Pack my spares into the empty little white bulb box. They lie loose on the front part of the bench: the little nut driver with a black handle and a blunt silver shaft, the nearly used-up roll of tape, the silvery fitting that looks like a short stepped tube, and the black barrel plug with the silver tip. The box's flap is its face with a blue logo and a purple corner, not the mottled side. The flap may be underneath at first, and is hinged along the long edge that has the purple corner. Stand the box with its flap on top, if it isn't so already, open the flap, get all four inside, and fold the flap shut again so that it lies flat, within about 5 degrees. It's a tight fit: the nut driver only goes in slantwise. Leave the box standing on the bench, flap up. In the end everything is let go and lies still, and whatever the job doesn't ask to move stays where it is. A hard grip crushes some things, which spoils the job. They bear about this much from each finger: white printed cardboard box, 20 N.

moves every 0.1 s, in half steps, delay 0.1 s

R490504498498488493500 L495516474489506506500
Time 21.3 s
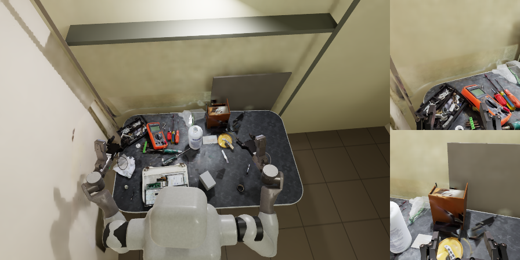C561 R565750386470526592595503531070e581767253 L398748380520524595598500479071e414777255

R483510495494478487500 L492534450480514512500
R488512497494482487500 L487530452482510512500
R487512499495480485500 L487534452480510512500
R482514497493476484500 L490536442478514513500
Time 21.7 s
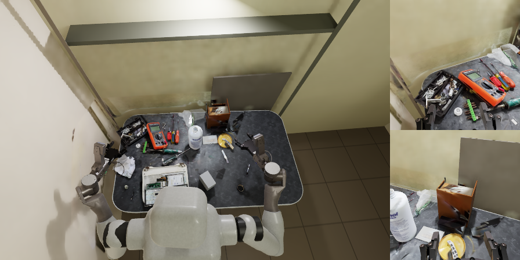C561 R562752385460531586590497543070e588764254 L397754372526536590596503471071e406774249

R488510497494482487500 L487532452480510512500
R486508497497480486500 L487532452480510512500
R482512497496476483500 L489538442476514512500
R487510499494482487500 L489532451480512512500e446450451
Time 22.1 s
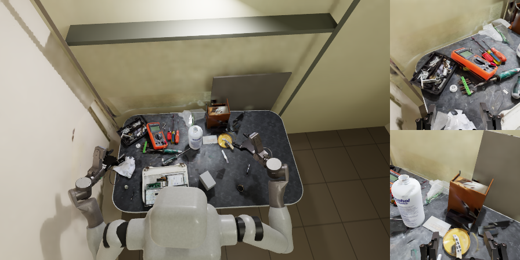C561 R558754384451539578582490557070e596757257 L395761361530550581592506462071e397768241

R487510499494480487500 L487532452480512512500e445442448
R483510495495476485500 L485542440474514516500
R488508497497480486500 L487536450480510513500
R487510499497480486500 L487534452480510512500
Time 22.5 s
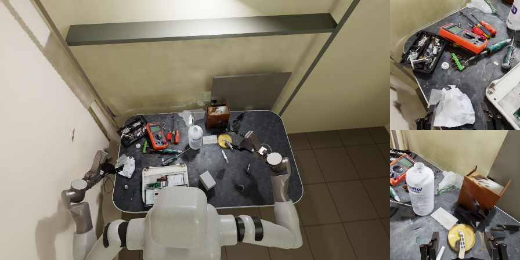C561 R555756383443547568571485569070e603750262 L393767350532564569588507452071e387757232

R484512498493476484500 L489538442478514513500e457426457
R487508499494480487500 L487532452480512512500e458424460
R487506499496482488500 L484538447478512513500
R482510497495476485500 L485540440475514514500
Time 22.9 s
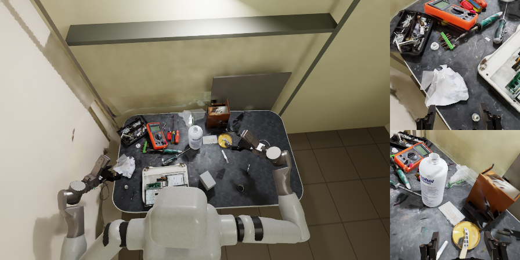C561 R552759382439554557558482580070e608743268 L392774340533575557582507444071e380746225

R487506499497480486500 L487532450480510512500e475438477
R489506500497482486500 L489532451480512512500e474430479
R484508498495476485500 L487540439475514514500
R487506499496480488500 L490534449479512511500
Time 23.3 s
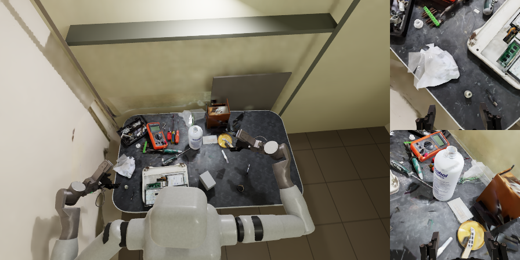C561 R548761380436563545542480588070e610737274 L389780329530585542577505436071e376734221

R488502502499482487500 L489532451480512512500
R484506498495476485500e500478545 L487536441478514513500e479432494
R485502500496480488500e499476540 L491530451481512510500e480432496
R488502504497478486500 L494518472489506506500
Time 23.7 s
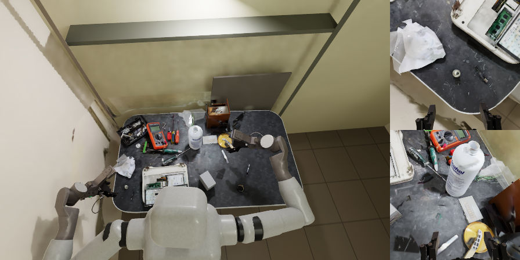C561 R545764379436570532526480595070e610733283 L387787319526593527570501429071e373725219

R481508499496472483500 L498506493
R471506502496470483500
R472504500495468481500e491454561 Le495484502
R474506501495468481500e500420560 Le495484502
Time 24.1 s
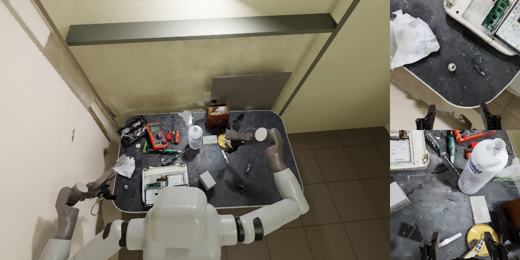C561 R541766378441579516504483598070e607731293 L387788317525594524569500428071e372721219

R484506502495470479500
R484504502495470479500
R478504500495468479500
R490498505499482487500
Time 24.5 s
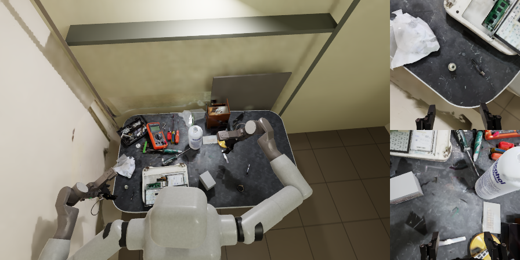C561 R536769376450587499479489597070e605716305 L386789317525594524569500428071e371719219

R491498505498484488500
R489506500496480488500e473444535
R487506499497480486500
R496498505499490491500
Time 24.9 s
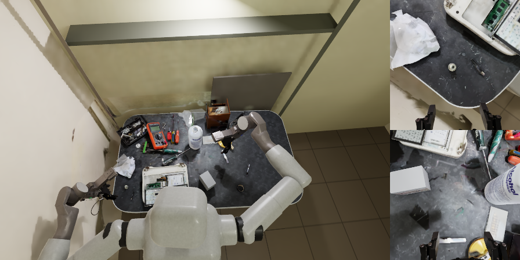C561 R534771376459591490465494593070e601706312 L387789317525594524569500428071e371719219

R493500502498490493500
R492504499497486490500
R488506497497484490500
R492504499498484488500
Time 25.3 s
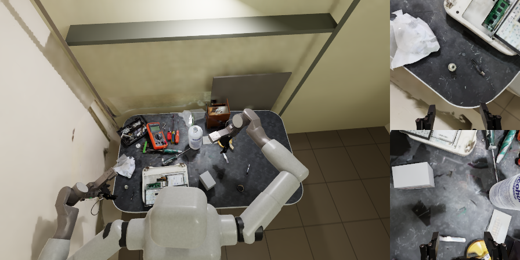C561 R532771376465593485456498590070e596699317 L386789317525594524569500428071e371719219

R496502500498490493500e474462516
hold
R503498503
hold
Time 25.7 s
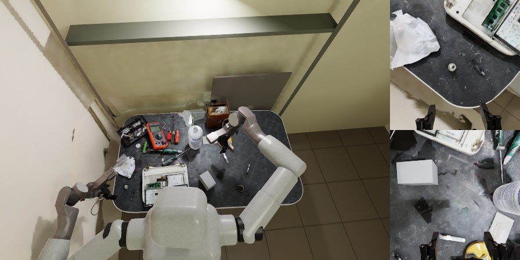C561 R531772375470594483451500587070e592694319 L386789317525594524569500428071e371719219

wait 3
R492512476503492497500
R483522450507482494500
R486522449507472492500
R489516461508466490500e491470501
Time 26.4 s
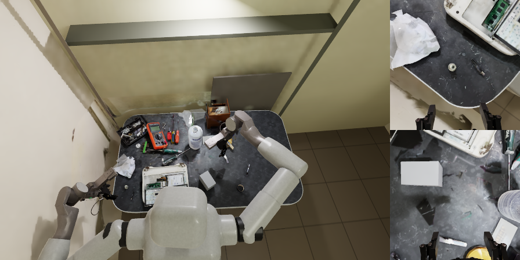C561 R529775370474595483443499582070e593693318 L386789317525594524569500428071e371719219

R491512468511464489500e484462502
R493510469511462487500
R493512469511462489500
R489514468511464489500
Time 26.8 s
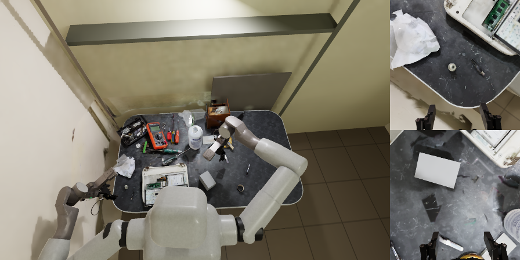C561 R528778364486598486424498565070e591688319 L386789317525594524569500428071e371719219

R489512468513464490500e482466502
R489512468512462492500e480462503
R495510470509462493500
R491512468506462496500
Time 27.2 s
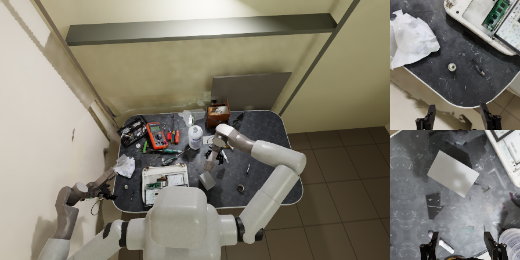C561 R526780358495600491409499542070e589683319 L386789317525594524569500428071e371719219

R491514468505462498500
R489514468504460500500
R490514466504460500500
R490514466506462500500
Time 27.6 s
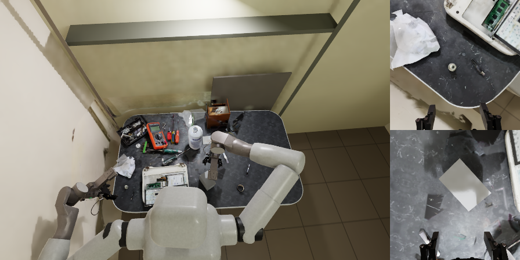C561 R524783352498600495401499515070e588683319 L386789317525594524569500428071e371719219

R490514466504462501500
R492514467504462501500
R491514468504462500500
R488514465504462500500
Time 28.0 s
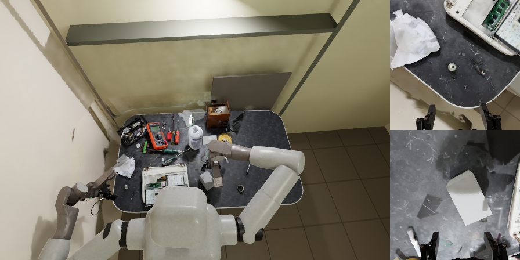C561 R522786346499600499401499486070e589684319 L386789317525594524569500428071e371719219

R487514467504462501500e508522501
R490512470504466501500e511524500
R494510478502478501500
R493508480502484501500
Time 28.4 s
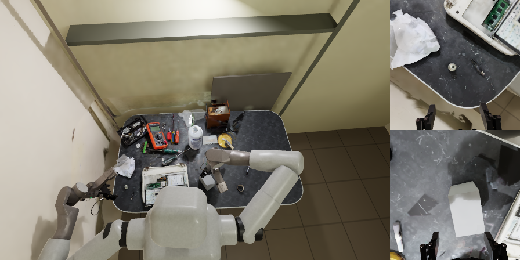C561 R520788341499600502407500462070e590687320 L386789317525594524569500428071e371719219

R493506484502486501500
R494506483500486500500
R495506485502486501500
R495506485502486501500
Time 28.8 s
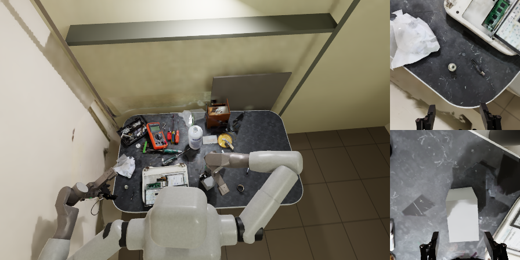C561 R519790338498600504412500453070e590688320 L386789317525594524569500428071e371719219

R495504485500488500500
R497502492500494500500
Re504510500
Re505510498
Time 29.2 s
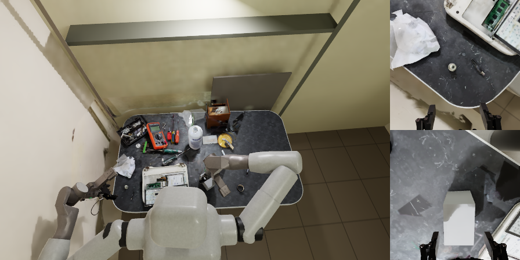C561 R518790336498600504415500447070e590688320 L386789317525594524569500428071e371719219

hold
hold
hold
R503506499504498501500
R503512499505498504500
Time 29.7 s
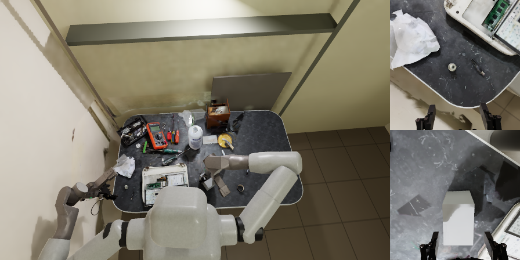C561 R518790336498600505415501447070e590690320 L386789317525594524569500428071e371719219

R500512496503500503500
R501514496503502503500
R501516496505500504500
R502514494
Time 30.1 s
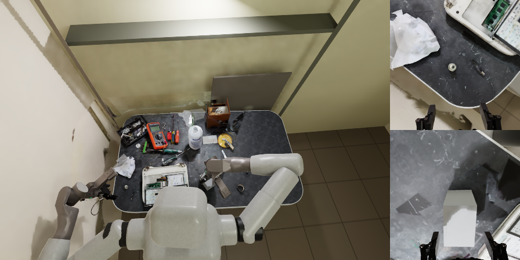C561 R518793337495599509416501446070e592692319 L386789317525594524569500428071e371719219

R502514494503502503500
R501514498507502505500
R502514494
R502514494503500503500
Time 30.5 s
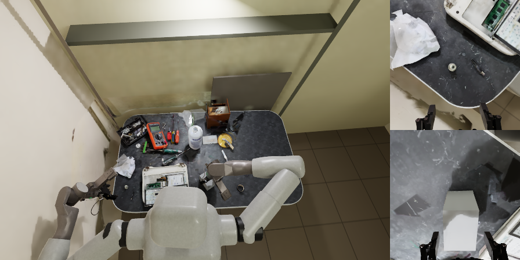C561 R519795336493599513415500447070e594694318 L386789317525594524569500428071e371719219

R501516498505500504500
R500514494503500503500
R500514496503500503500e512524492
R499516497505500504500e513526490
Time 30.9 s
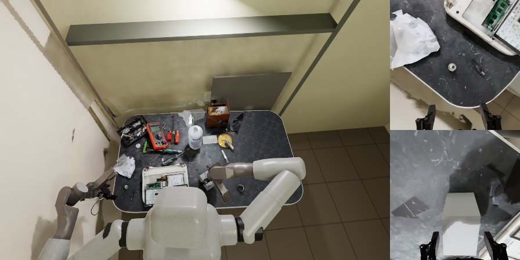C561 R519798336490598516416500446070e596696317 L386789317525594524569500428071e371719219

R500514496
R500514496503500503500
R501514498507500505500
R502514494
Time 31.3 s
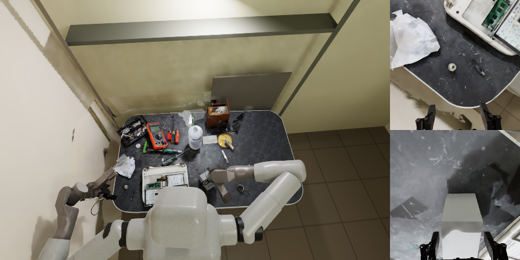C561 R518800337488597520416501446070e598700315 L386789317525594524569500428071e371719219

R500514494501502503500
R499516497503502503500
R501514496
R501508496e507516494
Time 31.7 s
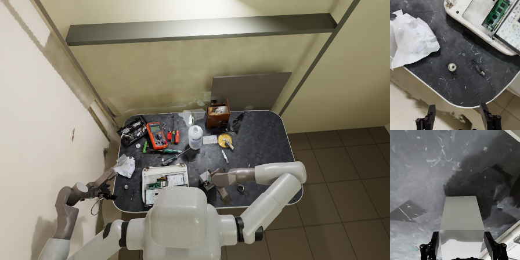C561 R518803337486596523415500447070e599702314 L386789317525594524569500428071e371719219

Re506514496
hold
hold
hold
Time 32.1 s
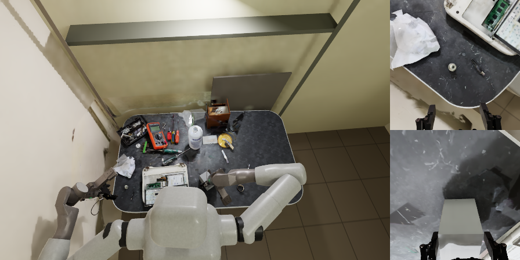C561 R518803336486596522415500447070e599704314 L386789317525594524569500428071e371719219

hold
R502500501502500501495
R500500500502500501495
R500502496500500500494
R499502497498500499494
R499500497500500500494
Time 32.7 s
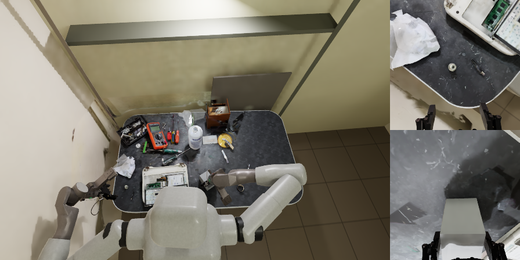C561 R519804336486596523415500447064e600704314 L386789317525594524569500428071e371719219

R499500502500498500494
R500500500500500500494
R499500502500500500494
R500500500500500500494
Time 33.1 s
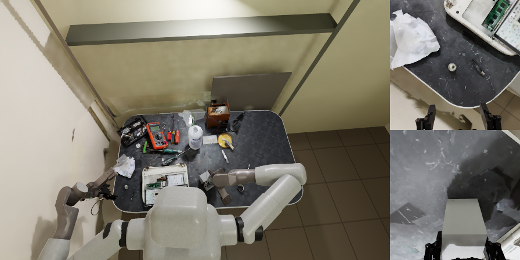C561 R518804336486596523415500447056e600704314 L386789317525594524569500428071e371719219

R500500500500500500495
R500500500500500500495
R500500500500500500507
hold
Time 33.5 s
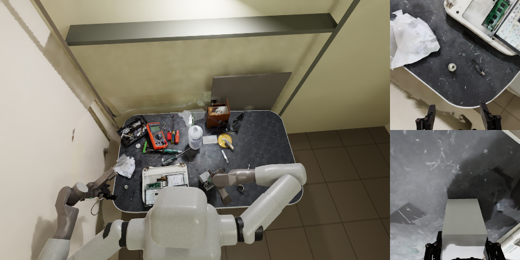C561 R519804336486596523415500447056e599704314 L386789317525594524569500428071e371719219

hold
hold
R500486500496510500500
R500474500492522499500
R497470507492530499500
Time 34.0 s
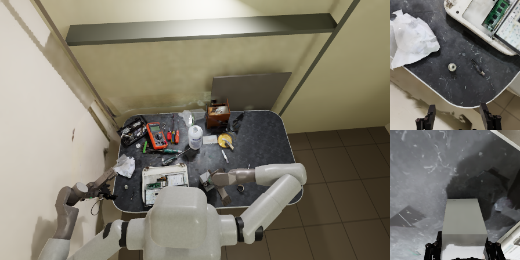C561 R519802335487597520412499452056e599704314 L386789317525594524569500428071e371719219

R497476507489534500500
R497480512487536499500
R497480514487536499500
R496482516490536498500
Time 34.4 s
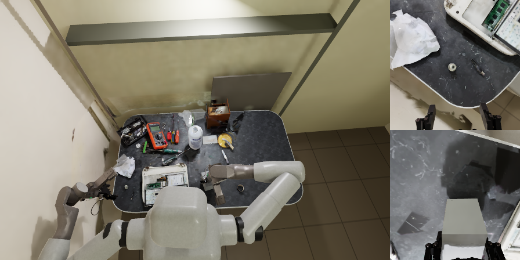C561 R519798335492599513403496476056e597702316 L386789317525594524569500428071e371719219

R498484516490536498500
R497486518487534499500
R496486520487536499500e482478514
R496488522488536497500e479474515
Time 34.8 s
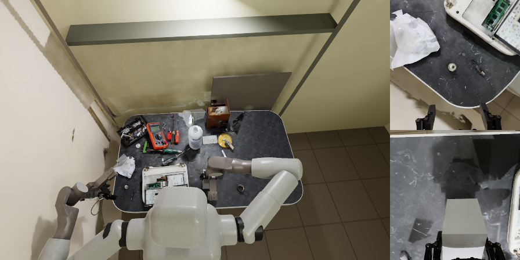C561 R518795337495600504400495503056e595701318 L386789317525594524569500428071e371719219

R498490523488536497500
R499494523488536497500
R498496523487536499500
R495498519485532505500e489484506
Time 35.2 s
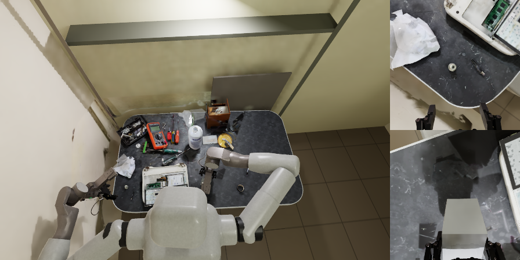C561 R518794340497600496404498530056e592698321 L386789317525594524569500428071e371719219

R495498519484530509500e495482502
R501498524483526515500
R498500523480522522500
R498500521478522524500
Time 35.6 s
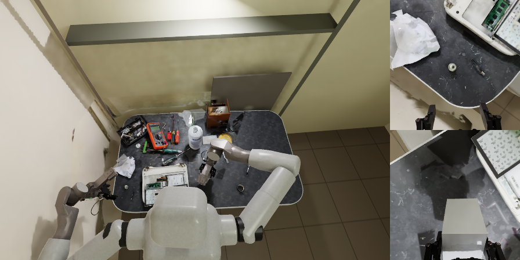C561 R516793343486598484412495548056e592698321 L386789317525594524569500428071e371719219

R498500521479522526500
R498502521479522526500
R499504519477522525500e509516495
R495506517480522524500e503516497
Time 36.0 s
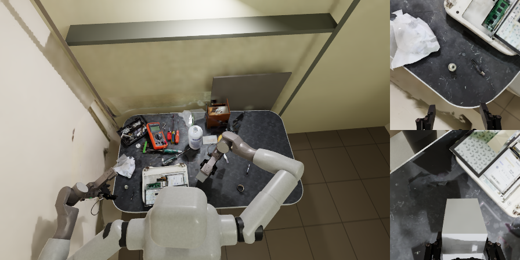C561 R514793346464589472422488562056e595702318 L386789317525594524569500428071e371719219

R500512517480522522500
R498516506477522525500
R499518497477522525500
R499518491477520525500
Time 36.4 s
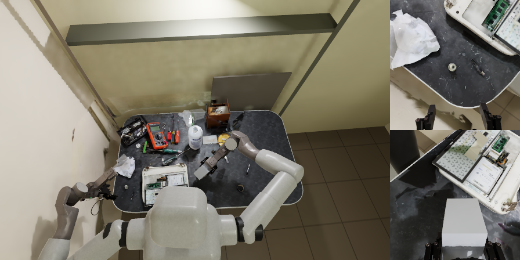C561 R512794348444575466435485575056e596707317 L386789317525594524569500428071e371719219

R500516489477520525500
R500516489478522524500
R501514487478522524500
R501514487477520525500
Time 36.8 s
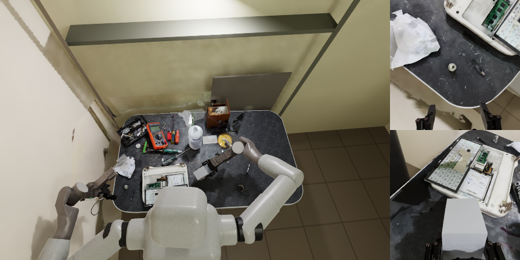C561 R511796346426557465449487585056e598714315 L386789317525594524569500428071e371719219

R501516487477520525500
R501520487478520524500
R502520490478520524500
R503514493486512514500
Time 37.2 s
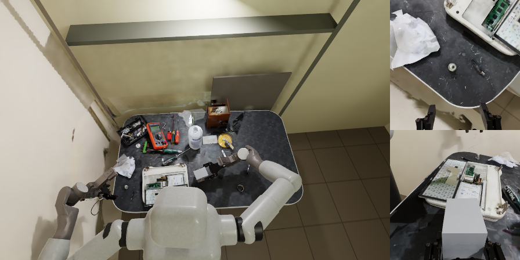C561 R510798344412536469465493593056e598721313 L386789317525594524569500428071e371719219

R502516494491506507500
R497510501493506508500
R500516500493506508500
R499516497493506508500
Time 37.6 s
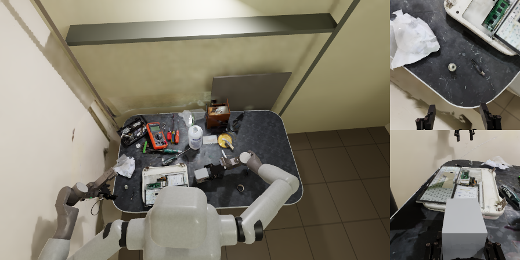C561 R511800344408528472471498596056e597726312 L386789317525594524569500428071e371719219

R501514498495504507500
R501508498
hold
hold
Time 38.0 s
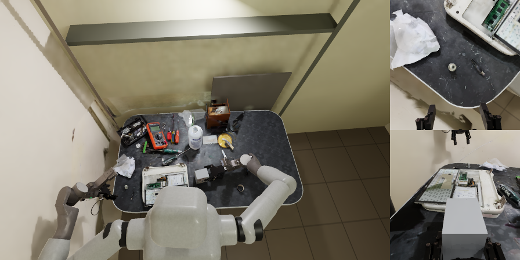C561 R511802344406524474473499596056e596729312 L386789317525594524569500428071e371719219

hold
R498500499498500499515
R498500499498500499515
R500500500500500500510
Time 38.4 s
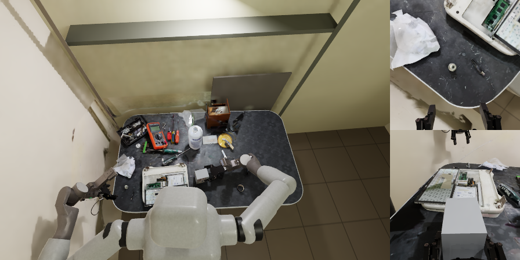C561 R511803344406524474473500596064e596729312 L386789317525594524569500428071e371719219

hold
hold
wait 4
R500492500503500486500
R500484500507500472500
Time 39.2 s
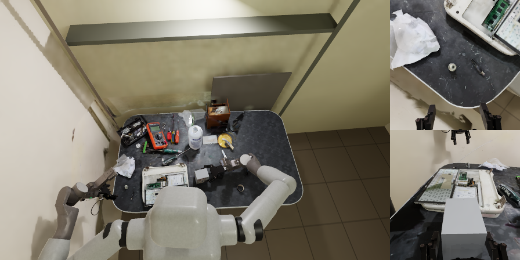C561 R511803343407526474473500596070e597728312 L386789317525594524569500428071e371719219

R500476504512500468500
R501482503514500465500
R501484503512500464500
R500482504511500466500
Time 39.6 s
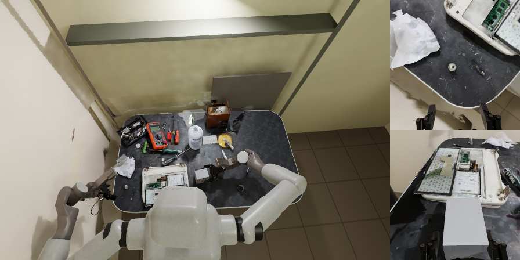C561 R511802343417550476473501596070e602717309 L386789317525594524569500428071e371719219

R499484504513500466500
R497484501514500465500e511474489
R497484501512498464500e504480495
R494482504511498466500
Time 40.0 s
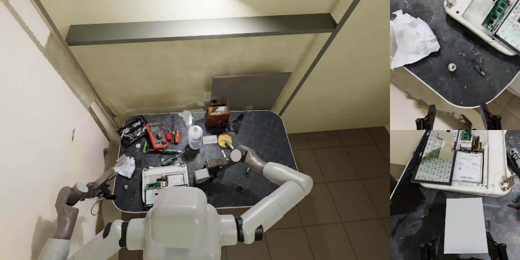C561 R512801343434573482474501597070e604710307 L386789317525594524569500428071e371719219

R493486502511498466500
R491488501514498465500
R489490500512498464500
R487490499512498464500
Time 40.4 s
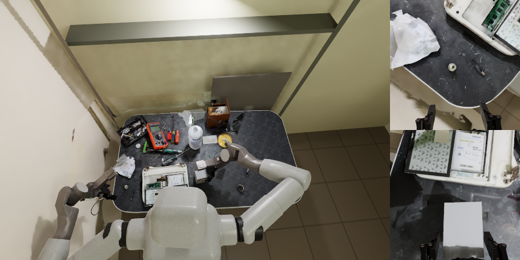C561 R512799344457589488475501597070e601706311 L386789317525594524569500428071e371719219

R489494500512496464500
R489494500512496464500
R489496500512498464500
R487498499510498463500e429490554
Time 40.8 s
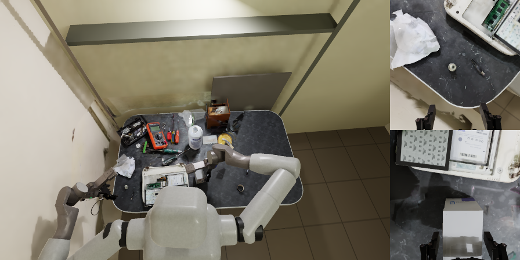C561 R512799344483598495475500597070e591701321 L386789317525594524569500428071e371719219

R487498499510496463500e419490552
R486500499509496465500
R489498500510498463500
R491498501511498461500
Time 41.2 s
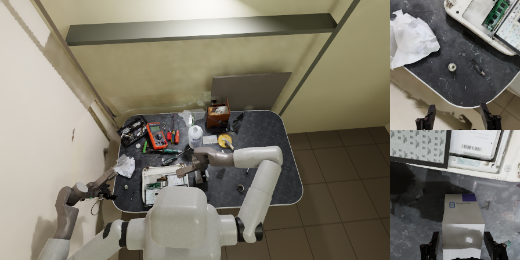C561 R511799344510599502475500597070e574698331 L386789317525594524569500428071e371719219

R489502500512498464500
R489504500512498464500
R500498515512496475500e393442499
R502494518507496492500
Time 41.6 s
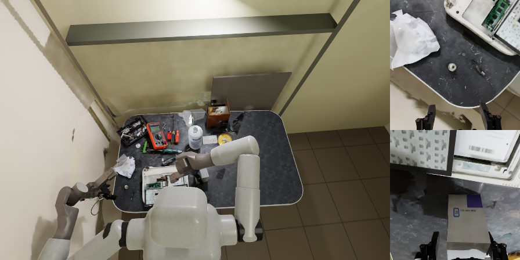C561 R509800342534594508474501597070e550689336 L386789317525594524569500428071e371719219

R502498507
hold
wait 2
R499500502500500500495
R499500502500500500495
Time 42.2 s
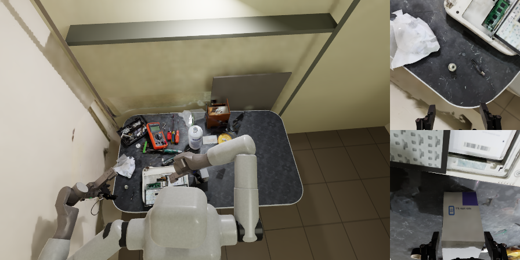C561 R509799344535593510474500596069e546687335 L386789317525594524569500428071e371719219

R500500500500500500494
R500500500500500500494
R500500500500500500494
R500500500500500500494
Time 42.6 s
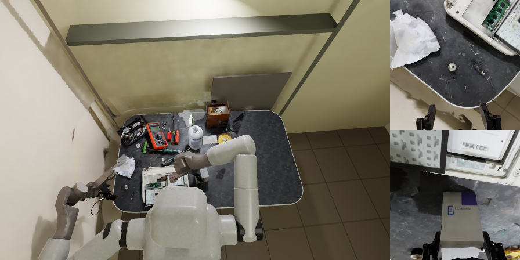C561 R509799344535593510474500596061e546687335 L386789317525594524569500428071e371719219

R500500500500500500494
R500500500500500500494
R500500500500500500494
R500500500500500500494
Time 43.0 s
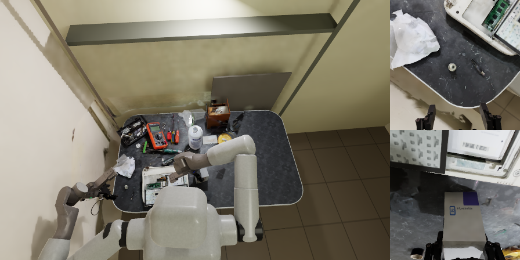C561 R509799344535593510474500596055e546687335 L386789317525594524569500428071e371719219

R500500500500500500495
R500500500500500500495
R500500500500500500507
hold
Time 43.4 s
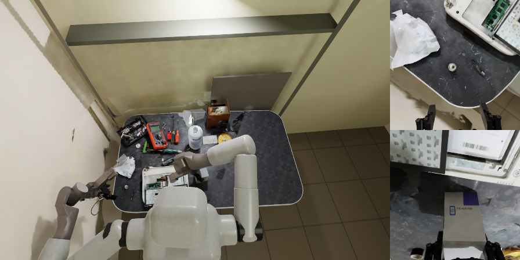C561 R509799344535593510474500596054e547687335 L386789317525594524569500428071e371719219

hold
hold
R500490500500502506500 L529500507504502495500
R500478500499504514500 L560498517508502490500
R498474499499506519500 L569498521510504487500
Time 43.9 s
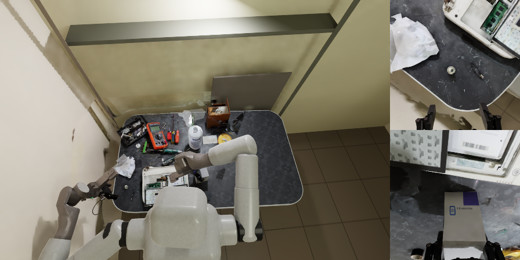C561 R509798344533594509474499597054e549686335 L390789318527593525569500427071e371720219

R498476499499506523500e556470483 L567498520514504482500
R496478499499506530500e565466476 L568498523520504478500
R504480506502506522500 L554498517515504482500
R506482502499508523500 L556498516514504482500
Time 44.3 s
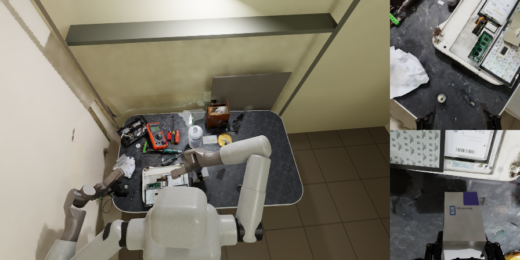C561 R508794344516598508478496598054e561681332 L404788322539586533566499425071e373724218

R501482498497508529500 L567496522517506479500
R500482500499506523500e555490474 L556498516514504482500
R502484501499506523500e557492471 L556498516516504481500
R506482500500508528500 L565498519520504478500
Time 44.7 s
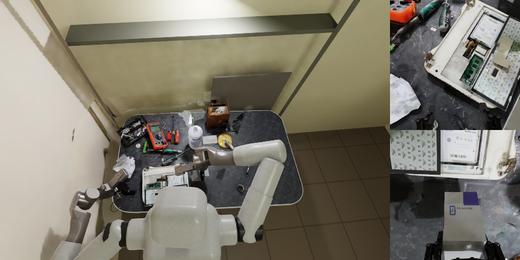C561 R508791343498600506484493598054e575681327 L415788326551576541563499423071e376729217

R508484501500508522500 L554500515514504482500
R510498497499506523500 L554500517514504482500
R510508497500506528500 L562498522518504477500
R515510495498508523500e569550461 L554498515513504479500
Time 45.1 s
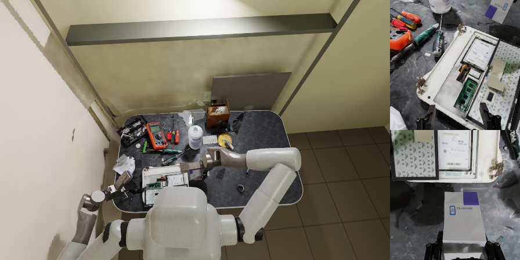C561 R508789344480598507489491599054e587683320 L427787330563562547560500420071e378733217

R509512495498508523500e565560459 L554500515511504483500
R505516493497508529500 L563498520513506484500
R507516494497508525500 L554498517510508487500
R509518495498508523500 L554500517503516499500
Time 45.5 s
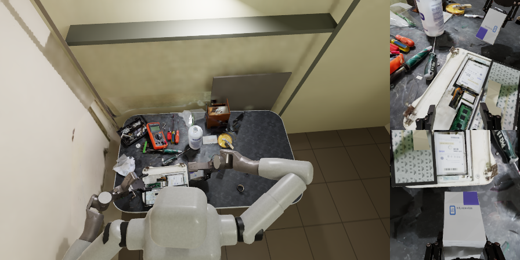C561 R510791343463593508495490599054e600693311 L439787333572550549557499418071e378738221

R506518496498508527500e546554447 L563500520494524509500
R509518495496508522500e539552451 L555496519496522509500
R508516497497508525500 L555492519497522507500e472518583
R505516498497508529500 L563498520494526510500e477526603
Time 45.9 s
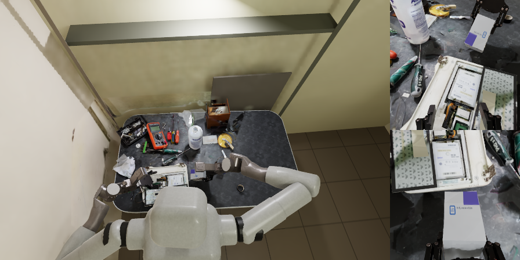C561 R510794343448585509501490600054e608701302 L451788336576554537545498411071e371741234

R512518498496508522500 L555494519496522509500
R512520498498508521500 L553492523499522508500
R507518498500508528500e516534464 L565496521494526509500
R512520496496508522500e512530468 L555492524497522507500
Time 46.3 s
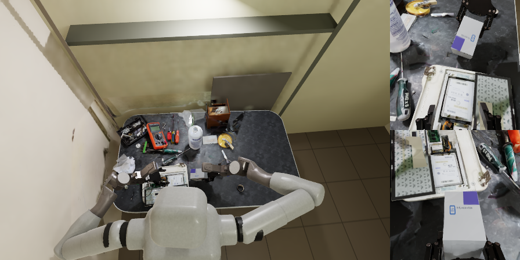C561 R510796343433574511507491599054e611706295 L462789338577561521530495405071e370746253

R512522496496508522500 L557490525497522507500
R507518498498508527500 L564494523494526510500
R510520497496508520500 L556492522497522507500
R510522495496506520500 L558490523497522507500
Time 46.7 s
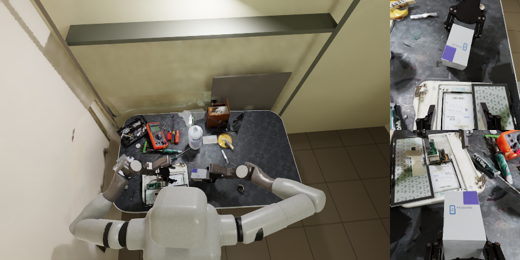C561 R512799343422561513513494599054e613711292 L473788342575566505514492401071e375753273

R507520498498508527500 L565496521494526510500
R510524497496508522500 L558492521497522507500
R507528494497504518500 L554494521497520507500e532474592
R501526498498504516500e491532512 L555498519494522509500e535462596
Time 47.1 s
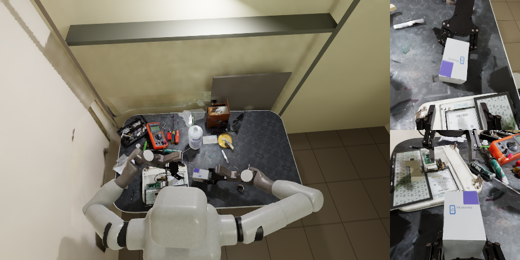C561 R513801343414548516517498598054e612713292 L483788344571570493500490401071e383754289

R501530496497504514500e490532509 L550498522496520509500
R500518496498502510500 L532496512498512506500
R501510496 L524504505499508504500
L523512501499508504500e512472535
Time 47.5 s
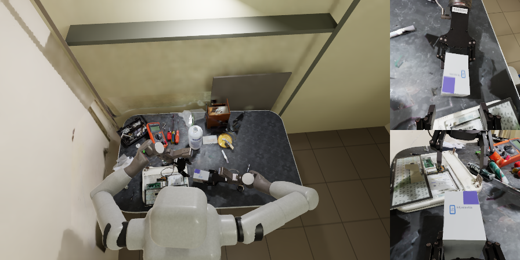C561 R513805342410539518519500598054e610718295 L493788347565573481488485402071e390748304

L524514499499510504500e510466536
L514512503500508504500
L514508501499506504500
L513506499
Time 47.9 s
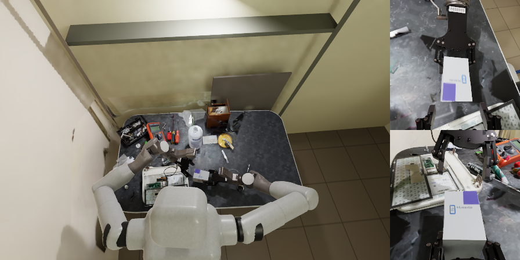C561 R513805342409539518519500598054e610719295 L496791347563574477483484403071e392744310

L513506501499504502500e505474521
L513506501499506502500e504470523
L507508503500506504500
L506504500
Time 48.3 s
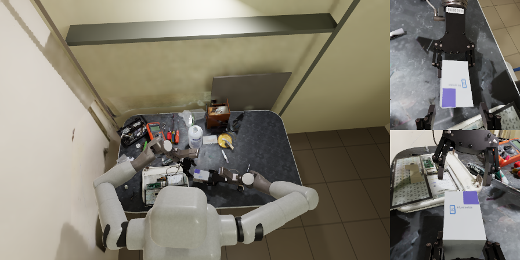C561 R513805342409539518519500598054e610719295 L499792347561575474480482404071e394741313

L504500500
Le496488505
Le496488505
hold
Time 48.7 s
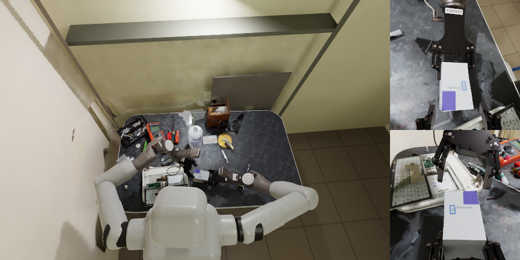C561 R513805342409539518519500598054e610719295 L500792346560575472479481404071e395740314

hold
hold
hold
hold
hold
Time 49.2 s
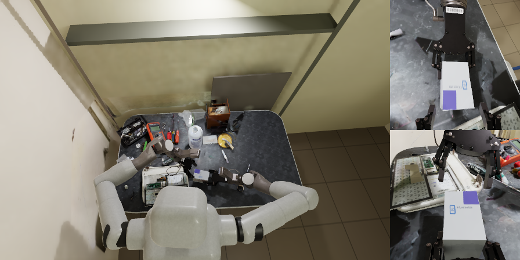C561 R513805342409539518519500598054e610719295 L500792346560575473479482404071e395740315

hold
hold
L517512494500498500500
L533526487
L536532480500498500500
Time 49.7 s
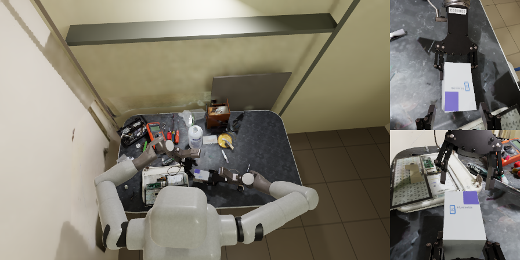C561 R513805342409539518519500598054e610719295 L501794347560575474480482404071e395740315

L530532484
L526528484
L525528486
L514518497e510498506
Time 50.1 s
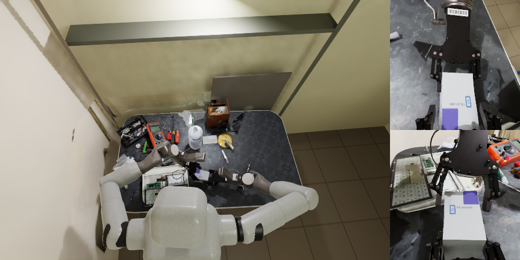C561 R513805342409539518519500598054e610719295 L507799344561576475482483403071e399744315

L509508506e507490509
L503502514
L505500510
L504498506
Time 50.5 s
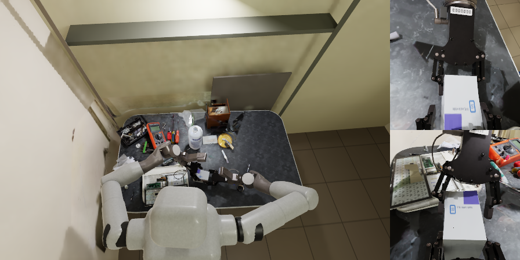C561 R513806342410539518520500598054e610719295 L509801345561575474481482403071e401743316

L502498505
L502494505
L502490505
L502486505
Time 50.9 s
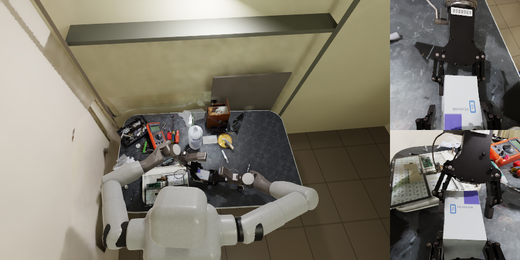C561 R513806343410539518520500598054e610719295 L509801345560575474481482404071e401743316

L502484507
L502480507
L503478510
L504474512e499478513
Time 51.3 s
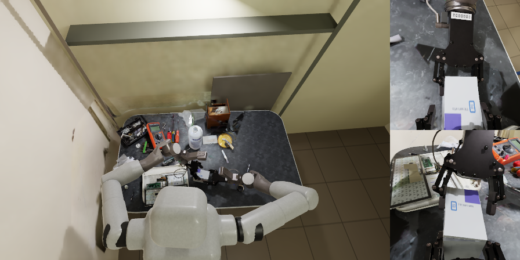C561 R513806343410539518520500598054e610719295 L509798346560575474481482404071e401742317

L502472516e500476515
L501472524
L504472529
L505474541
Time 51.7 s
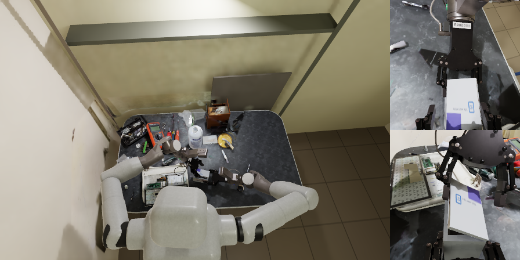C561 R513806342410539518520500598054e610719295 L510793348560575473480481404071e402738320

L506476550
L507486552
R500500504 L511492547
R500500504 L508498529e518476515
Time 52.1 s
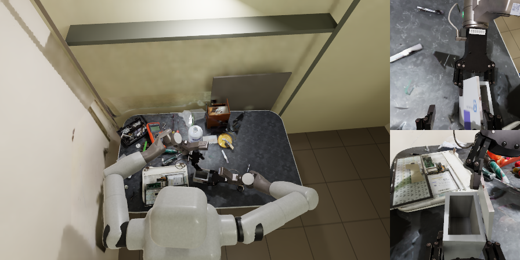C561 R513806342409539517519501598054e610719295 L511789357561575474481482403071e406734323

R500500504 L506504524e516476515
R500500504 L504508527
R500500504 L506508528
L505506515
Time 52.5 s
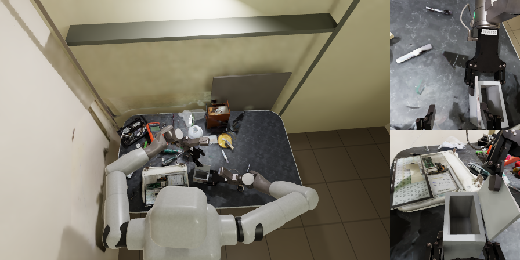C561 R512806342409539517519501598054e610719295 L512790363561575475481482403071e410731326

L505508510
L503508510
L503508510e512484509
L503508510e510482508
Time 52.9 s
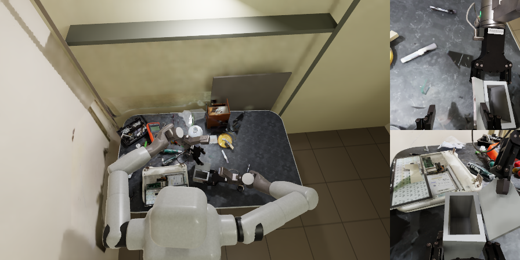C561 R513806342410539518519500598054e610719295 L513791366561575474481482403071e412731327

L502510512
L503510510
L504508506
L502504501
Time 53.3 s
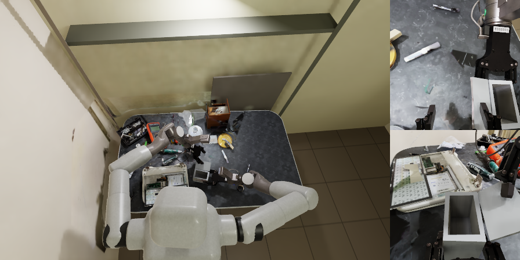C561 R513806342410539518519500598054e610719295 L513793368561575475482483403071e414729328

L501502496
L501502496
L501502496
L501502496
L501502496
hold
R500500500500500500517 L484476496502506501500
R500500500500500500517 L466452493504510501500
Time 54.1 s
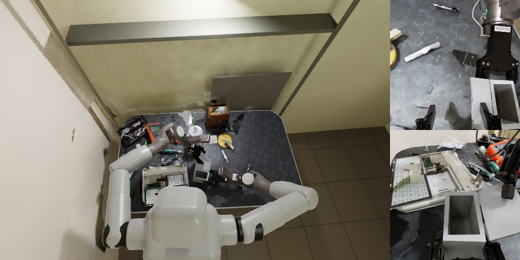C561 R513806342410539518519500598057e610719295 L513792367560575474481482404071e414728328

R500500500500500500511 L456438502506510502500
L446464496509514504500
L434488487511518504500
L426504480510520506500e449464488
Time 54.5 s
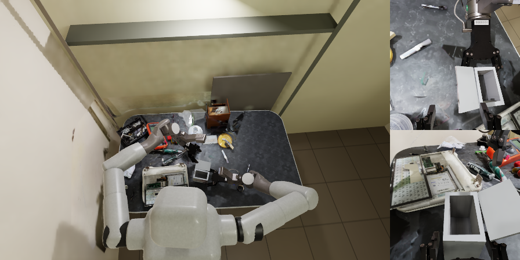C561 R513806342410539518519500598070e610719295 L503785365556578471471486405071e407723328

L453502488507512503500e467464496
R519490495 L451502489509514504500
R538478491 L438504482511518504500
R549472491 L426504482510520506500
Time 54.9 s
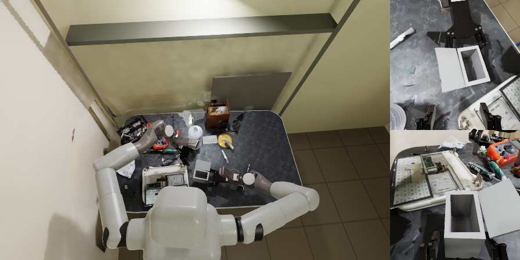C561 R515805342410539517519501598070e611718293 L492786362550581470460491409071e400717326

R533482493 L451502487505514504500e473468492
R535480492500504500500 L453502488507512503500e476464490
R546472486500506500500 L437504486511518504500
R557470486500508500500 L426504482510520506500
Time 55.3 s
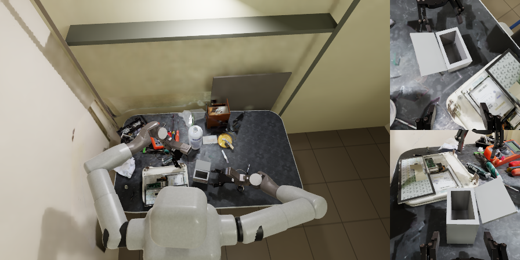C561 R523800340410539519521501598070e614714286 L481787358544584469449495414071e393712323

R539480489 L453502488507512505500
R539482488500506500500 L456500487507512503500
R552478482500506500500 L441502481509518504500e471460480
R564476480501508498500 L427504478509520506500e466454476
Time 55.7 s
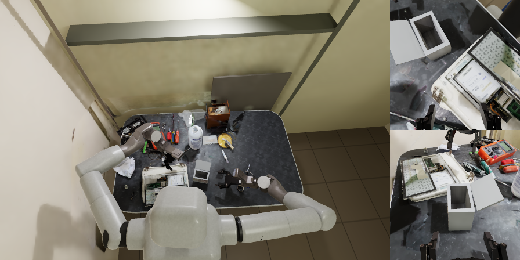C561 R532796337411539522524501597070e617711275 L469788354538587469439498421071e387710319

R542484491 L449502488507512505500
R543492489500504500500 L451502487507512503500
R554494483500504500500 L440504483511518504500
R570498480501508498500 L429504479510520506500e471466469
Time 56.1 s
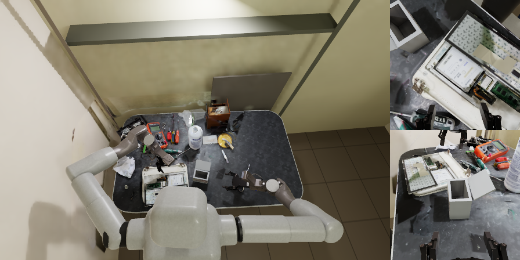C561 R542793334412540525528501596070e618708266 L458789351531590470430500429071e382704315

R546500486501506498500 L456500485506514502500e485462483
R546502486501506498500 L452500490507512503500
R557502480500506500500 L440504483509518504500
R571506478498508499500e498480484 L429504479511520504500
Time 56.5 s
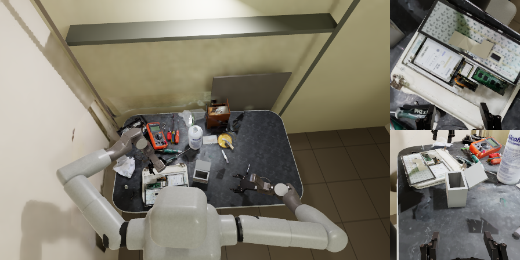C561 R553793331413540529531500595070e618706260 L446790347525593472421502438071e377699310

R547506484498506499500e500484494 L455500484507512503500e484474476
R544516481497504497500 L456500485506512502500e485472477
R554520478499506497500 L440502483509518506500
R565526476499508497500 L431504479511518504500
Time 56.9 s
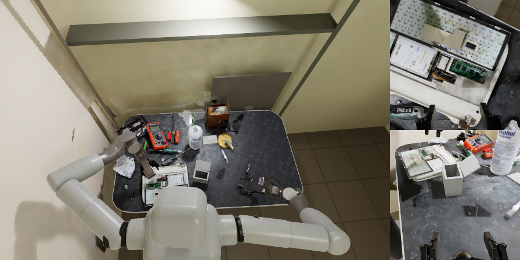C561 R563794328415540532535500593070e618704258 L435791344518595474414503449071e373696304

R544518481 L458502486506512500500
R532528485498504499500 L458502486506512502500e484488470
R534540485500504500500 L442504484509518504500e477490459
R540552479496506499500 L432502477511520504500
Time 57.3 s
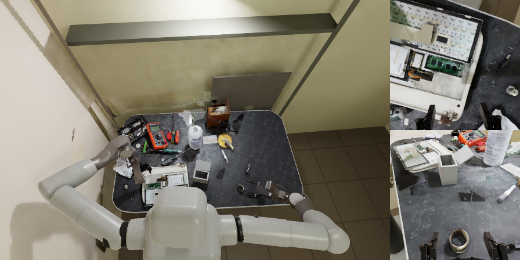C561 R573799325416541536540499592070e618705260 L423793340512597478408503460071e368695297

R527536485 L458500486508512501500
R508516490 L461500485506512500500
R500502496 L445504483507516503500
R499500497 L443504480507516503500
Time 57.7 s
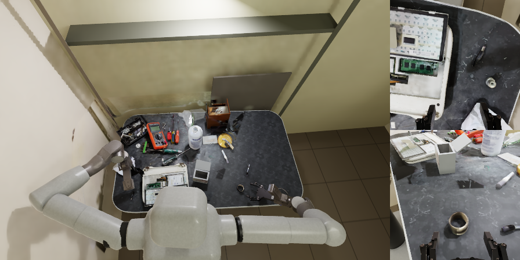C561 R577804323417542538542500591070e618707264 L412794337507598482404502472071e363696288

L458502486508512501500
L469506490506510500500
L476512490506510500500
L480512492504508500500
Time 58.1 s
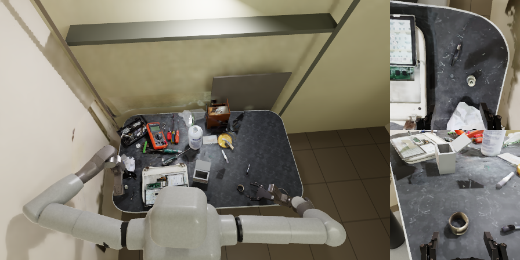C561 R577804323417542538542500591070e618707264 L402795334503599487402500482071e360699279

L485510490503506499500
L488508493502504501500
L491508494502504501500
L491506494503504499500
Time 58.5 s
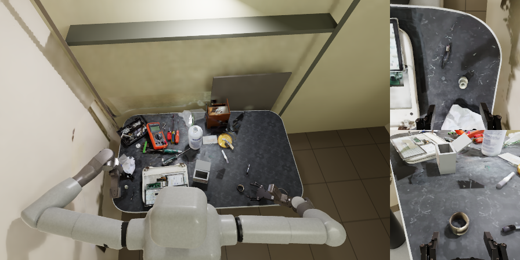C561 R577804323417542538542501591070e618707264 L399797333501599489401500487071e359701276

L491506494503504499500
L491506496503504499500
L495504496
hold
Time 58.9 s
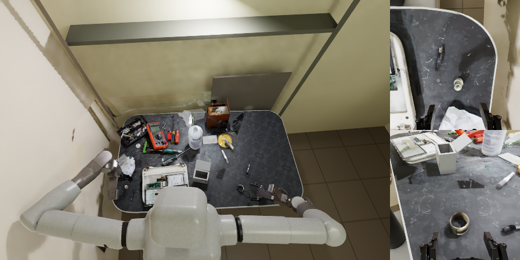C561 R577804323417542538542501591070e618707264 L396798332501600491401500490071e358702274

hold
hold
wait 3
R495502502500500500495 L500506500500502500465
R490504505500500500495 L499510497500502500465
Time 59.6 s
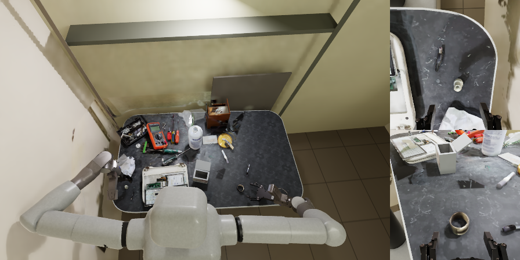C561 R577804323417542537542501591069e618707264 L397799332501600491401500490065e358702273

R489504506500500500494 L500512496499500502477
R487504506500500500495 L500512496499498502494
R486504508 L500512496
R486504508 L500512496
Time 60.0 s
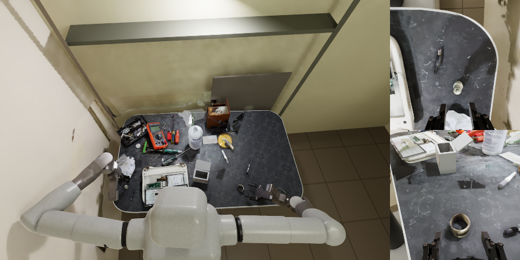C561 R575805324418542538542501591062e618707265 L396801331501600491401500490037e358702273

R489504506 L500512496
R487506506 L500512496
R487506506 L500512496
R487504506 L500512496e500512496
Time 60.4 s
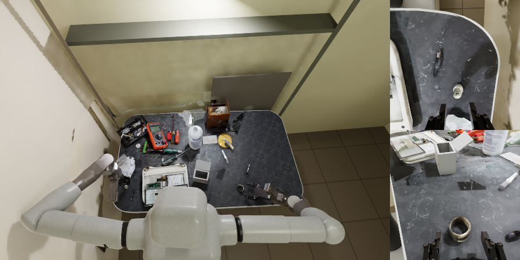C561 R573806325418542538542500591061e618708266 L396803331501600491401500490036e358703273

R487504506 L498514495e500512496
R487504506 L498514495
R487504506 L498512495
R486506508 L497512497
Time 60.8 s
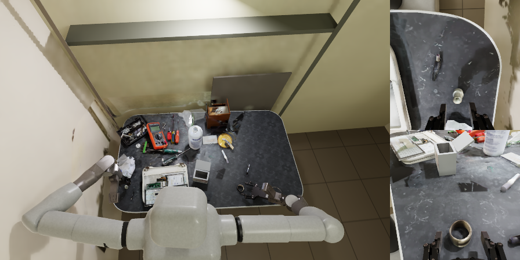C561 R570807326417542538542501591061e618708267 L396805330501600491400500490036e358705273

R487506506 L498512495
R488506504 L498512495
R490508505 L500514496
R490508505 L499512497
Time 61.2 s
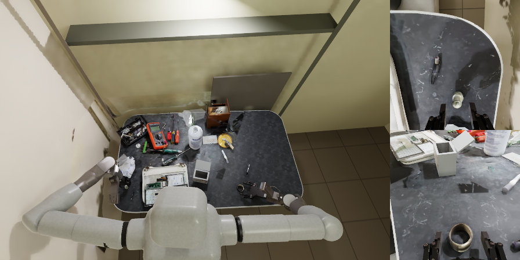C561 R568808327417542538542501591061e618709269 L396808329501600491400500490036e358705273

R492510503 L497510497
R494512504 L496512499
R497508503 L498510499
R495508502 L499510497
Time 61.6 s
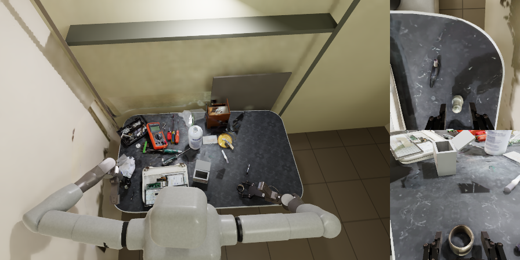C561 R567810328417542538542501591061e618710271 L396810329501600491401500490036e358705273

R495510502 L499512497
R495508502 L499508497
R499504502
hold
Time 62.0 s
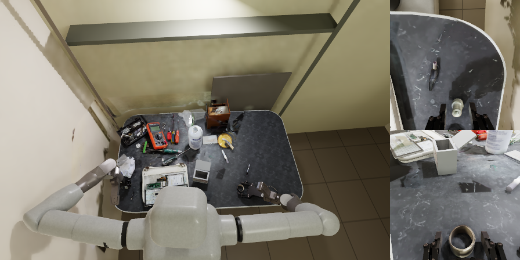C561 R566811328417542537542501591061e617711272 L396811328501600491401500490036e358705274

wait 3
R500500500502500501494 L499502502500500500494
R500500500502500501494 L500500500500500500494
R500502500500500500488 L500500500500500500488
R500500500500500500488 L500500500500500500488
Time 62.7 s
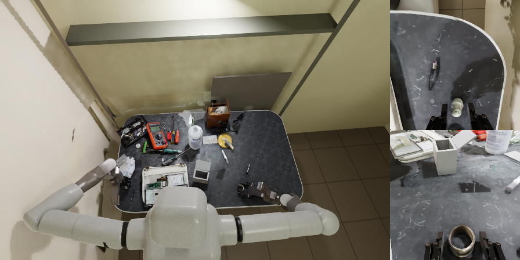C561 R566812328417542538542500591054e617711273 L396811328500600491401500490030e358705274

R500500500500500500488 L500500500500500500488
R500500500500500500488 L500500500500500500488
R500500500500500500488 L500500500500500500489
R500500500500500500488 L500500500500500500491
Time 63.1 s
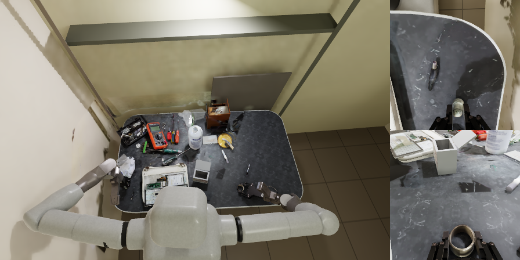C561 R566812328417542538542500591039e617711273 L396811328500600491401500490017e358705274

R500500500500500500488 L500500500500500500494
R500500500500500500494 L500500500500500500494
R500500500500500500494 L500500500500500500504
R500500500500500500494
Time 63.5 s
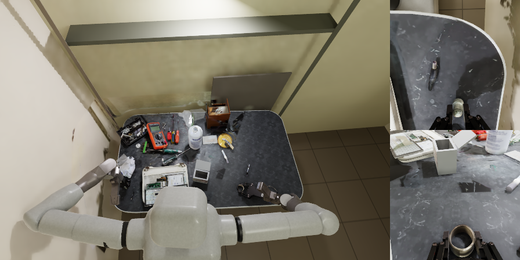C561 R566812328417542538542500591039e617711272 L396811328500600491401500490016e358705274

R500500500500500500504
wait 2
R497470501501496496500
R493440502502494494500
R489432513512488485500
R483444515518480477500
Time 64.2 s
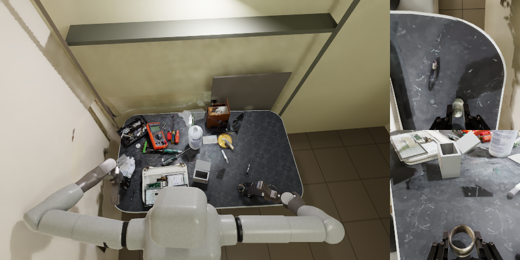C561 R565806327418546534537499593039e618707265 L396811328500600491401500490016e358705274

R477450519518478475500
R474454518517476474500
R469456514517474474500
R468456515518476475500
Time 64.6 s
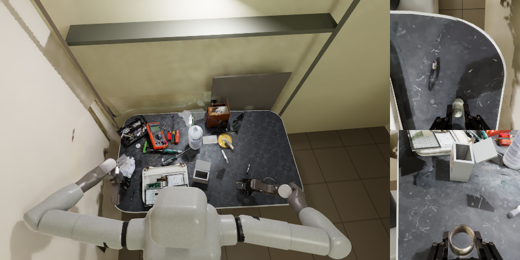C561 R561798328423558525519483597039e617704255 L396811328500600491401500490016e358705274

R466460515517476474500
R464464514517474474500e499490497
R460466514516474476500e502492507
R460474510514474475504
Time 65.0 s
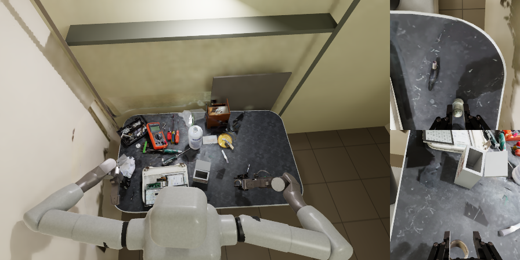C561 R555791331431570519497471596034e617703252 L396811328500600491401500490016e358705274

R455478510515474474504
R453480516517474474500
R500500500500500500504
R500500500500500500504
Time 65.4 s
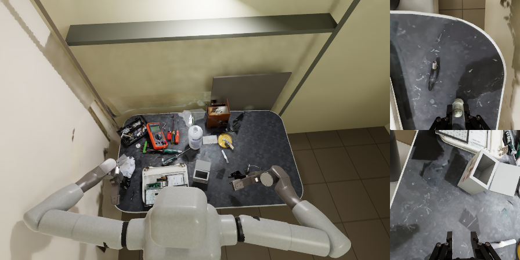C561 R548788333440579515477465591027e617703255 L396811328500600491401500490016e358705274

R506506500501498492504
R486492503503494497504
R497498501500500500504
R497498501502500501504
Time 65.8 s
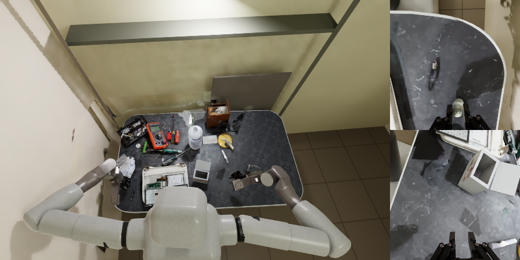C561 R549789333442580515477466591019e617703255 L396811328500600491401500490016e358705274

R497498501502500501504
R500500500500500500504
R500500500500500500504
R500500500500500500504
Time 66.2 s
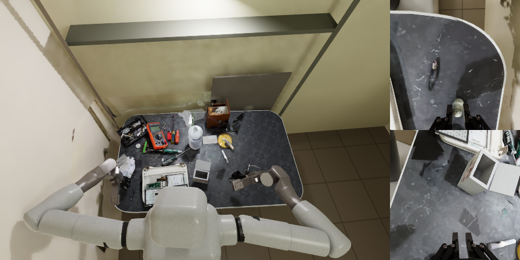C561 R548789333442580516477465591010e617703255 L396811328500600491401500490016e358705274

R500500500500500500504
R500500500500500500504
R500500500500500500504
R500500500500500500504
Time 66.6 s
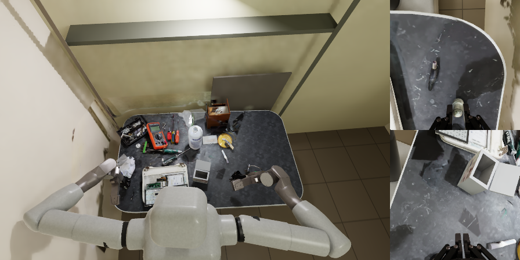C561 R548789333442580516477465591002e617703255 L396811328500600491401500490016e358705274

R500500500500500500504
hold
hold
R516506498496508511540
R532512495490518520540
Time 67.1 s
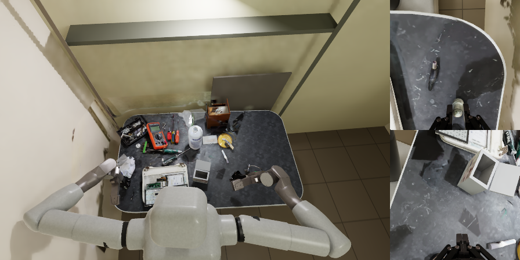C561 R548789333440579516478465591005e617703255 L396811328500600491401500490016e358705274

R549520496487524521540
R545520494487524523540
R546522492487524523528
R546522492487522523514
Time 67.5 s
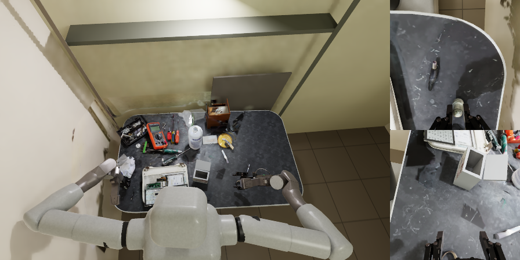C561 R555791332430569520498470595062e617702253 L396811328500600491401500490016e358705274

R548520493487522523500
R546522492487522523500
R545522490487522523500
R545522490485522522500
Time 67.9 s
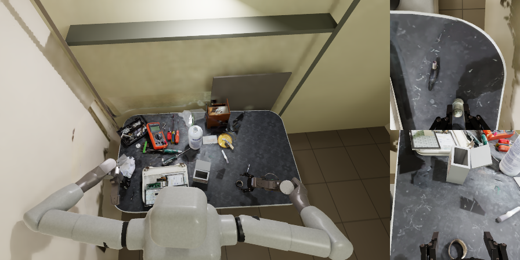C561 R564794331422557526518480596070e617702255 L396811328500600491401500490016e358705274

R542522491486520520500
R535520492489516517500
R526516493492512514500
R522514494494508510500
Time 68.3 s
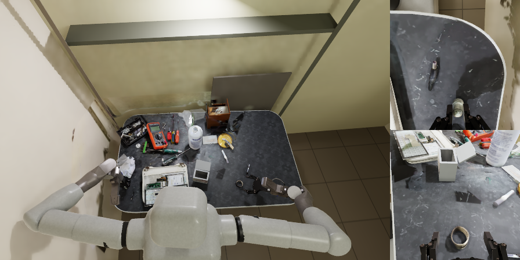C561 R571796330419548533533491594070e617703258 L396811328500600491401500490016e358705274

R517512494493506508500
R515510495495506507500
R515508495498506506500
R515510495496506505500
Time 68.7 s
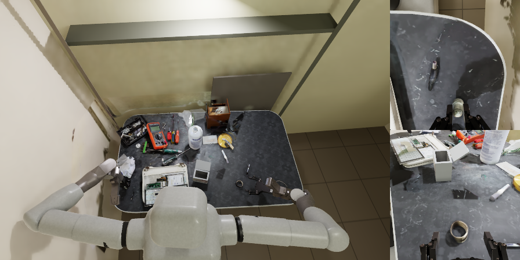C561 R575798330418544536538496592070e618705261 L396811328500600491401500490016e358705274

R512508496495506507500
R509506495496504505500
R506506496
hold
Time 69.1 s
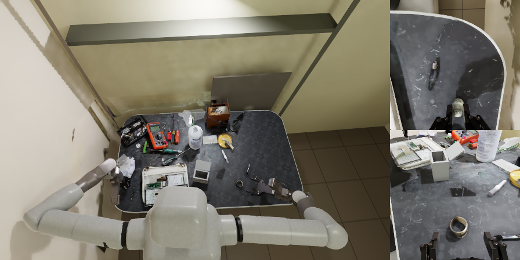C561 R577799329417542538542500591070e618705263 L396811328500600491401500490016e358705274

hold
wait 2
R496504500500500500494
R490508503500500500494
R490508503500498500492
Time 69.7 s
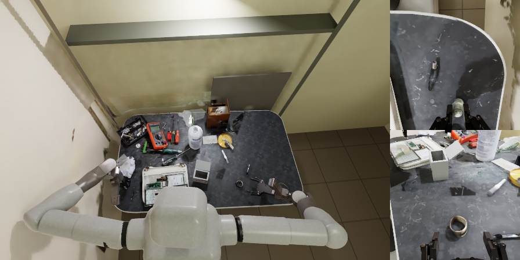C561 R577800330418542538542500591067e618706263 L396811328500600491401500490016e358705274

R488508504
R490510505
R490508503
R491508501
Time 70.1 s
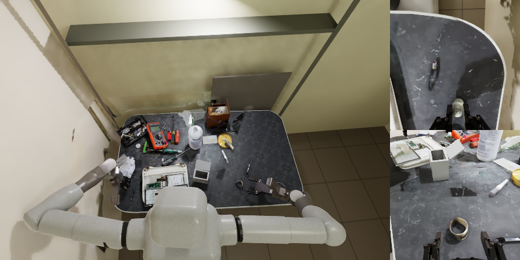C561 R575801331417542537541500591061e618707265 L396811328500600491401500490016e358705274

R488510502
R488508502
R488508504
R488508504
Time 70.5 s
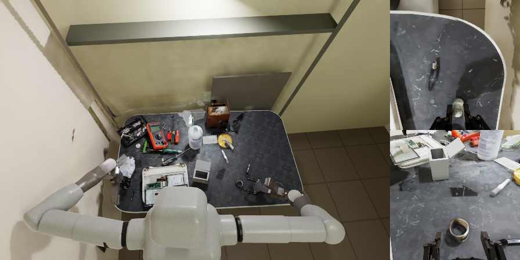C561 R573803331417542538541500591061e618707267 L396811328500600491401500490016e358705274

R488508502
R488508502
R488510502
R488508502
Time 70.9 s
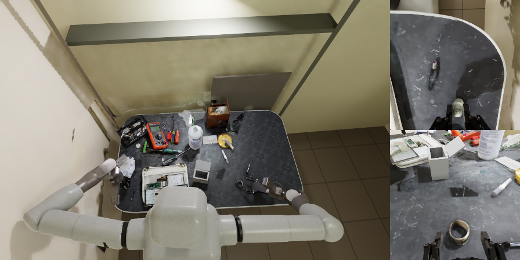C561 R571804332417542538541500591061e618708268 L396811328500600491401500490016e358705274

R490508503
R490510505
R490510503
R490508503
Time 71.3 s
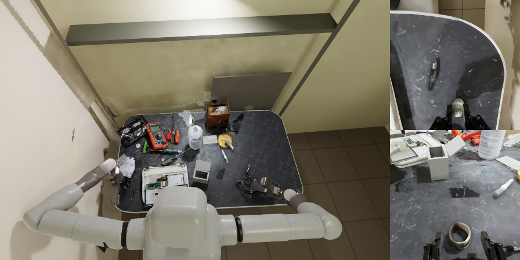C561 R569806333417542537541500591061e618709270 L396811328500600491401500490016e358705274

R490510503
R490508503
R491510501
R492512503
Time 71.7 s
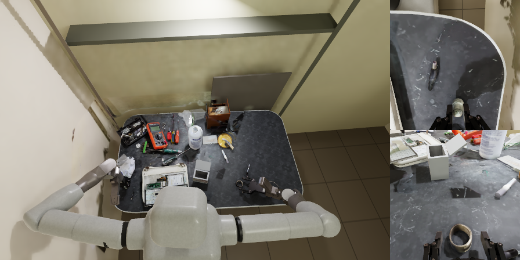C561 R567808334417542537541500591061e617710272 L396811328500600491401500490016e358705274

R493510502
R495508502
R495510502
R493514502
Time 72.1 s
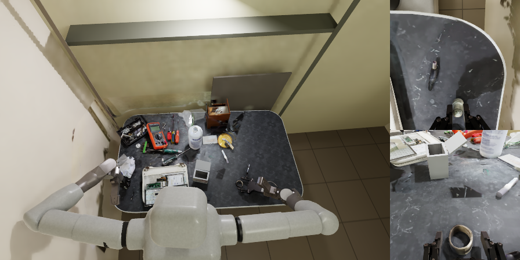C561 R566809334417542537541500591061e617711273 L396811328500600491401500490016e358705274

R491514501
R496508500
R498504499
hold
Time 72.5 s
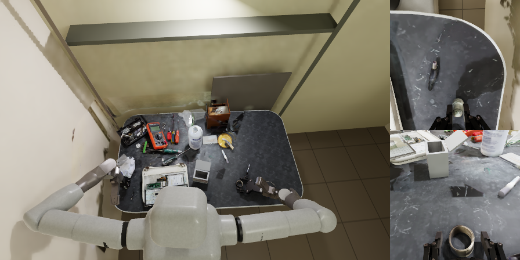C561 R565811335417542537541500591061e617713275 L396811328500600491401500490016e358705274

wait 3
R500500500500500500494
R500500500500500500494
R500500500500500500488
R500500500500500500488
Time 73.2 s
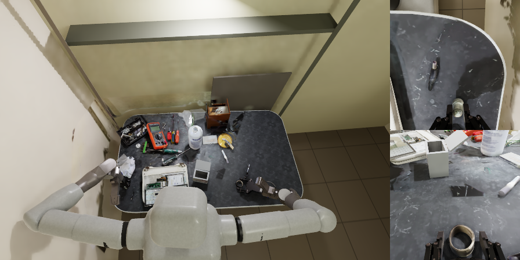C561 R565812335417542537541500591054e617713275 L396811328500600491401500490016e358705274

R500500500500500500488
R500500500500500500488
R500500500500500500488
R500500500500500500488
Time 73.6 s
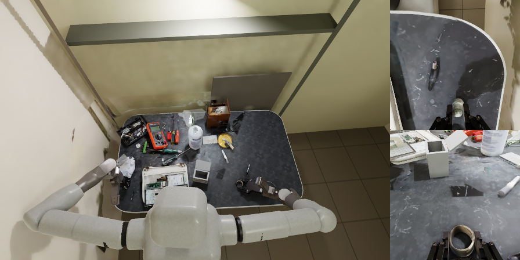C561 R565812335417542537541500591039e617713275 L396811328500600491401500490016e358705274

R500500500500500500488
R500500500500500500494
R500500500500500500494
R500500500500500500494
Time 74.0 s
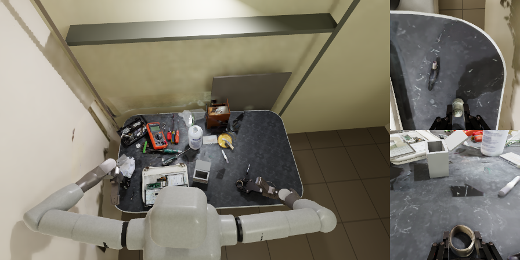C561 R565812335417542537541500591038e617713275 L396811328500600491401500490016e358705274

R500500500500500500504
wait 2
R498470499501498496500
R496440500503494493500
R492428510512488485500
R487438512517480479500
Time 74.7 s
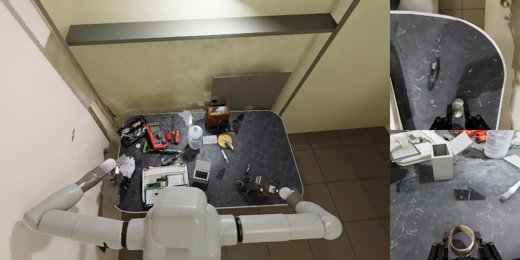C561 R564806333418546534537498593038e618709268 L396811328500600491401500490016e358705274

R480444513518476475500
R478446513517476474500
R474446511517476474500
R474448511518476475500
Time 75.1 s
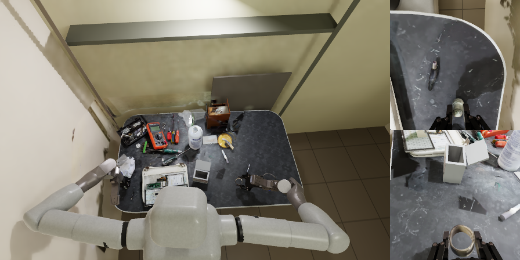C561 R561797334423558525518483597038e618704259 L396811328500600491401500490016e358705274

R472448511518476475500
R472450511517476474500
R468452511517476474500
R466456510517474474500
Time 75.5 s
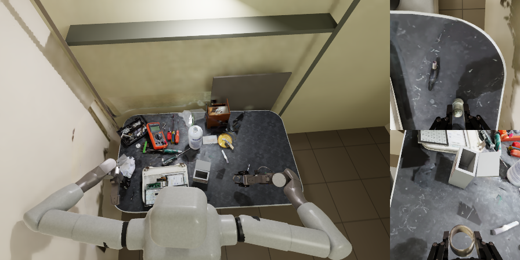C561 R556788335431570519496471596038e617703254 L396811328500600491401500490016e358705274

R460462510517474474500
R457466511517474474500
R451472509515474474500
R449476510515474474500
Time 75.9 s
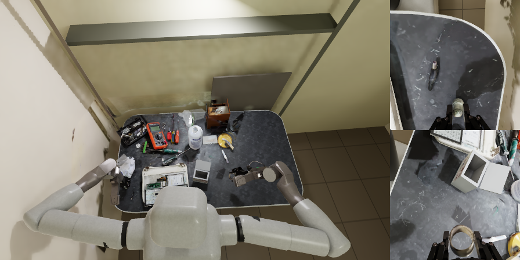C561 R549782337444581515473465590038e617704257 L396811328500600491401500490016e358705274

R446482511517472474500
R446488511517472474500
R445492508515472474500
R445494508515472474500
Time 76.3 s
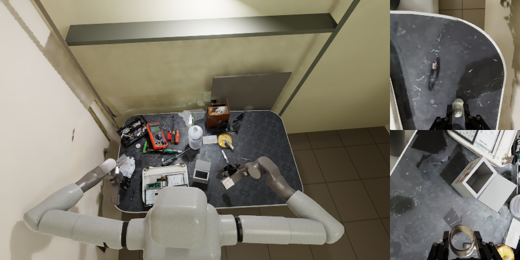C561 R540781339459590515450464579038e618707267 L396811328500600491401500490016e358705274

R445494508514474475500
R443496508514474475500
R445498508515472474500
R444500506515472474500e465528596
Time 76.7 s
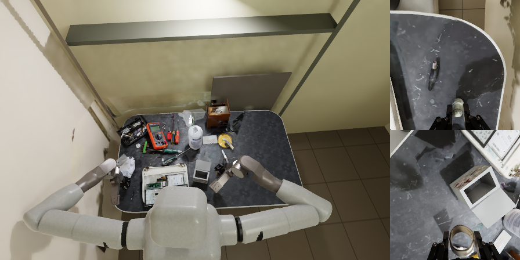C561 R531781341474595518430469565038e615710285 L396811328500600491401500490016e358705274

R446504507514472475500e456526596
R443510503513472477500
R449516504513474473500
R451518504513474473500
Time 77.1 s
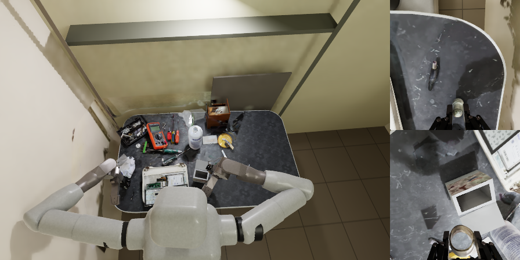C561 R521782343489596525415478547038e606714304 L396811328500600491401500490016e358705274

R469508503508482484500
R478506506508486486500
R477510510509486482500e446456554
R476510508509484482500
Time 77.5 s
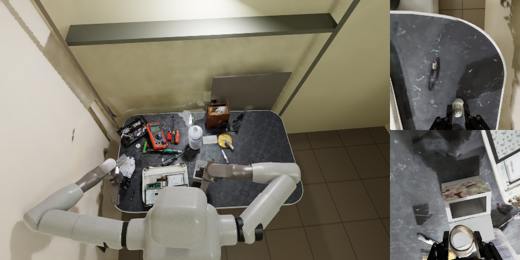C561 R515785344498595530407488535038e596710317 L396811328500600491401500490016e358705274

R484504507506490490500
R492508503505494493500
R494510504506494491500e466462521
R493512502504492491500e461454523
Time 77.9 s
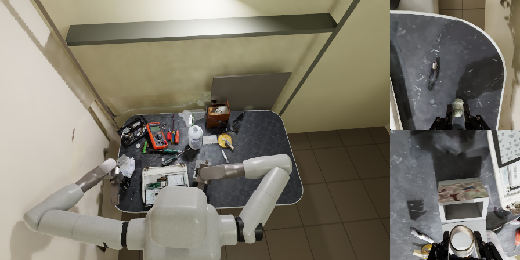C561 R512787345503594534404493527038e587705324 L396811328500600491401500490016e358705274

R495508507506492491500
R496510505506494491500
R494512504506492491500e460468519
R496508500502494494500e463458513
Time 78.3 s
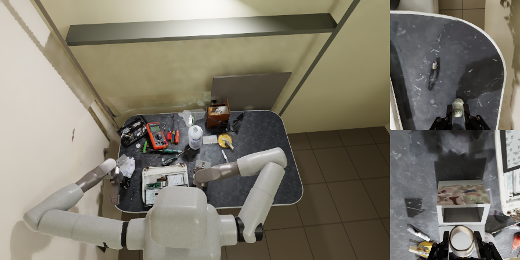C561 R510790345507593537402498522038e581699328 L396811328500600491401500490016e358705274

R500500504
R500496504
hold
hold
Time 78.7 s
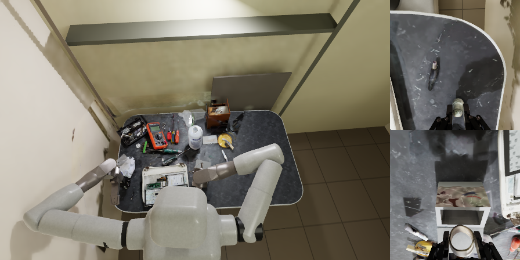C561 R510790345508592538402500520038e577695330 L396811328500600491401500490016e358705274

hold
R500506500
R497512501
R497512501e478476506
R498512499e472468506
R502510505503502499500
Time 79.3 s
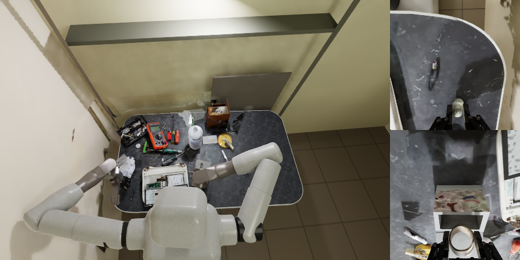C561 R509792345507592537402499520038e575693331 L396811328500600491401500490016e358705274

R501510503
R500512500e479484505
R499514502e476480506
R502508505
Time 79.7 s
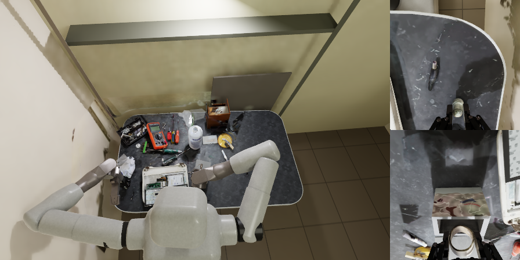C561 R509795345507592538402499521038e571690331 L396811328500600491401500490016e358705274

R501510503
R500514500
R500512500
R500512500e488498504
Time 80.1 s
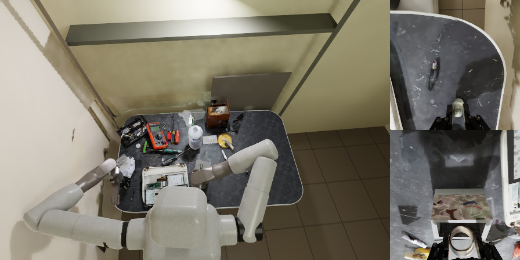C561 R509797346508592538402500521038e569690332 L396811328500600491401500490016e358705274

R500514500e485498505
R502510501
R502508501
R500510500
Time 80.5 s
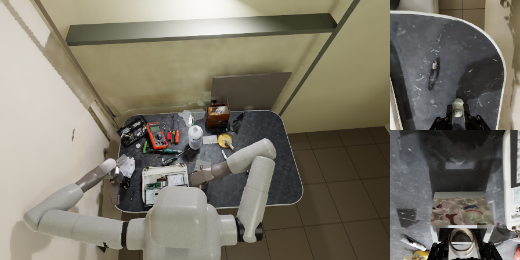C561 R509799346508592538402500521038e567690333 L396811328500600491401500490016e358705274

R500510500
R500510500
R500506500
hold
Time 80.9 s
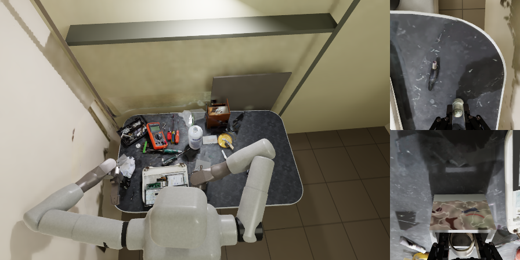C561 R509800346508592538402500521038e567691333 L396811328500600491401500490016e358705274

hold
hold
R500502500500500500514
R500500500500500500505
hold
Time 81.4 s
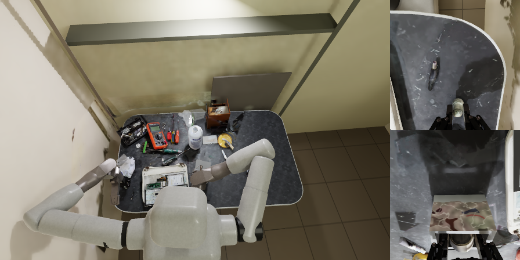C561 R509801346508592538402500521044e567691333 L396811328500600491401500490016e358705274

hold
hold
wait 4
R500472500
R500442500
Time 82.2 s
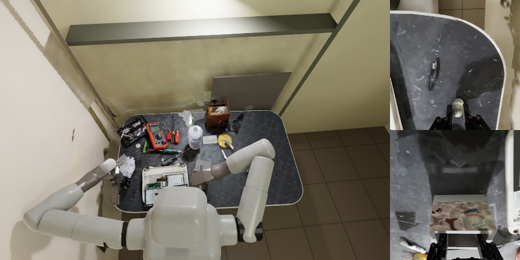C561 R509800345508592538402500521043e568690332 L396811328500600491401500490016e358705274

R524440505492506503500
R550454509482510508500
R544472513487510506500
R546490514489510506500
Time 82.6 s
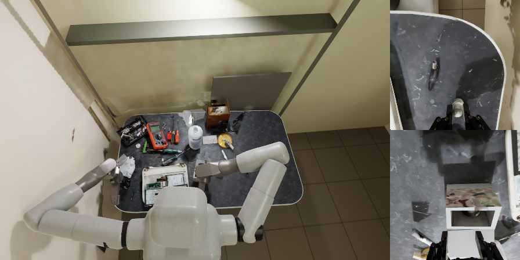C561 R515790346507595530403500524043e579685326 L396811328500600491401500490016e358705274

R561504509483508506500
R576508515480512507500
R551504512488510504500
R553504512490510505500
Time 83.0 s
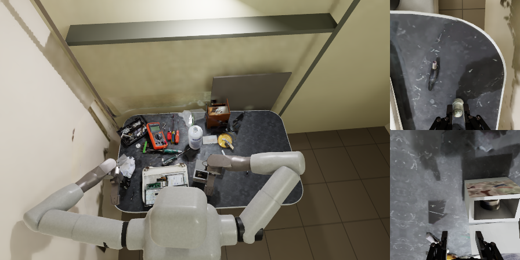C561 R526791347504598518404499529043e592686317 L396811328500600491401500490016e358705274

R564508508483510506500e557532454
R577508513481514505500e558540450
R548506508487510506500
R548506508487508506500
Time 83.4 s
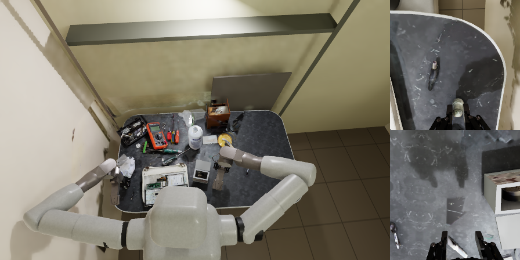C561 R538792349502600507406500534043e601691310 L396811328500600491401500490016e358705274

R561508509483508506500
R576510515483514506500
R552506510488510504500e520522478
R554506510498500499500e522526470
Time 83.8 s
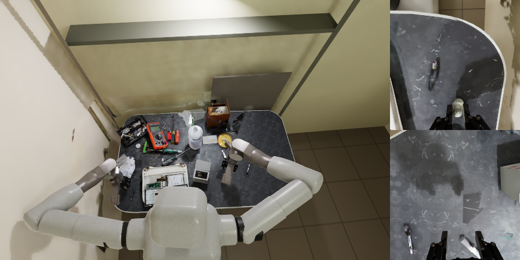C561 R550793350498600496408500539043e606694304 L396811328500600491401500490016e358705274

R561508509504492500500
R574510510504494500500
R549506506503496499500
R551506507507494498500
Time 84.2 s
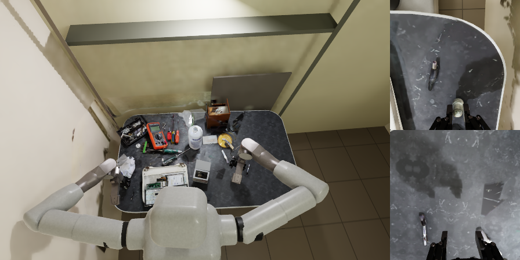C561 R562794352499600497406500535043e610698297 L396811328500600491401500490016e358705274

R561508509512486498500
R564510506512488498500
R547506506510492497500
R537510504507494498500
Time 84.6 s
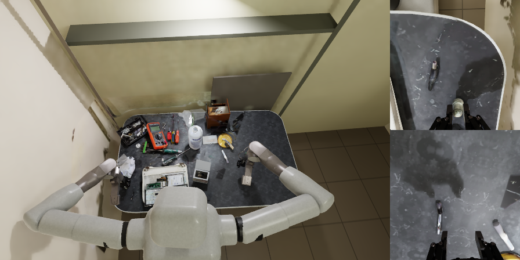C561 R573796354501600505403500526043e614701289 L396811328500600491401500490016e358705274

R531514504505492498500e510522476
R528516500505494498500e507522477
R520516497504496500500
R517512496
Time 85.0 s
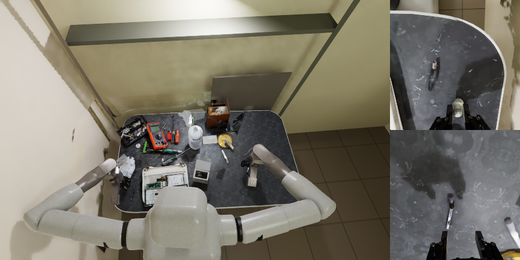C561 R579798356502599510402500521043e615704285 L396811328500600491401500490016e358705274

R513510499502496501500
R514508501503496499500
R515508500503498499500
R514510501503498499500
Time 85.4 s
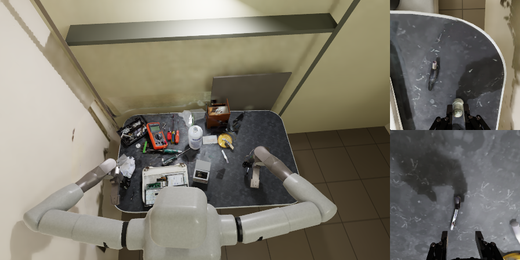C561 R582799356502599513402500518043e616705283 L396811328500600491401500490016e358705274

R512508498
R506506496
R503504497
R503502499
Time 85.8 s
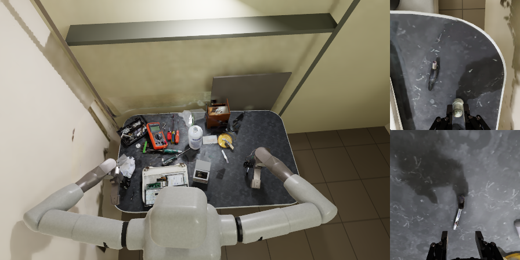C561 R584800356503599514401500517043e616705282 L396811328500600491401500490016e358705274

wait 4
R500506496500500500494
R498512493500500500494
R498512493500500500488
R496510494500500500488
R496512494500500500491
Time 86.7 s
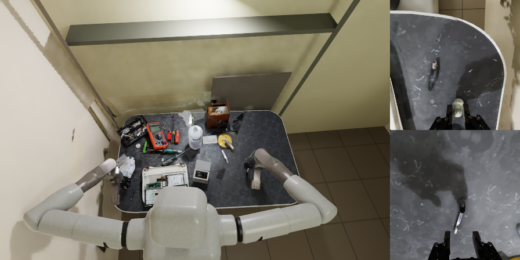C561 R584802355503599514401500517032e616706282 L396811328500600491401500490016e358705274

R498510495
R498510493
R496512494
R497512492
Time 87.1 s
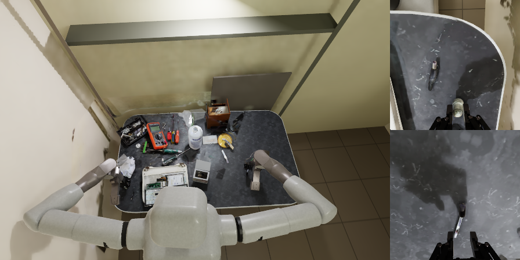C561 R583804354503599514401500517026e616706282 L396811328500600491401500490016e358705274

R498510493
R498512495
R498510495
R497510492
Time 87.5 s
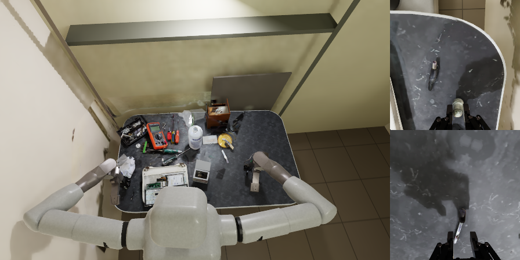C561 R583807353503599513402500517026e616706281 L396811328500600491401500490016e358705274

R496512494500502500500
R498512495
R496512494
R498512495
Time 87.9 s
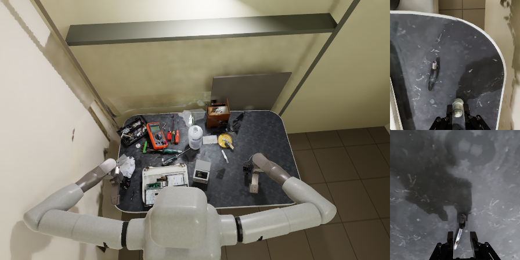C561 R583809352503599513402500518026e616706282 L396811328500600491401500490016e358705274

R498510495
R496510494
R496512494
R496510494
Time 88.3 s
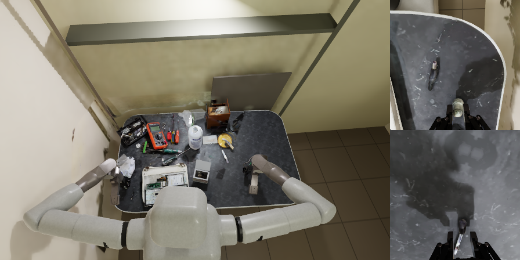C561 R582811351503599513402500519026e616707282 L396811328500600491401500490016e358705274

R498510495
R495512496
R497508497
R499506497e501508496
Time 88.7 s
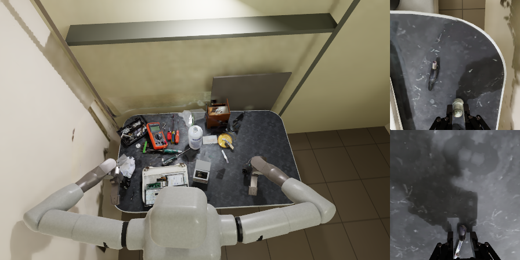C561 R582813350503599513402500519026e616707282 L396811328500600491401500490016e358705274

R498508499
R500510496
R500508500
R500504504
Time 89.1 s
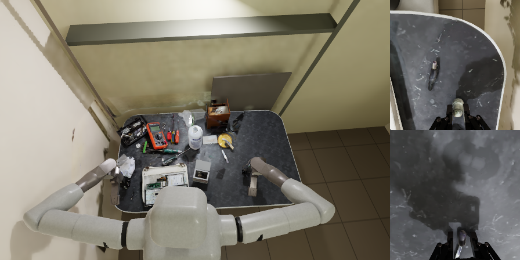C561 R582815349503599513402500518026e616708282 L396811328500600491401500490016e358705274

R501504503
R500500500
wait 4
R500500500500500500494
R500500500500500500494
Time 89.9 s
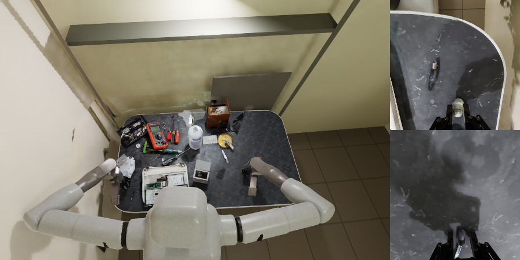C561 R582815349503599513402500518024e616708282 L396811328500600491401500490016e358705274

R500500500500500500488
R499500502500500500489
R499500502500500500491
R500500500500500500494
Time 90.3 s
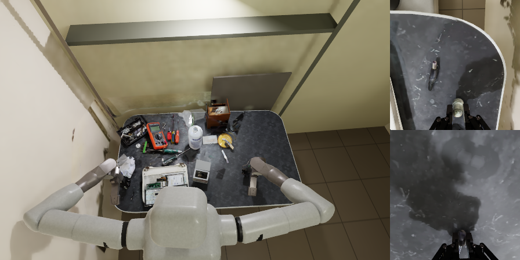C561 R582815349503599513402500518011e616708283 L396811328500600491401500490016e358705274

R500500500500500500495
R500500500500500500495
R500500500500500500504
hold
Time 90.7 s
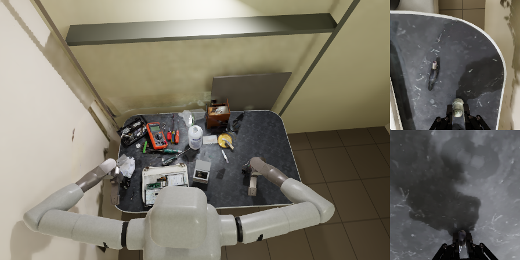C561 R582815349503599513402500518011e616708283 L396811328500600491401500490016e358705274

hold
hold
R497468501499502502500
R494438504499506504500
R484424519496516511500
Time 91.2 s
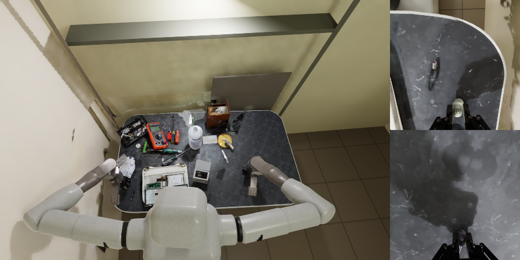C561 R582812348502599511402500520011e616708282 L396811328500600491401500490016e358705274

R476428523489524517500
R474432528488526519500
R470434531489526517500
R469436531487526516500
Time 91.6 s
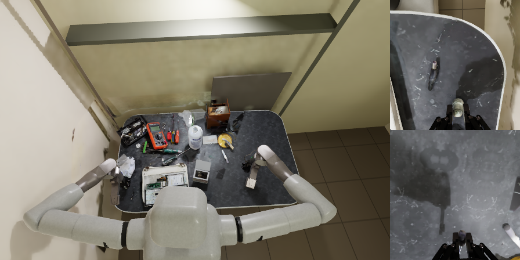C561 R576798351491600502408491537011e616706283 L396811328500600491401500490016e358705274

R468436533487526516500
R467438530487526516500
R465438529488526519500
R456444524488528519500
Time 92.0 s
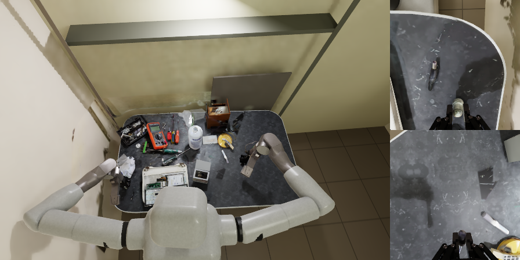C561 R568786355478597493418485556011e614703288 L396811328500600491401500490016e358705274

R451452520487528516500
R442464511485526516500
R435474507486526518500
R432486499486526518500
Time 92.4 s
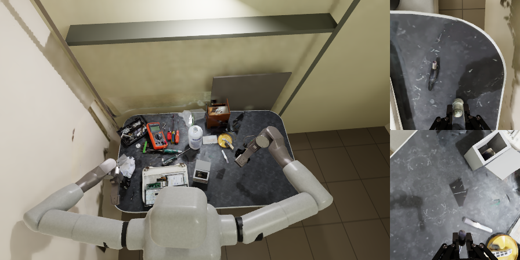C561 R557777357463592489435482574011e613701292 L396811328500600491401500490016e358705274

R429494494485526518500
R426498490485524518500
R429500489485524518500
R429500483485526518500
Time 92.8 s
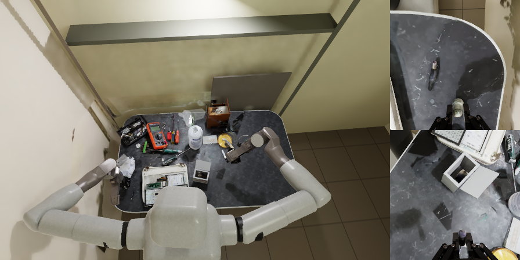C561 R542776356449585488453484587011e612702294 L396811328500600491401500490016e358705274

R432500477485526518500
R436500466484526519500
R443500460484526519500
R466502472491514512500
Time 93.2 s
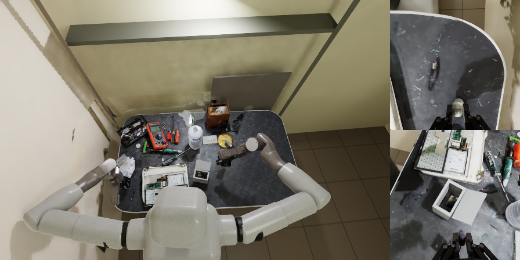C561 R528775352436576491474489596011e613703292 L396811328500600491401500490016e358705274

R474502473493512508500
R470500473492516510500
R471500469491514512500
R479500477493510508500
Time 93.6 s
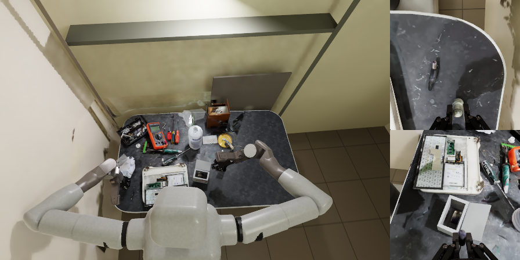C561 R522775347429570494485494599011e614705288 L396811328500600491401500490016e358705274

R486504482495508507500
R486508486495508507500
R488510487496508505500
R489508489496506505500
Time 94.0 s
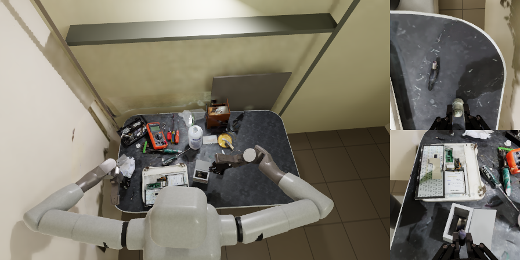C561 R519776343426567496492497600011e615706286 L396811328500600491401500490016e358705274

R489506489496506505500
R491506490496506505500
R490506487496506505500
R494504493
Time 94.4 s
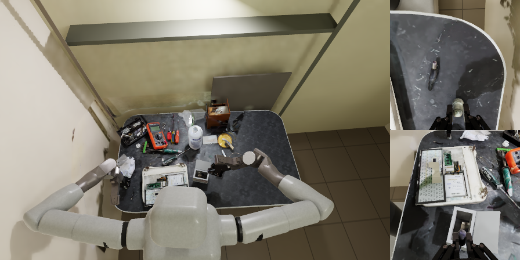C561 R517778342423564498497500600011e615707284 L396811328500600491401500490016e358705274

R497502497
hold
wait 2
R494500500
R487500499
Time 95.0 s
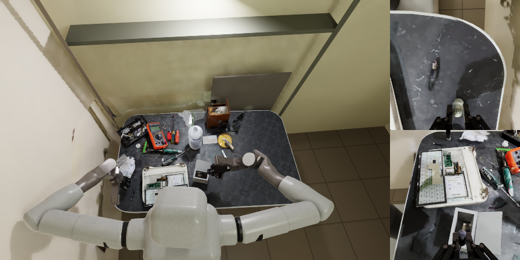C561 R516778341423564498498500600011e615707284 L396811328500600491401500490016e358705274

R486500499
R486500499
R486502499
R487500499
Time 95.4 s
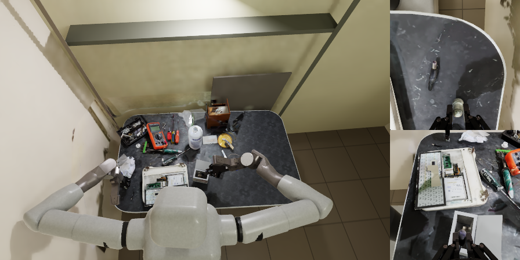C561 R514778341423564498498500600011e615707286 L396811328500600491401500490016e358705274

R486500499
R485500500
R486500499
R487500499
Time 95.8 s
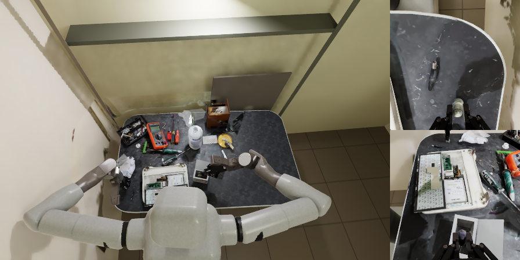C561 R511779341423564498498500600011e614707288 L396811328500600491401500490016e358705274

R485500500
R485500500
R486500499
R486500499
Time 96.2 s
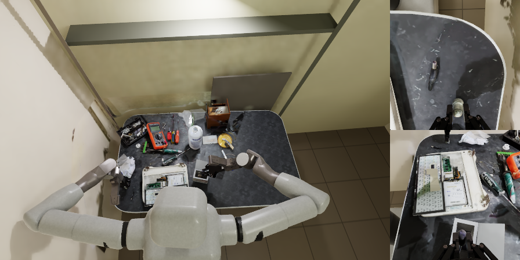C561 R509779341423564498498500600011e614706290 L396811328500600491401500490016e358705274

R487498499
R487500499
R485504500
R486504499
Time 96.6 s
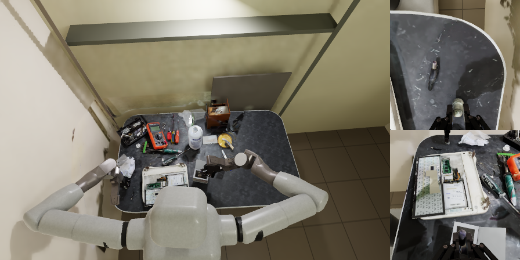C561 R506779341423564498498500600011e613706292 L396811328500600491401500490016e358705274

R490508498
R492510499
R496510500
R497512501
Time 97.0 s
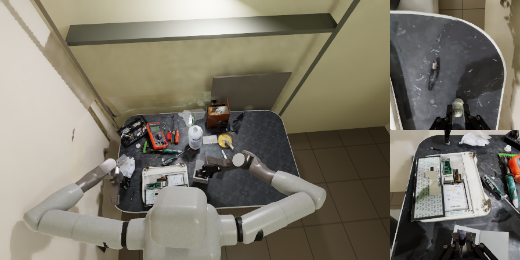C561 R504781341423563498498500600011e612707294 L396811328500600491401500490016e358705274

R499514502
R500514500
R500514500
R500514500
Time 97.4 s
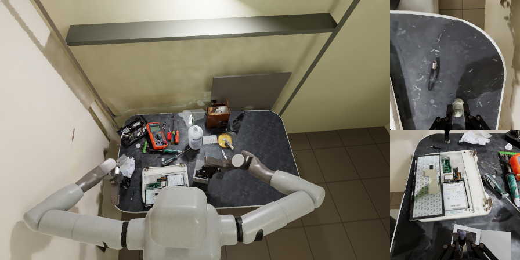C561 R504783341423563498498500600011e612707295 L396811328500600491401500490016e358705274

R500514500
R500514500
R500514500
R500512500
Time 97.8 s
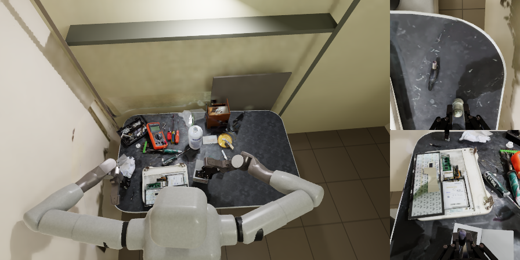C561 R504786341423563498498500600011e611708296 L396811328500600491401500490016e358705274

R500514500
R500516500
R502514501
R500514500
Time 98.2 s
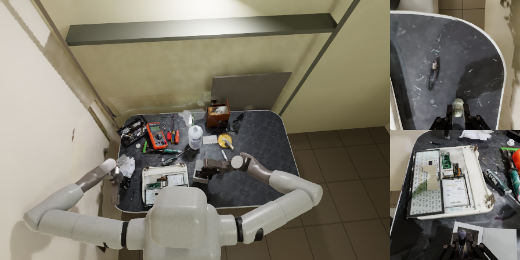C561 R504788341423563498498500600011e611708297 L396811328500600491401500490016e358705274

R500514500
R500512500
R502514501
R500516500e497514503
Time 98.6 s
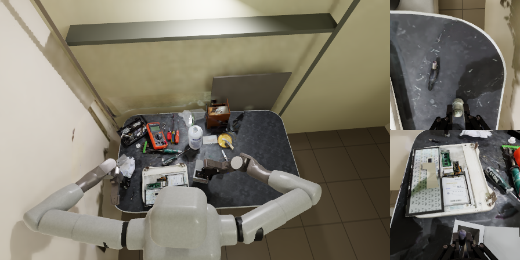C561 R504791341423563498498500600011e610709298 L396811328500600491401500490016e358705274

R500512500e499514502
R499510502
R502510501
R500510500
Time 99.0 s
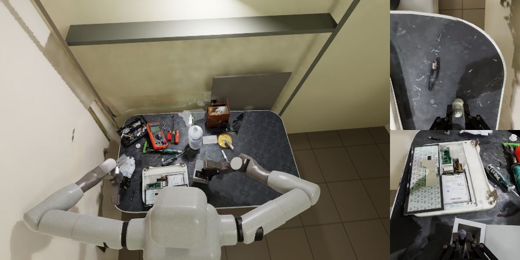C561 R504793341423564498498501600011e610711298 L396811328500600491401500490016e358705274

R499510502
R500506500
hold
hold
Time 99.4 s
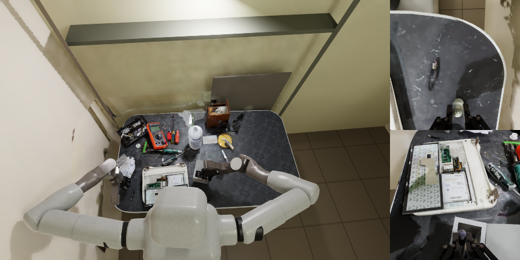C561 R504795341423564498498501600011e610711299 L396811328500600491401500490016e358705274

hold
R500502500500498500514 L506470500
R500500500500498500510 L512442503501502498500
R500500500500498500506 L512450509
L527462513506502500500
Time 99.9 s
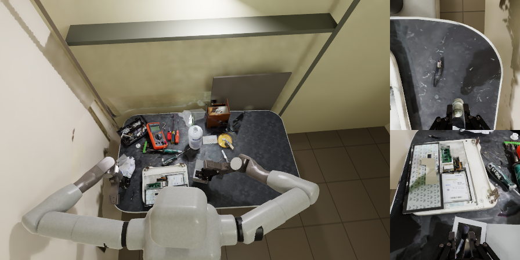C561 R504795341423563498497500600021e610711299 L397805328501600490400500491016e358705272

L549460511506504500500
L558458512506508500500
R502480501500502500500 L558462512506508500500
R504458501501504503500 L564464512504506500500
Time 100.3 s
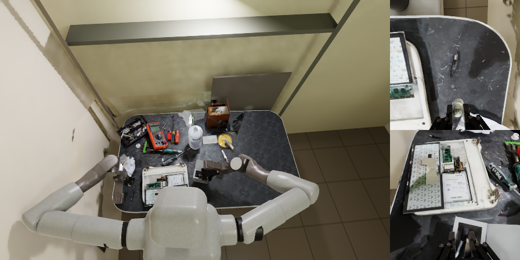C561 R504794341423564497497501600021e610711298 L406798329501600493400500493016e358703274

R506444502500504504500 L566464513504506500500
R533470498500508506500 L566468513506508500500
R558494495502510507500 L568472512506508500500
R571510489500512506500 L569474510506506500500
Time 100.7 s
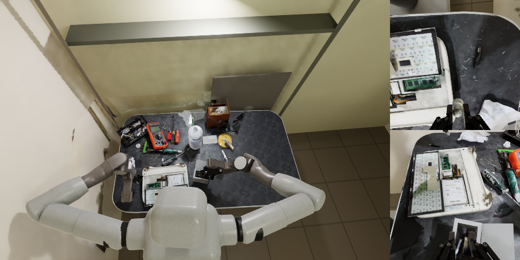C561 R508787341421561500501500600021e613709291 L419791331501600496400501496016e361700282

R571512489499514508500 L568482512506506500500
R575514491499514508500 L571488511504508500500
R575516489500512506500 L574490510504508500500e539464565
R573516490500512506500 L574494508504508500500e545462565
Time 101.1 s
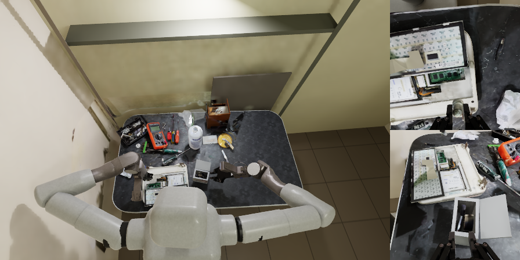C561 R522789339417556507508500600021e617709278 L434788334501600500400501499016e366696294

R573516490499514508500 L571496511504508501500
R575516491499514508500 L571500511504506500500
R575516489498512506500 L573500511504506500500
R575514489499510504500 L574500508504506500500
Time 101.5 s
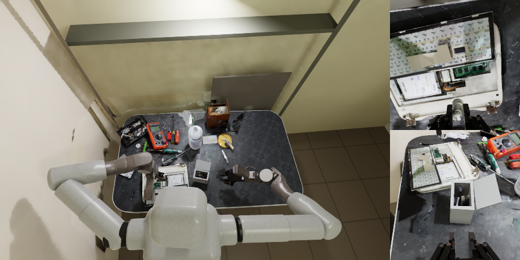C561 R536791337415551514516500599021e618709269 L448788336501600503400501504016e376690306

R573514490500508504500 L574500510504506500500e565476553
R543510493 L574500508504506500500e569474549
R516506498 L570498513506506500500
L573498511504506500500
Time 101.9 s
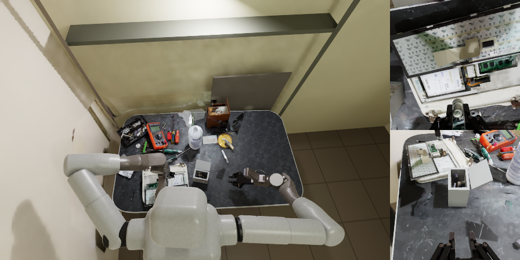C561 R547793335415549517520500598021e618708264 L463788337501600506400501507016e388687317

L574500510504506500500
L575500510504506500500
L574500510504506500500e574486529
L574500510504506500500e577484524
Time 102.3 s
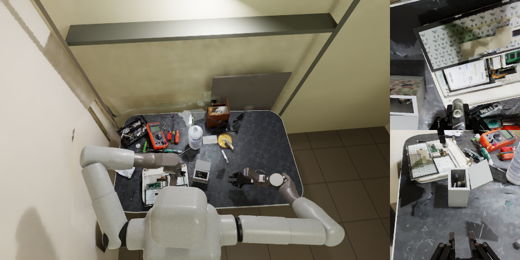C561 R547793335415549517520500598021e618708264 L478788339502600509401501511016e401687324

L572498513506506500500
L574498514504506500500
L574498510504506500500
L570500508504504500500
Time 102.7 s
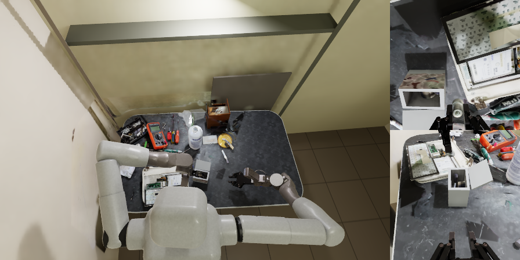C561 R547793335415549518520500598021e618708264 L492788342502599513401500515016e416686328

L564500506503504499500
L547500506
L537504504502504501500
L531508504e534502501
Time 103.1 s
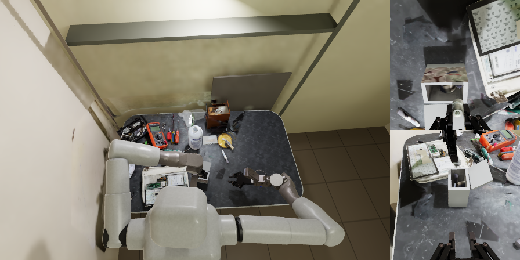C561 R547793335415549518520500598021e618708264 L503788343503599515402500517016e426687330

L527508502
L520508504503502499500
L519506501
L515506500
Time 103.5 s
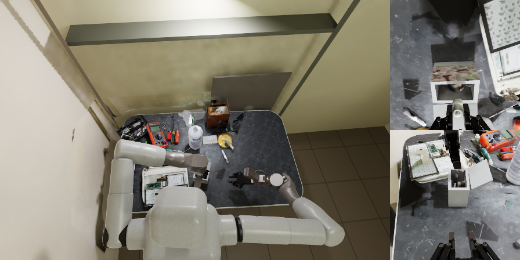C561 R547793335415549518520500598021e618708264 L508789344503599516402500519016e431688331

L514506501
L514506501
L514504501502502501500
L510504502
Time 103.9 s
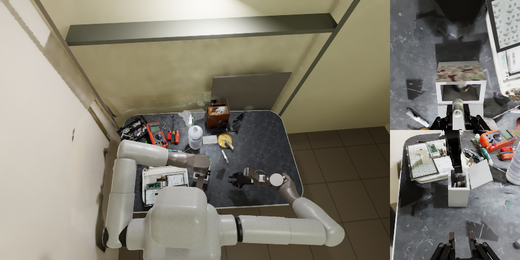C561 R547793335415549518520500598021e618708264 L511790344503599516402500519016e433689331

L504502500
hold
Le497510503
Le497510503
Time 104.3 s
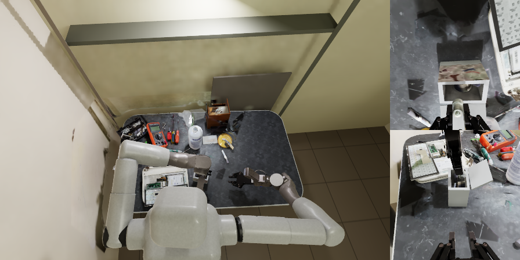C561 R547793335415549518520500598021e618708264 L512790344503599517402500520016e435689331

hold
hold
hold
L501504503
L500510500
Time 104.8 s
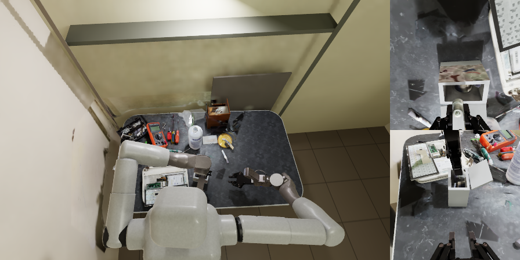C561 R547793335415549518520500598021e618708264 L512791344503599517402500520016e434690331

L501514498
L501516496
L503516497
L503516499
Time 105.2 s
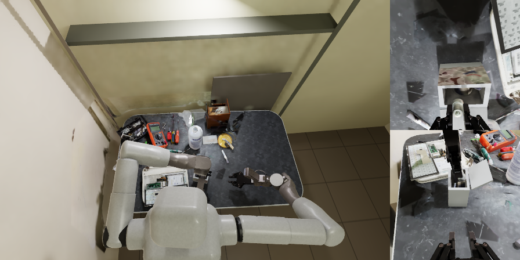C561 R547793335415549518520500598021e618708264 L512793344503599517402500520016e435692331

L501516498
L501516498500502500500e494522504
L501514498e494524504
L501514496
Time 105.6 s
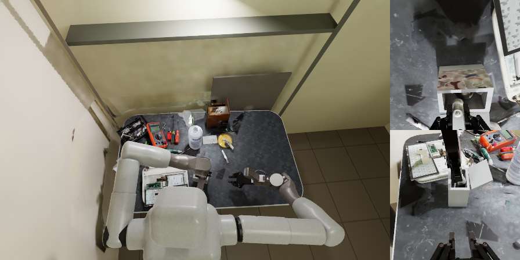C561 R547793335415549518520500598021e618708264 L512796344503598517402499521016e435694332

L500514500
L500514500
L501514498
L501512498
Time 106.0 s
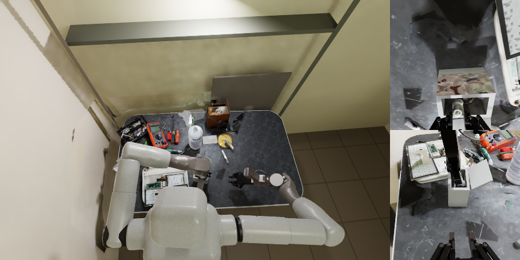C561 R547793335415549518520500598021e618708264 L512798344503599517402500521016e435696332

L501512498
L503512499e497520503
L503508499e495518502
L500500500
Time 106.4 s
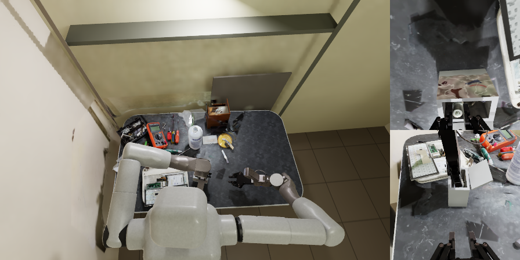C561 R547793335415549518520500598021e618708264 L512800344504598517402500521016e435698332

L500500500
hold
hold
hold
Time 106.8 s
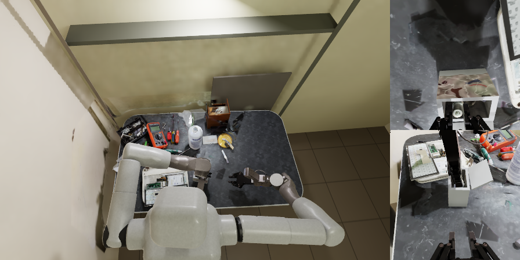C561 R547793335415549518520500598021e618708264 L512800345503598517402500521016e435699332

hold
L501502498500500500514
L501500498500500500506
hold
hold
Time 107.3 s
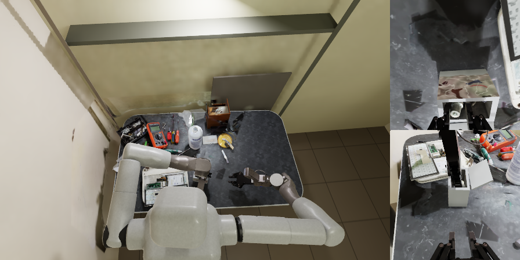C561 R547793335415549518520500598021e618708264 L513800344503598517402500521024e435699332

hold
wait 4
L500470500
L500438500
L473444513499500497500
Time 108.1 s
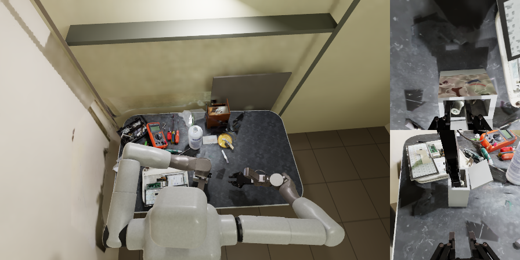C561 R547793335415549518520500598021e618708264 L512796343503599516402499521022e434698332

L445466519498500499500
L437480518497498501500
L436490516496498500500
L430498515
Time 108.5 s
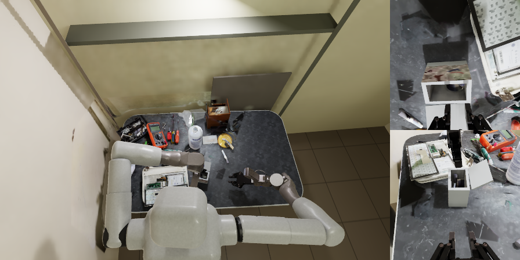C561 R547793335415549518520500598021e618708264 L503790346503599514402500521022e424692331

L424500518496498500500e444472484
L451498511e468470488
L446498511499500502500
L435500502496500500500
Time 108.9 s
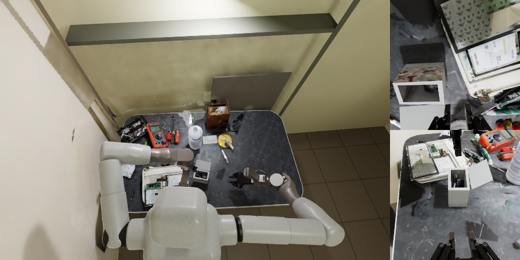C561 R547793335415549518520500598021e618708264 L491789348503599512402500521022e414689329

L423500504
L450498502497498501500
L451500494
L438500488496500500500
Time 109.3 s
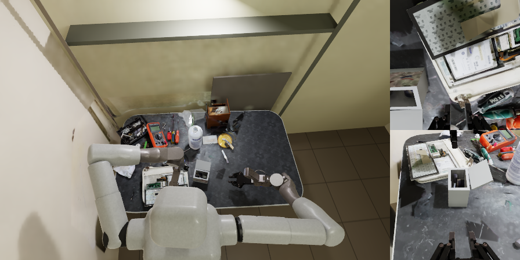C561 R547793335415549518520500598021e618708264 L479790348502600509402500520022e404687326

L425500488
L451498494497498501500
L451500489
L437500486496500500500
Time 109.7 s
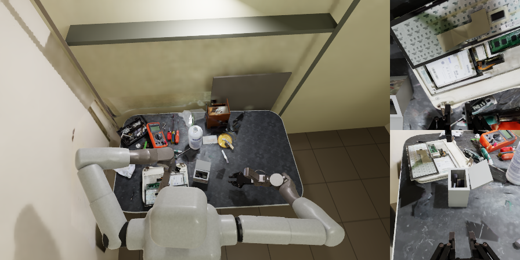C561 R547793335415549518520500598021e618708264 L467790346501600507402500520022e395687321

L427500484494498500500
L452498492
L452500490497498501500
L439500487496500500500
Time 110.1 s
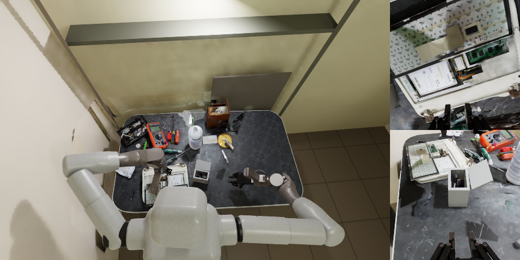C561 R547793335415549518520500598021e618708264 L456790343501600504402500520022e385687314

L427500484
L451500489
L455502484496498500500
L442504479
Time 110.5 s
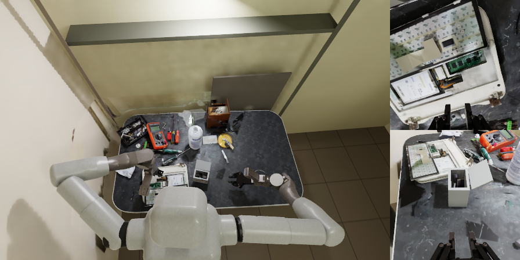C561 R547793335415549518520500598021e618708264 L444790340500600502402500520022e377687306

L429504479496498500500
L455502484
L458508481498498499500e467528459
L448514469496500500500e459538445
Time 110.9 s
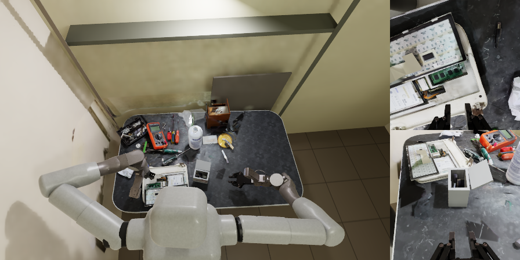C561 R547793335415549518520500598021e618708264 L433791336499600499402500520022e370690298

L439518459494498500500
L461512474
L462514470496498500500
L453518462
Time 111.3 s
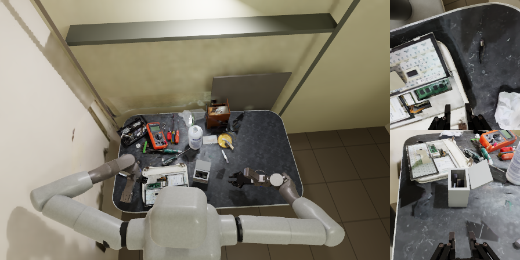C561 R547793335415549518520500598021e618708264 L423793330499600497402500519022e363696287

L449520461496498500500
L465514469
L474516479496498499500e489526463
L478520480
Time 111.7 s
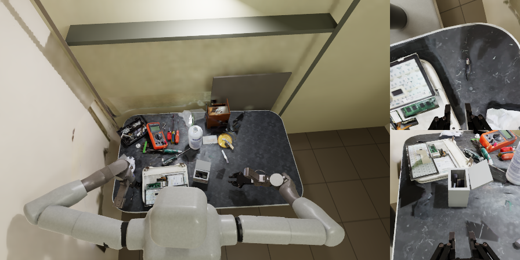C561 R547793335415549518520500598021e618708264 L414797324498600494402500519022e359700278

L479522483
L485518483496498500500
L488514487
L488512491
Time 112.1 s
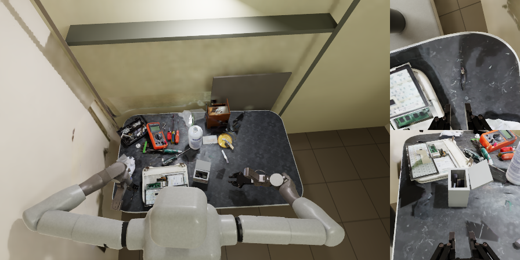C561 R547793335415549518520500598021e618708264 L411800321498600493402500519022e358703274

L488510491
L489510489
L491510490
L493510491
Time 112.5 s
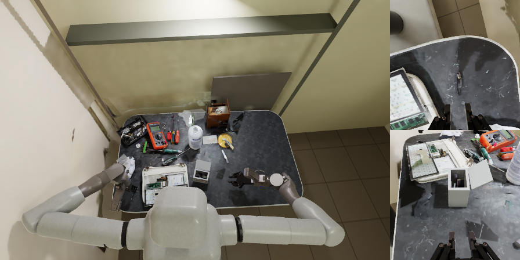C561 R547793335415549518520500598021e618708264 L409802320498600492402499519022e358704272

L497506492
L498504495
L499502497
hold
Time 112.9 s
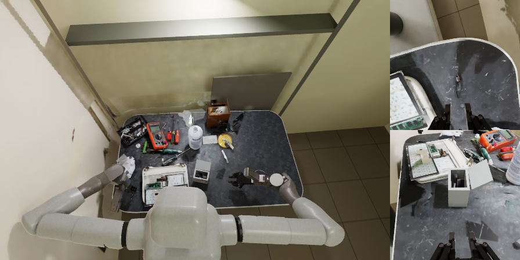C561 R547793335415549518520500598021e618708264 L408803319498600492402500519022e358704271

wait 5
L499506497
L498510495
L498512493
L498512493
L498512493498498499500
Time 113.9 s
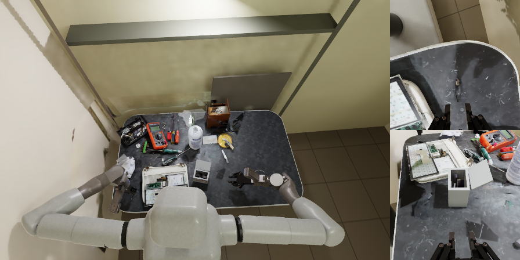C561 R547793335415549518520500598021e618708264 L407805318498600492402500519022e358705271

L500512496
L499512497
L500512496500498500500
L498512495
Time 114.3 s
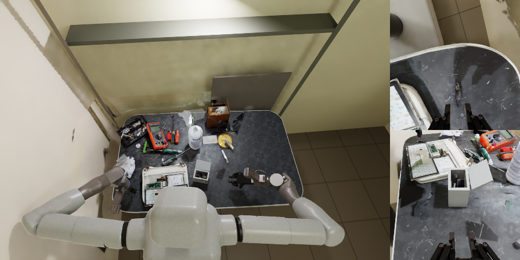C561 R547793335415549518520500598021e618708264 L407807317499600491402500517022e358705271

L498512495
L498512493
L498512493
L500512496500498500500
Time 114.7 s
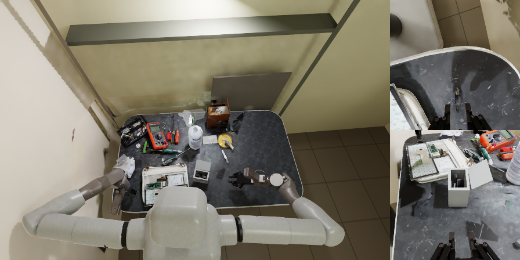C561 R547793335415549518520500598021e618708264 L407810316499600491401500517022e358705270

L500512496
L498512495
L500512496
L500512496
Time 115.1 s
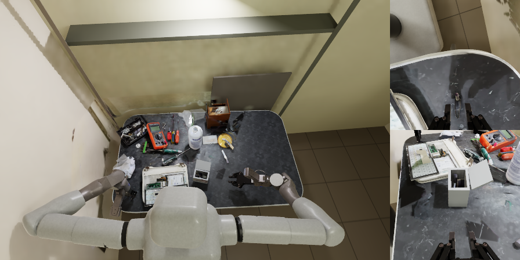C561 R547793335415549518520500598021e618708264 L406812315499600492401500516022e358706270

L500510496e499510497
L499510497e501510498
L499512497
L500510500
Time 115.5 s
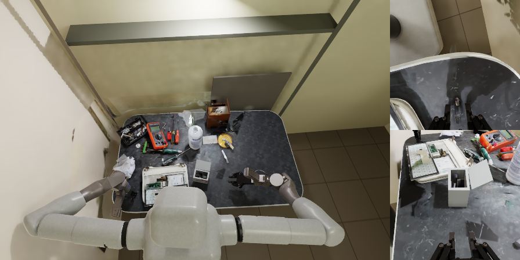C561 R547793335415549518520500598021e618708264 L406814314499600491401500516022e358707270

L502508501
L502506501
L500506500
L500500500
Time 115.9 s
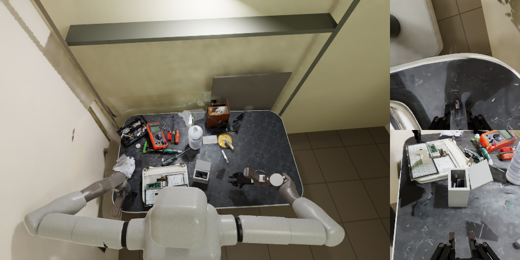C561 R547793335415549518520500598021e618708264 L406815314499600492401500516022e358707271

hold
L500496500
L500494500
L499496502
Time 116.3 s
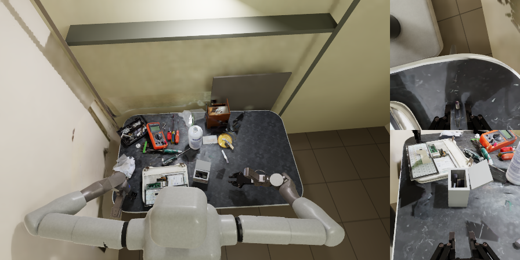C561 R547793335415549518520500598021e618708264 L406815314499600491401500516021e358707271

L501496503
L501498503
L501498503502500501494
L501498503502500501494
L501498503500500500489
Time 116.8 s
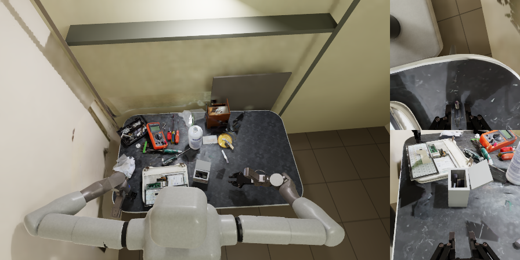C561 R547793335415549518520500598021e618708264 L406815314499600491401500516018e358707270

L499498502500500500491
L499500502500500500492
L499500502500500500494
L499500502500500500495
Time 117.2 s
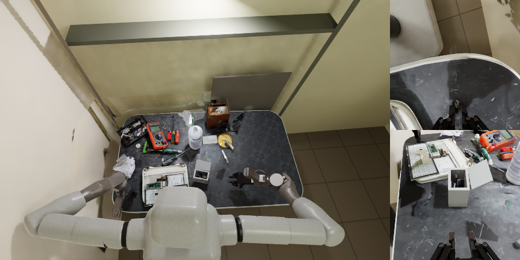C561 R547793335415549518520500598021e618708264 L406815314499600491401500516009e358707270

L500500500500500500495
L500500500500500500504
hold
hold
hold
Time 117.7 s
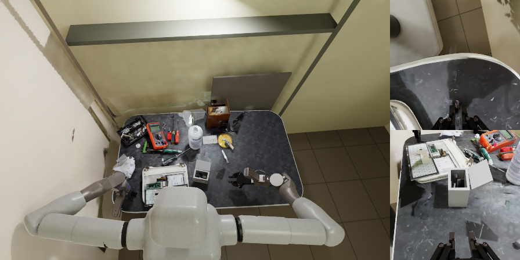C561 R547793335415549518520500598021e618708264 L406815314499600491401500516009e358707270

hold
L507468505500498500500
L512436509500494500500
L536430534503482499500
L557440551504470500500
L560454554504472501500
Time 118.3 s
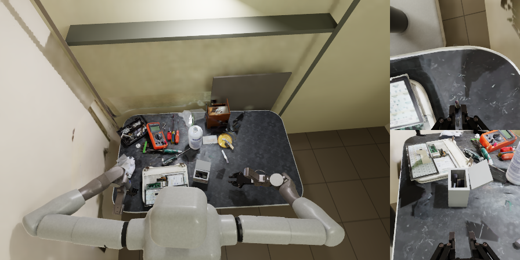C561 R547793335415549518520500598021e618708264 L411804318500600490400501505009e358706272

L555464547502476501500
L546470542502478501500
L549474541502476501500
L553476540500476500500
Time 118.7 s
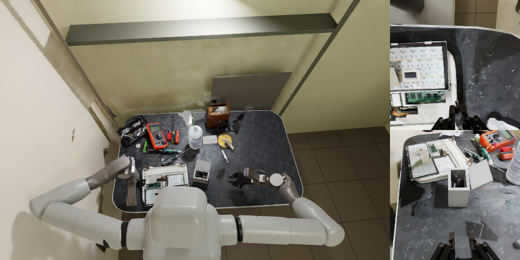C561 R547793335415549518520500598021e618708264 L422797327502600492401501485009e361702284

L552476538500478500500
L555482535501478503500
L561486530499476502500e541468565
L561490526500478500500e543466560
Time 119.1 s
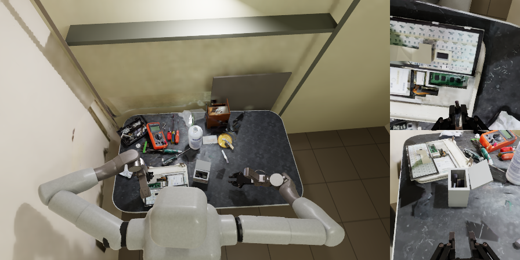C561 R547793335415549518520500598021e618708264 L434793334503600492406500467009e367699296

L558494527502478501500
L567498522500476500500
L567500520500478500500
L566502517500478500500e552484553
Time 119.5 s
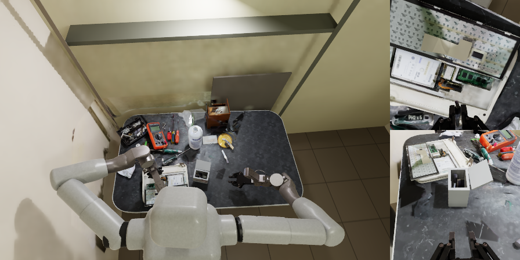C561 R547793335415549518520500598021e618708264 L447791339504600493413500451009e376694307

L569502516498476499500e557482551
L564502519499478502500
L565500521502476501500
L570502519500474500500
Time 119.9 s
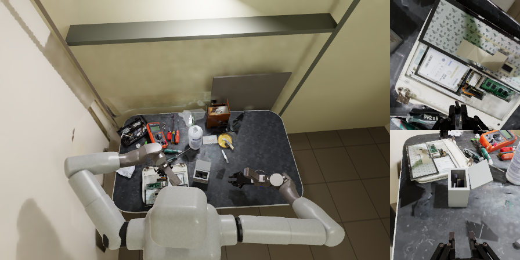C561 R547793335415549518520500598021e618708264 L460791343505600494423500436009e386693317

L569502516498478499500
L570502514498478499500
L573502511500476500500e560506532
L569502510501476498500e558506527
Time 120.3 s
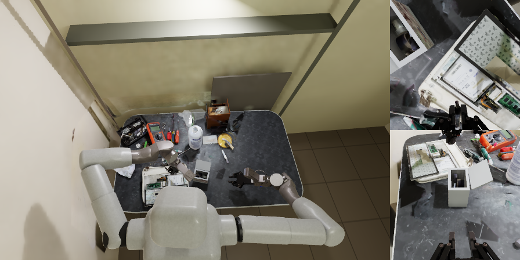C561 R547793335415549518520500598021e618708264 L474791346506600494436500423009e397695324

L569502506500476500500
L571502500500476500500
L573502494498478499500
L571504489498476499500
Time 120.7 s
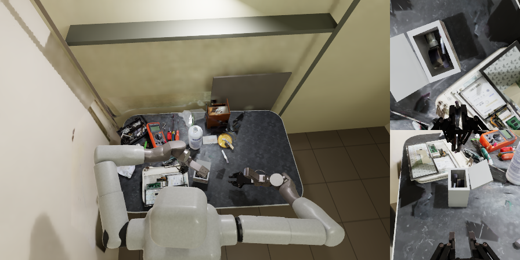C561 R547793335415549518520500598021e618708264 L488791347507600496451500413009e409697329

L569504488501476498500
L562502486499482497500
L543502489498488499500
L533506492498488499500
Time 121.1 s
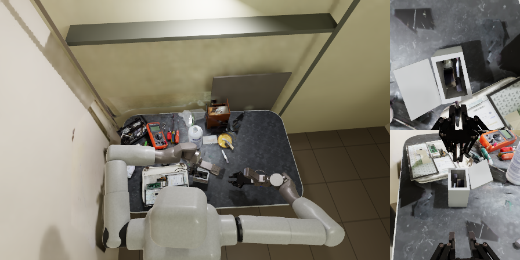C561 R547793335415549518520500598021e618708264 L500791346508600498465501406009e419702332

L529510492498488499500
L527512491498490499500
L523510492498492499500
L518508492498494499500
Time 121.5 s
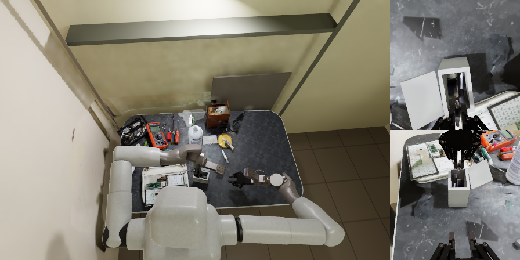C561 R547793335415549518520500598021e618708264 L506793345508600498472501404009e423705333

L515508495498494499500e517498500
L513508494500494500500e517494500
L511506500502494501500
L512506498499494502500
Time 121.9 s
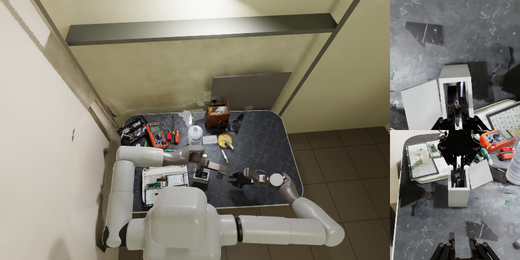C561 R547793335415549518520500598021e618708264 L509794344509600499476501403009e426706333

L508504497
L503502497
hold
hold
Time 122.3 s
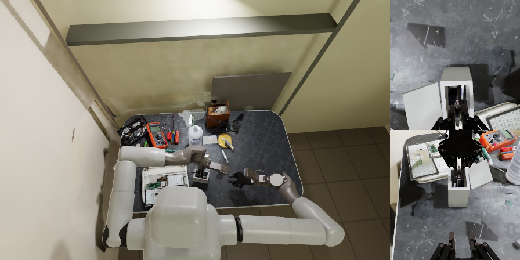C561 R547793335415549518520500598021e618708264 L510794344508600498478500402009e428707333

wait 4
L503506499
L503512499
L503514499
L502514501
L501514503
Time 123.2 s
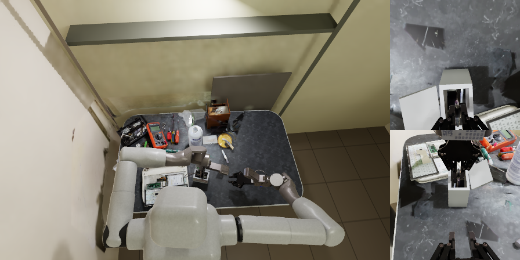C561 R547793335415549518520500598021e618708264 L510796343508600498479500402009e429708333

L501514503e506490500
L499514502e506488500
L498512506
L499512504502498501500
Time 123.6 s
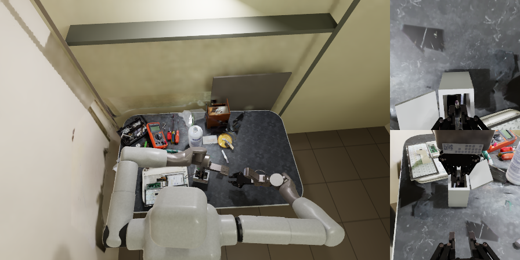C561 R547793335415549518520500598021e618708264 L511799344508600498479500402009e430708333

L500512500
L499512497e504490500
L500512500e506484500
L498510506
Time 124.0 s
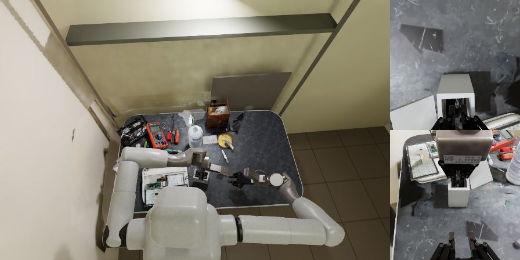C561 R547793335415549518520500598021e618708264 L511802343509600498480500402009e430708333

L499504504
hold
hold
hold
R500500500500500500540 L500500500500500500514
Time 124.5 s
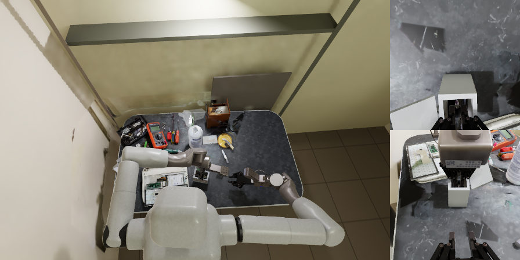C561 R547793335415549518520500598021e618708264 L511803344508600499480500402009e431708333

R500500500500500500540 L498500499500500500506
R500500500500500500537
R500500500500500500518
R500500500500500500508
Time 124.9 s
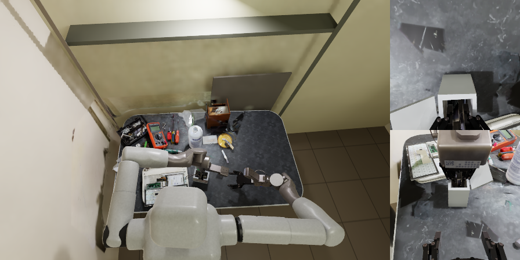C561 R547793335415549518520500598066e618708264 L511803344508600499479500402015e431707333

hold
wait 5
L500474500
L500448500
L502430507498502488500
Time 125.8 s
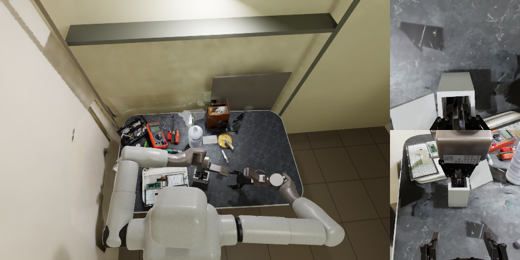C561 R547793335415549518520500598070e618708264 L510800343508600498480500402015e429706333

L499430508496502477500
L482444525495498470500
L472458534492500465500e401484483
L463466544492498465500e400492476
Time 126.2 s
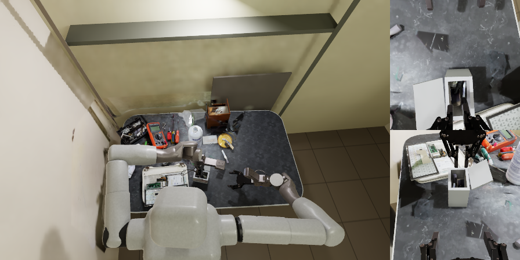C561 R547793335415549518520500598070e618708264 L509788346526597494478500402015e417702331

L459468544492498465500
L459470544492498465500
L460472542492498465500
L483496532493498467500
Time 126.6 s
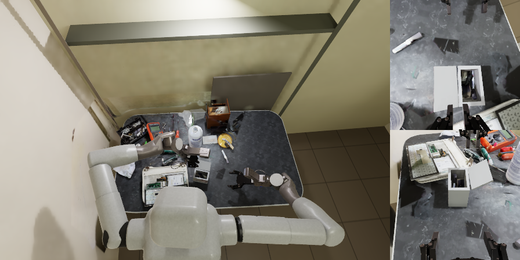C561 R547793335415549518520500598070e618708264 L503781354550586489478500402015e399703326

L506522522492498471500
R472504506500500504500 L509524506495500485500
R442508511502500507500 L500512504
R431510507501498509500
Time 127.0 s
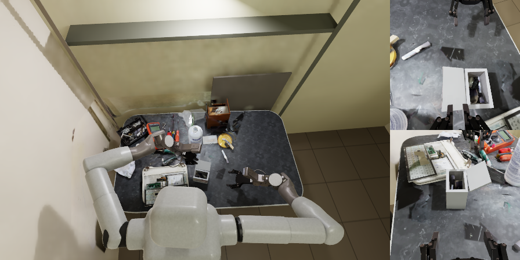C561 R544794337414548519521500598070e618709267 L503782358563577487479500402015e394709324

R450508502499498508500
R463514501500498506500
R469518503502498507500
R471520502500498506500
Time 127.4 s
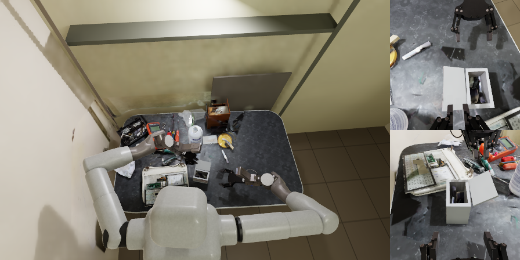C561 R535795338411542519521500598070e617710275 L503782358563577487479500402015e394709324

R478518502499500504500
R482514502500500504500
R485510500
R487512499499500502500
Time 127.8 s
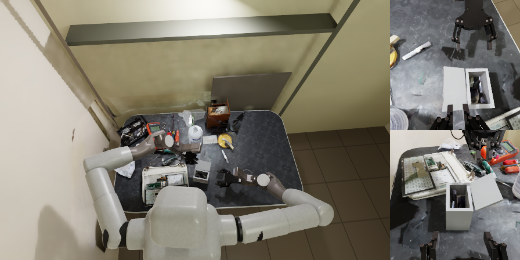C561 R530798339410539519521500598070e616712281 L503782358563577487479500402015e394709324

R487510499499500504500
R489510500
R489510500501500503500
R493506502
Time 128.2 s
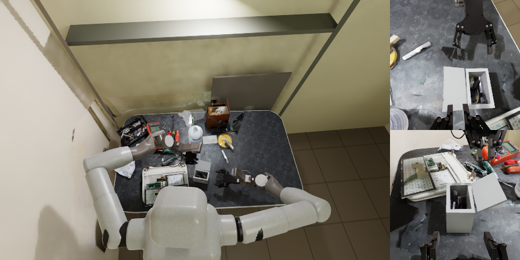C561 R528800339409537519521500598070e615713284 L503782358563577487479500402015e394709324

R497504497
Re500506494
hold
hold
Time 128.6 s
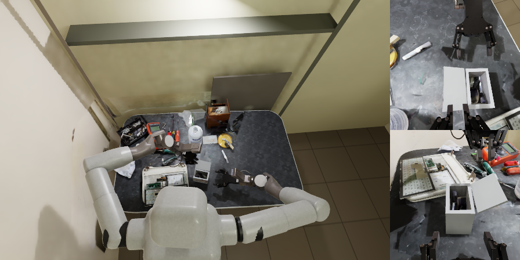C561 R527800340409537520521500598070e615714284 L503782358563577487479500402015e394709324

hold
hold
hold
hold
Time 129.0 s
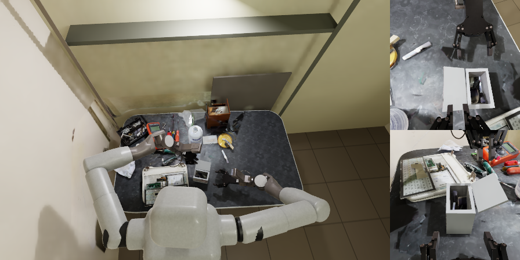C561 R527800339409537519521500598070e615714284 L503782358563577487479500402015e394709324

R479504505
R460508508
R454508508
R461510506
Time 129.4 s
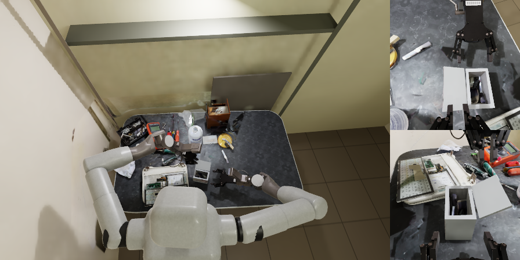C561 R523801341409537520521500598070e614715287 L503782358563577487479500402015e394709324

R470510505
R482506502
R487506501
R486506503
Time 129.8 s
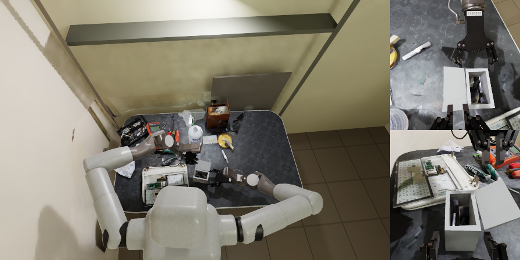C561 R517803341409537519521500598070e612717291 L503782358563577487479500402015e394709324

R485506505
R487506506
R487508506
R488508504
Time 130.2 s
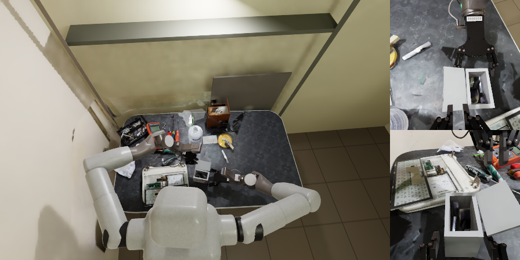C561 R515804342409537519521500598070e611718293 L503782358563577487479500402015e394709324

R490506503
R497502503
hold
hold
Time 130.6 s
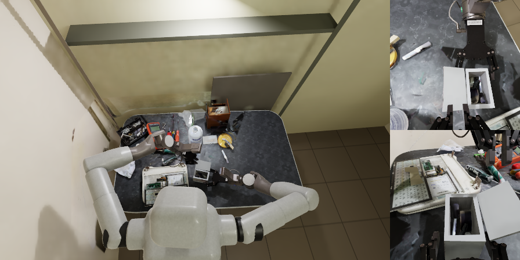C561 R513805342409537519521500598070e611719294 L503782358563577487479500402015e394709324

hold
R501502503500502500495
R501502503500502500495
R500500500500500500494
R500500500500500500494
R500500500500500500494
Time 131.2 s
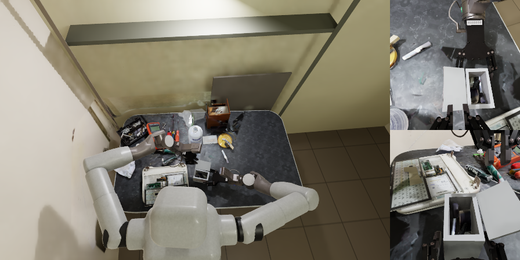C561 R513805342409537520521500598063e611719294 L503782358563577487479500402015e394709324

R500500500500500500494
R500500500500500500494
R500500500500500500494
R500500500500500500494
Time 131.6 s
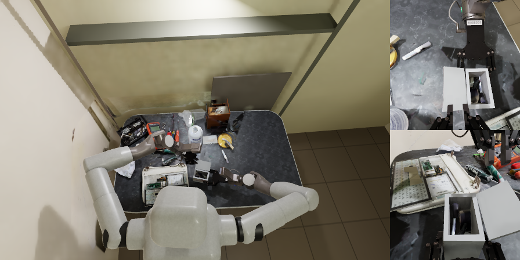C561 R513805342409537519521500598055e611719294 L503782358563577487479500402015e394709324

R500500500500500500494
R500500500500500500495
R500500500500500500495
R500500500500500500507
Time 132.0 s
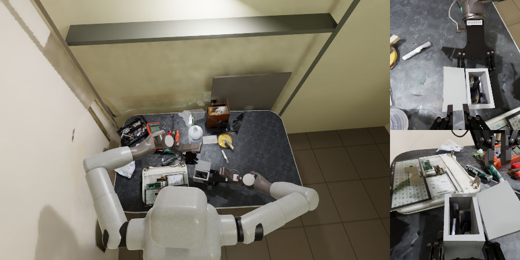C561 R513805342409537519521500598054e611719294 L503782358563577487479500402015e394709324

hold
hold
hold
L504504500500500500540
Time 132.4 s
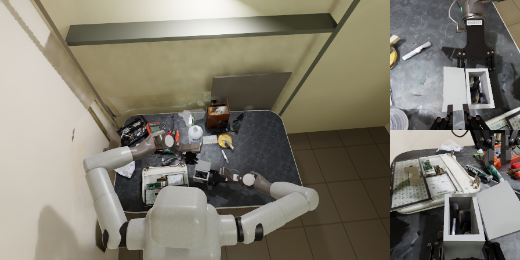C561 R513805342409537519521500598054e611719294 L503782358563577487479500402015e394709324

L510510497500500500540
L512514498500500500540
L512514498500498500524
L513516499500498500512
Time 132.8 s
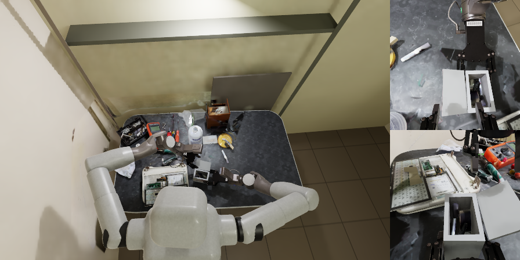C561 R513805342409537519521500598054e611719294 L505784358563577487479500402062e395710324

L514518497
L517522496
L519524497
L521528495
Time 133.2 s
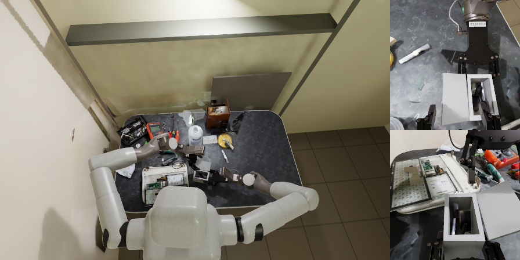C561 R513805342409537519521500598054e611719294 L508788357563576487480500402069e398712325

L521530495
L510522487
L500512478
L494496476
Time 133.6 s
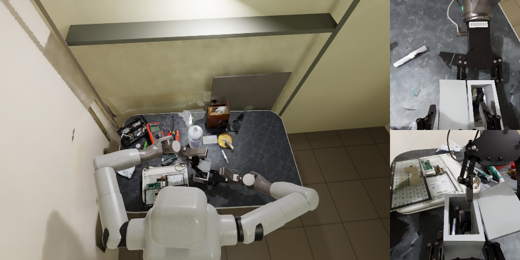C561 R513805342409537519521500598054e611719294 L511792355563576487479500402069e400715326

L492488476
L491480462e475504488
L490476453e472504485
L491480451
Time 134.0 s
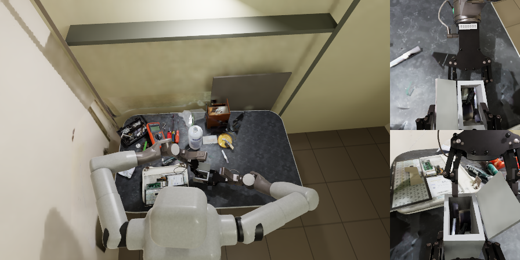C561 R513805342409537519521500598054e611719294 L510789350563577487480500402071e396715324

L490486449
L489498446
L489506446
L492508465
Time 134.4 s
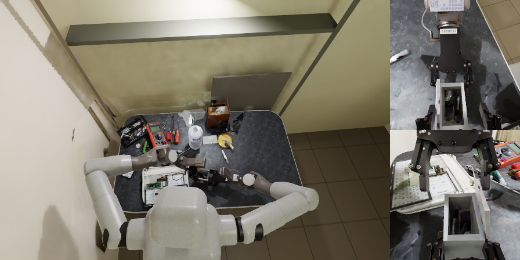C561 R513805342409537519521500598054e611719294 L508788340563577488480501402071e391715321

L493514474
L492520477
L492520476e489520489
L496518483e493520491
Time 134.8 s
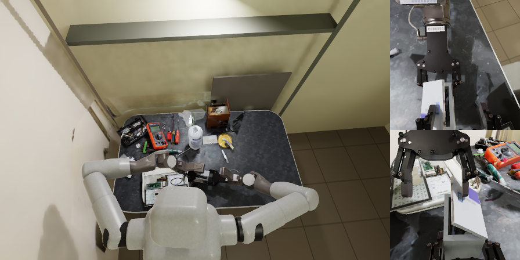C561 R513805342409537519521500598054e611719294 L507790334563577487479501402071e389717320

L498516488
L497514490
L496510494
L497512497
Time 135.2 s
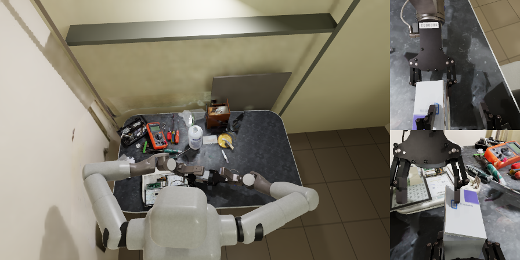C561 R513805342409537519521500598054e611719294 L506793332563576487479500402071e388720319

L499514497
L498512499
L498508499
L497508501
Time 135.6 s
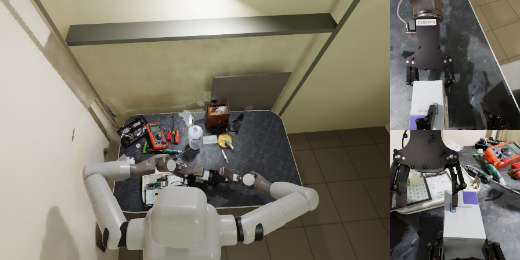C561 R513805342409537519521500598054e611719294 L506795332563576487479500402071e388720319

L499506502
L499506502
L500504500
hold
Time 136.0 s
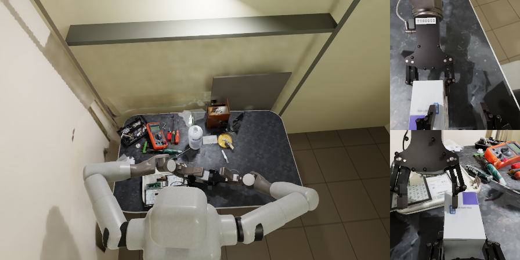C561 R513805342409537519521500598054e611719294 L506796332563576487479500402071e388721319

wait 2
L498504499
L498506499
L498508499
L500500500
hold
L500498500
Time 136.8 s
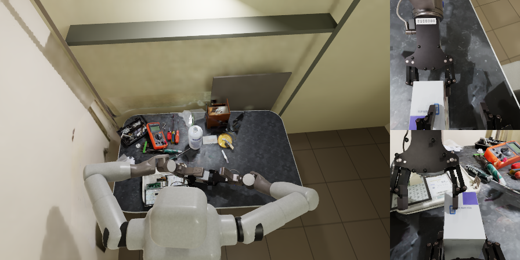C561 R513805342409537519521500598054e611719294 L506796332563576487479501402071e389721319

L498496499
hold
hold
hold
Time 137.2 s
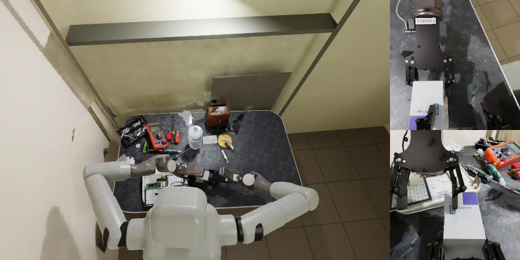C561 R513805342409537519521500598054e611719294 L506796332563577487480500402071e388721319

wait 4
R500500500500500500517 L497470503
R500500500500500500517 L492440503
R500500500500500500511 L493424506
L496450505
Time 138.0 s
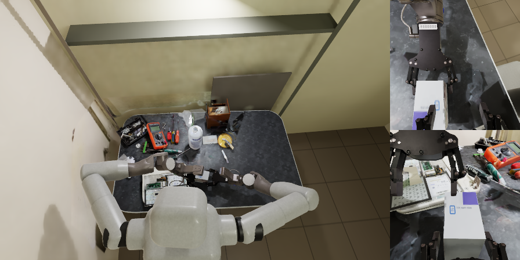C561 R513805342409537520521500598069e611719294 L505788332563577486480499402071e387718318

L487452506e482488486
L474442505e473484481
L472430511
L482452508
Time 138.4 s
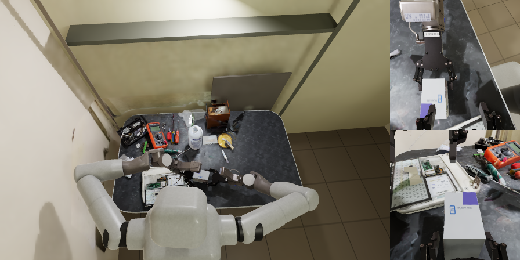C561 R513805342409537520521500598070e611719294 L502779332563577486479499402071e383714316

R521488495 L493480506
R542478491
R551470490
R545470490
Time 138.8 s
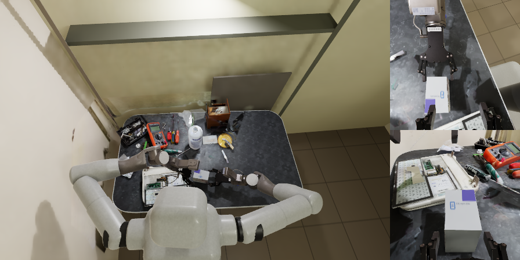C561 R518802341409537519521500598070e613716290 L500773333563577487480500402071e381711314

R533476493
R523478496
R517476496
R514478497
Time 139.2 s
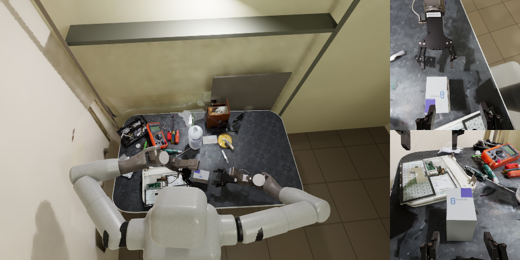C561 R525797340409537519521500598070e615713283 L500773333563577487480500402071e381711314

R512482498
R509486499
R507486498
R507486498
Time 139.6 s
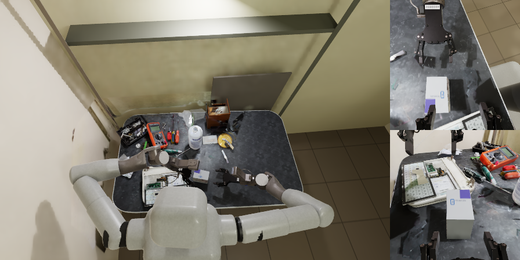C561 R528794339409537520521500598070e616712279 L500773333563577487480500402071e381711314

R507486498
R505488498
R503494499
hold
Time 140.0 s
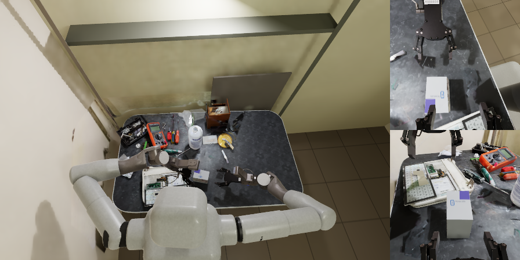C561 R529792339409537520521500598070e617711277 L500773333563577487480500402071e381711314

hold
hold
hold
hold
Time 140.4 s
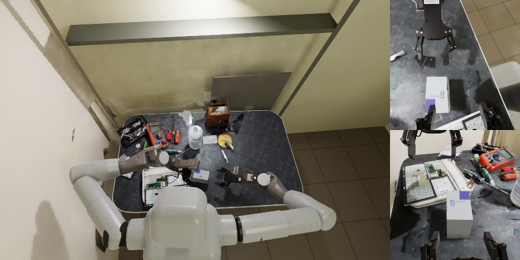C561 R529792339409537520521500598070e617711277 L500773333563577487480500402071e381711314

hold
hold
hold
hold
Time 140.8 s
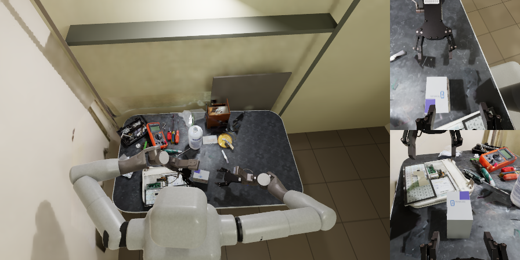C561 R529792339409537520521500598070e617711277 L500773333563577487480500402071e381711314

hold
hold
hold
hold
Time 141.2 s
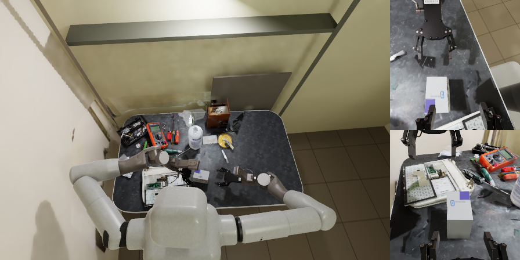C561 R529792339409537520521500598070e617711277 L500773333563577487480500402071e381711314

done
